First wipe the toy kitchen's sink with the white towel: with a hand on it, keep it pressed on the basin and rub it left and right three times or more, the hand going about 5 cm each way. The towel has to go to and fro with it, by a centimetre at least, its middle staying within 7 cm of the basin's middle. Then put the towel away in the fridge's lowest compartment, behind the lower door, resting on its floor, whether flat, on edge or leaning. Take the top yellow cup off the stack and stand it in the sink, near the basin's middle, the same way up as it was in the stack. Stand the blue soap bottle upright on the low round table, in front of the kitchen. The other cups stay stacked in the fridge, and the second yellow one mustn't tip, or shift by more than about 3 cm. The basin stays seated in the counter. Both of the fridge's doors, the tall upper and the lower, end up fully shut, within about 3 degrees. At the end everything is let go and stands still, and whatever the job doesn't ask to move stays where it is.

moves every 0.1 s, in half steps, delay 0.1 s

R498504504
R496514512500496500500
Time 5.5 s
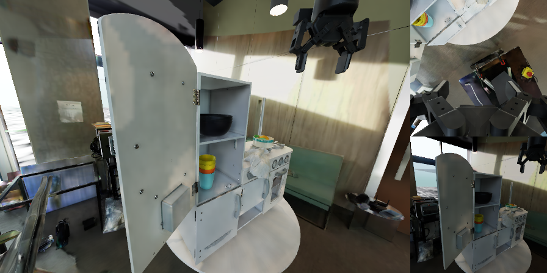C514 R567479333500600500600500492085

R493532526502492501500
R489554542503486504500
R484580555503480504500
R480604567504474505500
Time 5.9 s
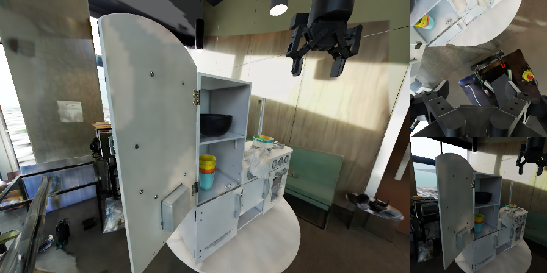C514 R566483337499600502600501496085

R478626575506470506500
R479646577506466506500
R480662576508462506500
R481674569508458506500
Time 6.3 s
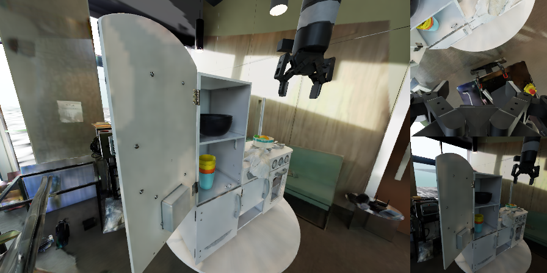C514 R564495345497600504600503507085

R482682559511454506500
R485688546511452506500
R488688532512452507500
R492684516513452505500
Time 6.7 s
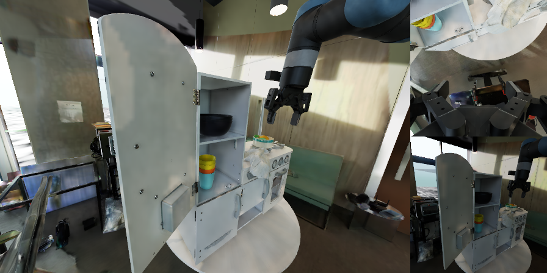C514 R561519354493599508596505528085

R496676500513452505500
R499666486513452505500
R501652473512454502500
R502636462512456502500
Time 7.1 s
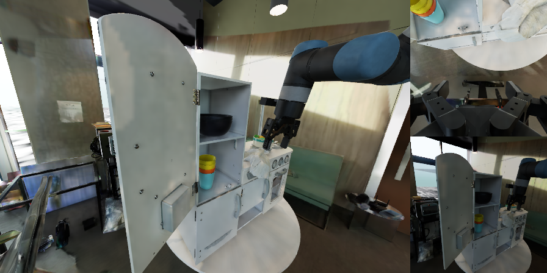C514 R560540355488599512588505547085

R503620456512460502500
R505602453511462501500
R505584453511466501500
R506568455509472500500
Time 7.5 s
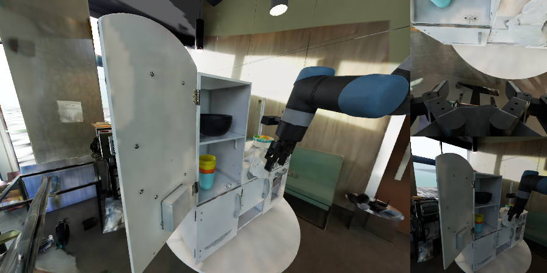C514 R560553351485598515579502562085

R505552462506478501500
R503536468504484500500
R503524477502490501500
R501514485
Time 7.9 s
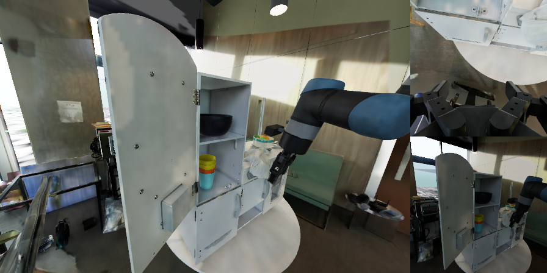C514 R561559347484597517573500569085

R501510489
R502506492
R501504494
R503504495
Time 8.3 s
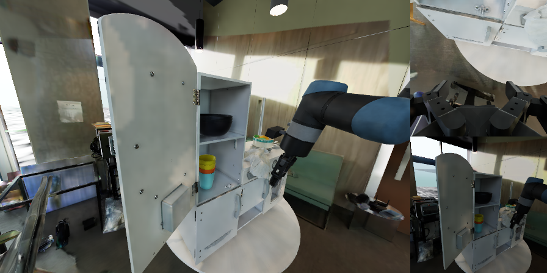C514 R561560346483597517572500570085

R502502496
hold
hold
hold
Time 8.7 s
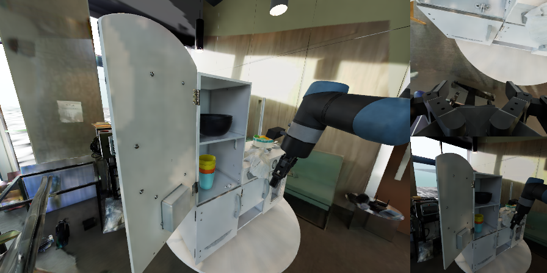C514 R561560345483597517572501570085

hold
R497504505
R493514517501496503500
R487530534502492508500
R479550552505486516500
R474572570507482522500
R473594581511478526500
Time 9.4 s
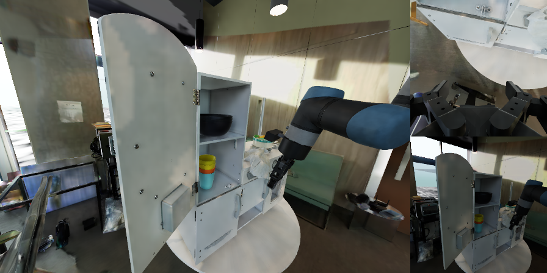C514 R559565349479596516569503572085

R473614585514474530500
R474632583518470534500
R477644574521470536500
R481650558526468536500
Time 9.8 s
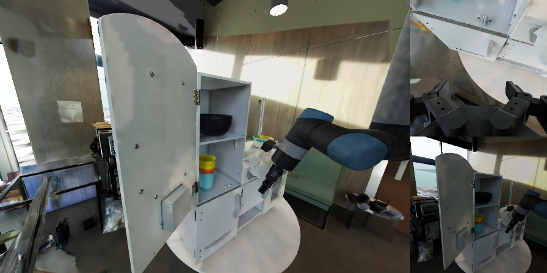C514 R556579359464592518560507580085

R484648539529470536500
R487642520531472532500
R487628502530476529500
R490610490527478526500
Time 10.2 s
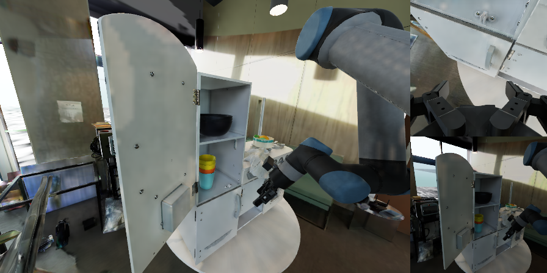C514 R554596364449583523549506587085

R492588482523482521500
R493564483519488515500
R496540486513492509500
R497524494509496505500
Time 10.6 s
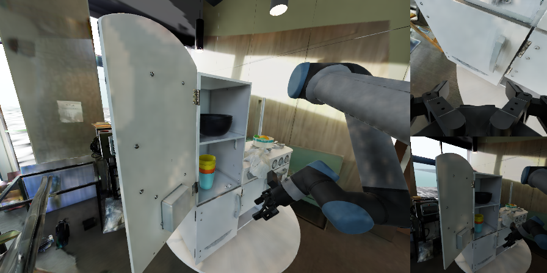C514 R553605362441577526543502590085

R499512497
R500506500
hold
hold
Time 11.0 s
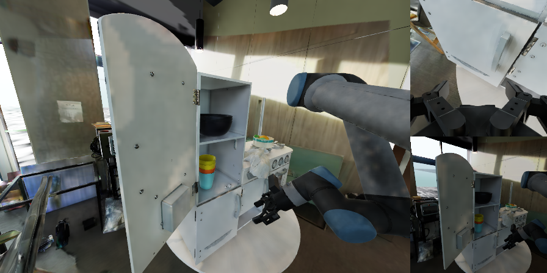C514 R553608361440575527542500591085

hold
hold
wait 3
R494504506500490504500
R490510515501482507500
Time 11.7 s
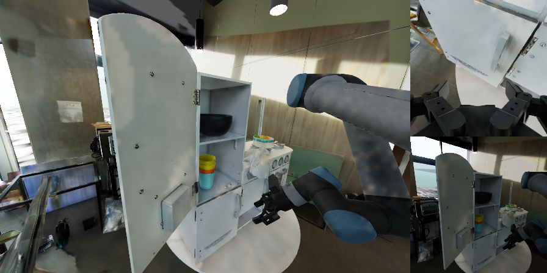C514 R553608362439575527541500591085

R486514522502474510500
R484514530503468511500
R483514532503466511500
R484514534505464512500
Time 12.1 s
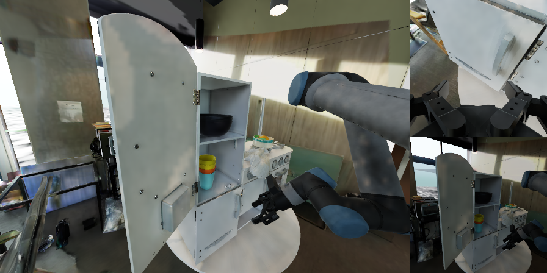C514 R551610364434572521531501595085

R482516534505466512500
R480516533505466512500
R476518528503472511500
R474518523502478508500
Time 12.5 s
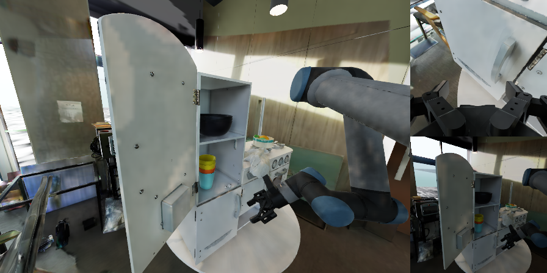C514 R549612367429569513518501598085

R471518516502486505500
R468520510501492503500
R468518505
R470518500
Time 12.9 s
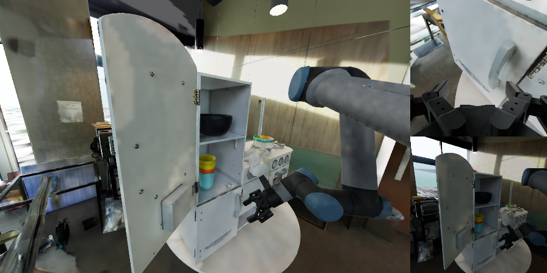C514 R546615370426567508511500599085

R471516498
R473514495
R475512496
R476512494
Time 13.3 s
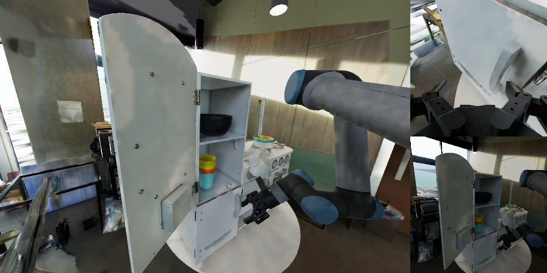C514 R543617370426567508511500599085

R480508494
R487506495
R493504487500502500500
R498502478500506500500
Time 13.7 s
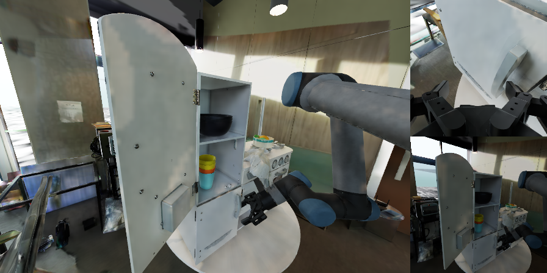C514 R541618369426567508511500599085

R503502470500510500500
R504502463500514500500
R505500460498516499500
R505500460498516499500
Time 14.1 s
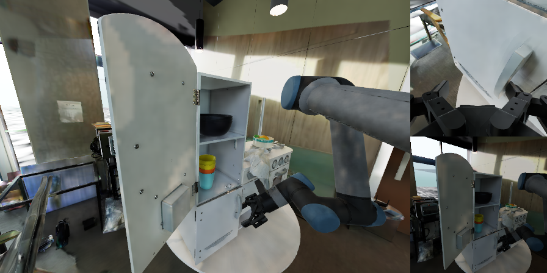C514 R541618366426567512515500599085

R506500458498516499500
R506500458498516499500
R507500461498516499500
R506500463500516500500
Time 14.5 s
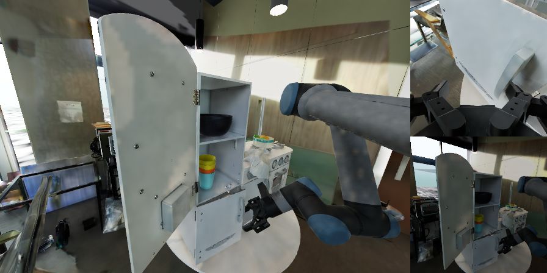C514 R542618362427567516522500598085

R505500464500516500500
R505500464500516500500
R503500472498512499500
R504500480498508499500
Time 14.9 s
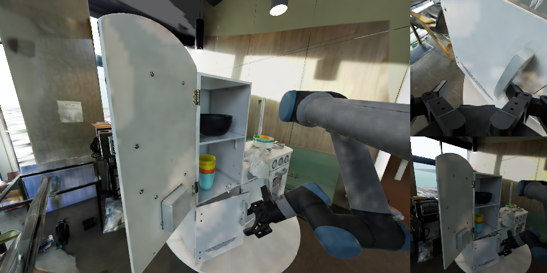C514 R542618358429567521528500596085

R512496486
R520490488
R528484490
R532480490
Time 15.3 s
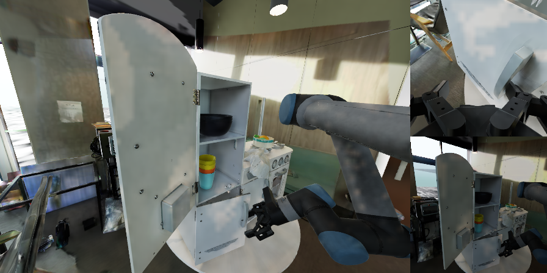C514 R544617356429567522530500595085

R534476491
R536474492
R534438495494500494500
R533404497490498488500
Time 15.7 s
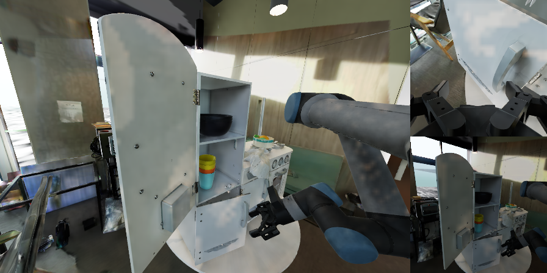C514 R548614355429567522530500595085

R513374505482496474500
R495354509474496464500
R473350513467494455500
R458352514464494449500
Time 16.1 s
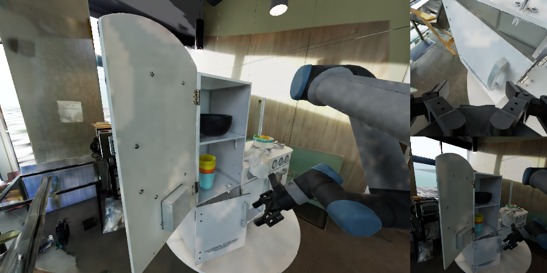C514 R550600357437576515529505596085

R463388510471496460500
R471420503481496472500
R482452500491498484500
R489474499495498493500
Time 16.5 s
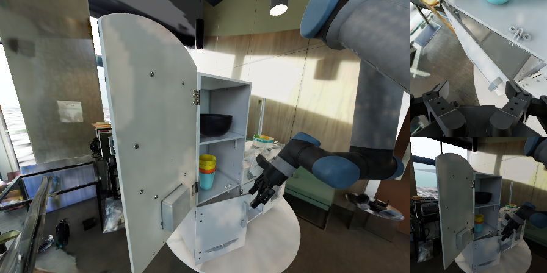C514 R546588358448586505529512595085

R496486500
R498492499
R498496499
hold
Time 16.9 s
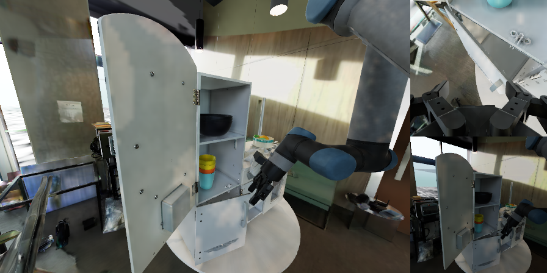C514 R545586358451587503528513595085

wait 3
R494502508498500495500
R486504513494500490500
R479506518490500485500
R473506524487498482500
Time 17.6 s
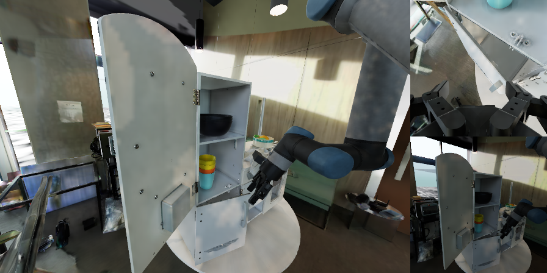C514 R544586359453588502528513595085

R471504525485498481500
R468504526485498481500
R468504526485498481500
R467504528485498481500
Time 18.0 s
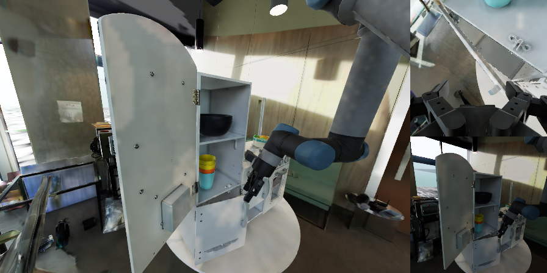C514 R540587362460591496529517594085

R470510523487498482500
R474518520490498485500
R477526513492498489500
R484534505495500493500
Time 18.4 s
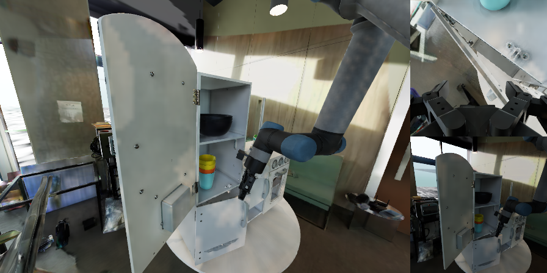C514 R537588365466594491529519594085

R487540500
R489544494
R491540486
R495536479499500497500
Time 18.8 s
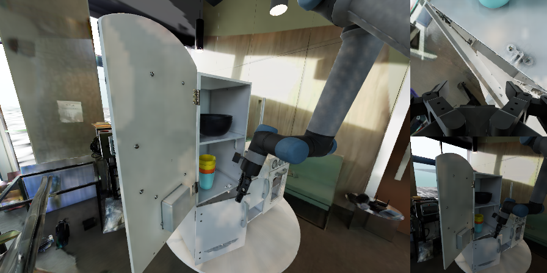C514 R535592365468594490530520593085

R498526470500502496500
R502520462
R503514456501504494500
R504510454499504493500
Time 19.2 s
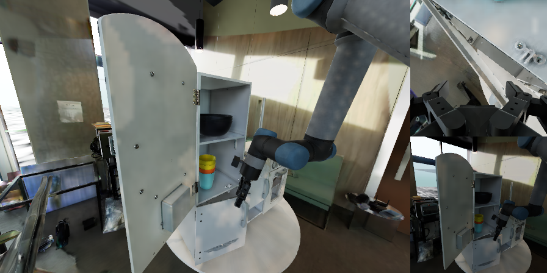C514 R535595362469595491530519593085

R505508453499504493500
R506506451499504493500
R505506453501504494500
R505504453501504494500
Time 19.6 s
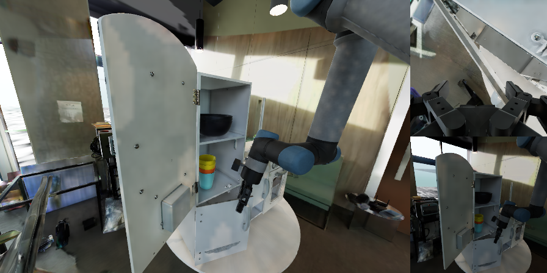C514 R535596356472596492533518593085

R501502455501504494500
R499502454501504494500
R497502455501504494500
R495502454501504494500
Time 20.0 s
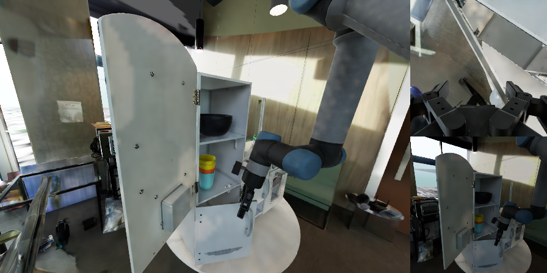C514 R535596351474596493535516592085

R494502456502504492500
R492502455502504492500
R492502455502504492500
R491502457502506492500
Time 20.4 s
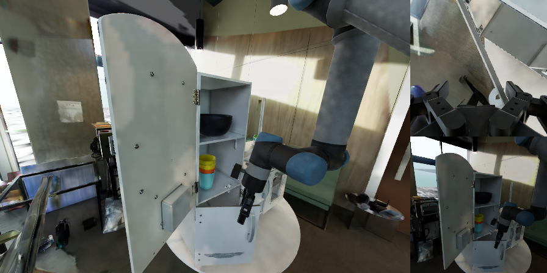C514 R534597346477597494537515592085

R489502456502506492500
R487502457499506493500
R487502457499504493500
R487504457499504493500
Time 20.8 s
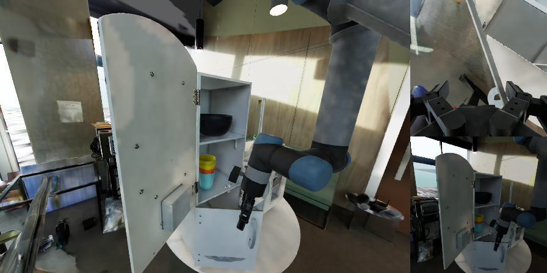C514 R533597341480598495539513591085

R486504458502504492500
R484502458502504492500
R483502459502506492500
R481504458502506492500
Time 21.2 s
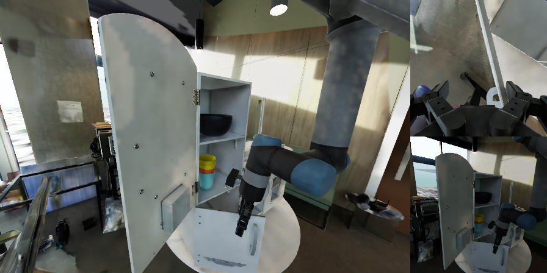C514 R531597336482598496541511591085

R480504460502506492500
R479504459502506492500
R479504459500504491500
R479506459500504491500
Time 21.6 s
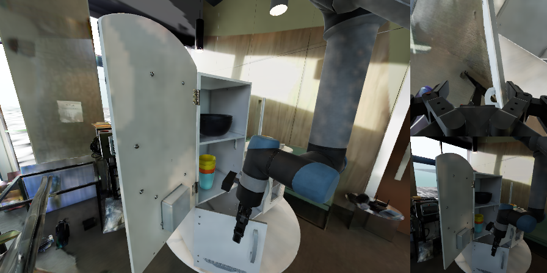C514 R528597331485599497544509590085

R477506463500504491500
R474506464500506491500
R473504465500506491500
R472504467500506491500
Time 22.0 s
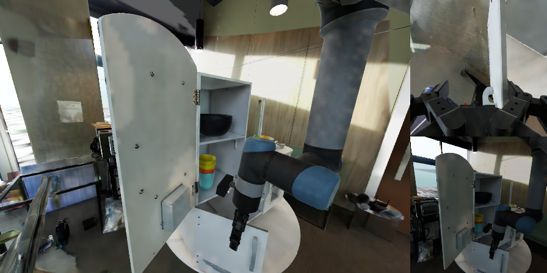C514 R525598327489599498546507589085

R471504469502506492500
R469504470502506492500
R469504472502506492500
R468504474502504492500
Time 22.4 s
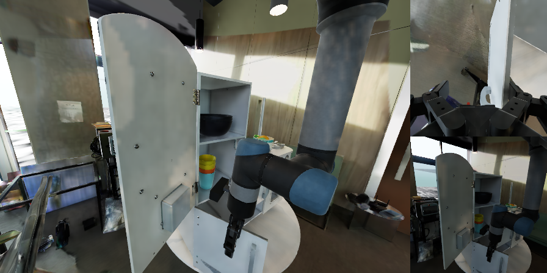C514 R521598323492600499548505588085

R470504475502504492500
R471504478502504492500
R472504481500504491500
R474504481499504493500
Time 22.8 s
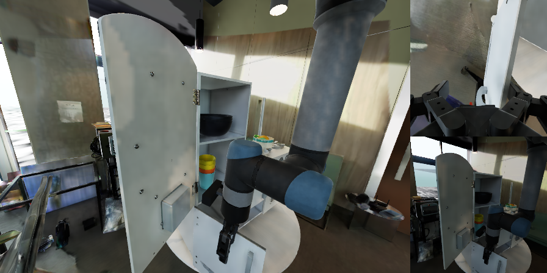C514 R518598320495600500550502587085

R474504481499504493500
R475504482501504494500
R480504487501504494500
R487504491
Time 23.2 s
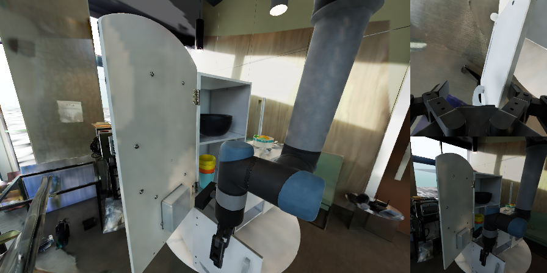C514 R515598319498600500551501586085

R498462499
R507422504
R528390519502504505500
R547372534504506514500
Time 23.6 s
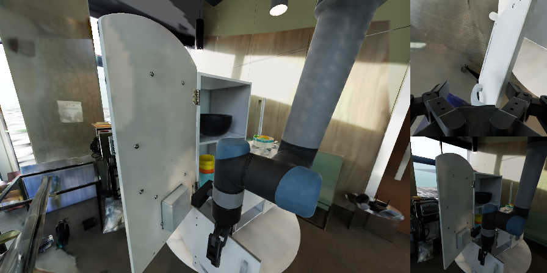C514 R514593318499600500552500586085

R569370548507510522500
R584372558508512527500
R594376566508514532500
R599380569510516532500
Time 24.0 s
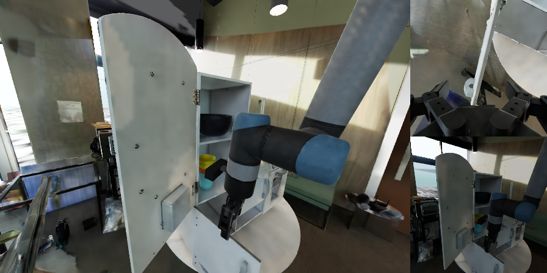C514 R522577325490599503555503583085

R600382571512516533500
R602382572512516533500
R602382572511516535500
R603382571511516535500
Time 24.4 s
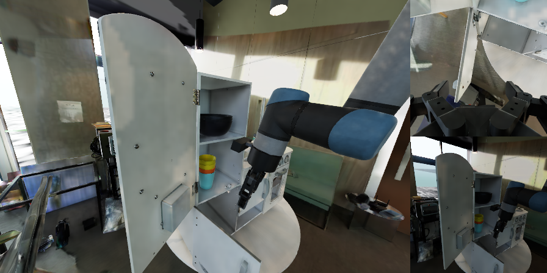C514 R534563334476597509560507580085

R578412553508512527500
R554440535507508517500
R531468519503506511500
R516484508
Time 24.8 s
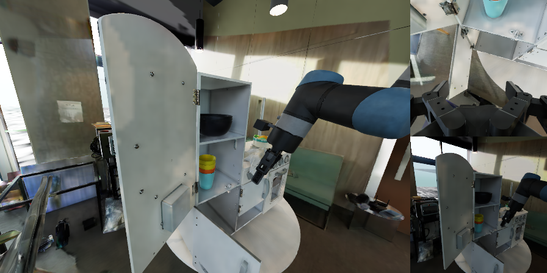C514 R543553340467593514562511577085

R508494502
R504498500
hold
hold
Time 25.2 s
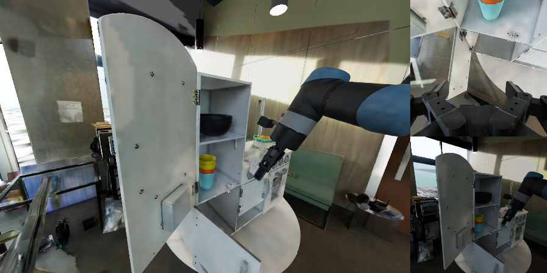C514 R544552340466593514563512577085

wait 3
R500504504497500501500
R506514519490506506500
R514526542478516516500
R525538572464528526500
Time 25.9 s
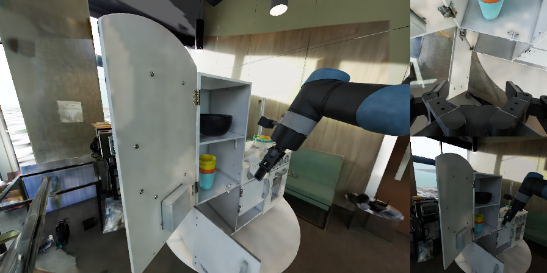C514 R544553341464593512564515575085

R540546603452540540500
R561550632443554556500
R587548660438566569500
R616544682439578581500
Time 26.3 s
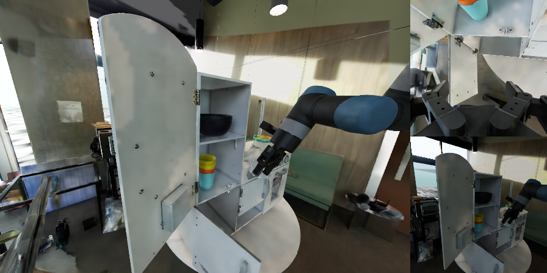C514 R548557351453588502570536561085

R650536700443588590500
R627526658460570571500
R653520660466576573500
R677518657472578574500
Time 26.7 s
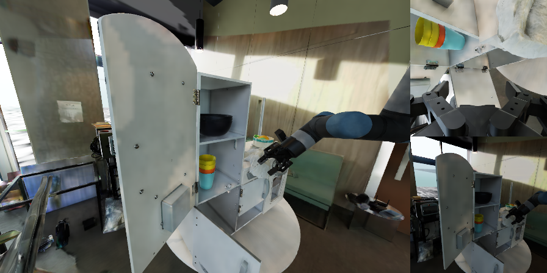C514 R564562375425565504565573522085

R703518655476582575500
R667514620482566559500
R670514606487562554500
R655514587490554544500
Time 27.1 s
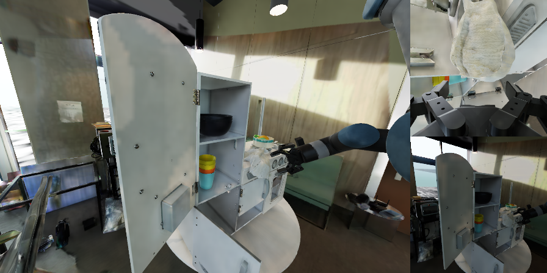C514 R585564392413544524544590497085

R630512567492544536500
R594510545496532525500
R558508526497520514500
R531506514498510508500
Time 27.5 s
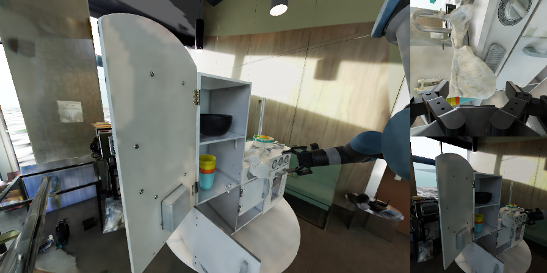C514 R600565399413532538530595488085

R516504508500504504500
R507502504
R505502503
hold
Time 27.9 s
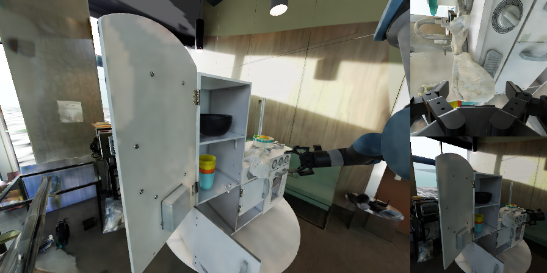C514 R602565400414531540528595487085

hold
hold
hold
hold
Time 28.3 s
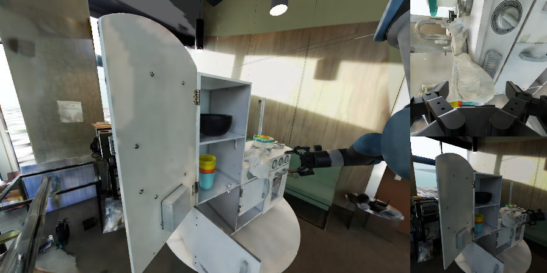C514 R602565400414531540528595487085

hold
R489500503
R480500508
R469500511
R463500514
R458500514500500500495
R458500516500500500495
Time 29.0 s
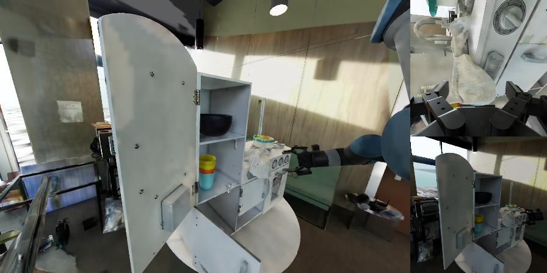C514 R599566402414531540528595487085

R456500515500500500493
R456500515
R456500515
R457500513
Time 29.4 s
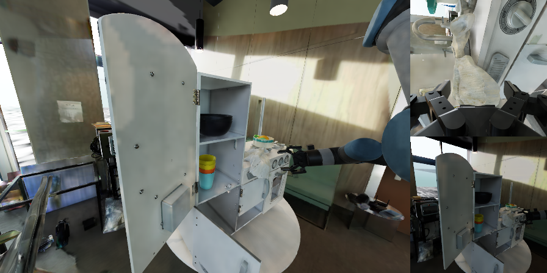C514 R594566404414531540528595487078

R457500513
R456500515
R456500515499500502495
R458500516500500500495
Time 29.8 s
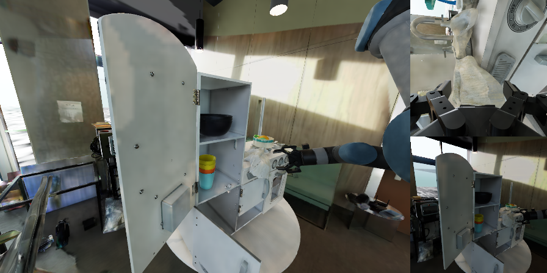C514 R590566406414531540528595487078

R460496515500500500490
R461492513500498500490
R469484511500498500485
R476476507500498500485
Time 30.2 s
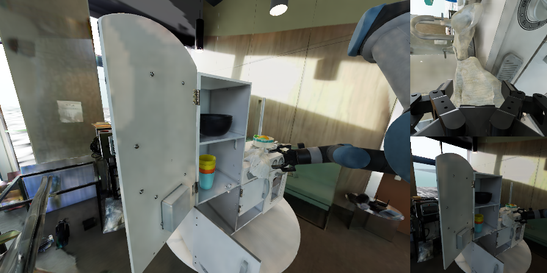C514 R585565408414531540528595487068

R484478505500500500460
R489482503500500500460
R495486502500500500460
R495490502500500500460
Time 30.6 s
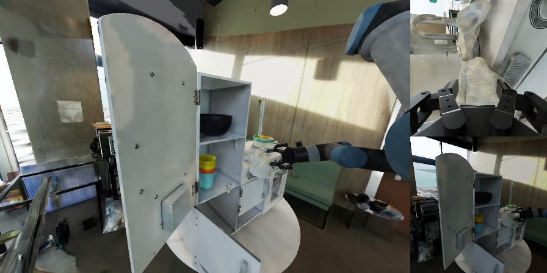C514 R584563408414531540528595487042

R496492500500500500460
R496494500500500500472
R486458506493502487481
R476424510487506473484
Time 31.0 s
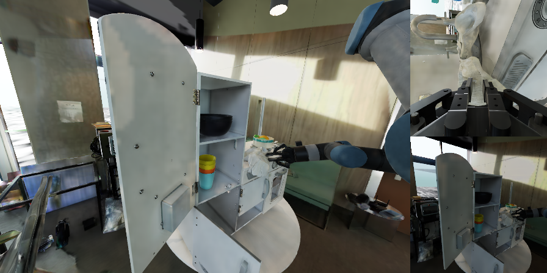C514 R583562408414531540528595486010

R467418514484510466490
R463424519483514464490
R463448519485516469490
R463468519487516473490
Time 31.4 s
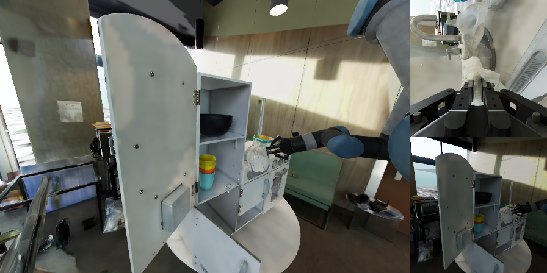C514 R579553410421545541540589479010

R465486520487516477490
R465496520488516480490
R466504518489518483490
R467510519491518484490
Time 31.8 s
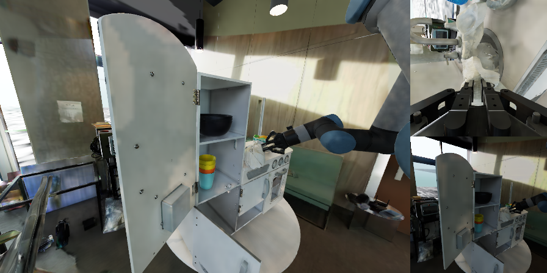C514 R575551412428555543546584471010

R468514517492518485490
R470518518492518485490
R477516513494514490490
R480520512494514490490
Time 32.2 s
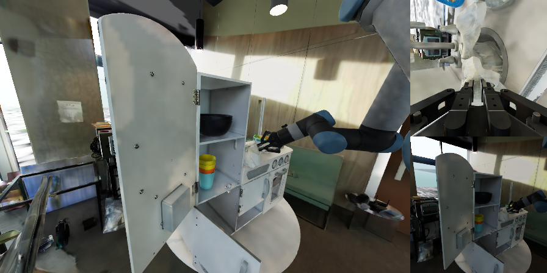C514 R570552414435560546549580465010

R482520508493512492490
R485522508495512493490
R485522508495512493490
R486522506495512493490
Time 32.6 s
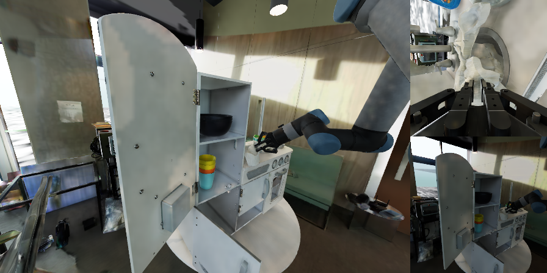C514 R568554415439563548550577461010

R486522506494510494490
R488522505496510495490
R490522506496508495490
R491520504496508495490
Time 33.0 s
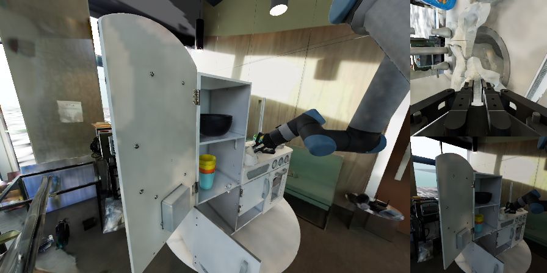C514 R566556415443565549549576457010

R493520505497508496490
R494518503497506496490
R494516503497506496490
R494516503497506496490
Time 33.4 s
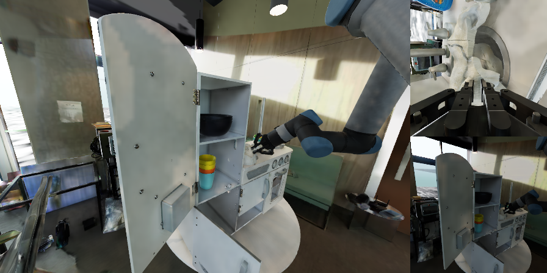C514 R565557416445567550549575455010

R496514503497504496490
R496514503
R496514503496504498490
R496514503
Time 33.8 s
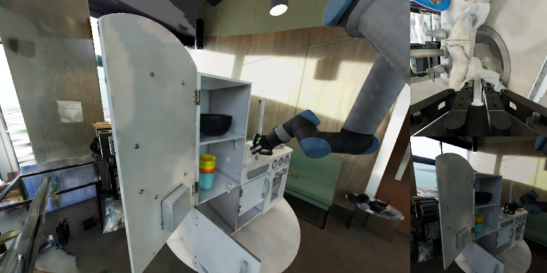C514 R564558416446568551549574453010

R496514503498504499490
R496514503498504499490
R496514503499504497490
R496514503
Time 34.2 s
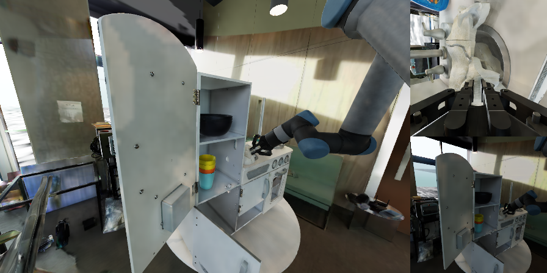C514 R564559416447568551548573452010

R497512501497504496490
R497512501497504496490
R499512502496504498490
R499512502
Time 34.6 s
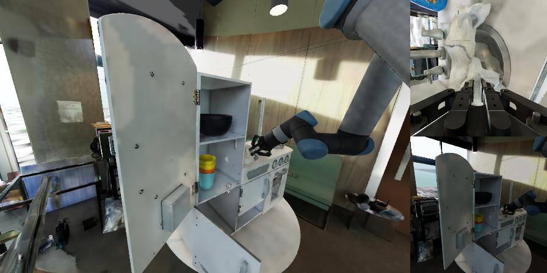C514 R563560416449569551548573451010

R501510503
R501510503
R502508501
R502508501
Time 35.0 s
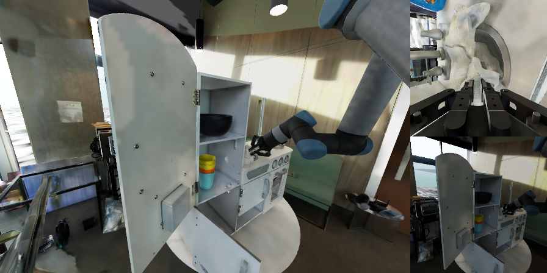C514 R563560416449569551548572450010

R502508501
R502506501
R502504501
hold
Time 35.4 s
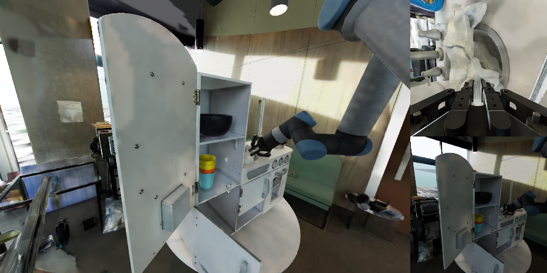C514 R563561417449569551548572450010

hold
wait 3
R509498505500496500490
R518500509500492500490
R526500516500488500490
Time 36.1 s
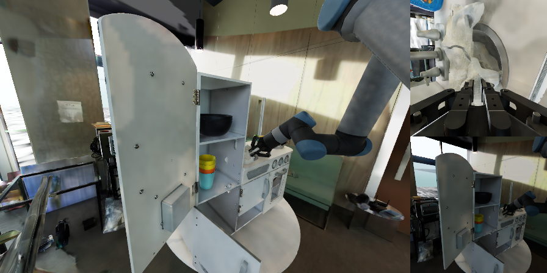C514 R563561417449570551549572450010

R533498520500484500490
R538498522503482499490
R540496523503482499490
R541496526503482499490
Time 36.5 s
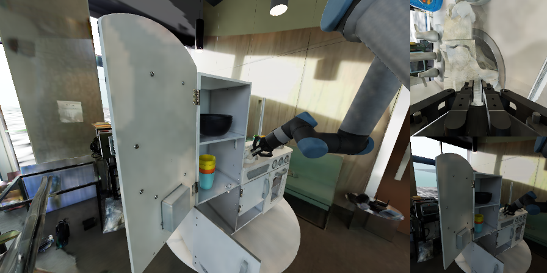C514 R567562419446570547552572454010

R541496526502482501490
R541494526502482501490
R541494526502480501490
R541494526502480501490
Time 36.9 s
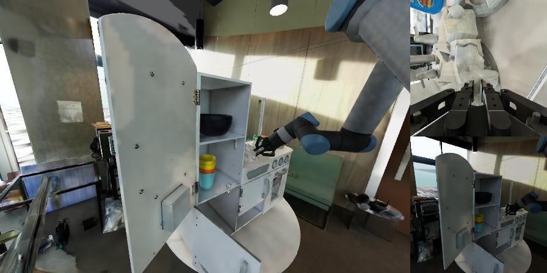C514 R571563421442570542556572458010

R541494526502480501490
R533494520502486501490
R524492515500492500490
R508492506503502499490
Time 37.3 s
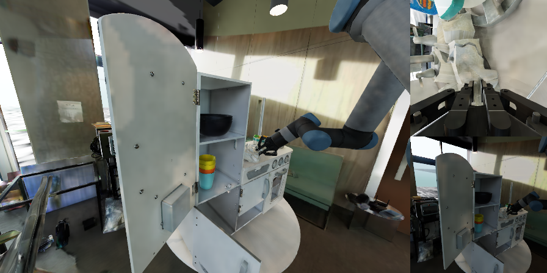C514 R574563423438569537558572462010

R495490502503510499490
R484490496504516497490
R479490493504516497490
R473492488503518499490
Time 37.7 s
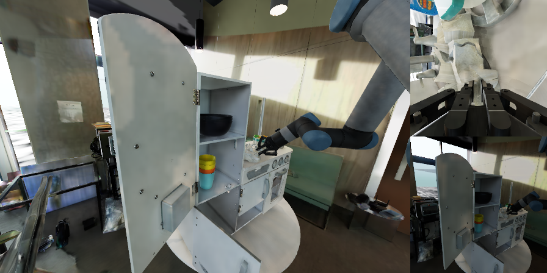C514 R574562423440570540557572460010

R466496482501520498490
R462498478500520500490
R464500479500520500490
R460500477500520500490
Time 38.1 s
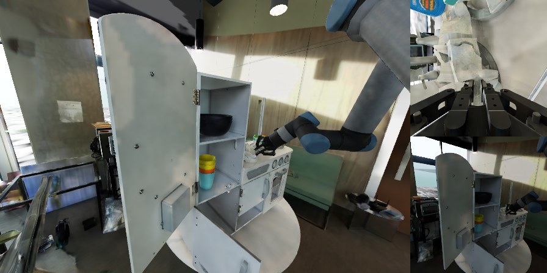C514 R570562421444570545554572456010

R460500477500520500490
R458500473500520500490
R461500475500518500490
R470500480500514500490
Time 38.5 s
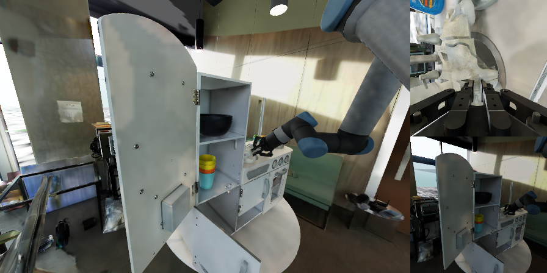C514 R565562418448570550550572452010

R480500487500508500490
R497502496499500502490
R513502505499492502490
R525504513499486502490
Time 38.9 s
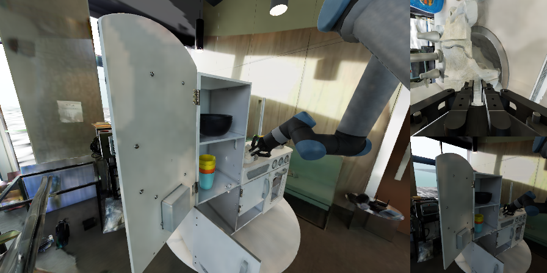C514 R564562417450570551549572450010

R530502516500484500490
R534502521500482500490
R536500521502480501490
R540498523502480501490
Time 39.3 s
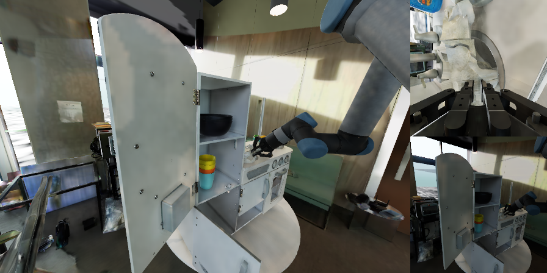C514 R567563419446570547552571454010

R538496522502482501490
R540496523502482501490
R540494523502482501490
R543494525502480501490
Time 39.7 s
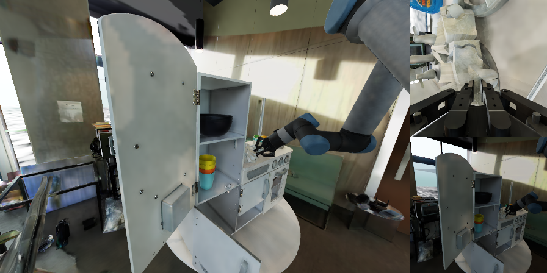C514 R571563421442570543555572458010

R541494524500482500490
R533494520500486500490
R522494514501492498490
R507492508503502499490
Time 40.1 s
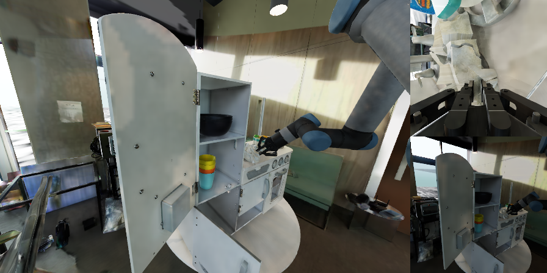C514 R574564423439570538558572462010

R495492502504510497490
R486490497504516497490
R480492494504518497490
R473494488503518499490
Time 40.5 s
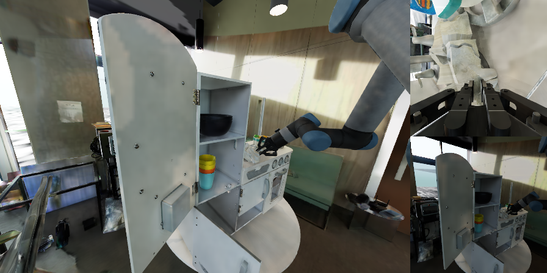C514 R574563423441570540557572460010

R466496482502520501490
R462498478502520501490
R462500478500518500490
R460500477500520500490
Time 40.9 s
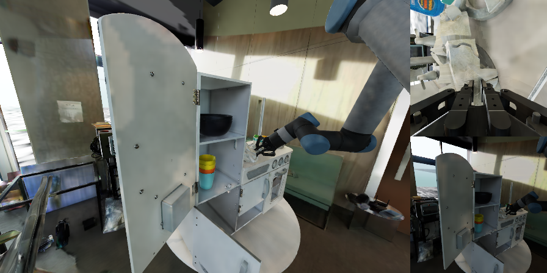C514 R570562421444569545554572456010

R460500477500520500490
R459500474500520500490
R461502475500518500490
R470502480500514500490
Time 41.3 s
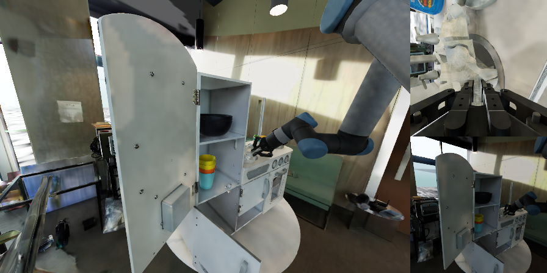C514 R566562418448570550550572452010

R478502486499508502490
R497502496499500502490
R513502505499492502490
R525502513500486500490
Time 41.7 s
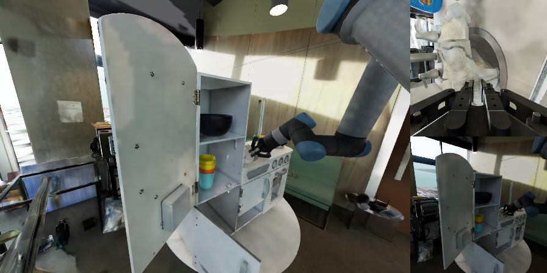C514 R564562417450569551549572451010

R528502515500484500490
R533500520500482500490
R536498521500482500490
R540498523500480500490
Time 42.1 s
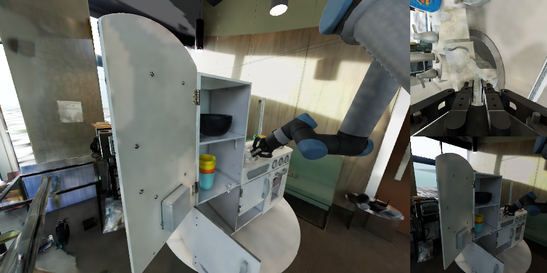C514 R567563419446570547552572454010

R538496522500482500490
R540496523502482501490
R541494524502480501490
R543494525502480501490
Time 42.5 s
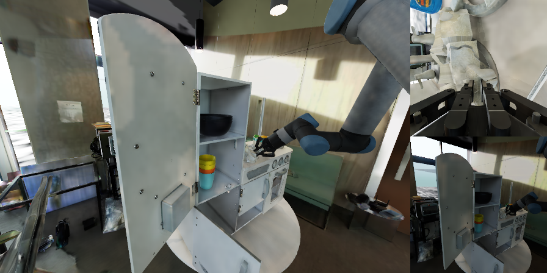C514 R571564421442570542556572458010

R541494524502482501490
R533496520500488500490
R524496515500492500490
R506494506501502498490
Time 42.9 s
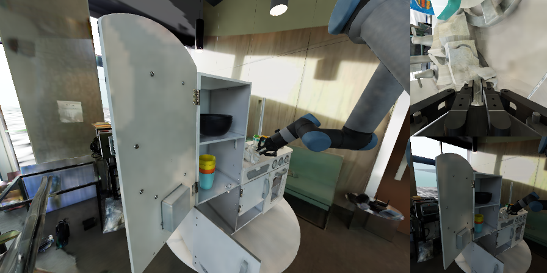C514 R575564423439569538558572462010

R493494496501510498490
R479494489503516499490
R474494484503516499490
R467496480502518501490
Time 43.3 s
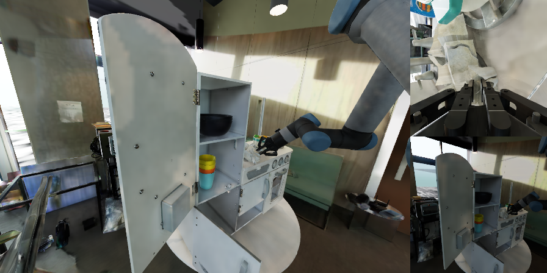C514 R574563423441570541557572460010

R462498478500518500490
R459500476500520500490
R461500475500518500490
R461502475500520500490
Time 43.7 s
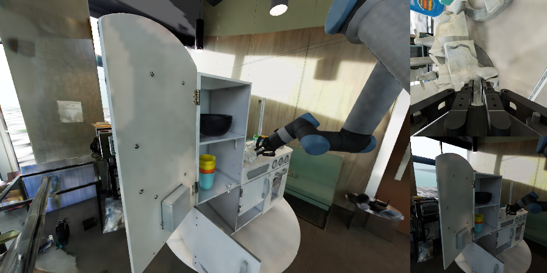C514 R570563421444570545554572456010

R459502474499520502490
R458502473499520502490
R461502475499518502490
R470502480499514502490
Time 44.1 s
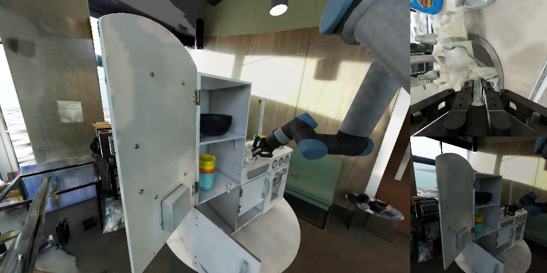C514 R566563418448569550550572452010

R478502486500508500490
R497502496500500500490
R512502504498492499490
R524502510498486499490
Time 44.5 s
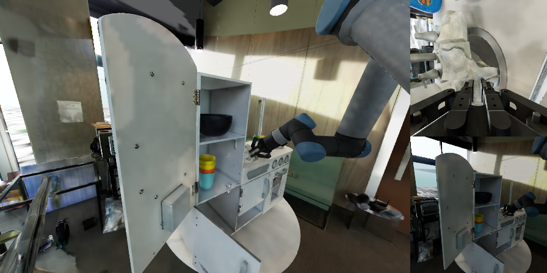C514 R564563417449569551549572451010

R528500515500484500490
R534498518500482500490
R538496522500480500490
R541496524500480500490
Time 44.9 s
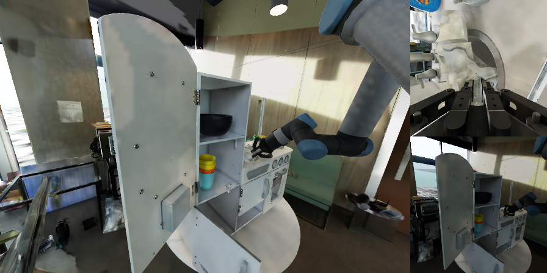C514 R567564419446570547553572454010

R540496523500482500490
R540494523502482501490
R540494523502482501490
R541494524502480501490
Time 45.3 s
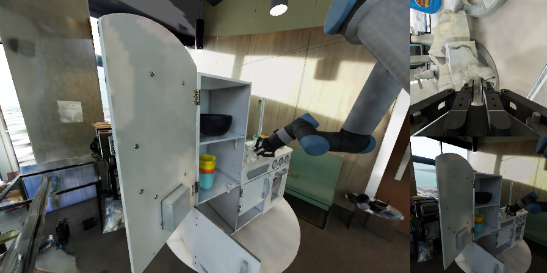C514 R571564421442570542556572458010

R540494523502482501490
R533492520502488501490
R524494515500492500490
R507494504500502500490
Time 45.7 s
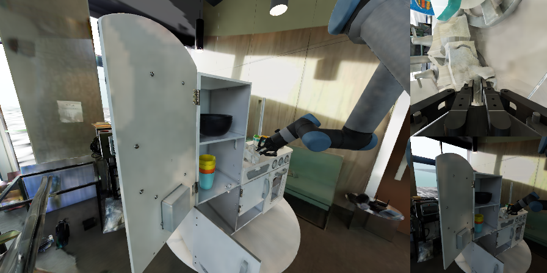C514 R575564424439569538558572463010

R491496495501510498490
R479496489501516498490
R474496486501516498490
R467498480500518500490
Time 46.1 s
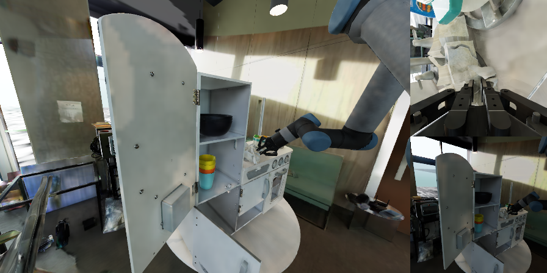C514 R575563423440570540558572461010

R462500478500518500490
R459502474500520500490
R461502475500518500490
R459502474500518500490
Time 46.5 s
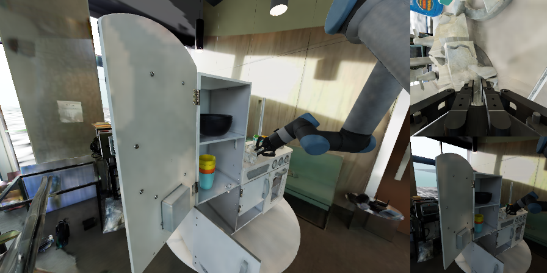C514 R570563421445570545554572456010

R459502474499520502490
R458504473499520502490
R461504475499518502490
R469504481499514502490
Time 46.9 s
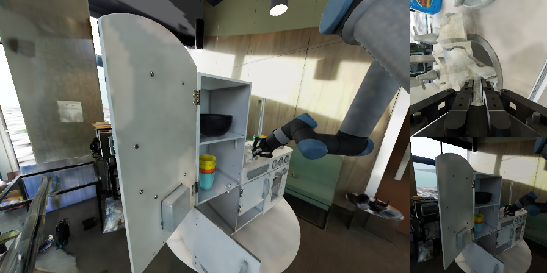C514 R566563418448570550550572452010

R478504486500508500490
R493460487502502496490
R503416486505496491490
R517376482507488483490
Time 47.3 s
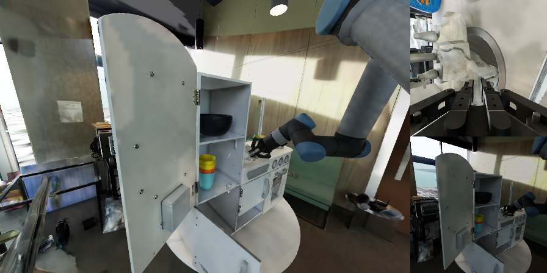C514 R564561417450570551549572451010

R526350477510482476490
R534348475514474469490
R540354471517470464490
R544362469520468458490
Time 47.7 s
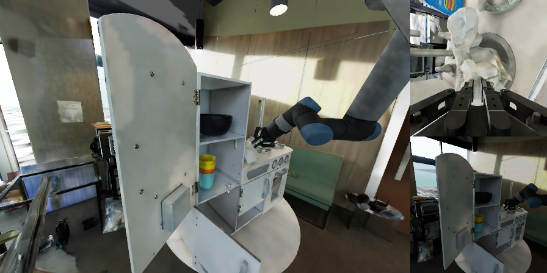C514 R566547415453572551559569457010

R546370468521466457490
R546374468522464455490
R546378468522464455490
R535406476518472466490
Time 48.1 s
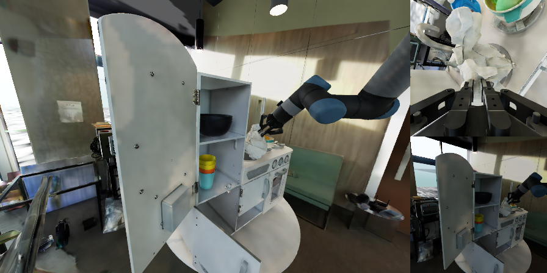C514 R572529411460576551577558474010

R526436482512482477490
R515462490507490488490
R508480493503496495490
R505490496
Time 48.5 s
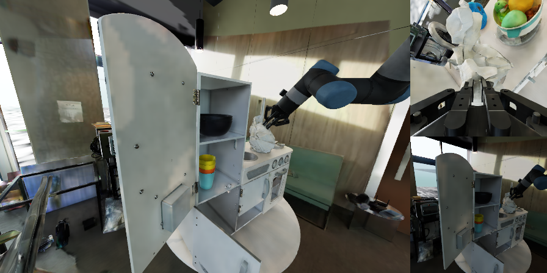C514 R575522410463577551584552483010

R502494496
R501496498
hold
hold
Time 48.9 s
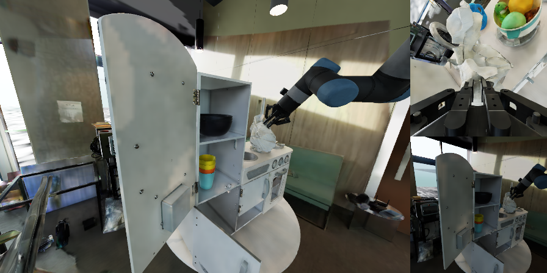C514 R575521409463577551584551483010

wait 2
R494528481498494495490
R481596429494482481490
R467676349487462461490
R467664358487464464490
R463708288481448451490
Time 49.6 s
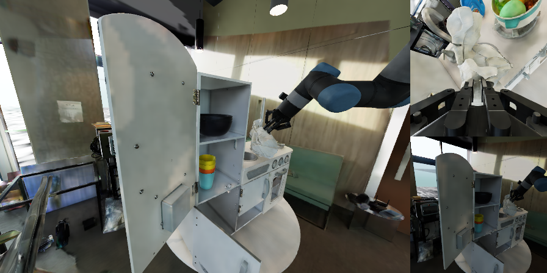C514 R573533399466582546590543489010

R474656332484458462490
R478674278479446455490
R485626327484458466490
R492626298481452463490
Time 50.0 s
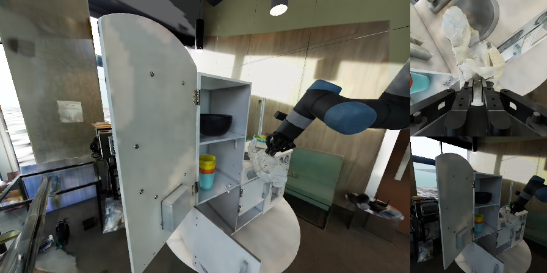C514 R570554376474590534596526505010

R497602322483458468490
R500574364488468476490
R500548410491478484490
R500526448496486491490
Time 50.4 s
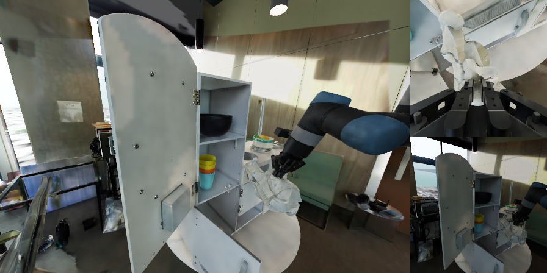C514 R570565357480595525597515518010

R498514474497492496490
R498508487
R497504494
R497504496
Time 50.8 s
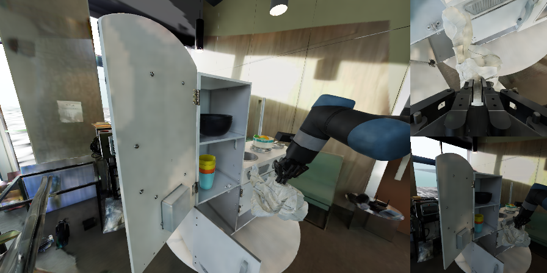C514 R570566354481595524597514521010

hold
hold
hold
hold
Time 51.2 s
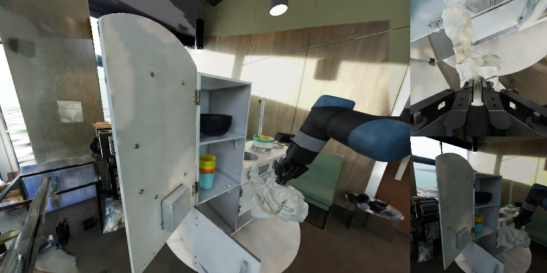C514 R570567354481595523597514522010

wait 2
R499500506
R493506517504498500490
R485518533509492500490
R471534550512486502490
R458550566519480503490
R445570577523474503490
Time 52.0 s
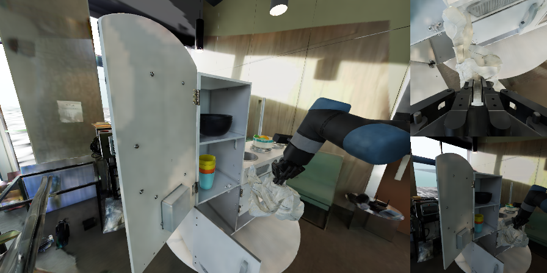C514 R567569358480594526596513526010

R432588582529470504490
R421606580534466504490
R413624569536462505490
R408640549538460505490
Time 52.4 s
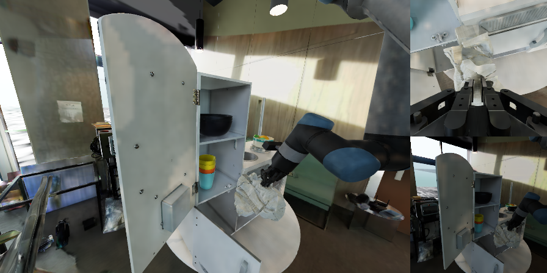C514 R560578367475591533592512537010

R407650525540458505490
R408656499540458505490
R500500500500500500490
R500500500500500500490
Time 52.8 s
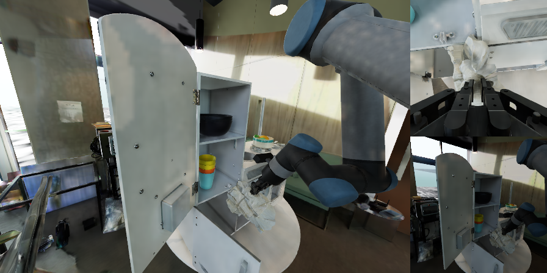C514 R552592371469586540586508550010

R511482497496504500490
R516474500
R513480500
R511484501
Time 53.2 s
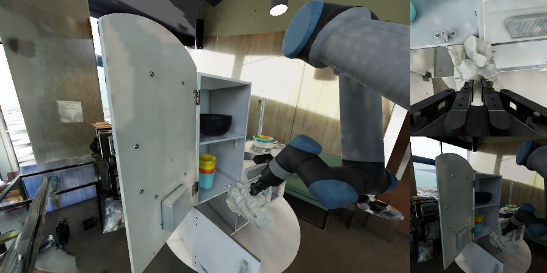C514 R554590370470587538587509548010

R508490502
R505492503
R503494504
R501498503
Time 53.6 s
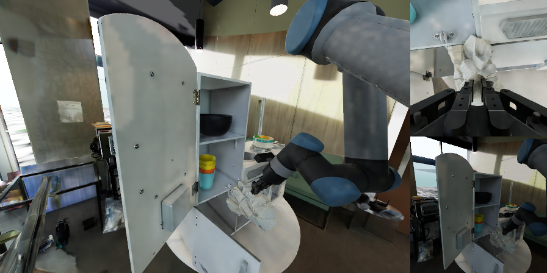C514 R554588370470587538587509548010

hold
hold
hold
hold
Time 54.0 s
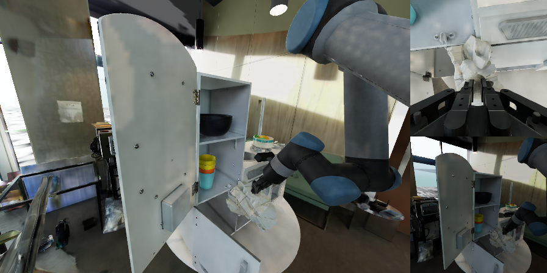C514 R555588370470587539587509548010

R502504492501494498490
R502508483501488494490
R505512473502482492490
R506516467502478492490
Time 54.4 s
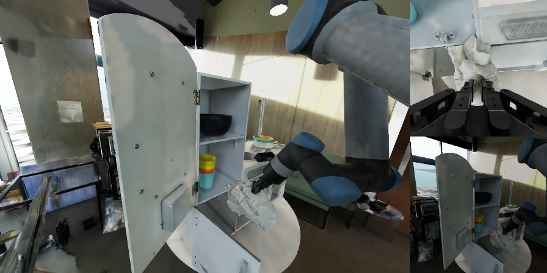C514 R555588370470587538586507551010

R509518462502476492490
R509518462500476491490
R506516467499480493490
R505516469499482493490
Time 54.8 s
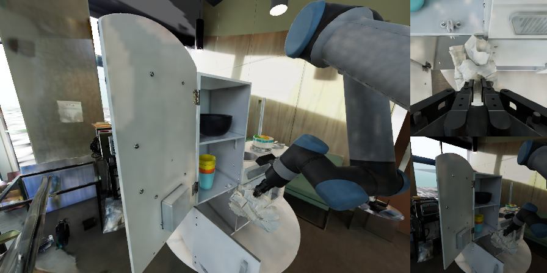C514 R556590366469588537581504559010

R506514472501482494490
R506514472501484494490
R506514472501484494490
R505514473501484494490
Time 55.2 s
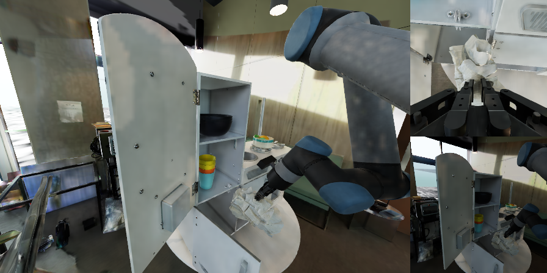C514 R556591363469588535577501564010

R505512473500486496490
R504512475500486496490
R505510478500488496490
R504510480497488496490
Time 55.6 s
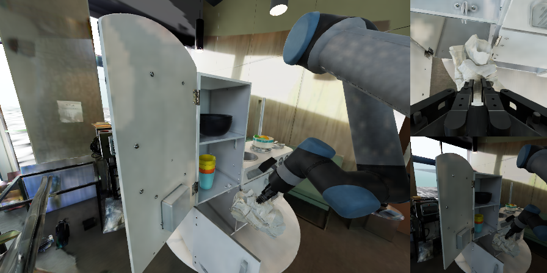C514 R557592361469589534573499569010

R504510480497490496490
R503510481497490496490
R503510481499492497490
R502508483499492497490
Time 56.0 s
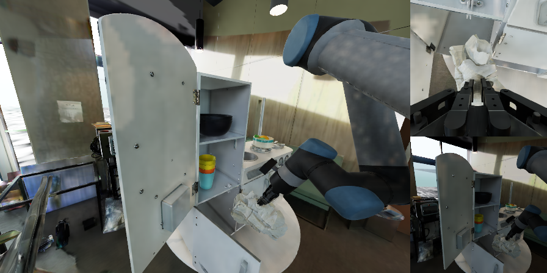C514 R557593359469589533570498572010

R503508486499494497490
R503506486499494497490
R503506486499494497490
R503506486
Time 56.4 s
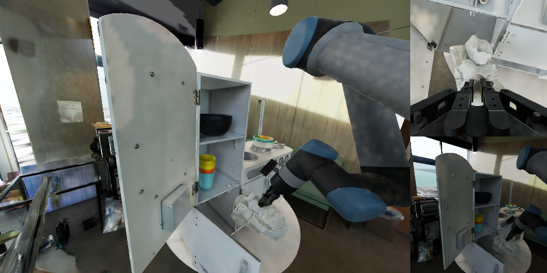C514 R557593358469589532568497574010

R503508486499494497490
R503508486
R503508486499494497490
R503508486498494499490
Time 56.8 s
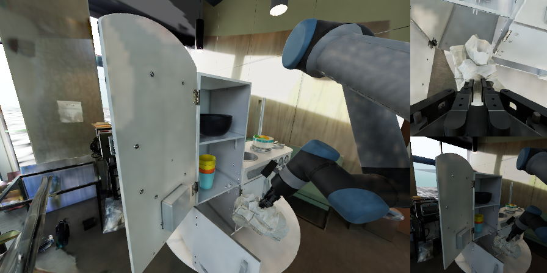C514 R557594357469590532566496575010

R503506486498494499490
R502506488498494499490
R502506488
R501506489
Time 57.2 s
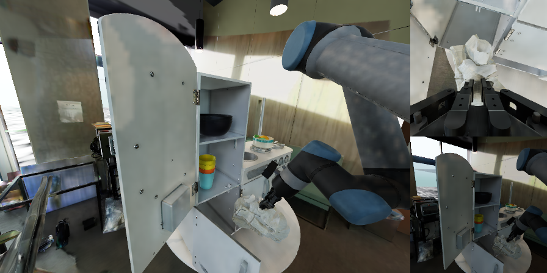C514 R558594356469590531564496577010

R500506491
R502504492
R501504494
R501504494
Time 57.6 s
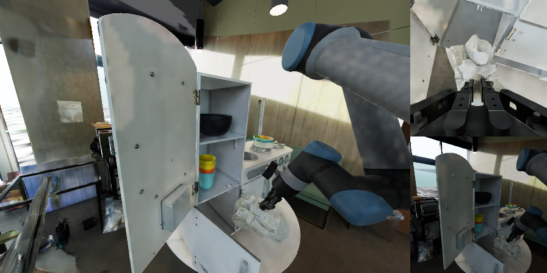C514 R558595356469590531563496577010

R500502496
hold
hold
hold
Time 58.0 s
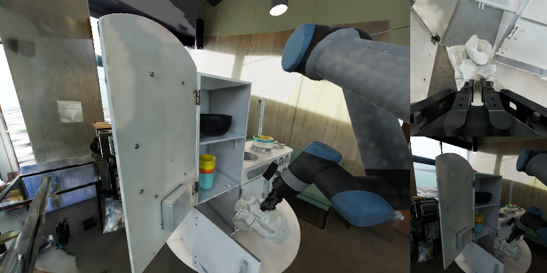C514 R558595355469590530563496577010

hold
R494508506
R480528517508502502490
R457558529514504508490
R432590534521506511490
R411618527526508519490
R400636510529508522490
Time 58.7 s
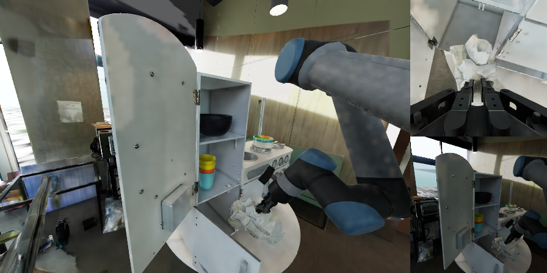C514 R552603358466587536565494576010

R397640489529508527490
R409628470525508525490
R430602465520506522490
R454568471512504516490
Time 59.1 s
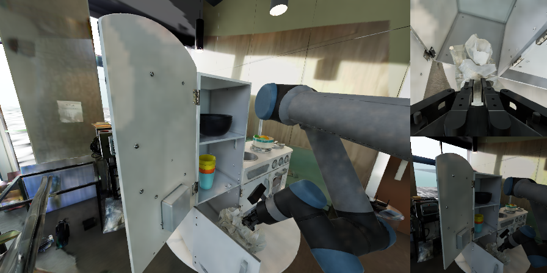C514 R541619357459579547568492572010

R472540481509502509490
R485520490504500505490
R491508495
R496504498
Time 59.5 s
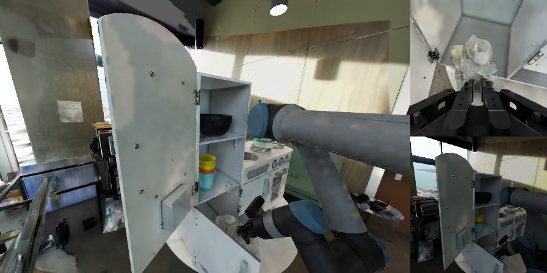C514 R538623355457576549569493572010

hold
hold
hold
hold
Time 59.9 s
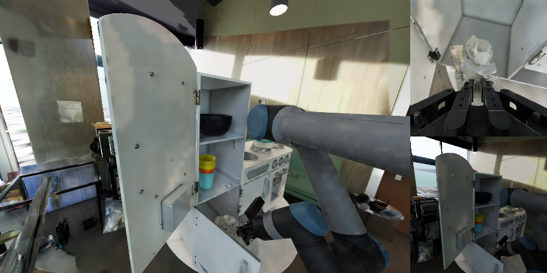C514 R537624355457575550569492572010

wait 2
R496502507502500501490
R486510522508496502490
R471522546516494504490
R453536572525488504490
R433544596535484507490
R413550617544482507490
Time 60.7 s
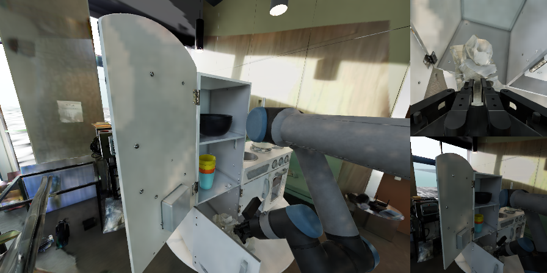C514 R534627361454571554567488573010

R397550631550478508490
R384544638555478511490
R378534637557476512490
R374522630557476512490
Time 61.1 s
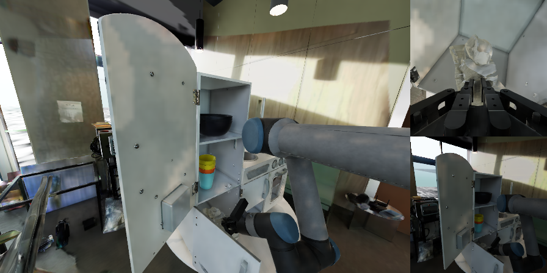C514 R521633377446556563561474575010

R376512618557476512490
R382502603553478510490
R394494584547482509490
R412490564539486507490
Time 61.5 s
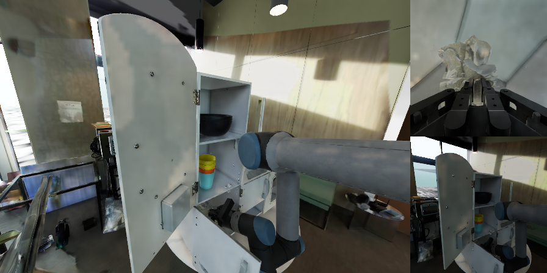C514 R507634391438538569556460573010

R435490545528490506490
R458494528519494503490
R476496515510496503490
R487500507
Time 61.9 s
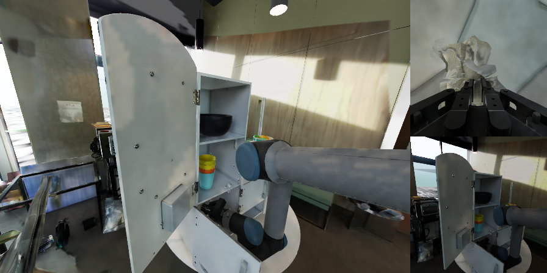C514 R499633397434528570554453570010

R494500503
hold
hold
hold
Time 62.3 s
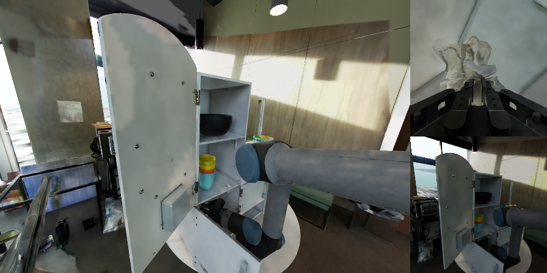C514 R498632397434527570554452569010

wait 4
R501502498
R501504498
R501506498
R502508501
R502508501
R501508503
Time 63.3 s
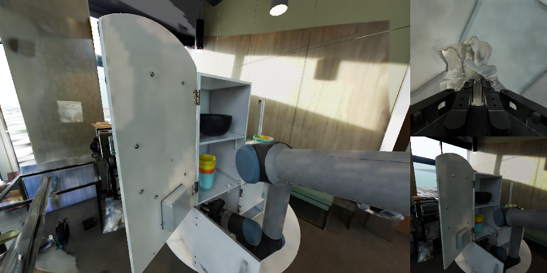C514 R498634397434527570554453570010

R501508503
R501506503
R501506503
R502506501
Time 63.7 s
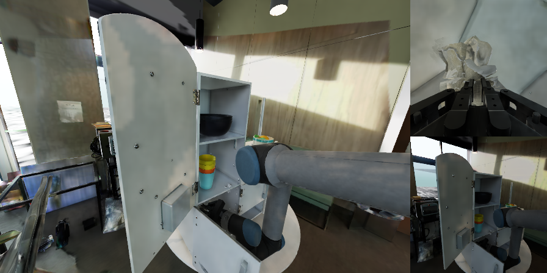C514 R498634397434527570554453570010

R502508501
R502508501
R502508501
R500500500
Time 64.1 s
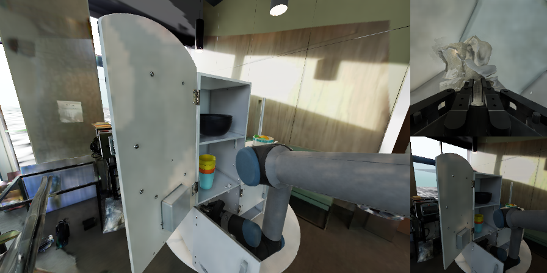C514 R498635397433527570554453570010

hold
hold
hold
hold
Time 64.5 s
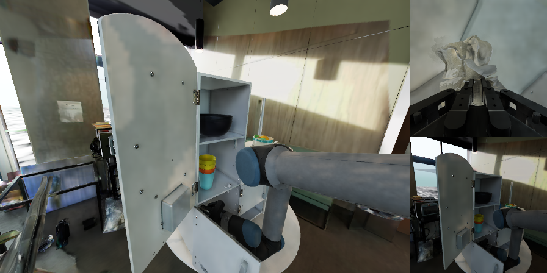C514 R498635397433527569554453570010

hold
R501498503
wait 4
R501500503
R502500505
R502498505500500500540
R503498504500500500540
R501498503500500500540
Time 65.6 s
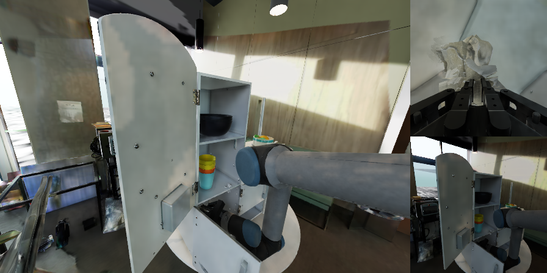C514 R498635397434527570554453570010

R501498503502500501540
R507496495500500500533
R516492488496502500518
R522490480493502501506
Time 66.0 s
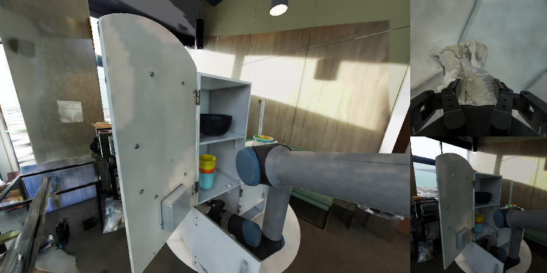C514 R499635397434527570554453570050

R525488475490502502505
R528486472490504502500
R529486470490504502500
R529484470490504502500
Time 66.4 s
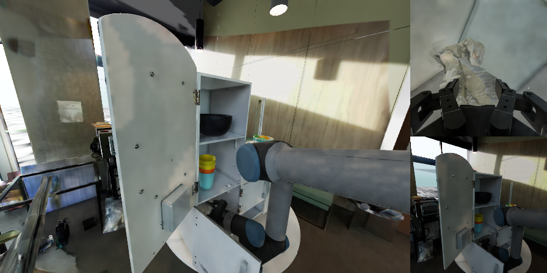C514 R502634394435530569555456571055

R529484470490504502500
R529484470489504503500
R529484470489504503500
R529484470489502503500
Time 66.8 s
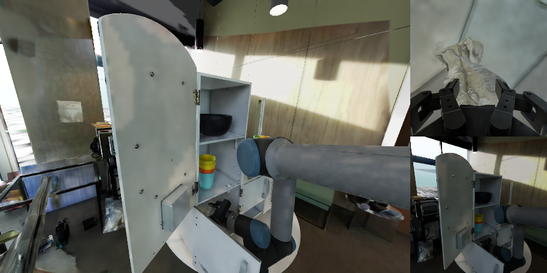C514 R505632391435532569556459572055

R529484470489502503500
R529486470490502502500
R529486470490504502500
R529486470490504502500
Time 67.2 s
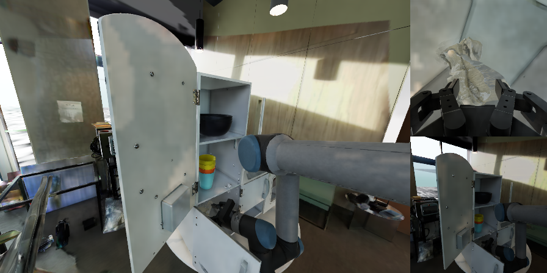C514 R508630387436535568557463573055

R529484470490504502500
R529484470489504503500
R529484470489504503500
R529484470489504503500
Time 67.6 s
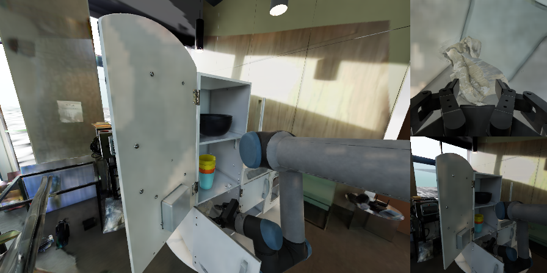C514 R512629383437538568559467574055

R529484470488504501500
R528484469488504501500
R528482469488504501500
R526480468488504501500
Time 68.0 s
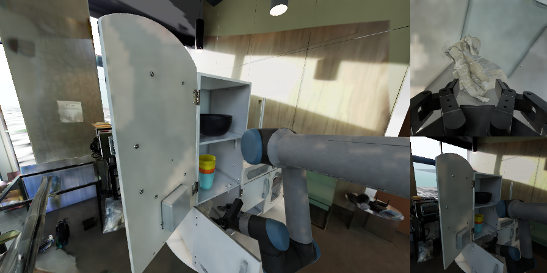C514 R516627380438541567560471574055

R523480469487504500500
R527470458481506497495
R531460446476508494495
R529440429465512488487
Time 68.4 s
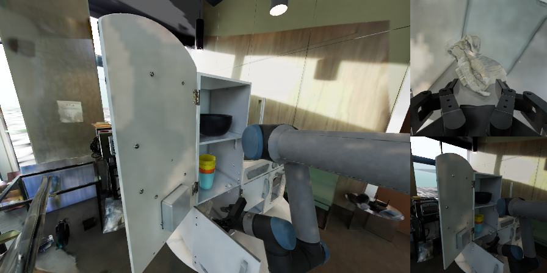C514 R519624376439545565562475575055

R527426415458516482487
R520414407451518476483
R516406402449520473484
R511402399445520471483
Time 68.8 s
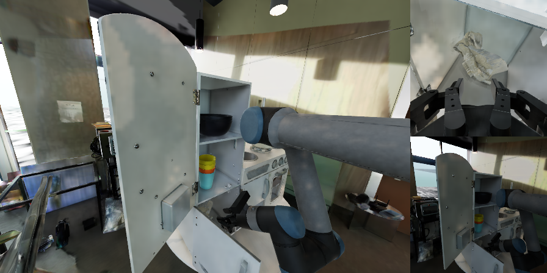C514 R522615366448561560565484574041

R510402396446520469484
R510400396446520469483
R509400394446520469484
R509400394446520469483
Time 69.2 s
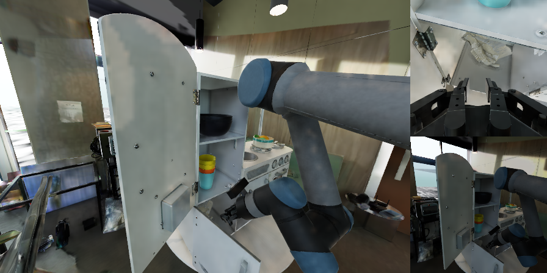C514 R523603355461579547570492571025

R509400394446520469483
R509400394444518468483
R509398394444518468483
R508422416459514476491
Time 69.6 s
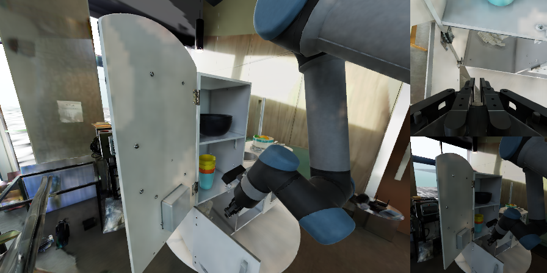C514 R523591343475592530575499566008

R507446440473510483492
R505468464485506490500
R503484481493502496500
R501494489
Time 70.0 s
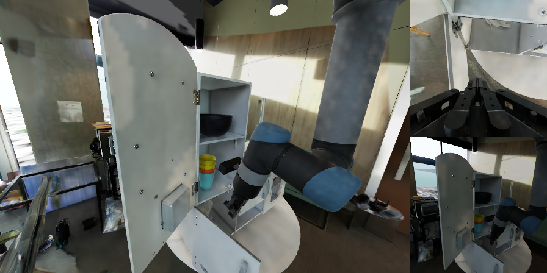C514 R524585337482596520578501563001

R501498494
R500500496
hold
hold
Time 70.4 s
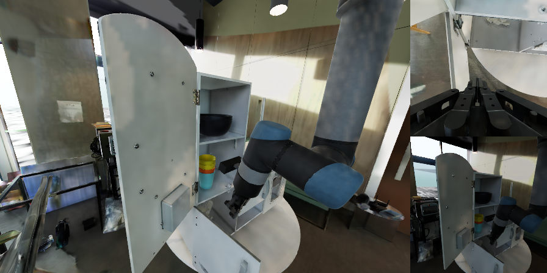C514 R524584336483597519578501563001

hold
hold
hold
hold
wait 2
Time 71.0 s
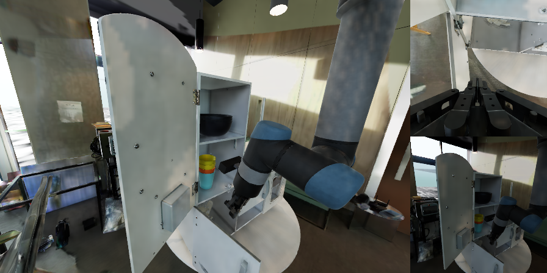C514 R524584336482596520577501563001

R493504492
R485504485
R477504479
R473504474
R469504472
R467504469
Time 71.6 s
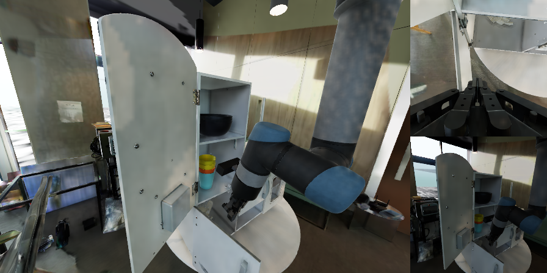C514 R521585333482596519577502563001

R465506468
R469506470
R470506471
R470504471
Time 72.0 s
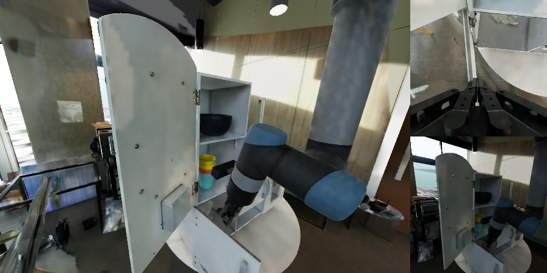C514 R517586329482596519577502563001

R470504471
R469506470
R469512472
R471516473
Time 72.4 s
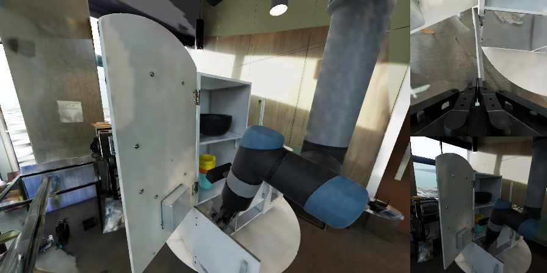C514 R514586326482596519577502563001

R479526480
R484532487
R490538493
R495540497
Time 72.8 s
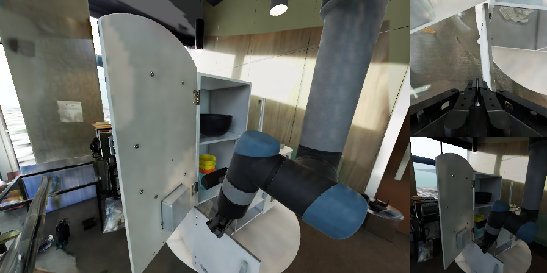C514 R511589323482597519577502563001

R501540503
R505540507
R515530515
R523522521504502502499
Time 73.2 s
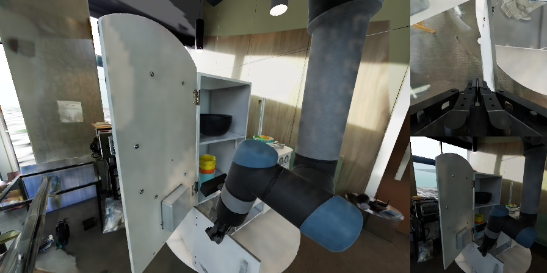C514 R511594323482597519577501563001

R527512526
R532506529505502503499
R534502529505502503499
R536500530505502503499
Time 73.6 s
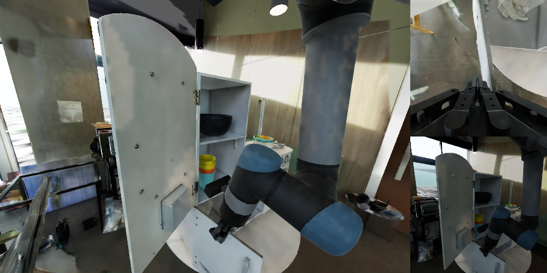C514 R514596326481596521578501563001

R536500530504502505499
R536500530506502506499
R535500532506502506499
R535500532506502506499
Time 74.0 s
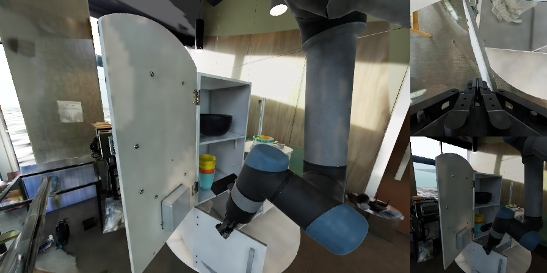C514 R518596330480595523578501563001

R534500534506502506499
R534500534506502506499
R534500534506502506499
R533500536506502506499
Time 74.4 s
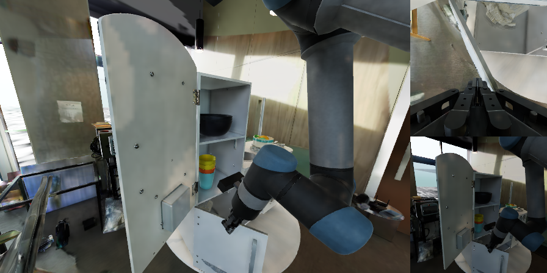C514 R522596334477594526578501562001

R530500537506502506499
R530498537506504506499
R528498537506504506499
R528498537507504504499
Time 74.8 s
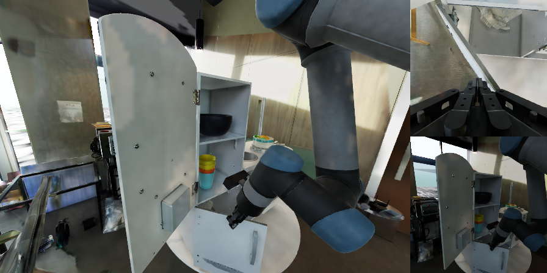C514 R526596338475593529579502562001

R527500539507502504499
R527500539507502504499
R524500540506502506499
R523500542506502506499
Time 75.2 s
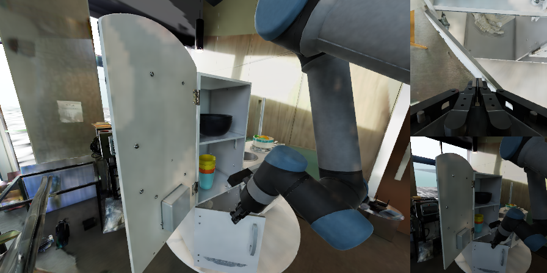C514 R529595342474591532579501561001

R523500542506502506499
R520500543506502506499
R519500544506502506499
R517500545506502506499
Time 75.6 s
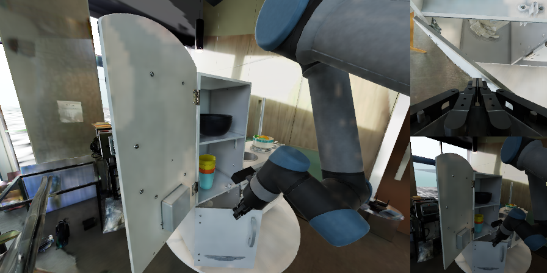C514 R531595347472590534579502561001

R517500545504502505499
R516500547504502505499
R513498548504502505499
R513498548506502506499
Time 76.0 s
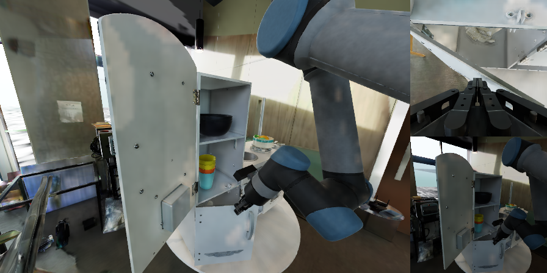C514 R533595352470588536580502560001

R510498549507502504499
R510500549507502504499
R509500548507502504499
R506500548504502505499
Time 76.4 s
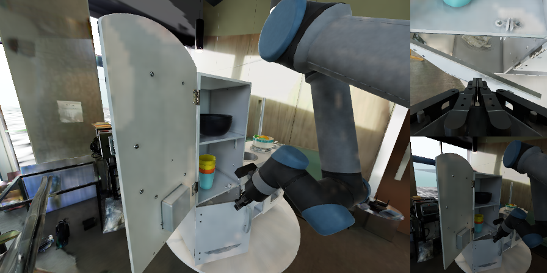C514 R534595358469587539580502560001

R506500548504502505499
R503500549504502505499
R501500548
R500500547
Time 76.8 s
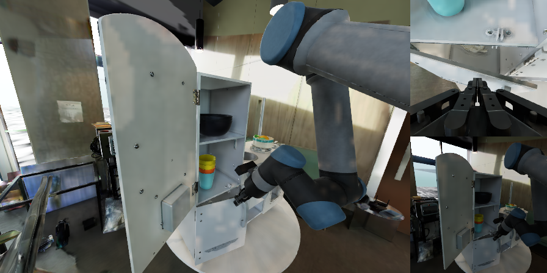C514 R534595362468586540580502560001

R496500546
R493500544
R491498543
R488496544
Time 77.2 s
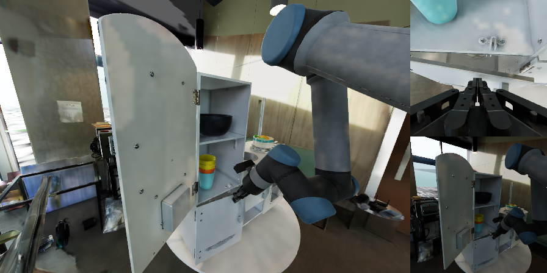C514 R534596368467585541580502559001

R489496537
R489494533
R492494523
R495494518
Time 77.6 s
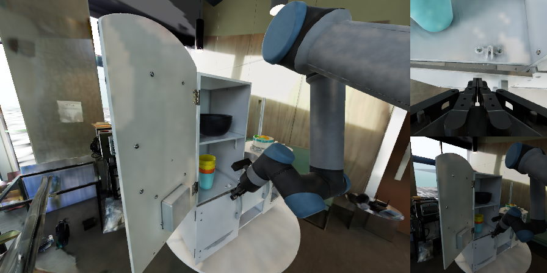C514 R532596371467585541580502559001

R498494512
R498494508
R499494506
R499494506
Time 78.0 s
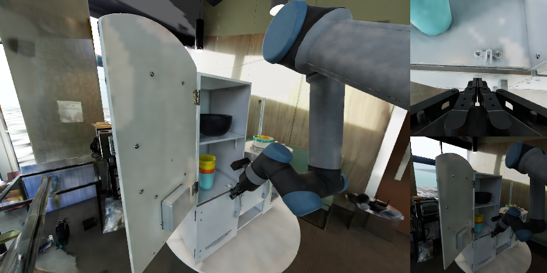C514 R532596372467585541580502559001

R511466483509500505514
R522438459513500509505
R515420454525498518519
R506412451533498524518
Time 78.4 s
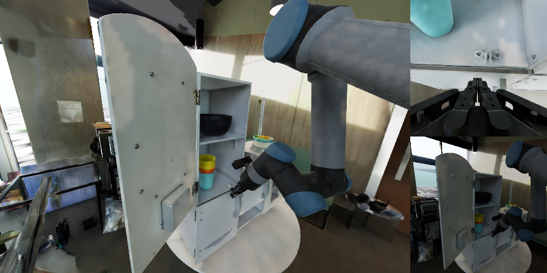C514 R533592370465583544580502559014

R490408463540498528521
R479408471542498531528
R463400485546496533532
R449394498546496533531
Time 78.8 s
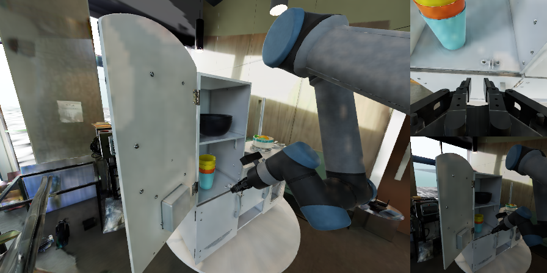C514 R532580367456569557580501560034

R437386507547496534534
R430380513546496533533
R425378517547496536536
R422376520547496536533
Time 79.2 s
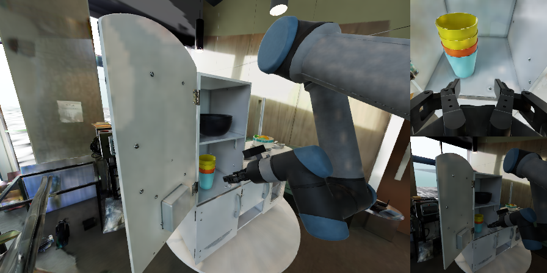C514 R524566368446550568579500562066

R441406514535496528519
R460436508525498518516
R478464504513498509500
R488482501506500506500
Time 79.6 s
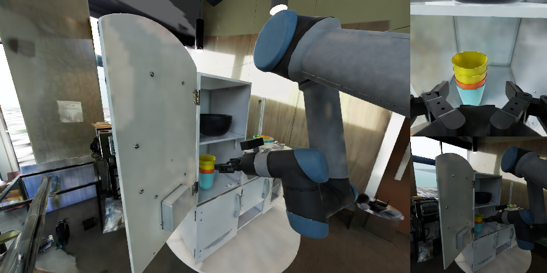C514 R517555370441534573578500563085

R496492500
R498496499
hold
hold
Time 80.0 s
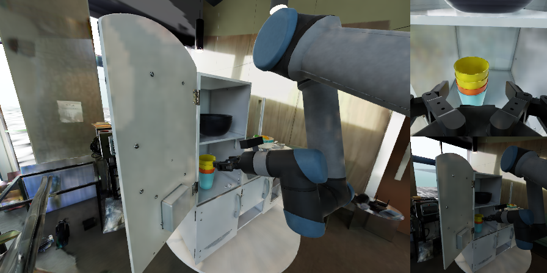C514 R517554370440532574578500563085

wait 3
R491506504502500501500
R482508508505500503500
R474512515508500506500
R468514517510500507500
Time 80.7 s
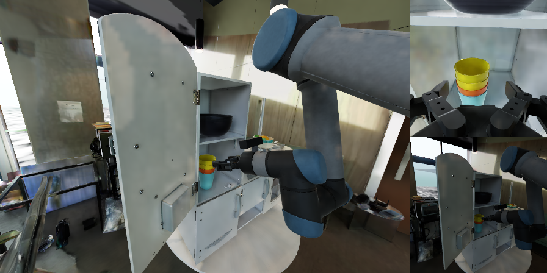C514 R515554371440530574578500563085

R466516521511500508500
R465516520511500508500
R465516522511500508500
R465514524511502508500
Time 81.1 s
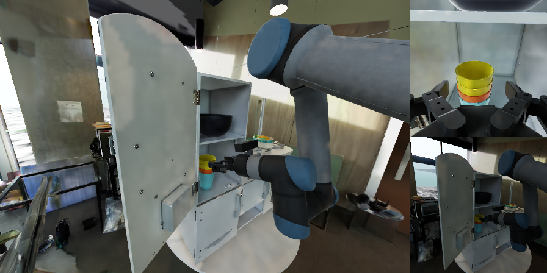C514 R511555373439525575578500563085

R467512528510502507500
R468508531510502507500
R470506531508502506500
R471504532508502506500
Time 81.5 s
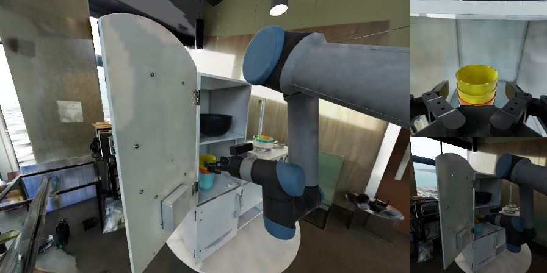C514 R507556377439519577578500562085

R471504532506502506500
R472506535504502505500
R474506532504502505500
R478506529
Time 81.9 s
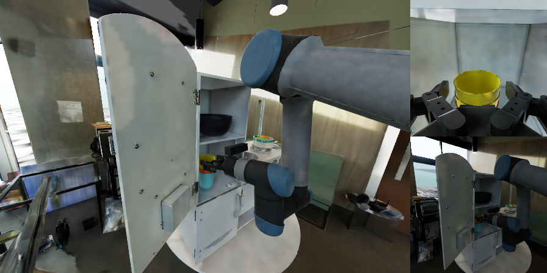C514 R504556380439516578579500562085

R479506527
R481506524
R486506518
R490506510
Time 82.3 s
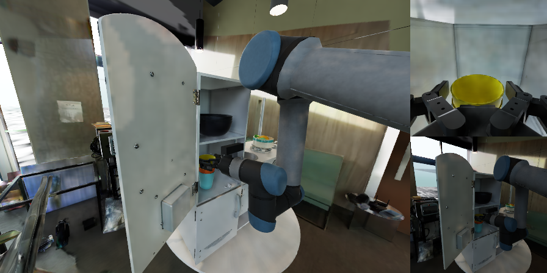C514 R501556384439514578579500561085

R494506506
R496506503
R499506502
R500506500
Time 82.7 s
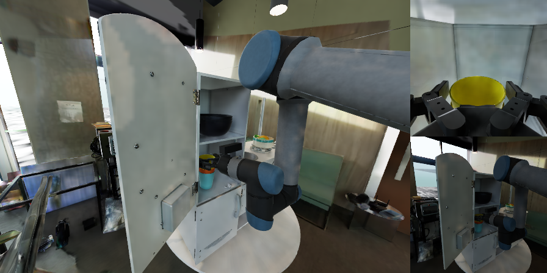C514 R501556385439514578579500561085

R500504500500502500460
R500504500500502500460
R500502500500500500460
R500500500500500500460
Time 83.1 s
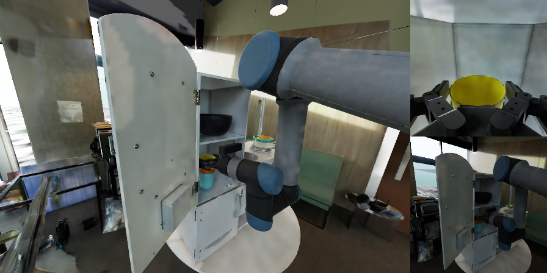C514 R501557385440514579579500561074

R500500500500500500460
R500500500500500500460
R500492500500500500460
R500484500
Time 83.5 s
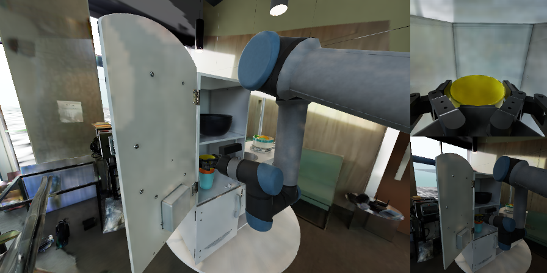C514 R501557385440514579579500561074

R502470496504500502490
R504456497506500506490
R506444494513500509490
R506438492518500514490
R506448494514500512490
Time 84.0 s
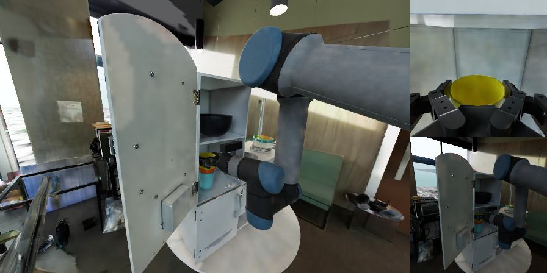C514 R501552384440510579579500561074

R505460496511500508490
R503474499506500506490
R502482501
R501486503
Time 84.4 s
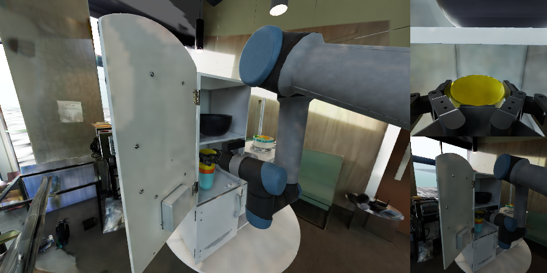C514 R501549383439506579579500561074

R503488504
R503490504
R501492503
R502496501
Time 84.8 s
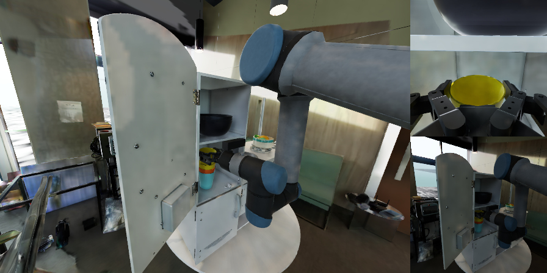C514 R501547384439504579579500561074

hold
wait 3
R503486495505500503490
R505470491511500508490
R509458487513500509490
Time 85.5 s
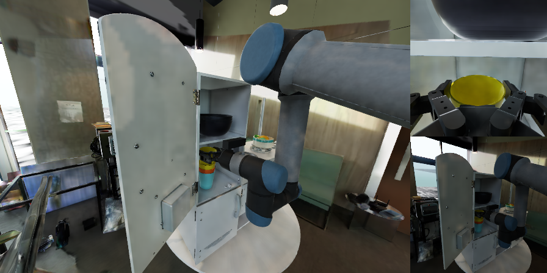C514 R502546383439503579579500561074

R510452485513500509490
R513456484511500508490
R514460482508500506490
R517470477504500505490
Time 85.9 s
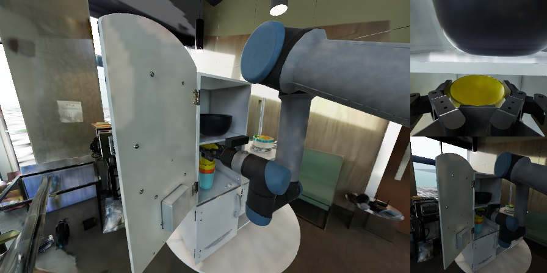C514 R503541382439497579579500561074

R521478473
R523486469
R526492468498500499490
R528496472497502496490
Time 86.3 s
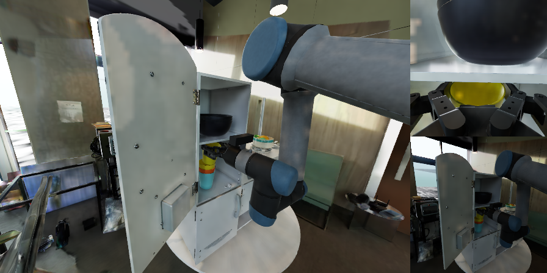C514 R505539379439495579579500561074

R532498474497504496490
R536500479497506496490
R537500481496508498490
R541500483498508499490
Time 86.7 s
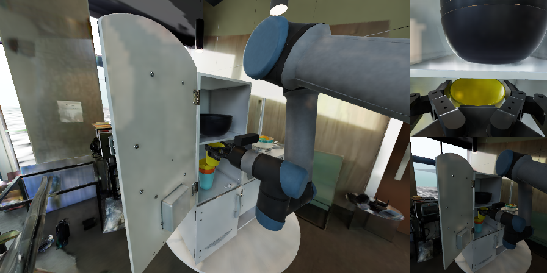C514 R509538375440497580580500560074

R540498485498510499490
R542498486496510498490
R542500486496510498490
R542500486496508495490
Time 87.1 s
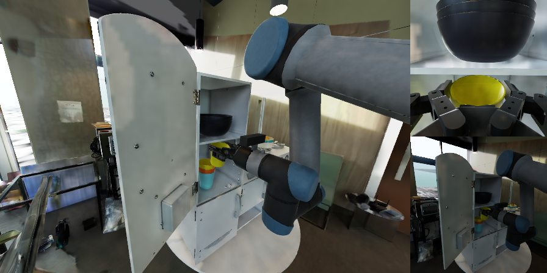C514 R514538373444498583583500556074

R542500486494508494490
R542500486494508494490
R542498486493508496490
R542498486491508495490
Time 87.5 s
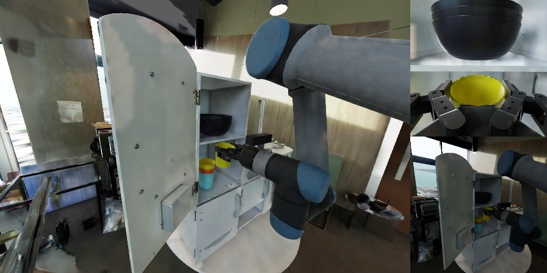C514 R519538371446502584584500554074

R542498486491508495490
R532498490493506496490
R532500490495504497490
R530498491496502495490
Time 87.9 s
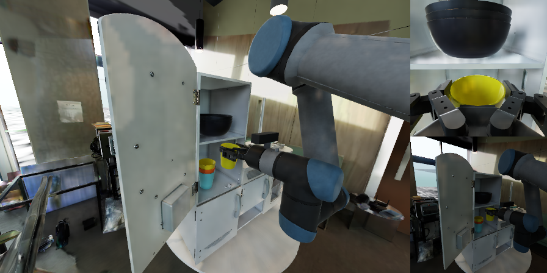C514 R524538370449505586586500551074

R527498492
R525498491
R524498493496500498490
R523498492495498497490
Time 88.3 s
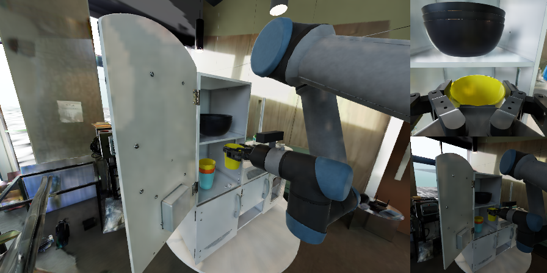C514 R526538369449507586586500551074

R519500494
R522478493495498497490
R524458493495498497490
R520458492
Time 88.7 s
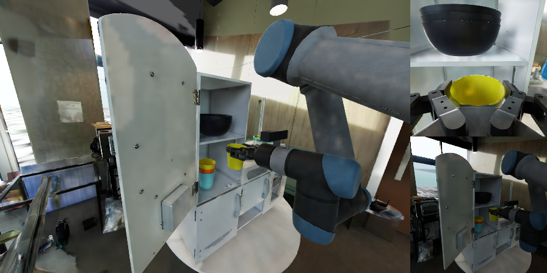C514 R529537368448509585586500552074

R514468494
R509480496
R504490497
R503496499
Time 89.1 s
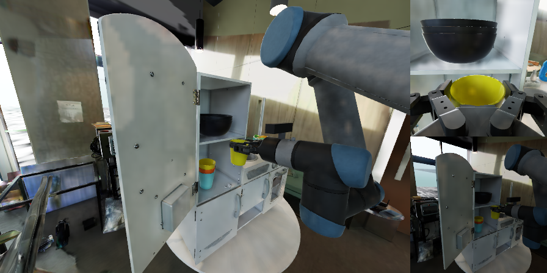C514 R531532367448511585585501552074

hold
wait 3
R509504509
R537510533497504496490
R578516562495510493490
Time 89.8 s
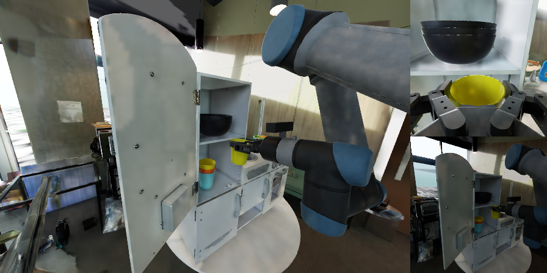C514 R532532368448511585585500552074

R626526592491516491490
R669532608487522491490
R699534612486524492490
R709532602485526494490
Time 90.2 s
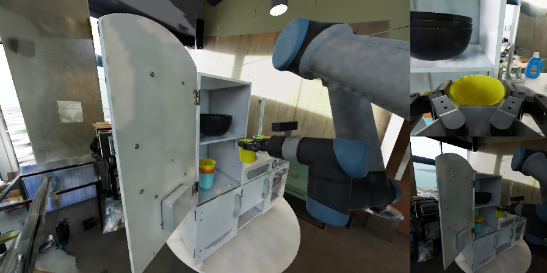C514 R548535379455516588589499546074

R696528584486524497490
R657522558489518499490
R606516536493512501490
R562510519496506500490
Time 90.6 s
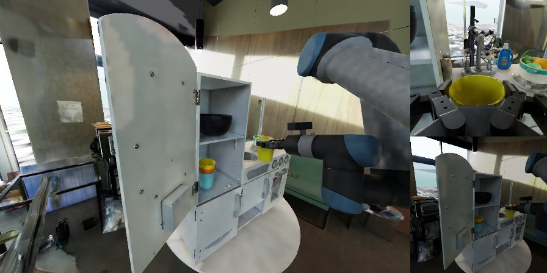C514 R569538389463521591593500538074

R532508508
R514506503
R506506501
R503506499
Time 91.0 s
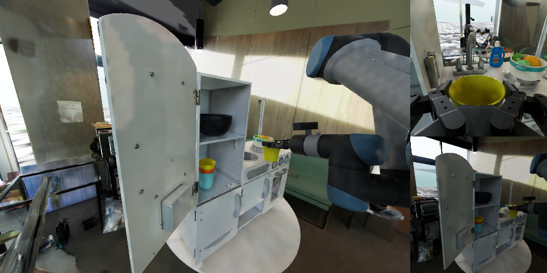C514 R573538390464522591593500537074

R500504500
hold
hold
hold
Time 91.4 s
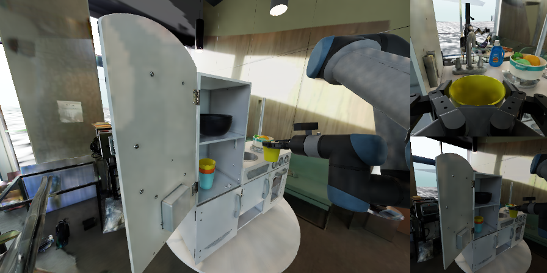C514 R574539390464522591593500537074

hold
R495504509
R487518538500496500490
R474532579502490501490
R457542624502484501490
R440542665502478501490
R422534690502474501490
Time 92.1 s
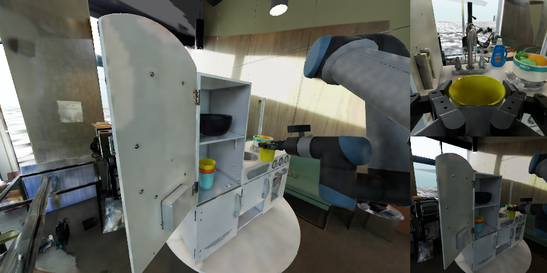C514 R571542398461522590592500540074

R412518696502474501490
R413502680502476501490
R426490644502482501490
R447484596502488501490
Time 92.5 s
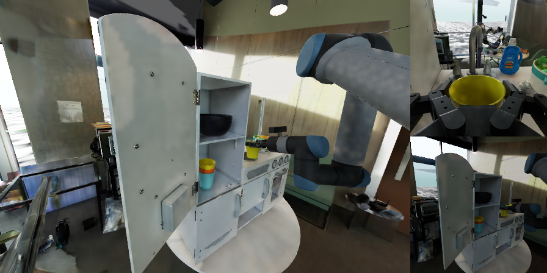C514 R561547423451522585587501550074

R467484557502492501490
R481486531
R490488515
R494488508
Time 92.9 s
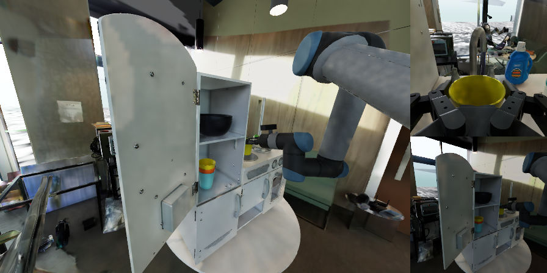C514 R557546429449522583585501552074

R495490504
R498490504
R499492502
R500496500
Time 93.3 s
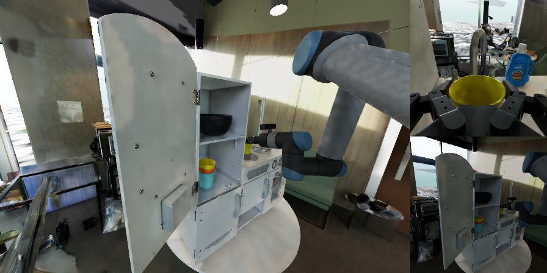C514 R556545430448521583585501553074

hold
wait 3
R500512500
R500522500
R500532500
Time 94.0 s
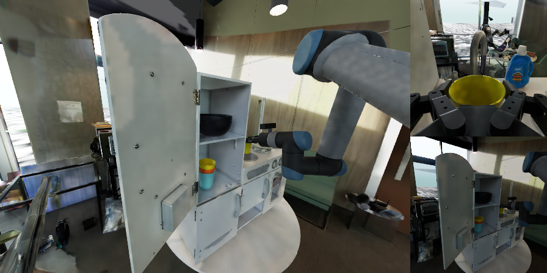C514 R556544430448521583585500553074

R500538500
R501544498
R501546498
R499546497
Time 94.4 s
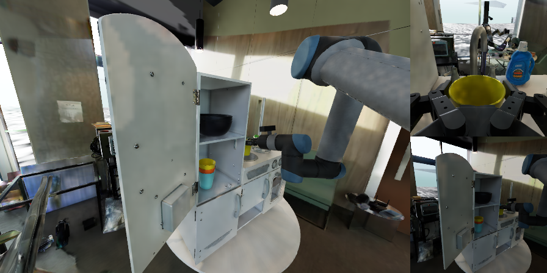C514 R556548430448521583585500553074

R498548499
R500548500
R500548500
R500548500
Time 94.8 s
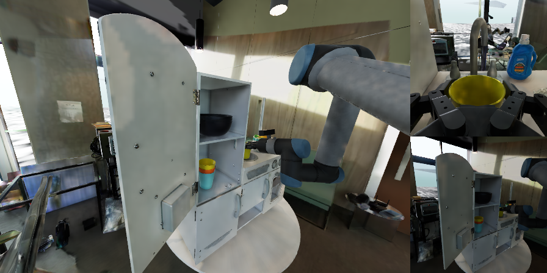C514 R556553430448521583585500553074

R499548497
R499548497
R499548497
R501544498
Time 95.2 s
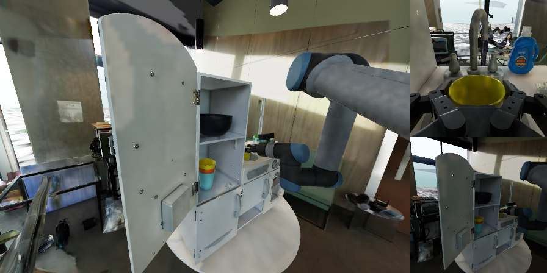C514 R556558430448521583585500553074

R500540500
R500534500
R500530500
R501524498
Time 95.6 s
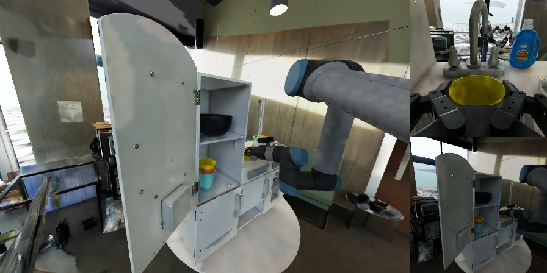C514 R556562430448521583585500553074

R501518498
R501514498500500500514
R501510498500500500510
R501510498500500500510
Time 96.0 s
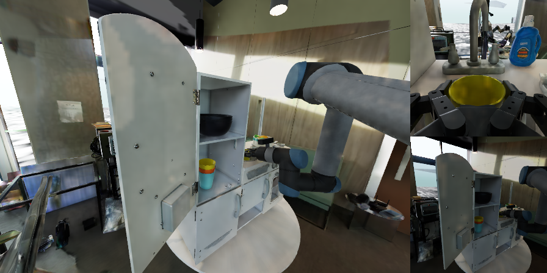C514 R556563430448520583585500553074

R501508498500500500510
R500506500500500500507
hold
R503464506490506497500
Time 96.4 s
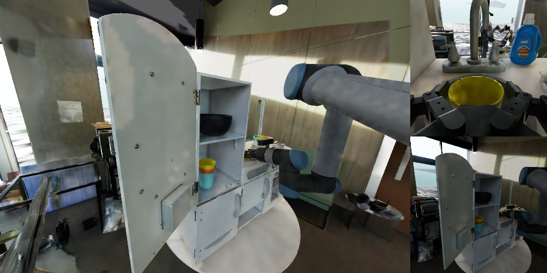C514 R556564430448520583585500553084

R510424512481512497500
R517410523472524501500
R525410534467534503500
R530420541464542508500
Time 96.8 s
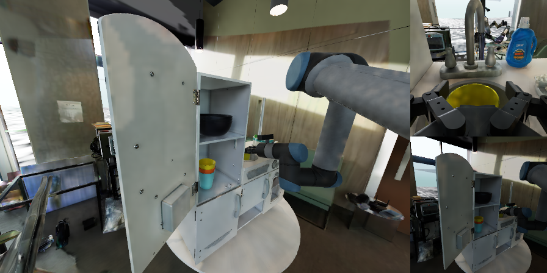C514 R558557432454528584588504547085

R533428545463546510500
R535434546462548512500
R535436548462550512500
R534440547462550512500
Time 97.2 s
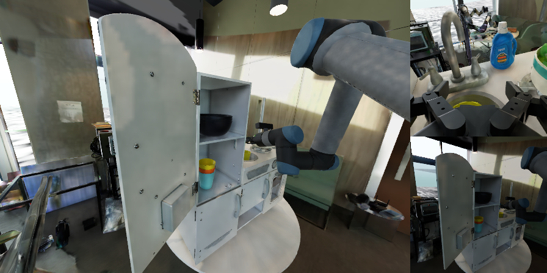C514 R562550438469540586595514528085

R534440547462552512500
R528442549462552512500
R524444549462552512500
R518448548465550511500
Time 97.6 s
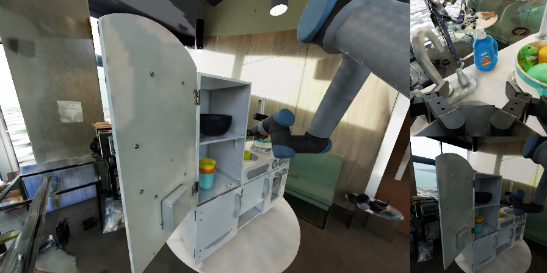C514 R566545443483551584598521507085

R511450547467548512500
R506454544470544509500
R502458539473542508500
R498462538473538508500
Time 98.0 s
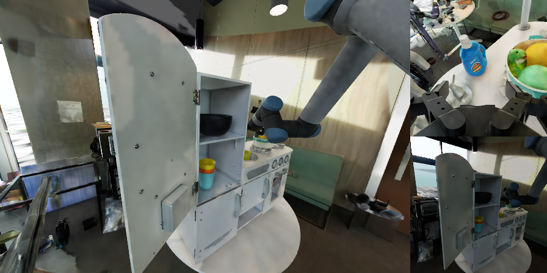C514 R568540450498564577595525481085

R495466536476536507500
R493468535476536507500
R491468534476536507500
R490468536477536508495
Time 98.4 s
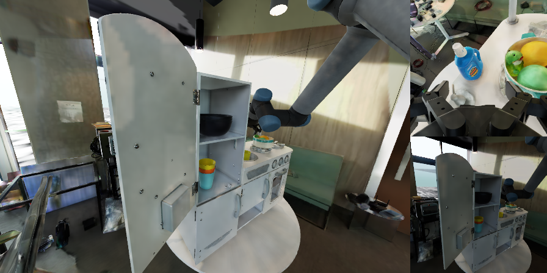C514 R567538454507573568590525464085

R488468535477536508495
R488470535478534507494
R487470534478534507490
R487472534477534506500
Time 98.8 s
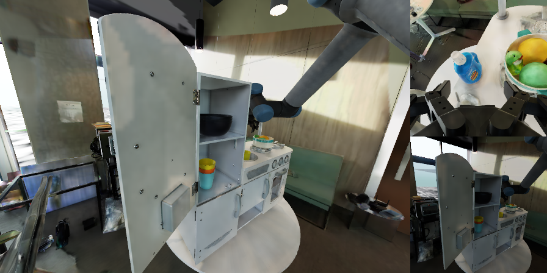C514 R566535459514579559583524449080

R487476534476534507500
R487478534476534507500
R487478534476534507500
R488480532476534507500
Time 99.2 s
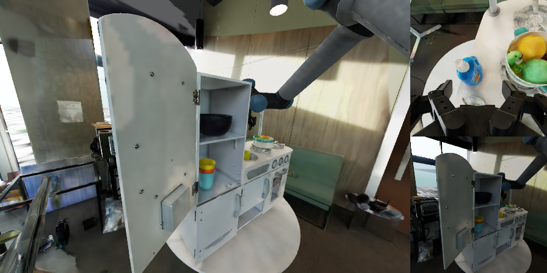C514 R565533462519585550575521437075

R486480531476534507500
R490484524481526506500
R489484521482526504500
R490486519484524505500
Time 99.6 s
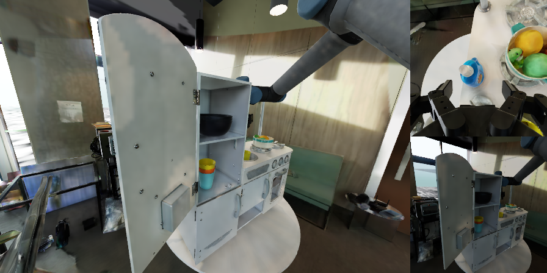C514 R564531467522590538564516425075

R491486518485522503500
R491488518485520503500
R491488518485520503500
R492488516486518504500
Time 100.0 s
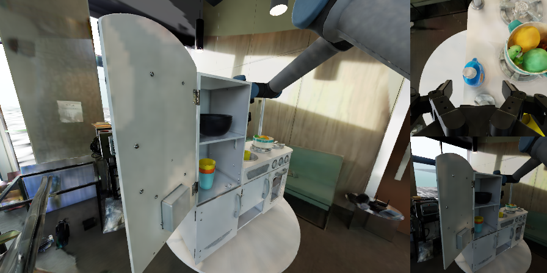C514 R563530469524593530556512418075

R492488516486518504500
R492490514489516503500
R493490512489514503500
R494492511490514502500
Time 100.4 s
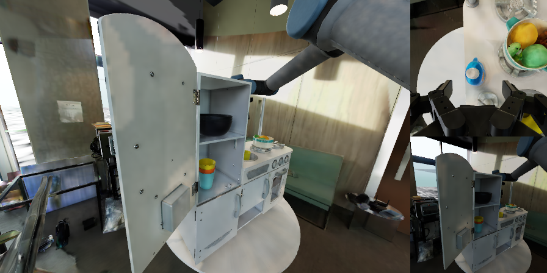C514 R562529471524594523550508414075

R494492511492512502500
R495492509492512502500
R495492509492510502500
R496494507495508502500
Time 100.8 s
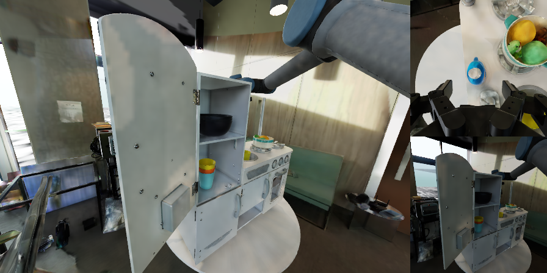C514 R561528473524595519546506411075

R499494506495508502500
R499494506495506502500
R499494506495506502500
R499494506495506502500
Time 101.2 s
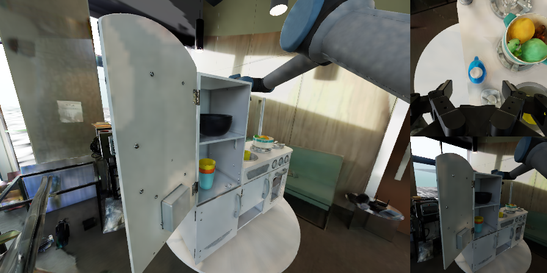C514 R561527474524596516543504410075

R501494507495508502500
R502494505495508502500
R502496505495508502500
R502496505495508502500
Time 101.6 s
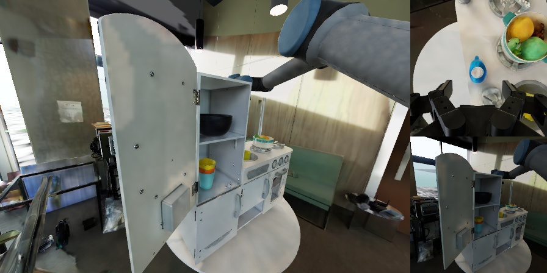C514 R560527474524596513541503409075

R500496504495508502500
R499494506495506502500
R500494504497506501500
R501496503
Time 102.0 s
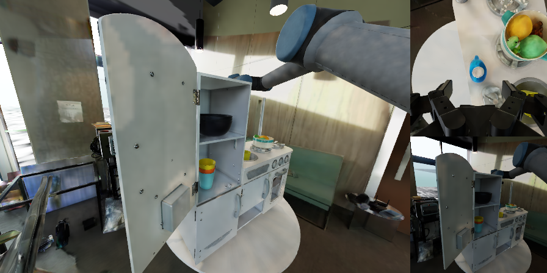C514 R560527475523597510538501407075

R502496501
hold
hold
hold
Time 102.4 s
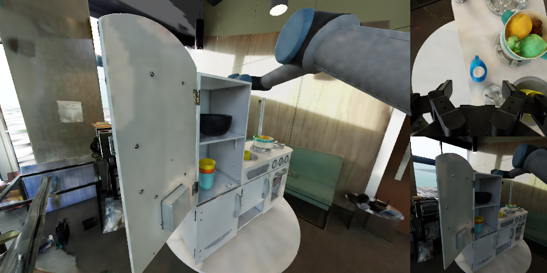C514 R560526475523597510537501407075

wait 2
R502510501500496500500
R504520502
R504530500500492500500
R504538500500490500500
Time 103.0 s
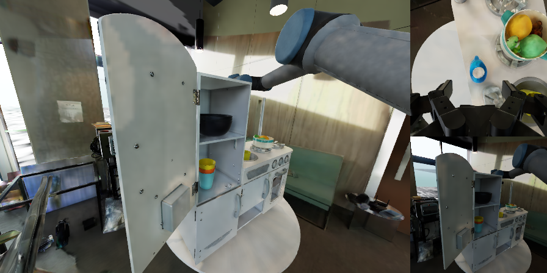C514 R560528476523597510537500407075

R505542498500490500500
R505544498500488500500
R507542499500488500500
R506542501500490500500
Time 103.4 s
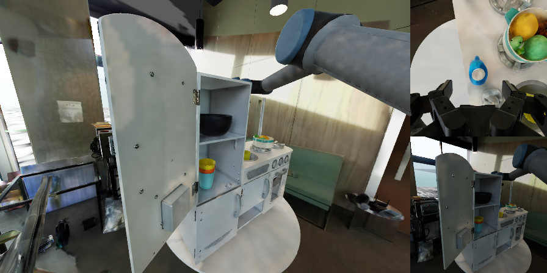C514 R561533475523597511541500409075

R506542501500490500496
R506542501500492500500
R506544501500494500500
R506546501
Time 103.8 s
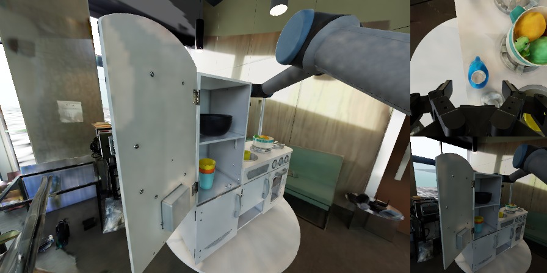C514 R562537476523597512545501411071

R508548502
R508548502499496502500
R508548502
R510548503
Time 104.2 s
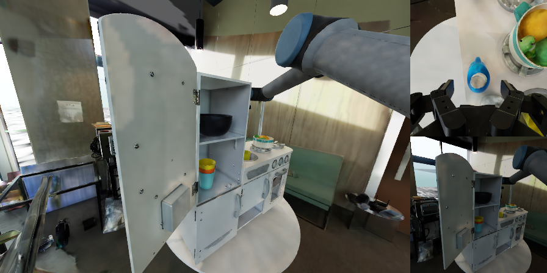C514 R563542476522597512546501411070

R510548503
R510550503
R508548502
R508546502
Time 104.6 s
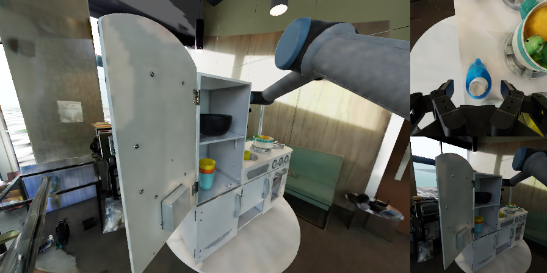C514 R564547477522597512546501411070

R508544502
R508540502
R504532500498500499460
R503522499498500499460
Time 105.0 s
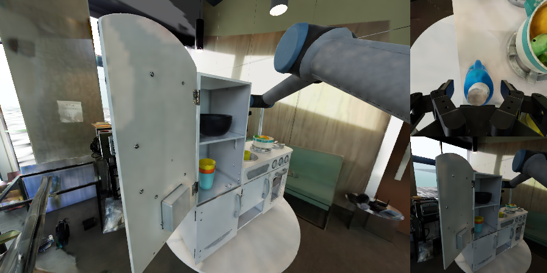C514 R565552477522597512546501411070

R501516498498500499460
R500510500500500500460
R500506500500500500460
R500504500500500500460
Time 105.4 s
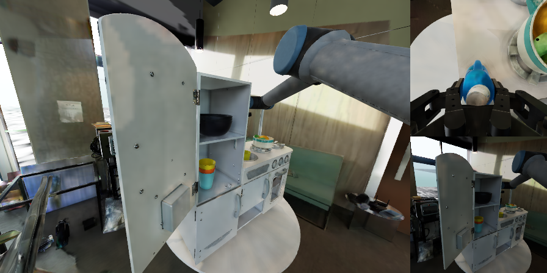C514 R565553477522597512546500411037

R501506498500500500463
R501506498500500500463
R501456498500500500463
R500408496
R503368472498494499490
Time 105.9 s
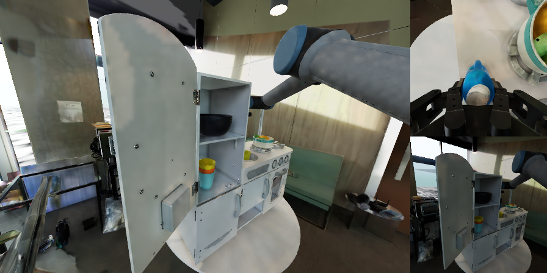C514 R565552477522597512546500411037

R505338453501488498490
R506366455501488498490
R509370428501480498490
R512376405503474499490
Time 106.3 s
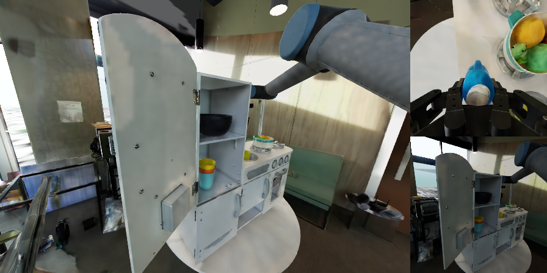C514 R566535473522597512550500413037

R514372380503468499490
R511398399502474501490
R513396391502472501490
R508424421502480501490
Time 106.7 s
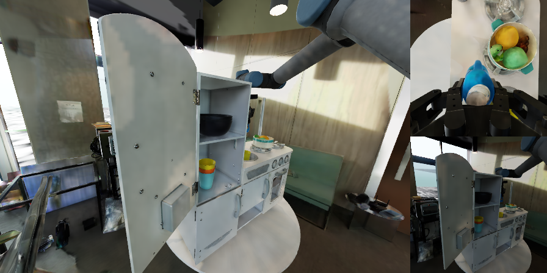C514 R568522460520597515559500419037

R507446445500486500490
R504466466500492500490
R500480482
R500486491
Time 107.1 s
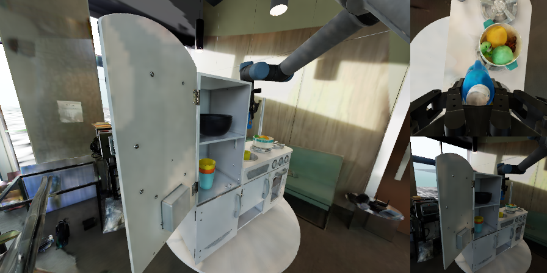C514 R568516454519597516563500423037

R498490495
R499492497
R499496497
hold
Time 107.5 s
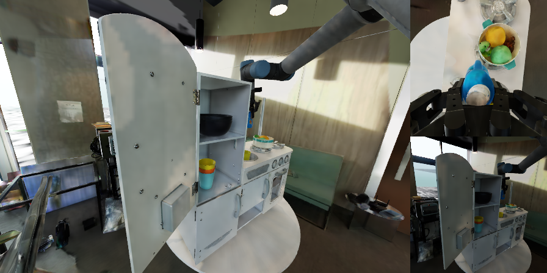C514 R569515453519597516564500423037

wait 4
R503502499500498500490
R511508492500496500490
R525516479500492500490
R544524464500488500490
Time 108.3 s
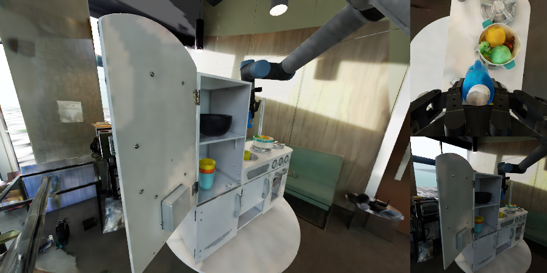C514 R569515452519597516565500424037

R560534446499482502490
R577544428499478502490
R588552406499474502490
R598560384499470502490
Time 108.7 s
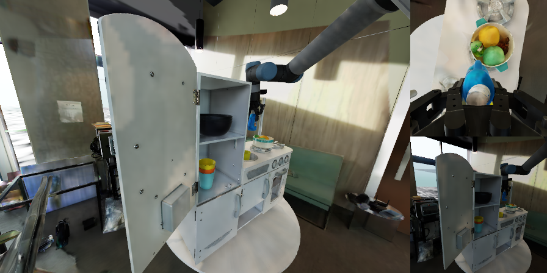C514 R576520446517597517571500429036

R602566364499466502490
R602570341499462502490
R600574324499460502490
R593576307499460502490
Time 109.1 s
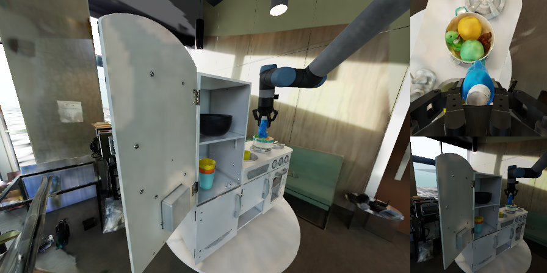C514 R588528429514597519580500440036

R585576294500460500490
R574574284503460499490
R563572280503460499490
R548568281504462497490
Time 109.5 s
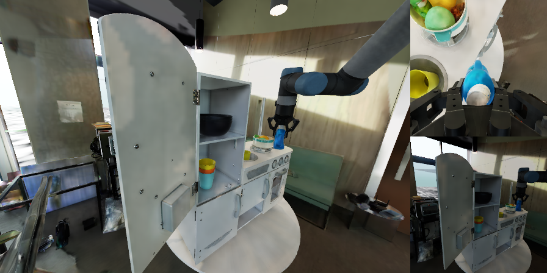C514 R598537404510597521589501455036

R536562288504464497490
R524556302504466497490
R516548321504470497490
R508540344504474497490
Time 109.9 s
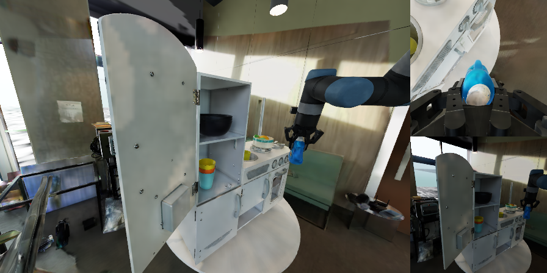C514 R603544379507597524595501469036

R504532373504480497490
R501522408503484499490
R500514441503490499490
R500508466
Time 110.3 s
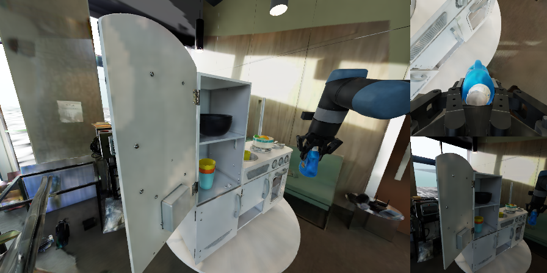C514 R603548365506596526597500477036

R500504482
R502502492
hold
hold
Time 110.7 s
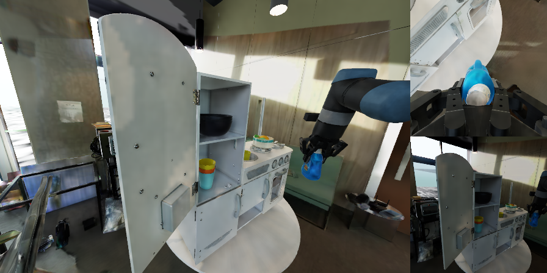C514 R603548363506596527598500478036

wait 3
R500502504
R499508515498498499490
R500518530498494499490
R501530548498490499490
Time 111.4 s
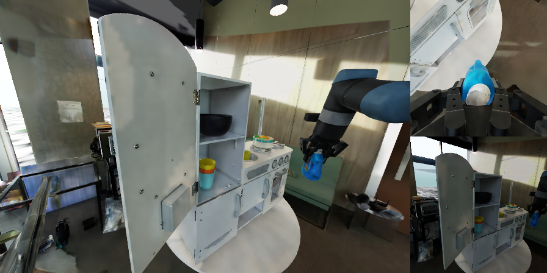C514 R603549363506596527598500478036

R500548568498486499490
R501566584498482499490
R498588598497478501490
R496612606497474501490
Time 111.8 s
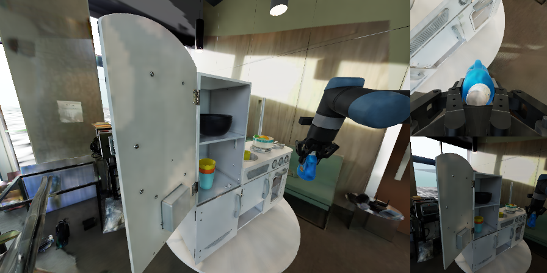C514 R604553370505596526599500483036

R493636612497472501490
R491662611497468501490
R488686604498468499490
R482710593498466499490
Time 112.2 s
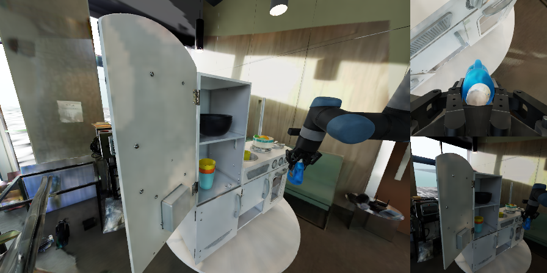C514 R603571385501597525600500496036

R478730576500464500490
R472746557500464500490
R468758535499464502490
R473700517500472500490
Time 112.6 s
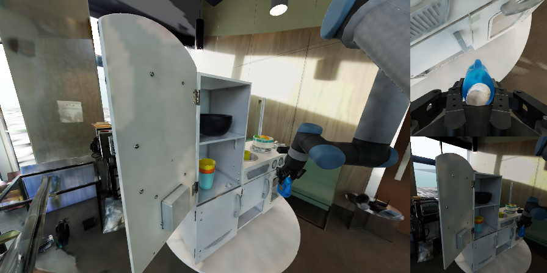C514 R601598394498597525599500510036

R470702500500474500490
R468702483498474499490
R465714468498474499490
R463718451497472501490
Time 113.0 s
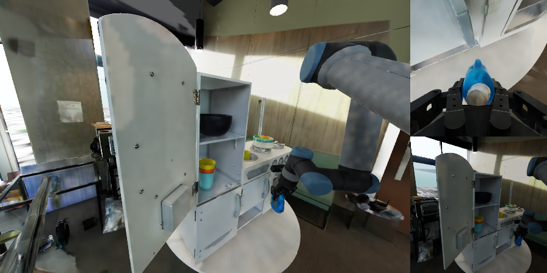C514 R598623395495597525598500521036

R462710439499474502490
R463690433499476502490
R466664432500478500490
R471632439500482500490
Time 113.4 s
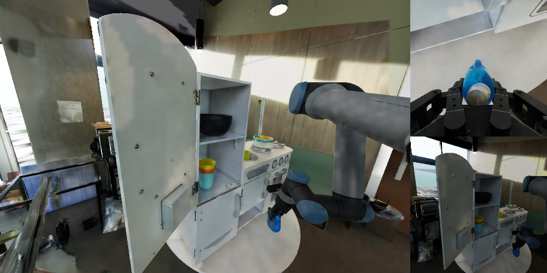C514 R594647388492597524595500531036

R478596452500488500490
R484562466500492500490
R489538478
R491522486
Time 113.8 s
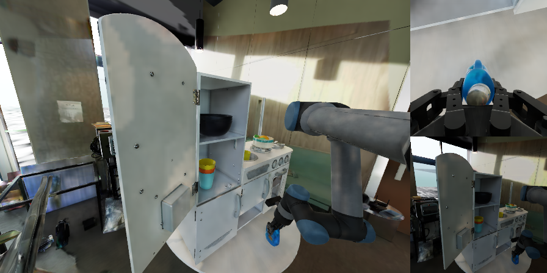C514 R592657383491597523593500536036

R493512492
R494508494
R496506495
R496504498
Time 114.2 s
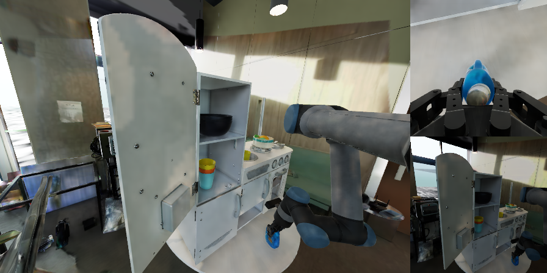C514 R592659382491597523593500536036

R496502498
hold
hold
hold
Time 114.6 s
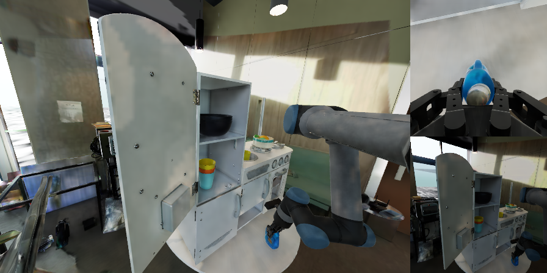C514 R591659382491597523593500536036

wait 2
R502508501
R502516501
R502524501
R503530499
R503530499
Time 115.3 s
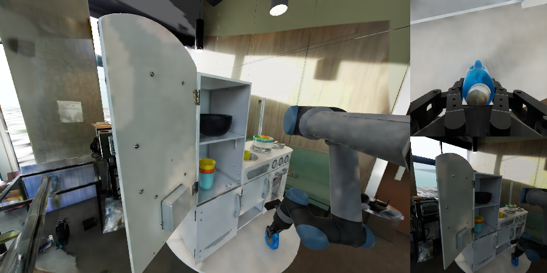C514 R591661382491597523593500536036

R501528498
R503524499
R502522501
R502516501
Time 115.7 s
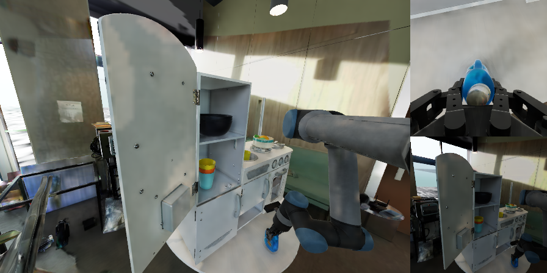C514 R591664382491597523593500536036

R502510501
R502506501500500500532
R503502499500500500532
R501502498500500500532
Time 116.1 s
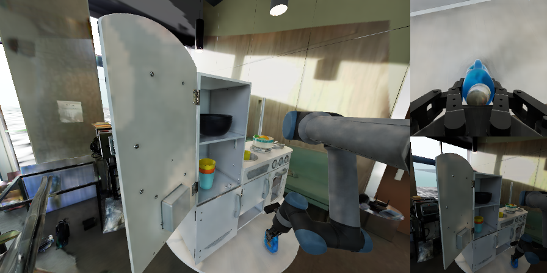C514 R591665382491597523593500536036

R501502498500500500532
R503500499500500500524
R502500501500500500509
R506452494
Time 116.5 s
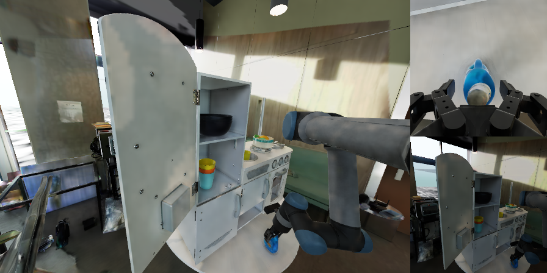C514 R591665382491597523593500537068

R508404486
R506358480
R503328477500498500500
R501358480
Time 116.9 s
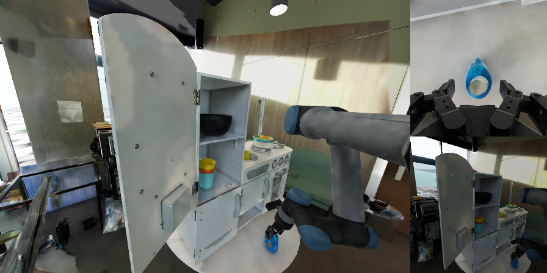C514 R592654380491597523593500537068

R493350478502494501500
R485344476502490501500
R477328474504486502492
R479362480502488501492
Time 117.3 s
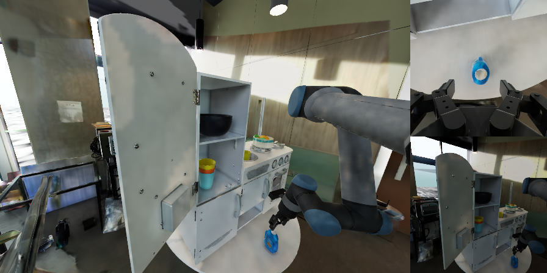C514 R591636377490597523592501539068

R476354476502486501492
R473348474502486501489
R469332470501484503500
R475364475502486501493
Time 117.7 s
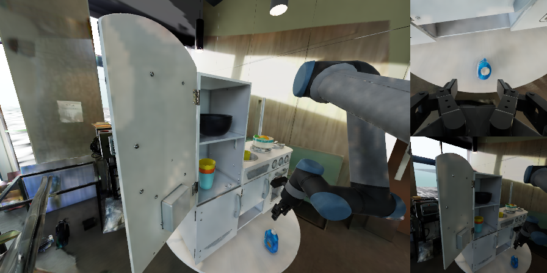C514 R588618374488597523590501544060

R471356473501486503494
R472348472502486501500
R469332470501484503494
R473364474502486501500
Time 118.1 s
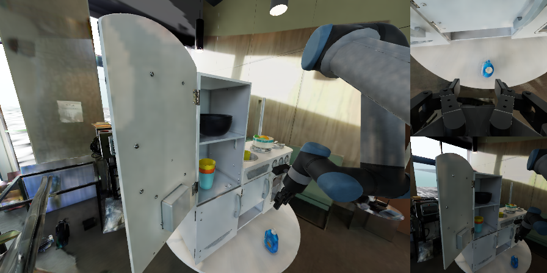C514 R585601371486596522587501549054

R472356472502486501500
R471350469502484501493
R468332467501484503500
R463320462501482503493
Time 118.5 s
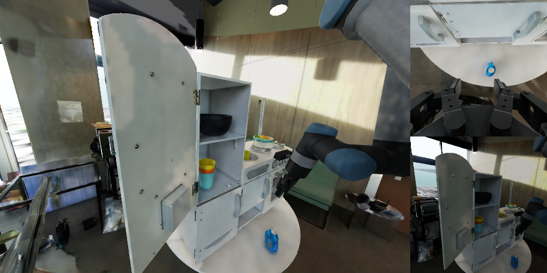C514 R582583368484596522584502554050

R469358470501486503493
R466356466502486501500
R456354463502486501493
R446340460502484501500
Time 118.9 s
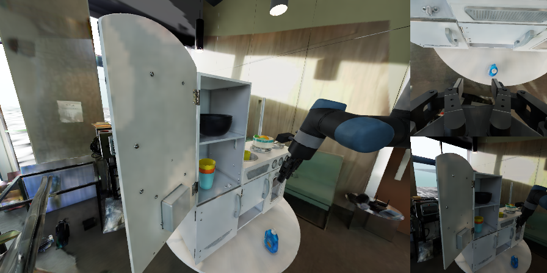C514 R579564364482596521580502559044

R430332454504482502493
R441368462502486501493
R433368460502486501500
R421370458501486503493
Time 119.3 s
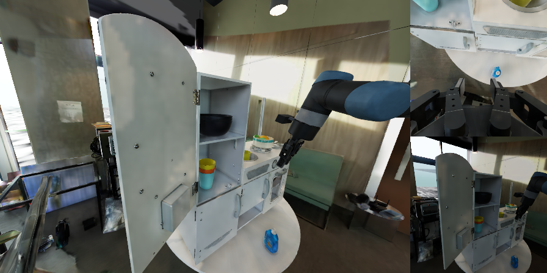C514 R571547360480596520576502565036

R405362452501486503500
R421390460502490501493
R412386458502490501493
R402384455502490501500
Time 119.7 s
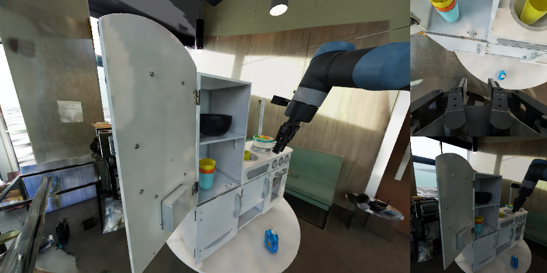C514 R561532355478596519573503568033

R390374451502488501493
R411400459502490501500
R405394457502488501500
R399388455502488501493
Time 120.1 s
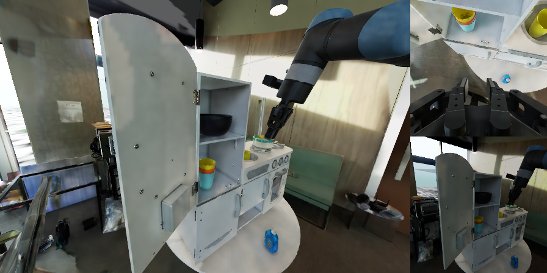C514 R550519350477595518570503571026

R389376450502488501500
R409400458502490501492
R404394456502490501493
R398388453504490502500
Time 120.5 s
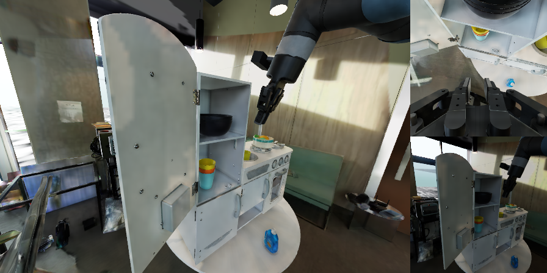C514 R538507345476595518566503575022

R387376449504488502492
R409400458502490501500
R405394457502490501500
R400390454501488503493
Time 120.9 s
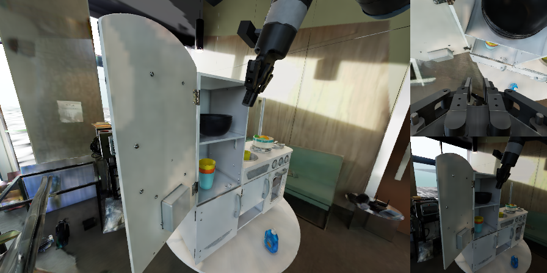C514 R526494340474595517563503578014

R389378450501488503500
R378368444501486503493
R405396454502490501493
R403392453502490501500
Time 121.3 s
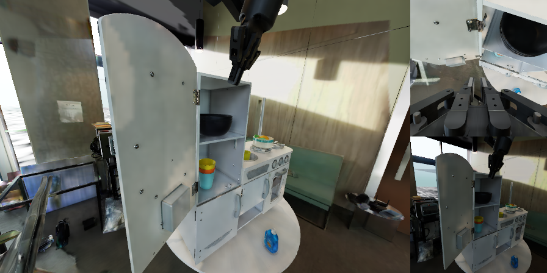C514 R513480334472595516559504581011

R399390451502490501492
R388378447502488501500
R378368444502486501493
R404396456502490501493
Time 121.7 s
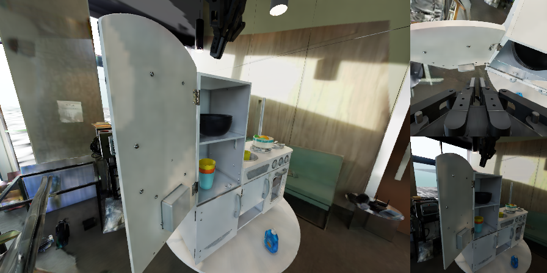C514 R500467329471595515555503583003

R403394453502490501500
R432424466500492500500
R452448475
R473468483
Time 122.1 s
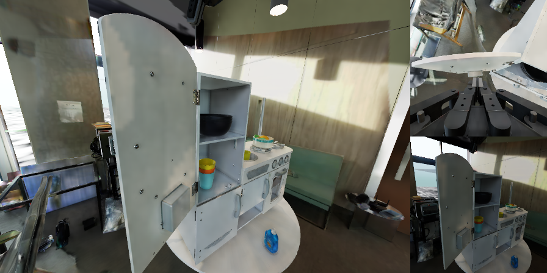C514 R490455325470594515552503585001

R487484491
R494490494
R497494496
R499496497
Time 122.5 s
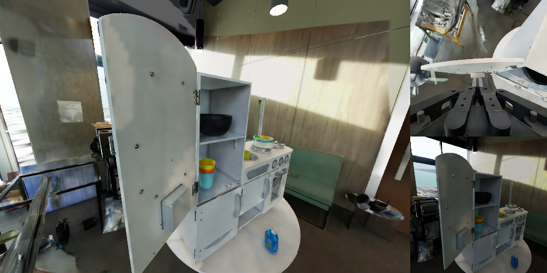C514 R488454324470594514551503586001

hold
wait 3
R490502506
R479504509
R469506515
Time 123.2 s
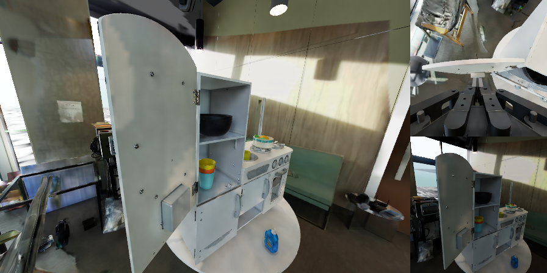C514 R488453324470594514551503586001

R466506516
R463506519
R460506520
R457506522
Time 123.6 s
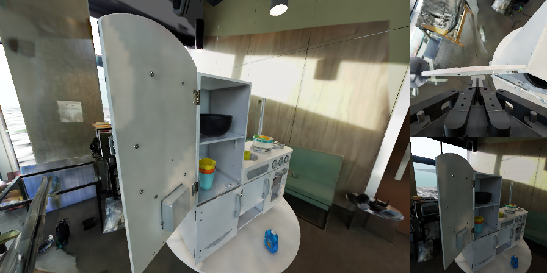C514 R483454326470595514551503586001

R457506522
R456506524
R456506524
R454506523
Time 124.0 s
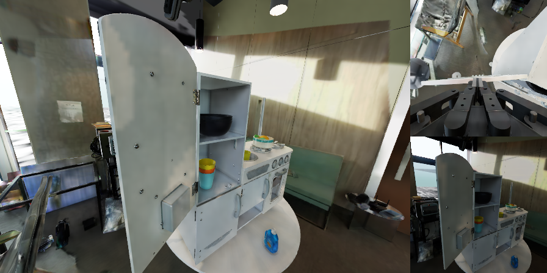C514 R478455328470595514551503586001

R463506519
R466508518
R466510518
R469518515
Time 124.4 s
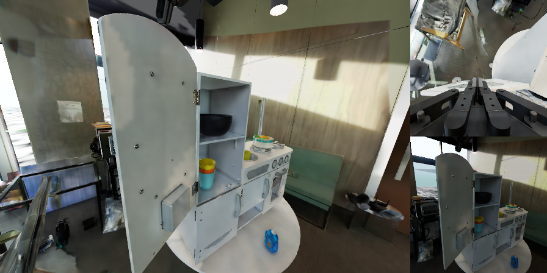C514 R474456330470595514551503586001

R472524515
R479532509
R487538507
R494542503
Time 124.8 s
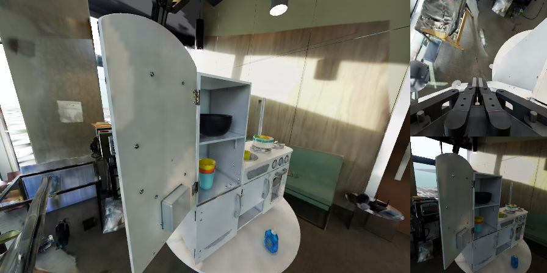C514 R471458332470594514551503586001

R497546501
R506542497
R514538491500502500499
R522528484500504500499
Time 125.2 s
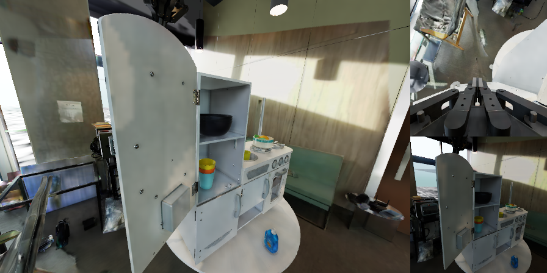C514 R471463332470594514551503586001

R532518478
R536510474502506501499
R540504471502508501499
R541502470502508501499
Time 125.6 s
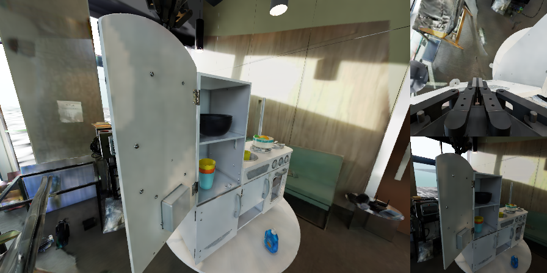C514 R474465329471594515553503585001

R535500476500506500499
R535500476500506500499
R536500479500506500499
R538500479500506500499
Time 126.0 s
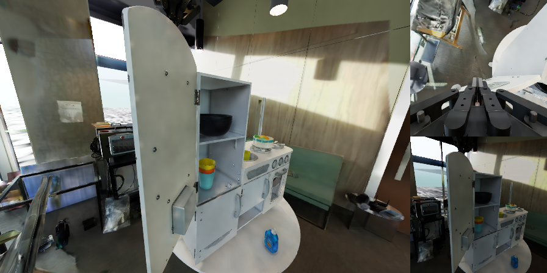C514 R479465326471594516555503583001

R541500479500508500499
R542500481500508500499
R543500482500508500499
R544500485500508500499
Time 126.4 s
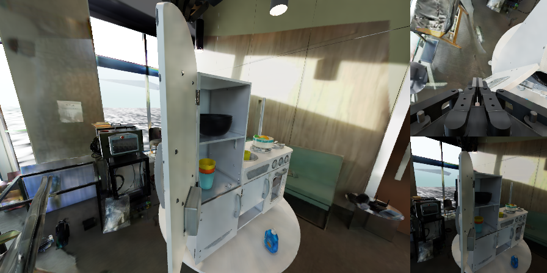C514 R483465324472594517558503582001

R545500488500508500499
R546500490500508500499
R547500493500506500499
R548502496500506500499
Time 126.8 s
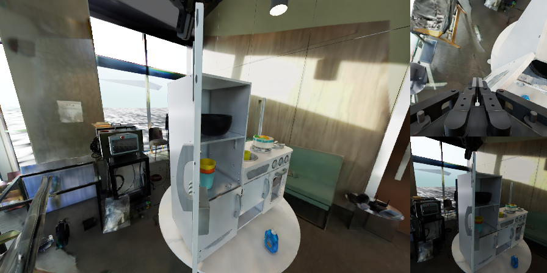C514 R488465322472594518560503580001

R549502497500506500499
R548502499501508498499
R549502501501508498499
R548502503501508498499
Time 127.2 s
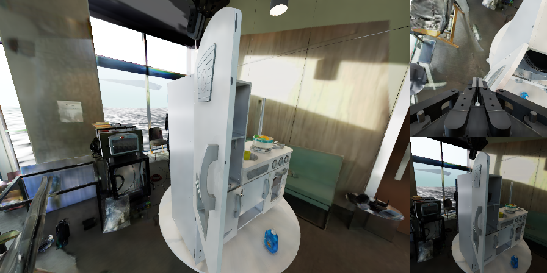C514 R493465322473594519562502578001

R547502505500508500499
R549502506500506500499
R548502507500506500499
R547502509500506500499
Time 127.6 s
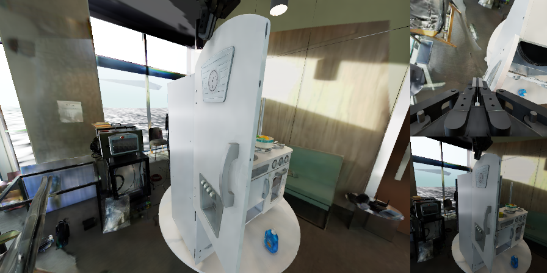C514 R499465322473594520564502576001

R546502511500506500499
R547502514500508500499
R548502516500508500499
R548502516500508500499
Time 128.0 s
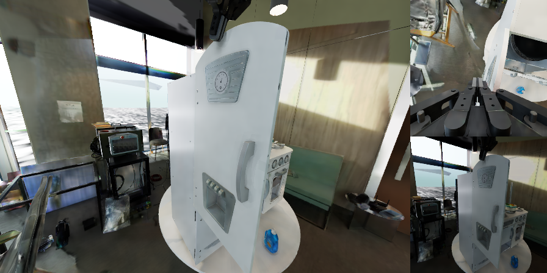C514 R503465323474594521566502575001

R543502516500506500499
R542502518
R542502520500506500499
R541502522
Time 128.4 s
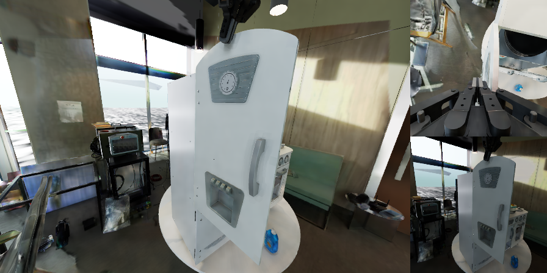C514 R509465326475594522568502573001

R541502524500506500499
R542502527500506500499
R539502525500506500499
R538502527500506500499
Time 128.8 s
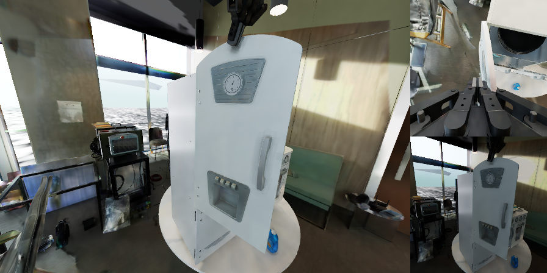C514 R514465329475594523570501571001

R537502529500508500499
R538502531500508500499
R534502529500508500499
R533502531500506500499
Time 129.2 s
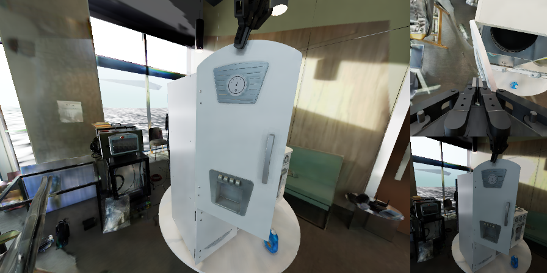C514 R517465332476594523572501570001

R531502530500506500499
R531502532500506500499
R530502534500506500499
R529502536500508500499
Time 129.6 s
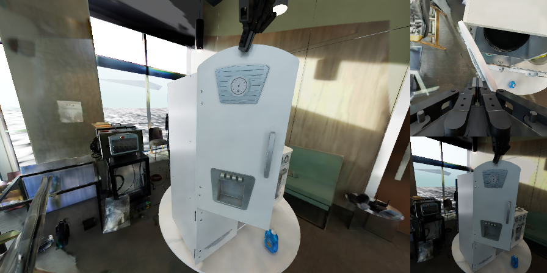C514 R521465336476594524574501568001

R529502536500508500499
R527502539500508500499
R526502541500508500499
R525502543500508500499
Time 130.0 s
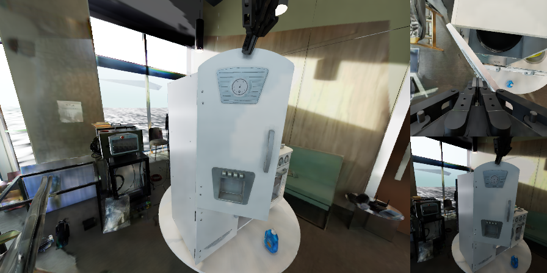C514 R525465340478594525576501565001

R521502541500506500499
R518500543500506500499
R515500544500506500499
R514500546500506500499
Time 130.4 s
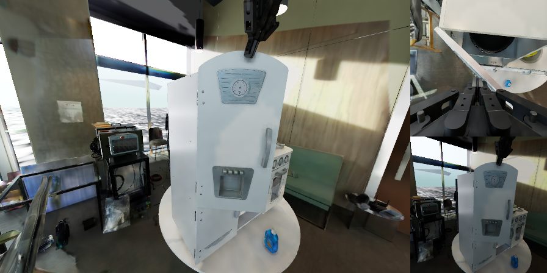C514 R527465345478594526578501563001

R513500543500506500499
R511500547500506500499
R509500548502506501499
R508498549502506501499
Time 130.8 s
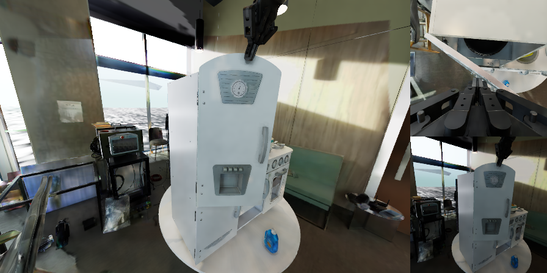C514 R528465350479594526579500561001

R507498547502506501499
R505498546502506501499
R505498546500506500499
R502500547500506500499
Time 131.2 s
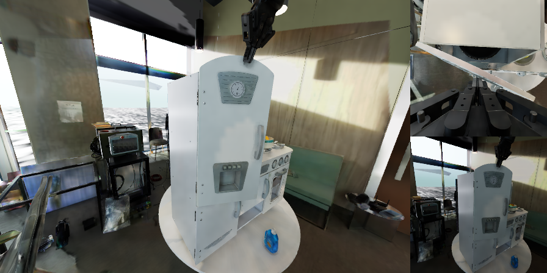C514 R529465355480594527581500559001

R501500548500506500499
R500500547500506500499
R497500548
R495500547
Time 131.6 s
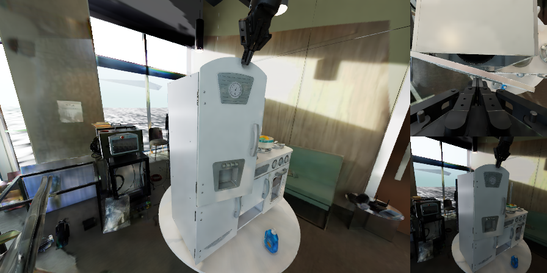C514 R529465361480594528582500557001

R493500546
R491500543
R492498541
R491498534
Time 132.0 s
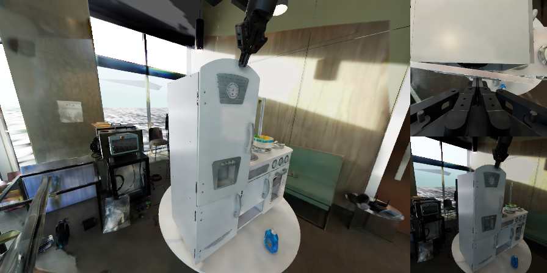C514 R528465366481594528582500557001

R491498529
R493500521
R497500514
R499500511
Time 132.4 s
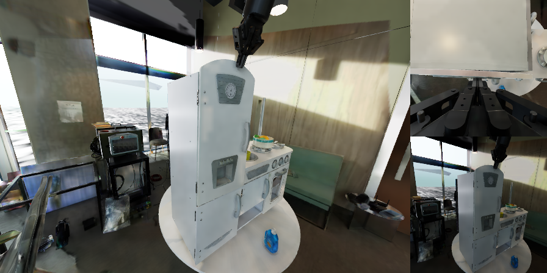C514 R527465368481594528582500557001

R501500507
R502500505
R500500504
R517478482502502501514
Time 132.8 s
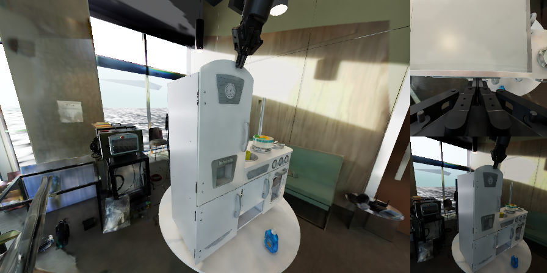C514 R527465369481594528582500557001

R533456459502502501505
R552434440500502500540
R568422427500500500540
R578416421500500500540
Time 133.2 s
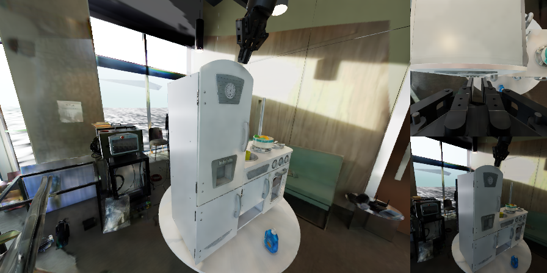C514 R530461366481594528583500556011

R583414420500500500540
R564432439500500500540
R544454455500500500540
R525472475500500500534
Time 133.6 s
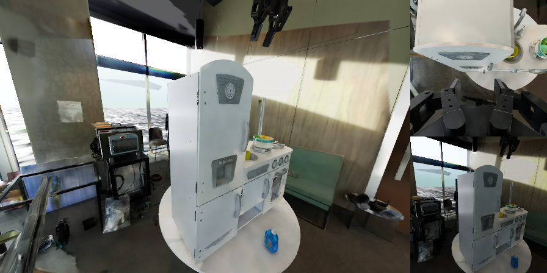C514 R540451356481594528583500556048

R513486484500500500537
R506492492500500500524
R503496495500500500509
R500496496
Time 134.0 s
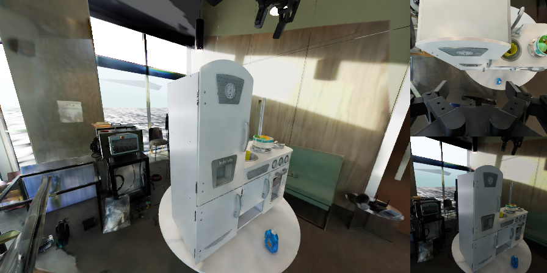C514 R541449355481594528583500556085

hold
hold
hold
hold
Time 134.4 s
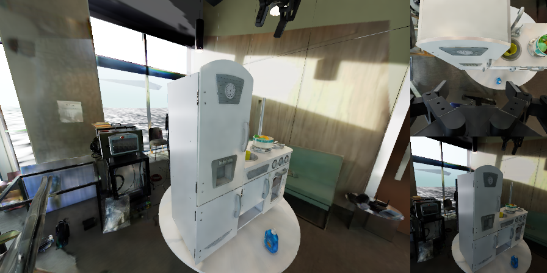C514 R541449355481594528583500556085

hold
hold
hold
hold
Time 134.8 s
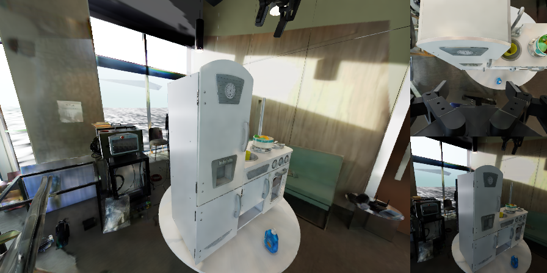C514 R541449354481594528583500556085

hold
hold
hold
hold
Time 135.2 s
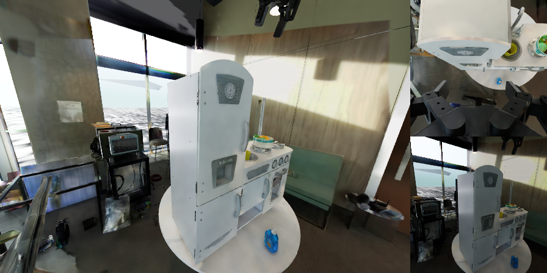C514 R541449354481594528583500556085

hold
hold
hold
hold
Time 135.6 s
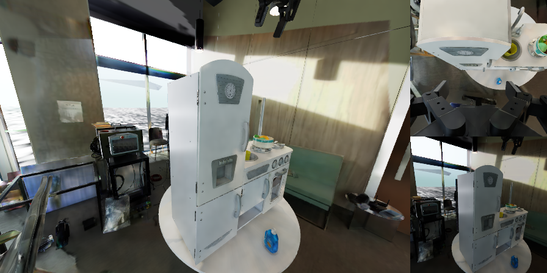C514 R541449355481594528583500556085

done
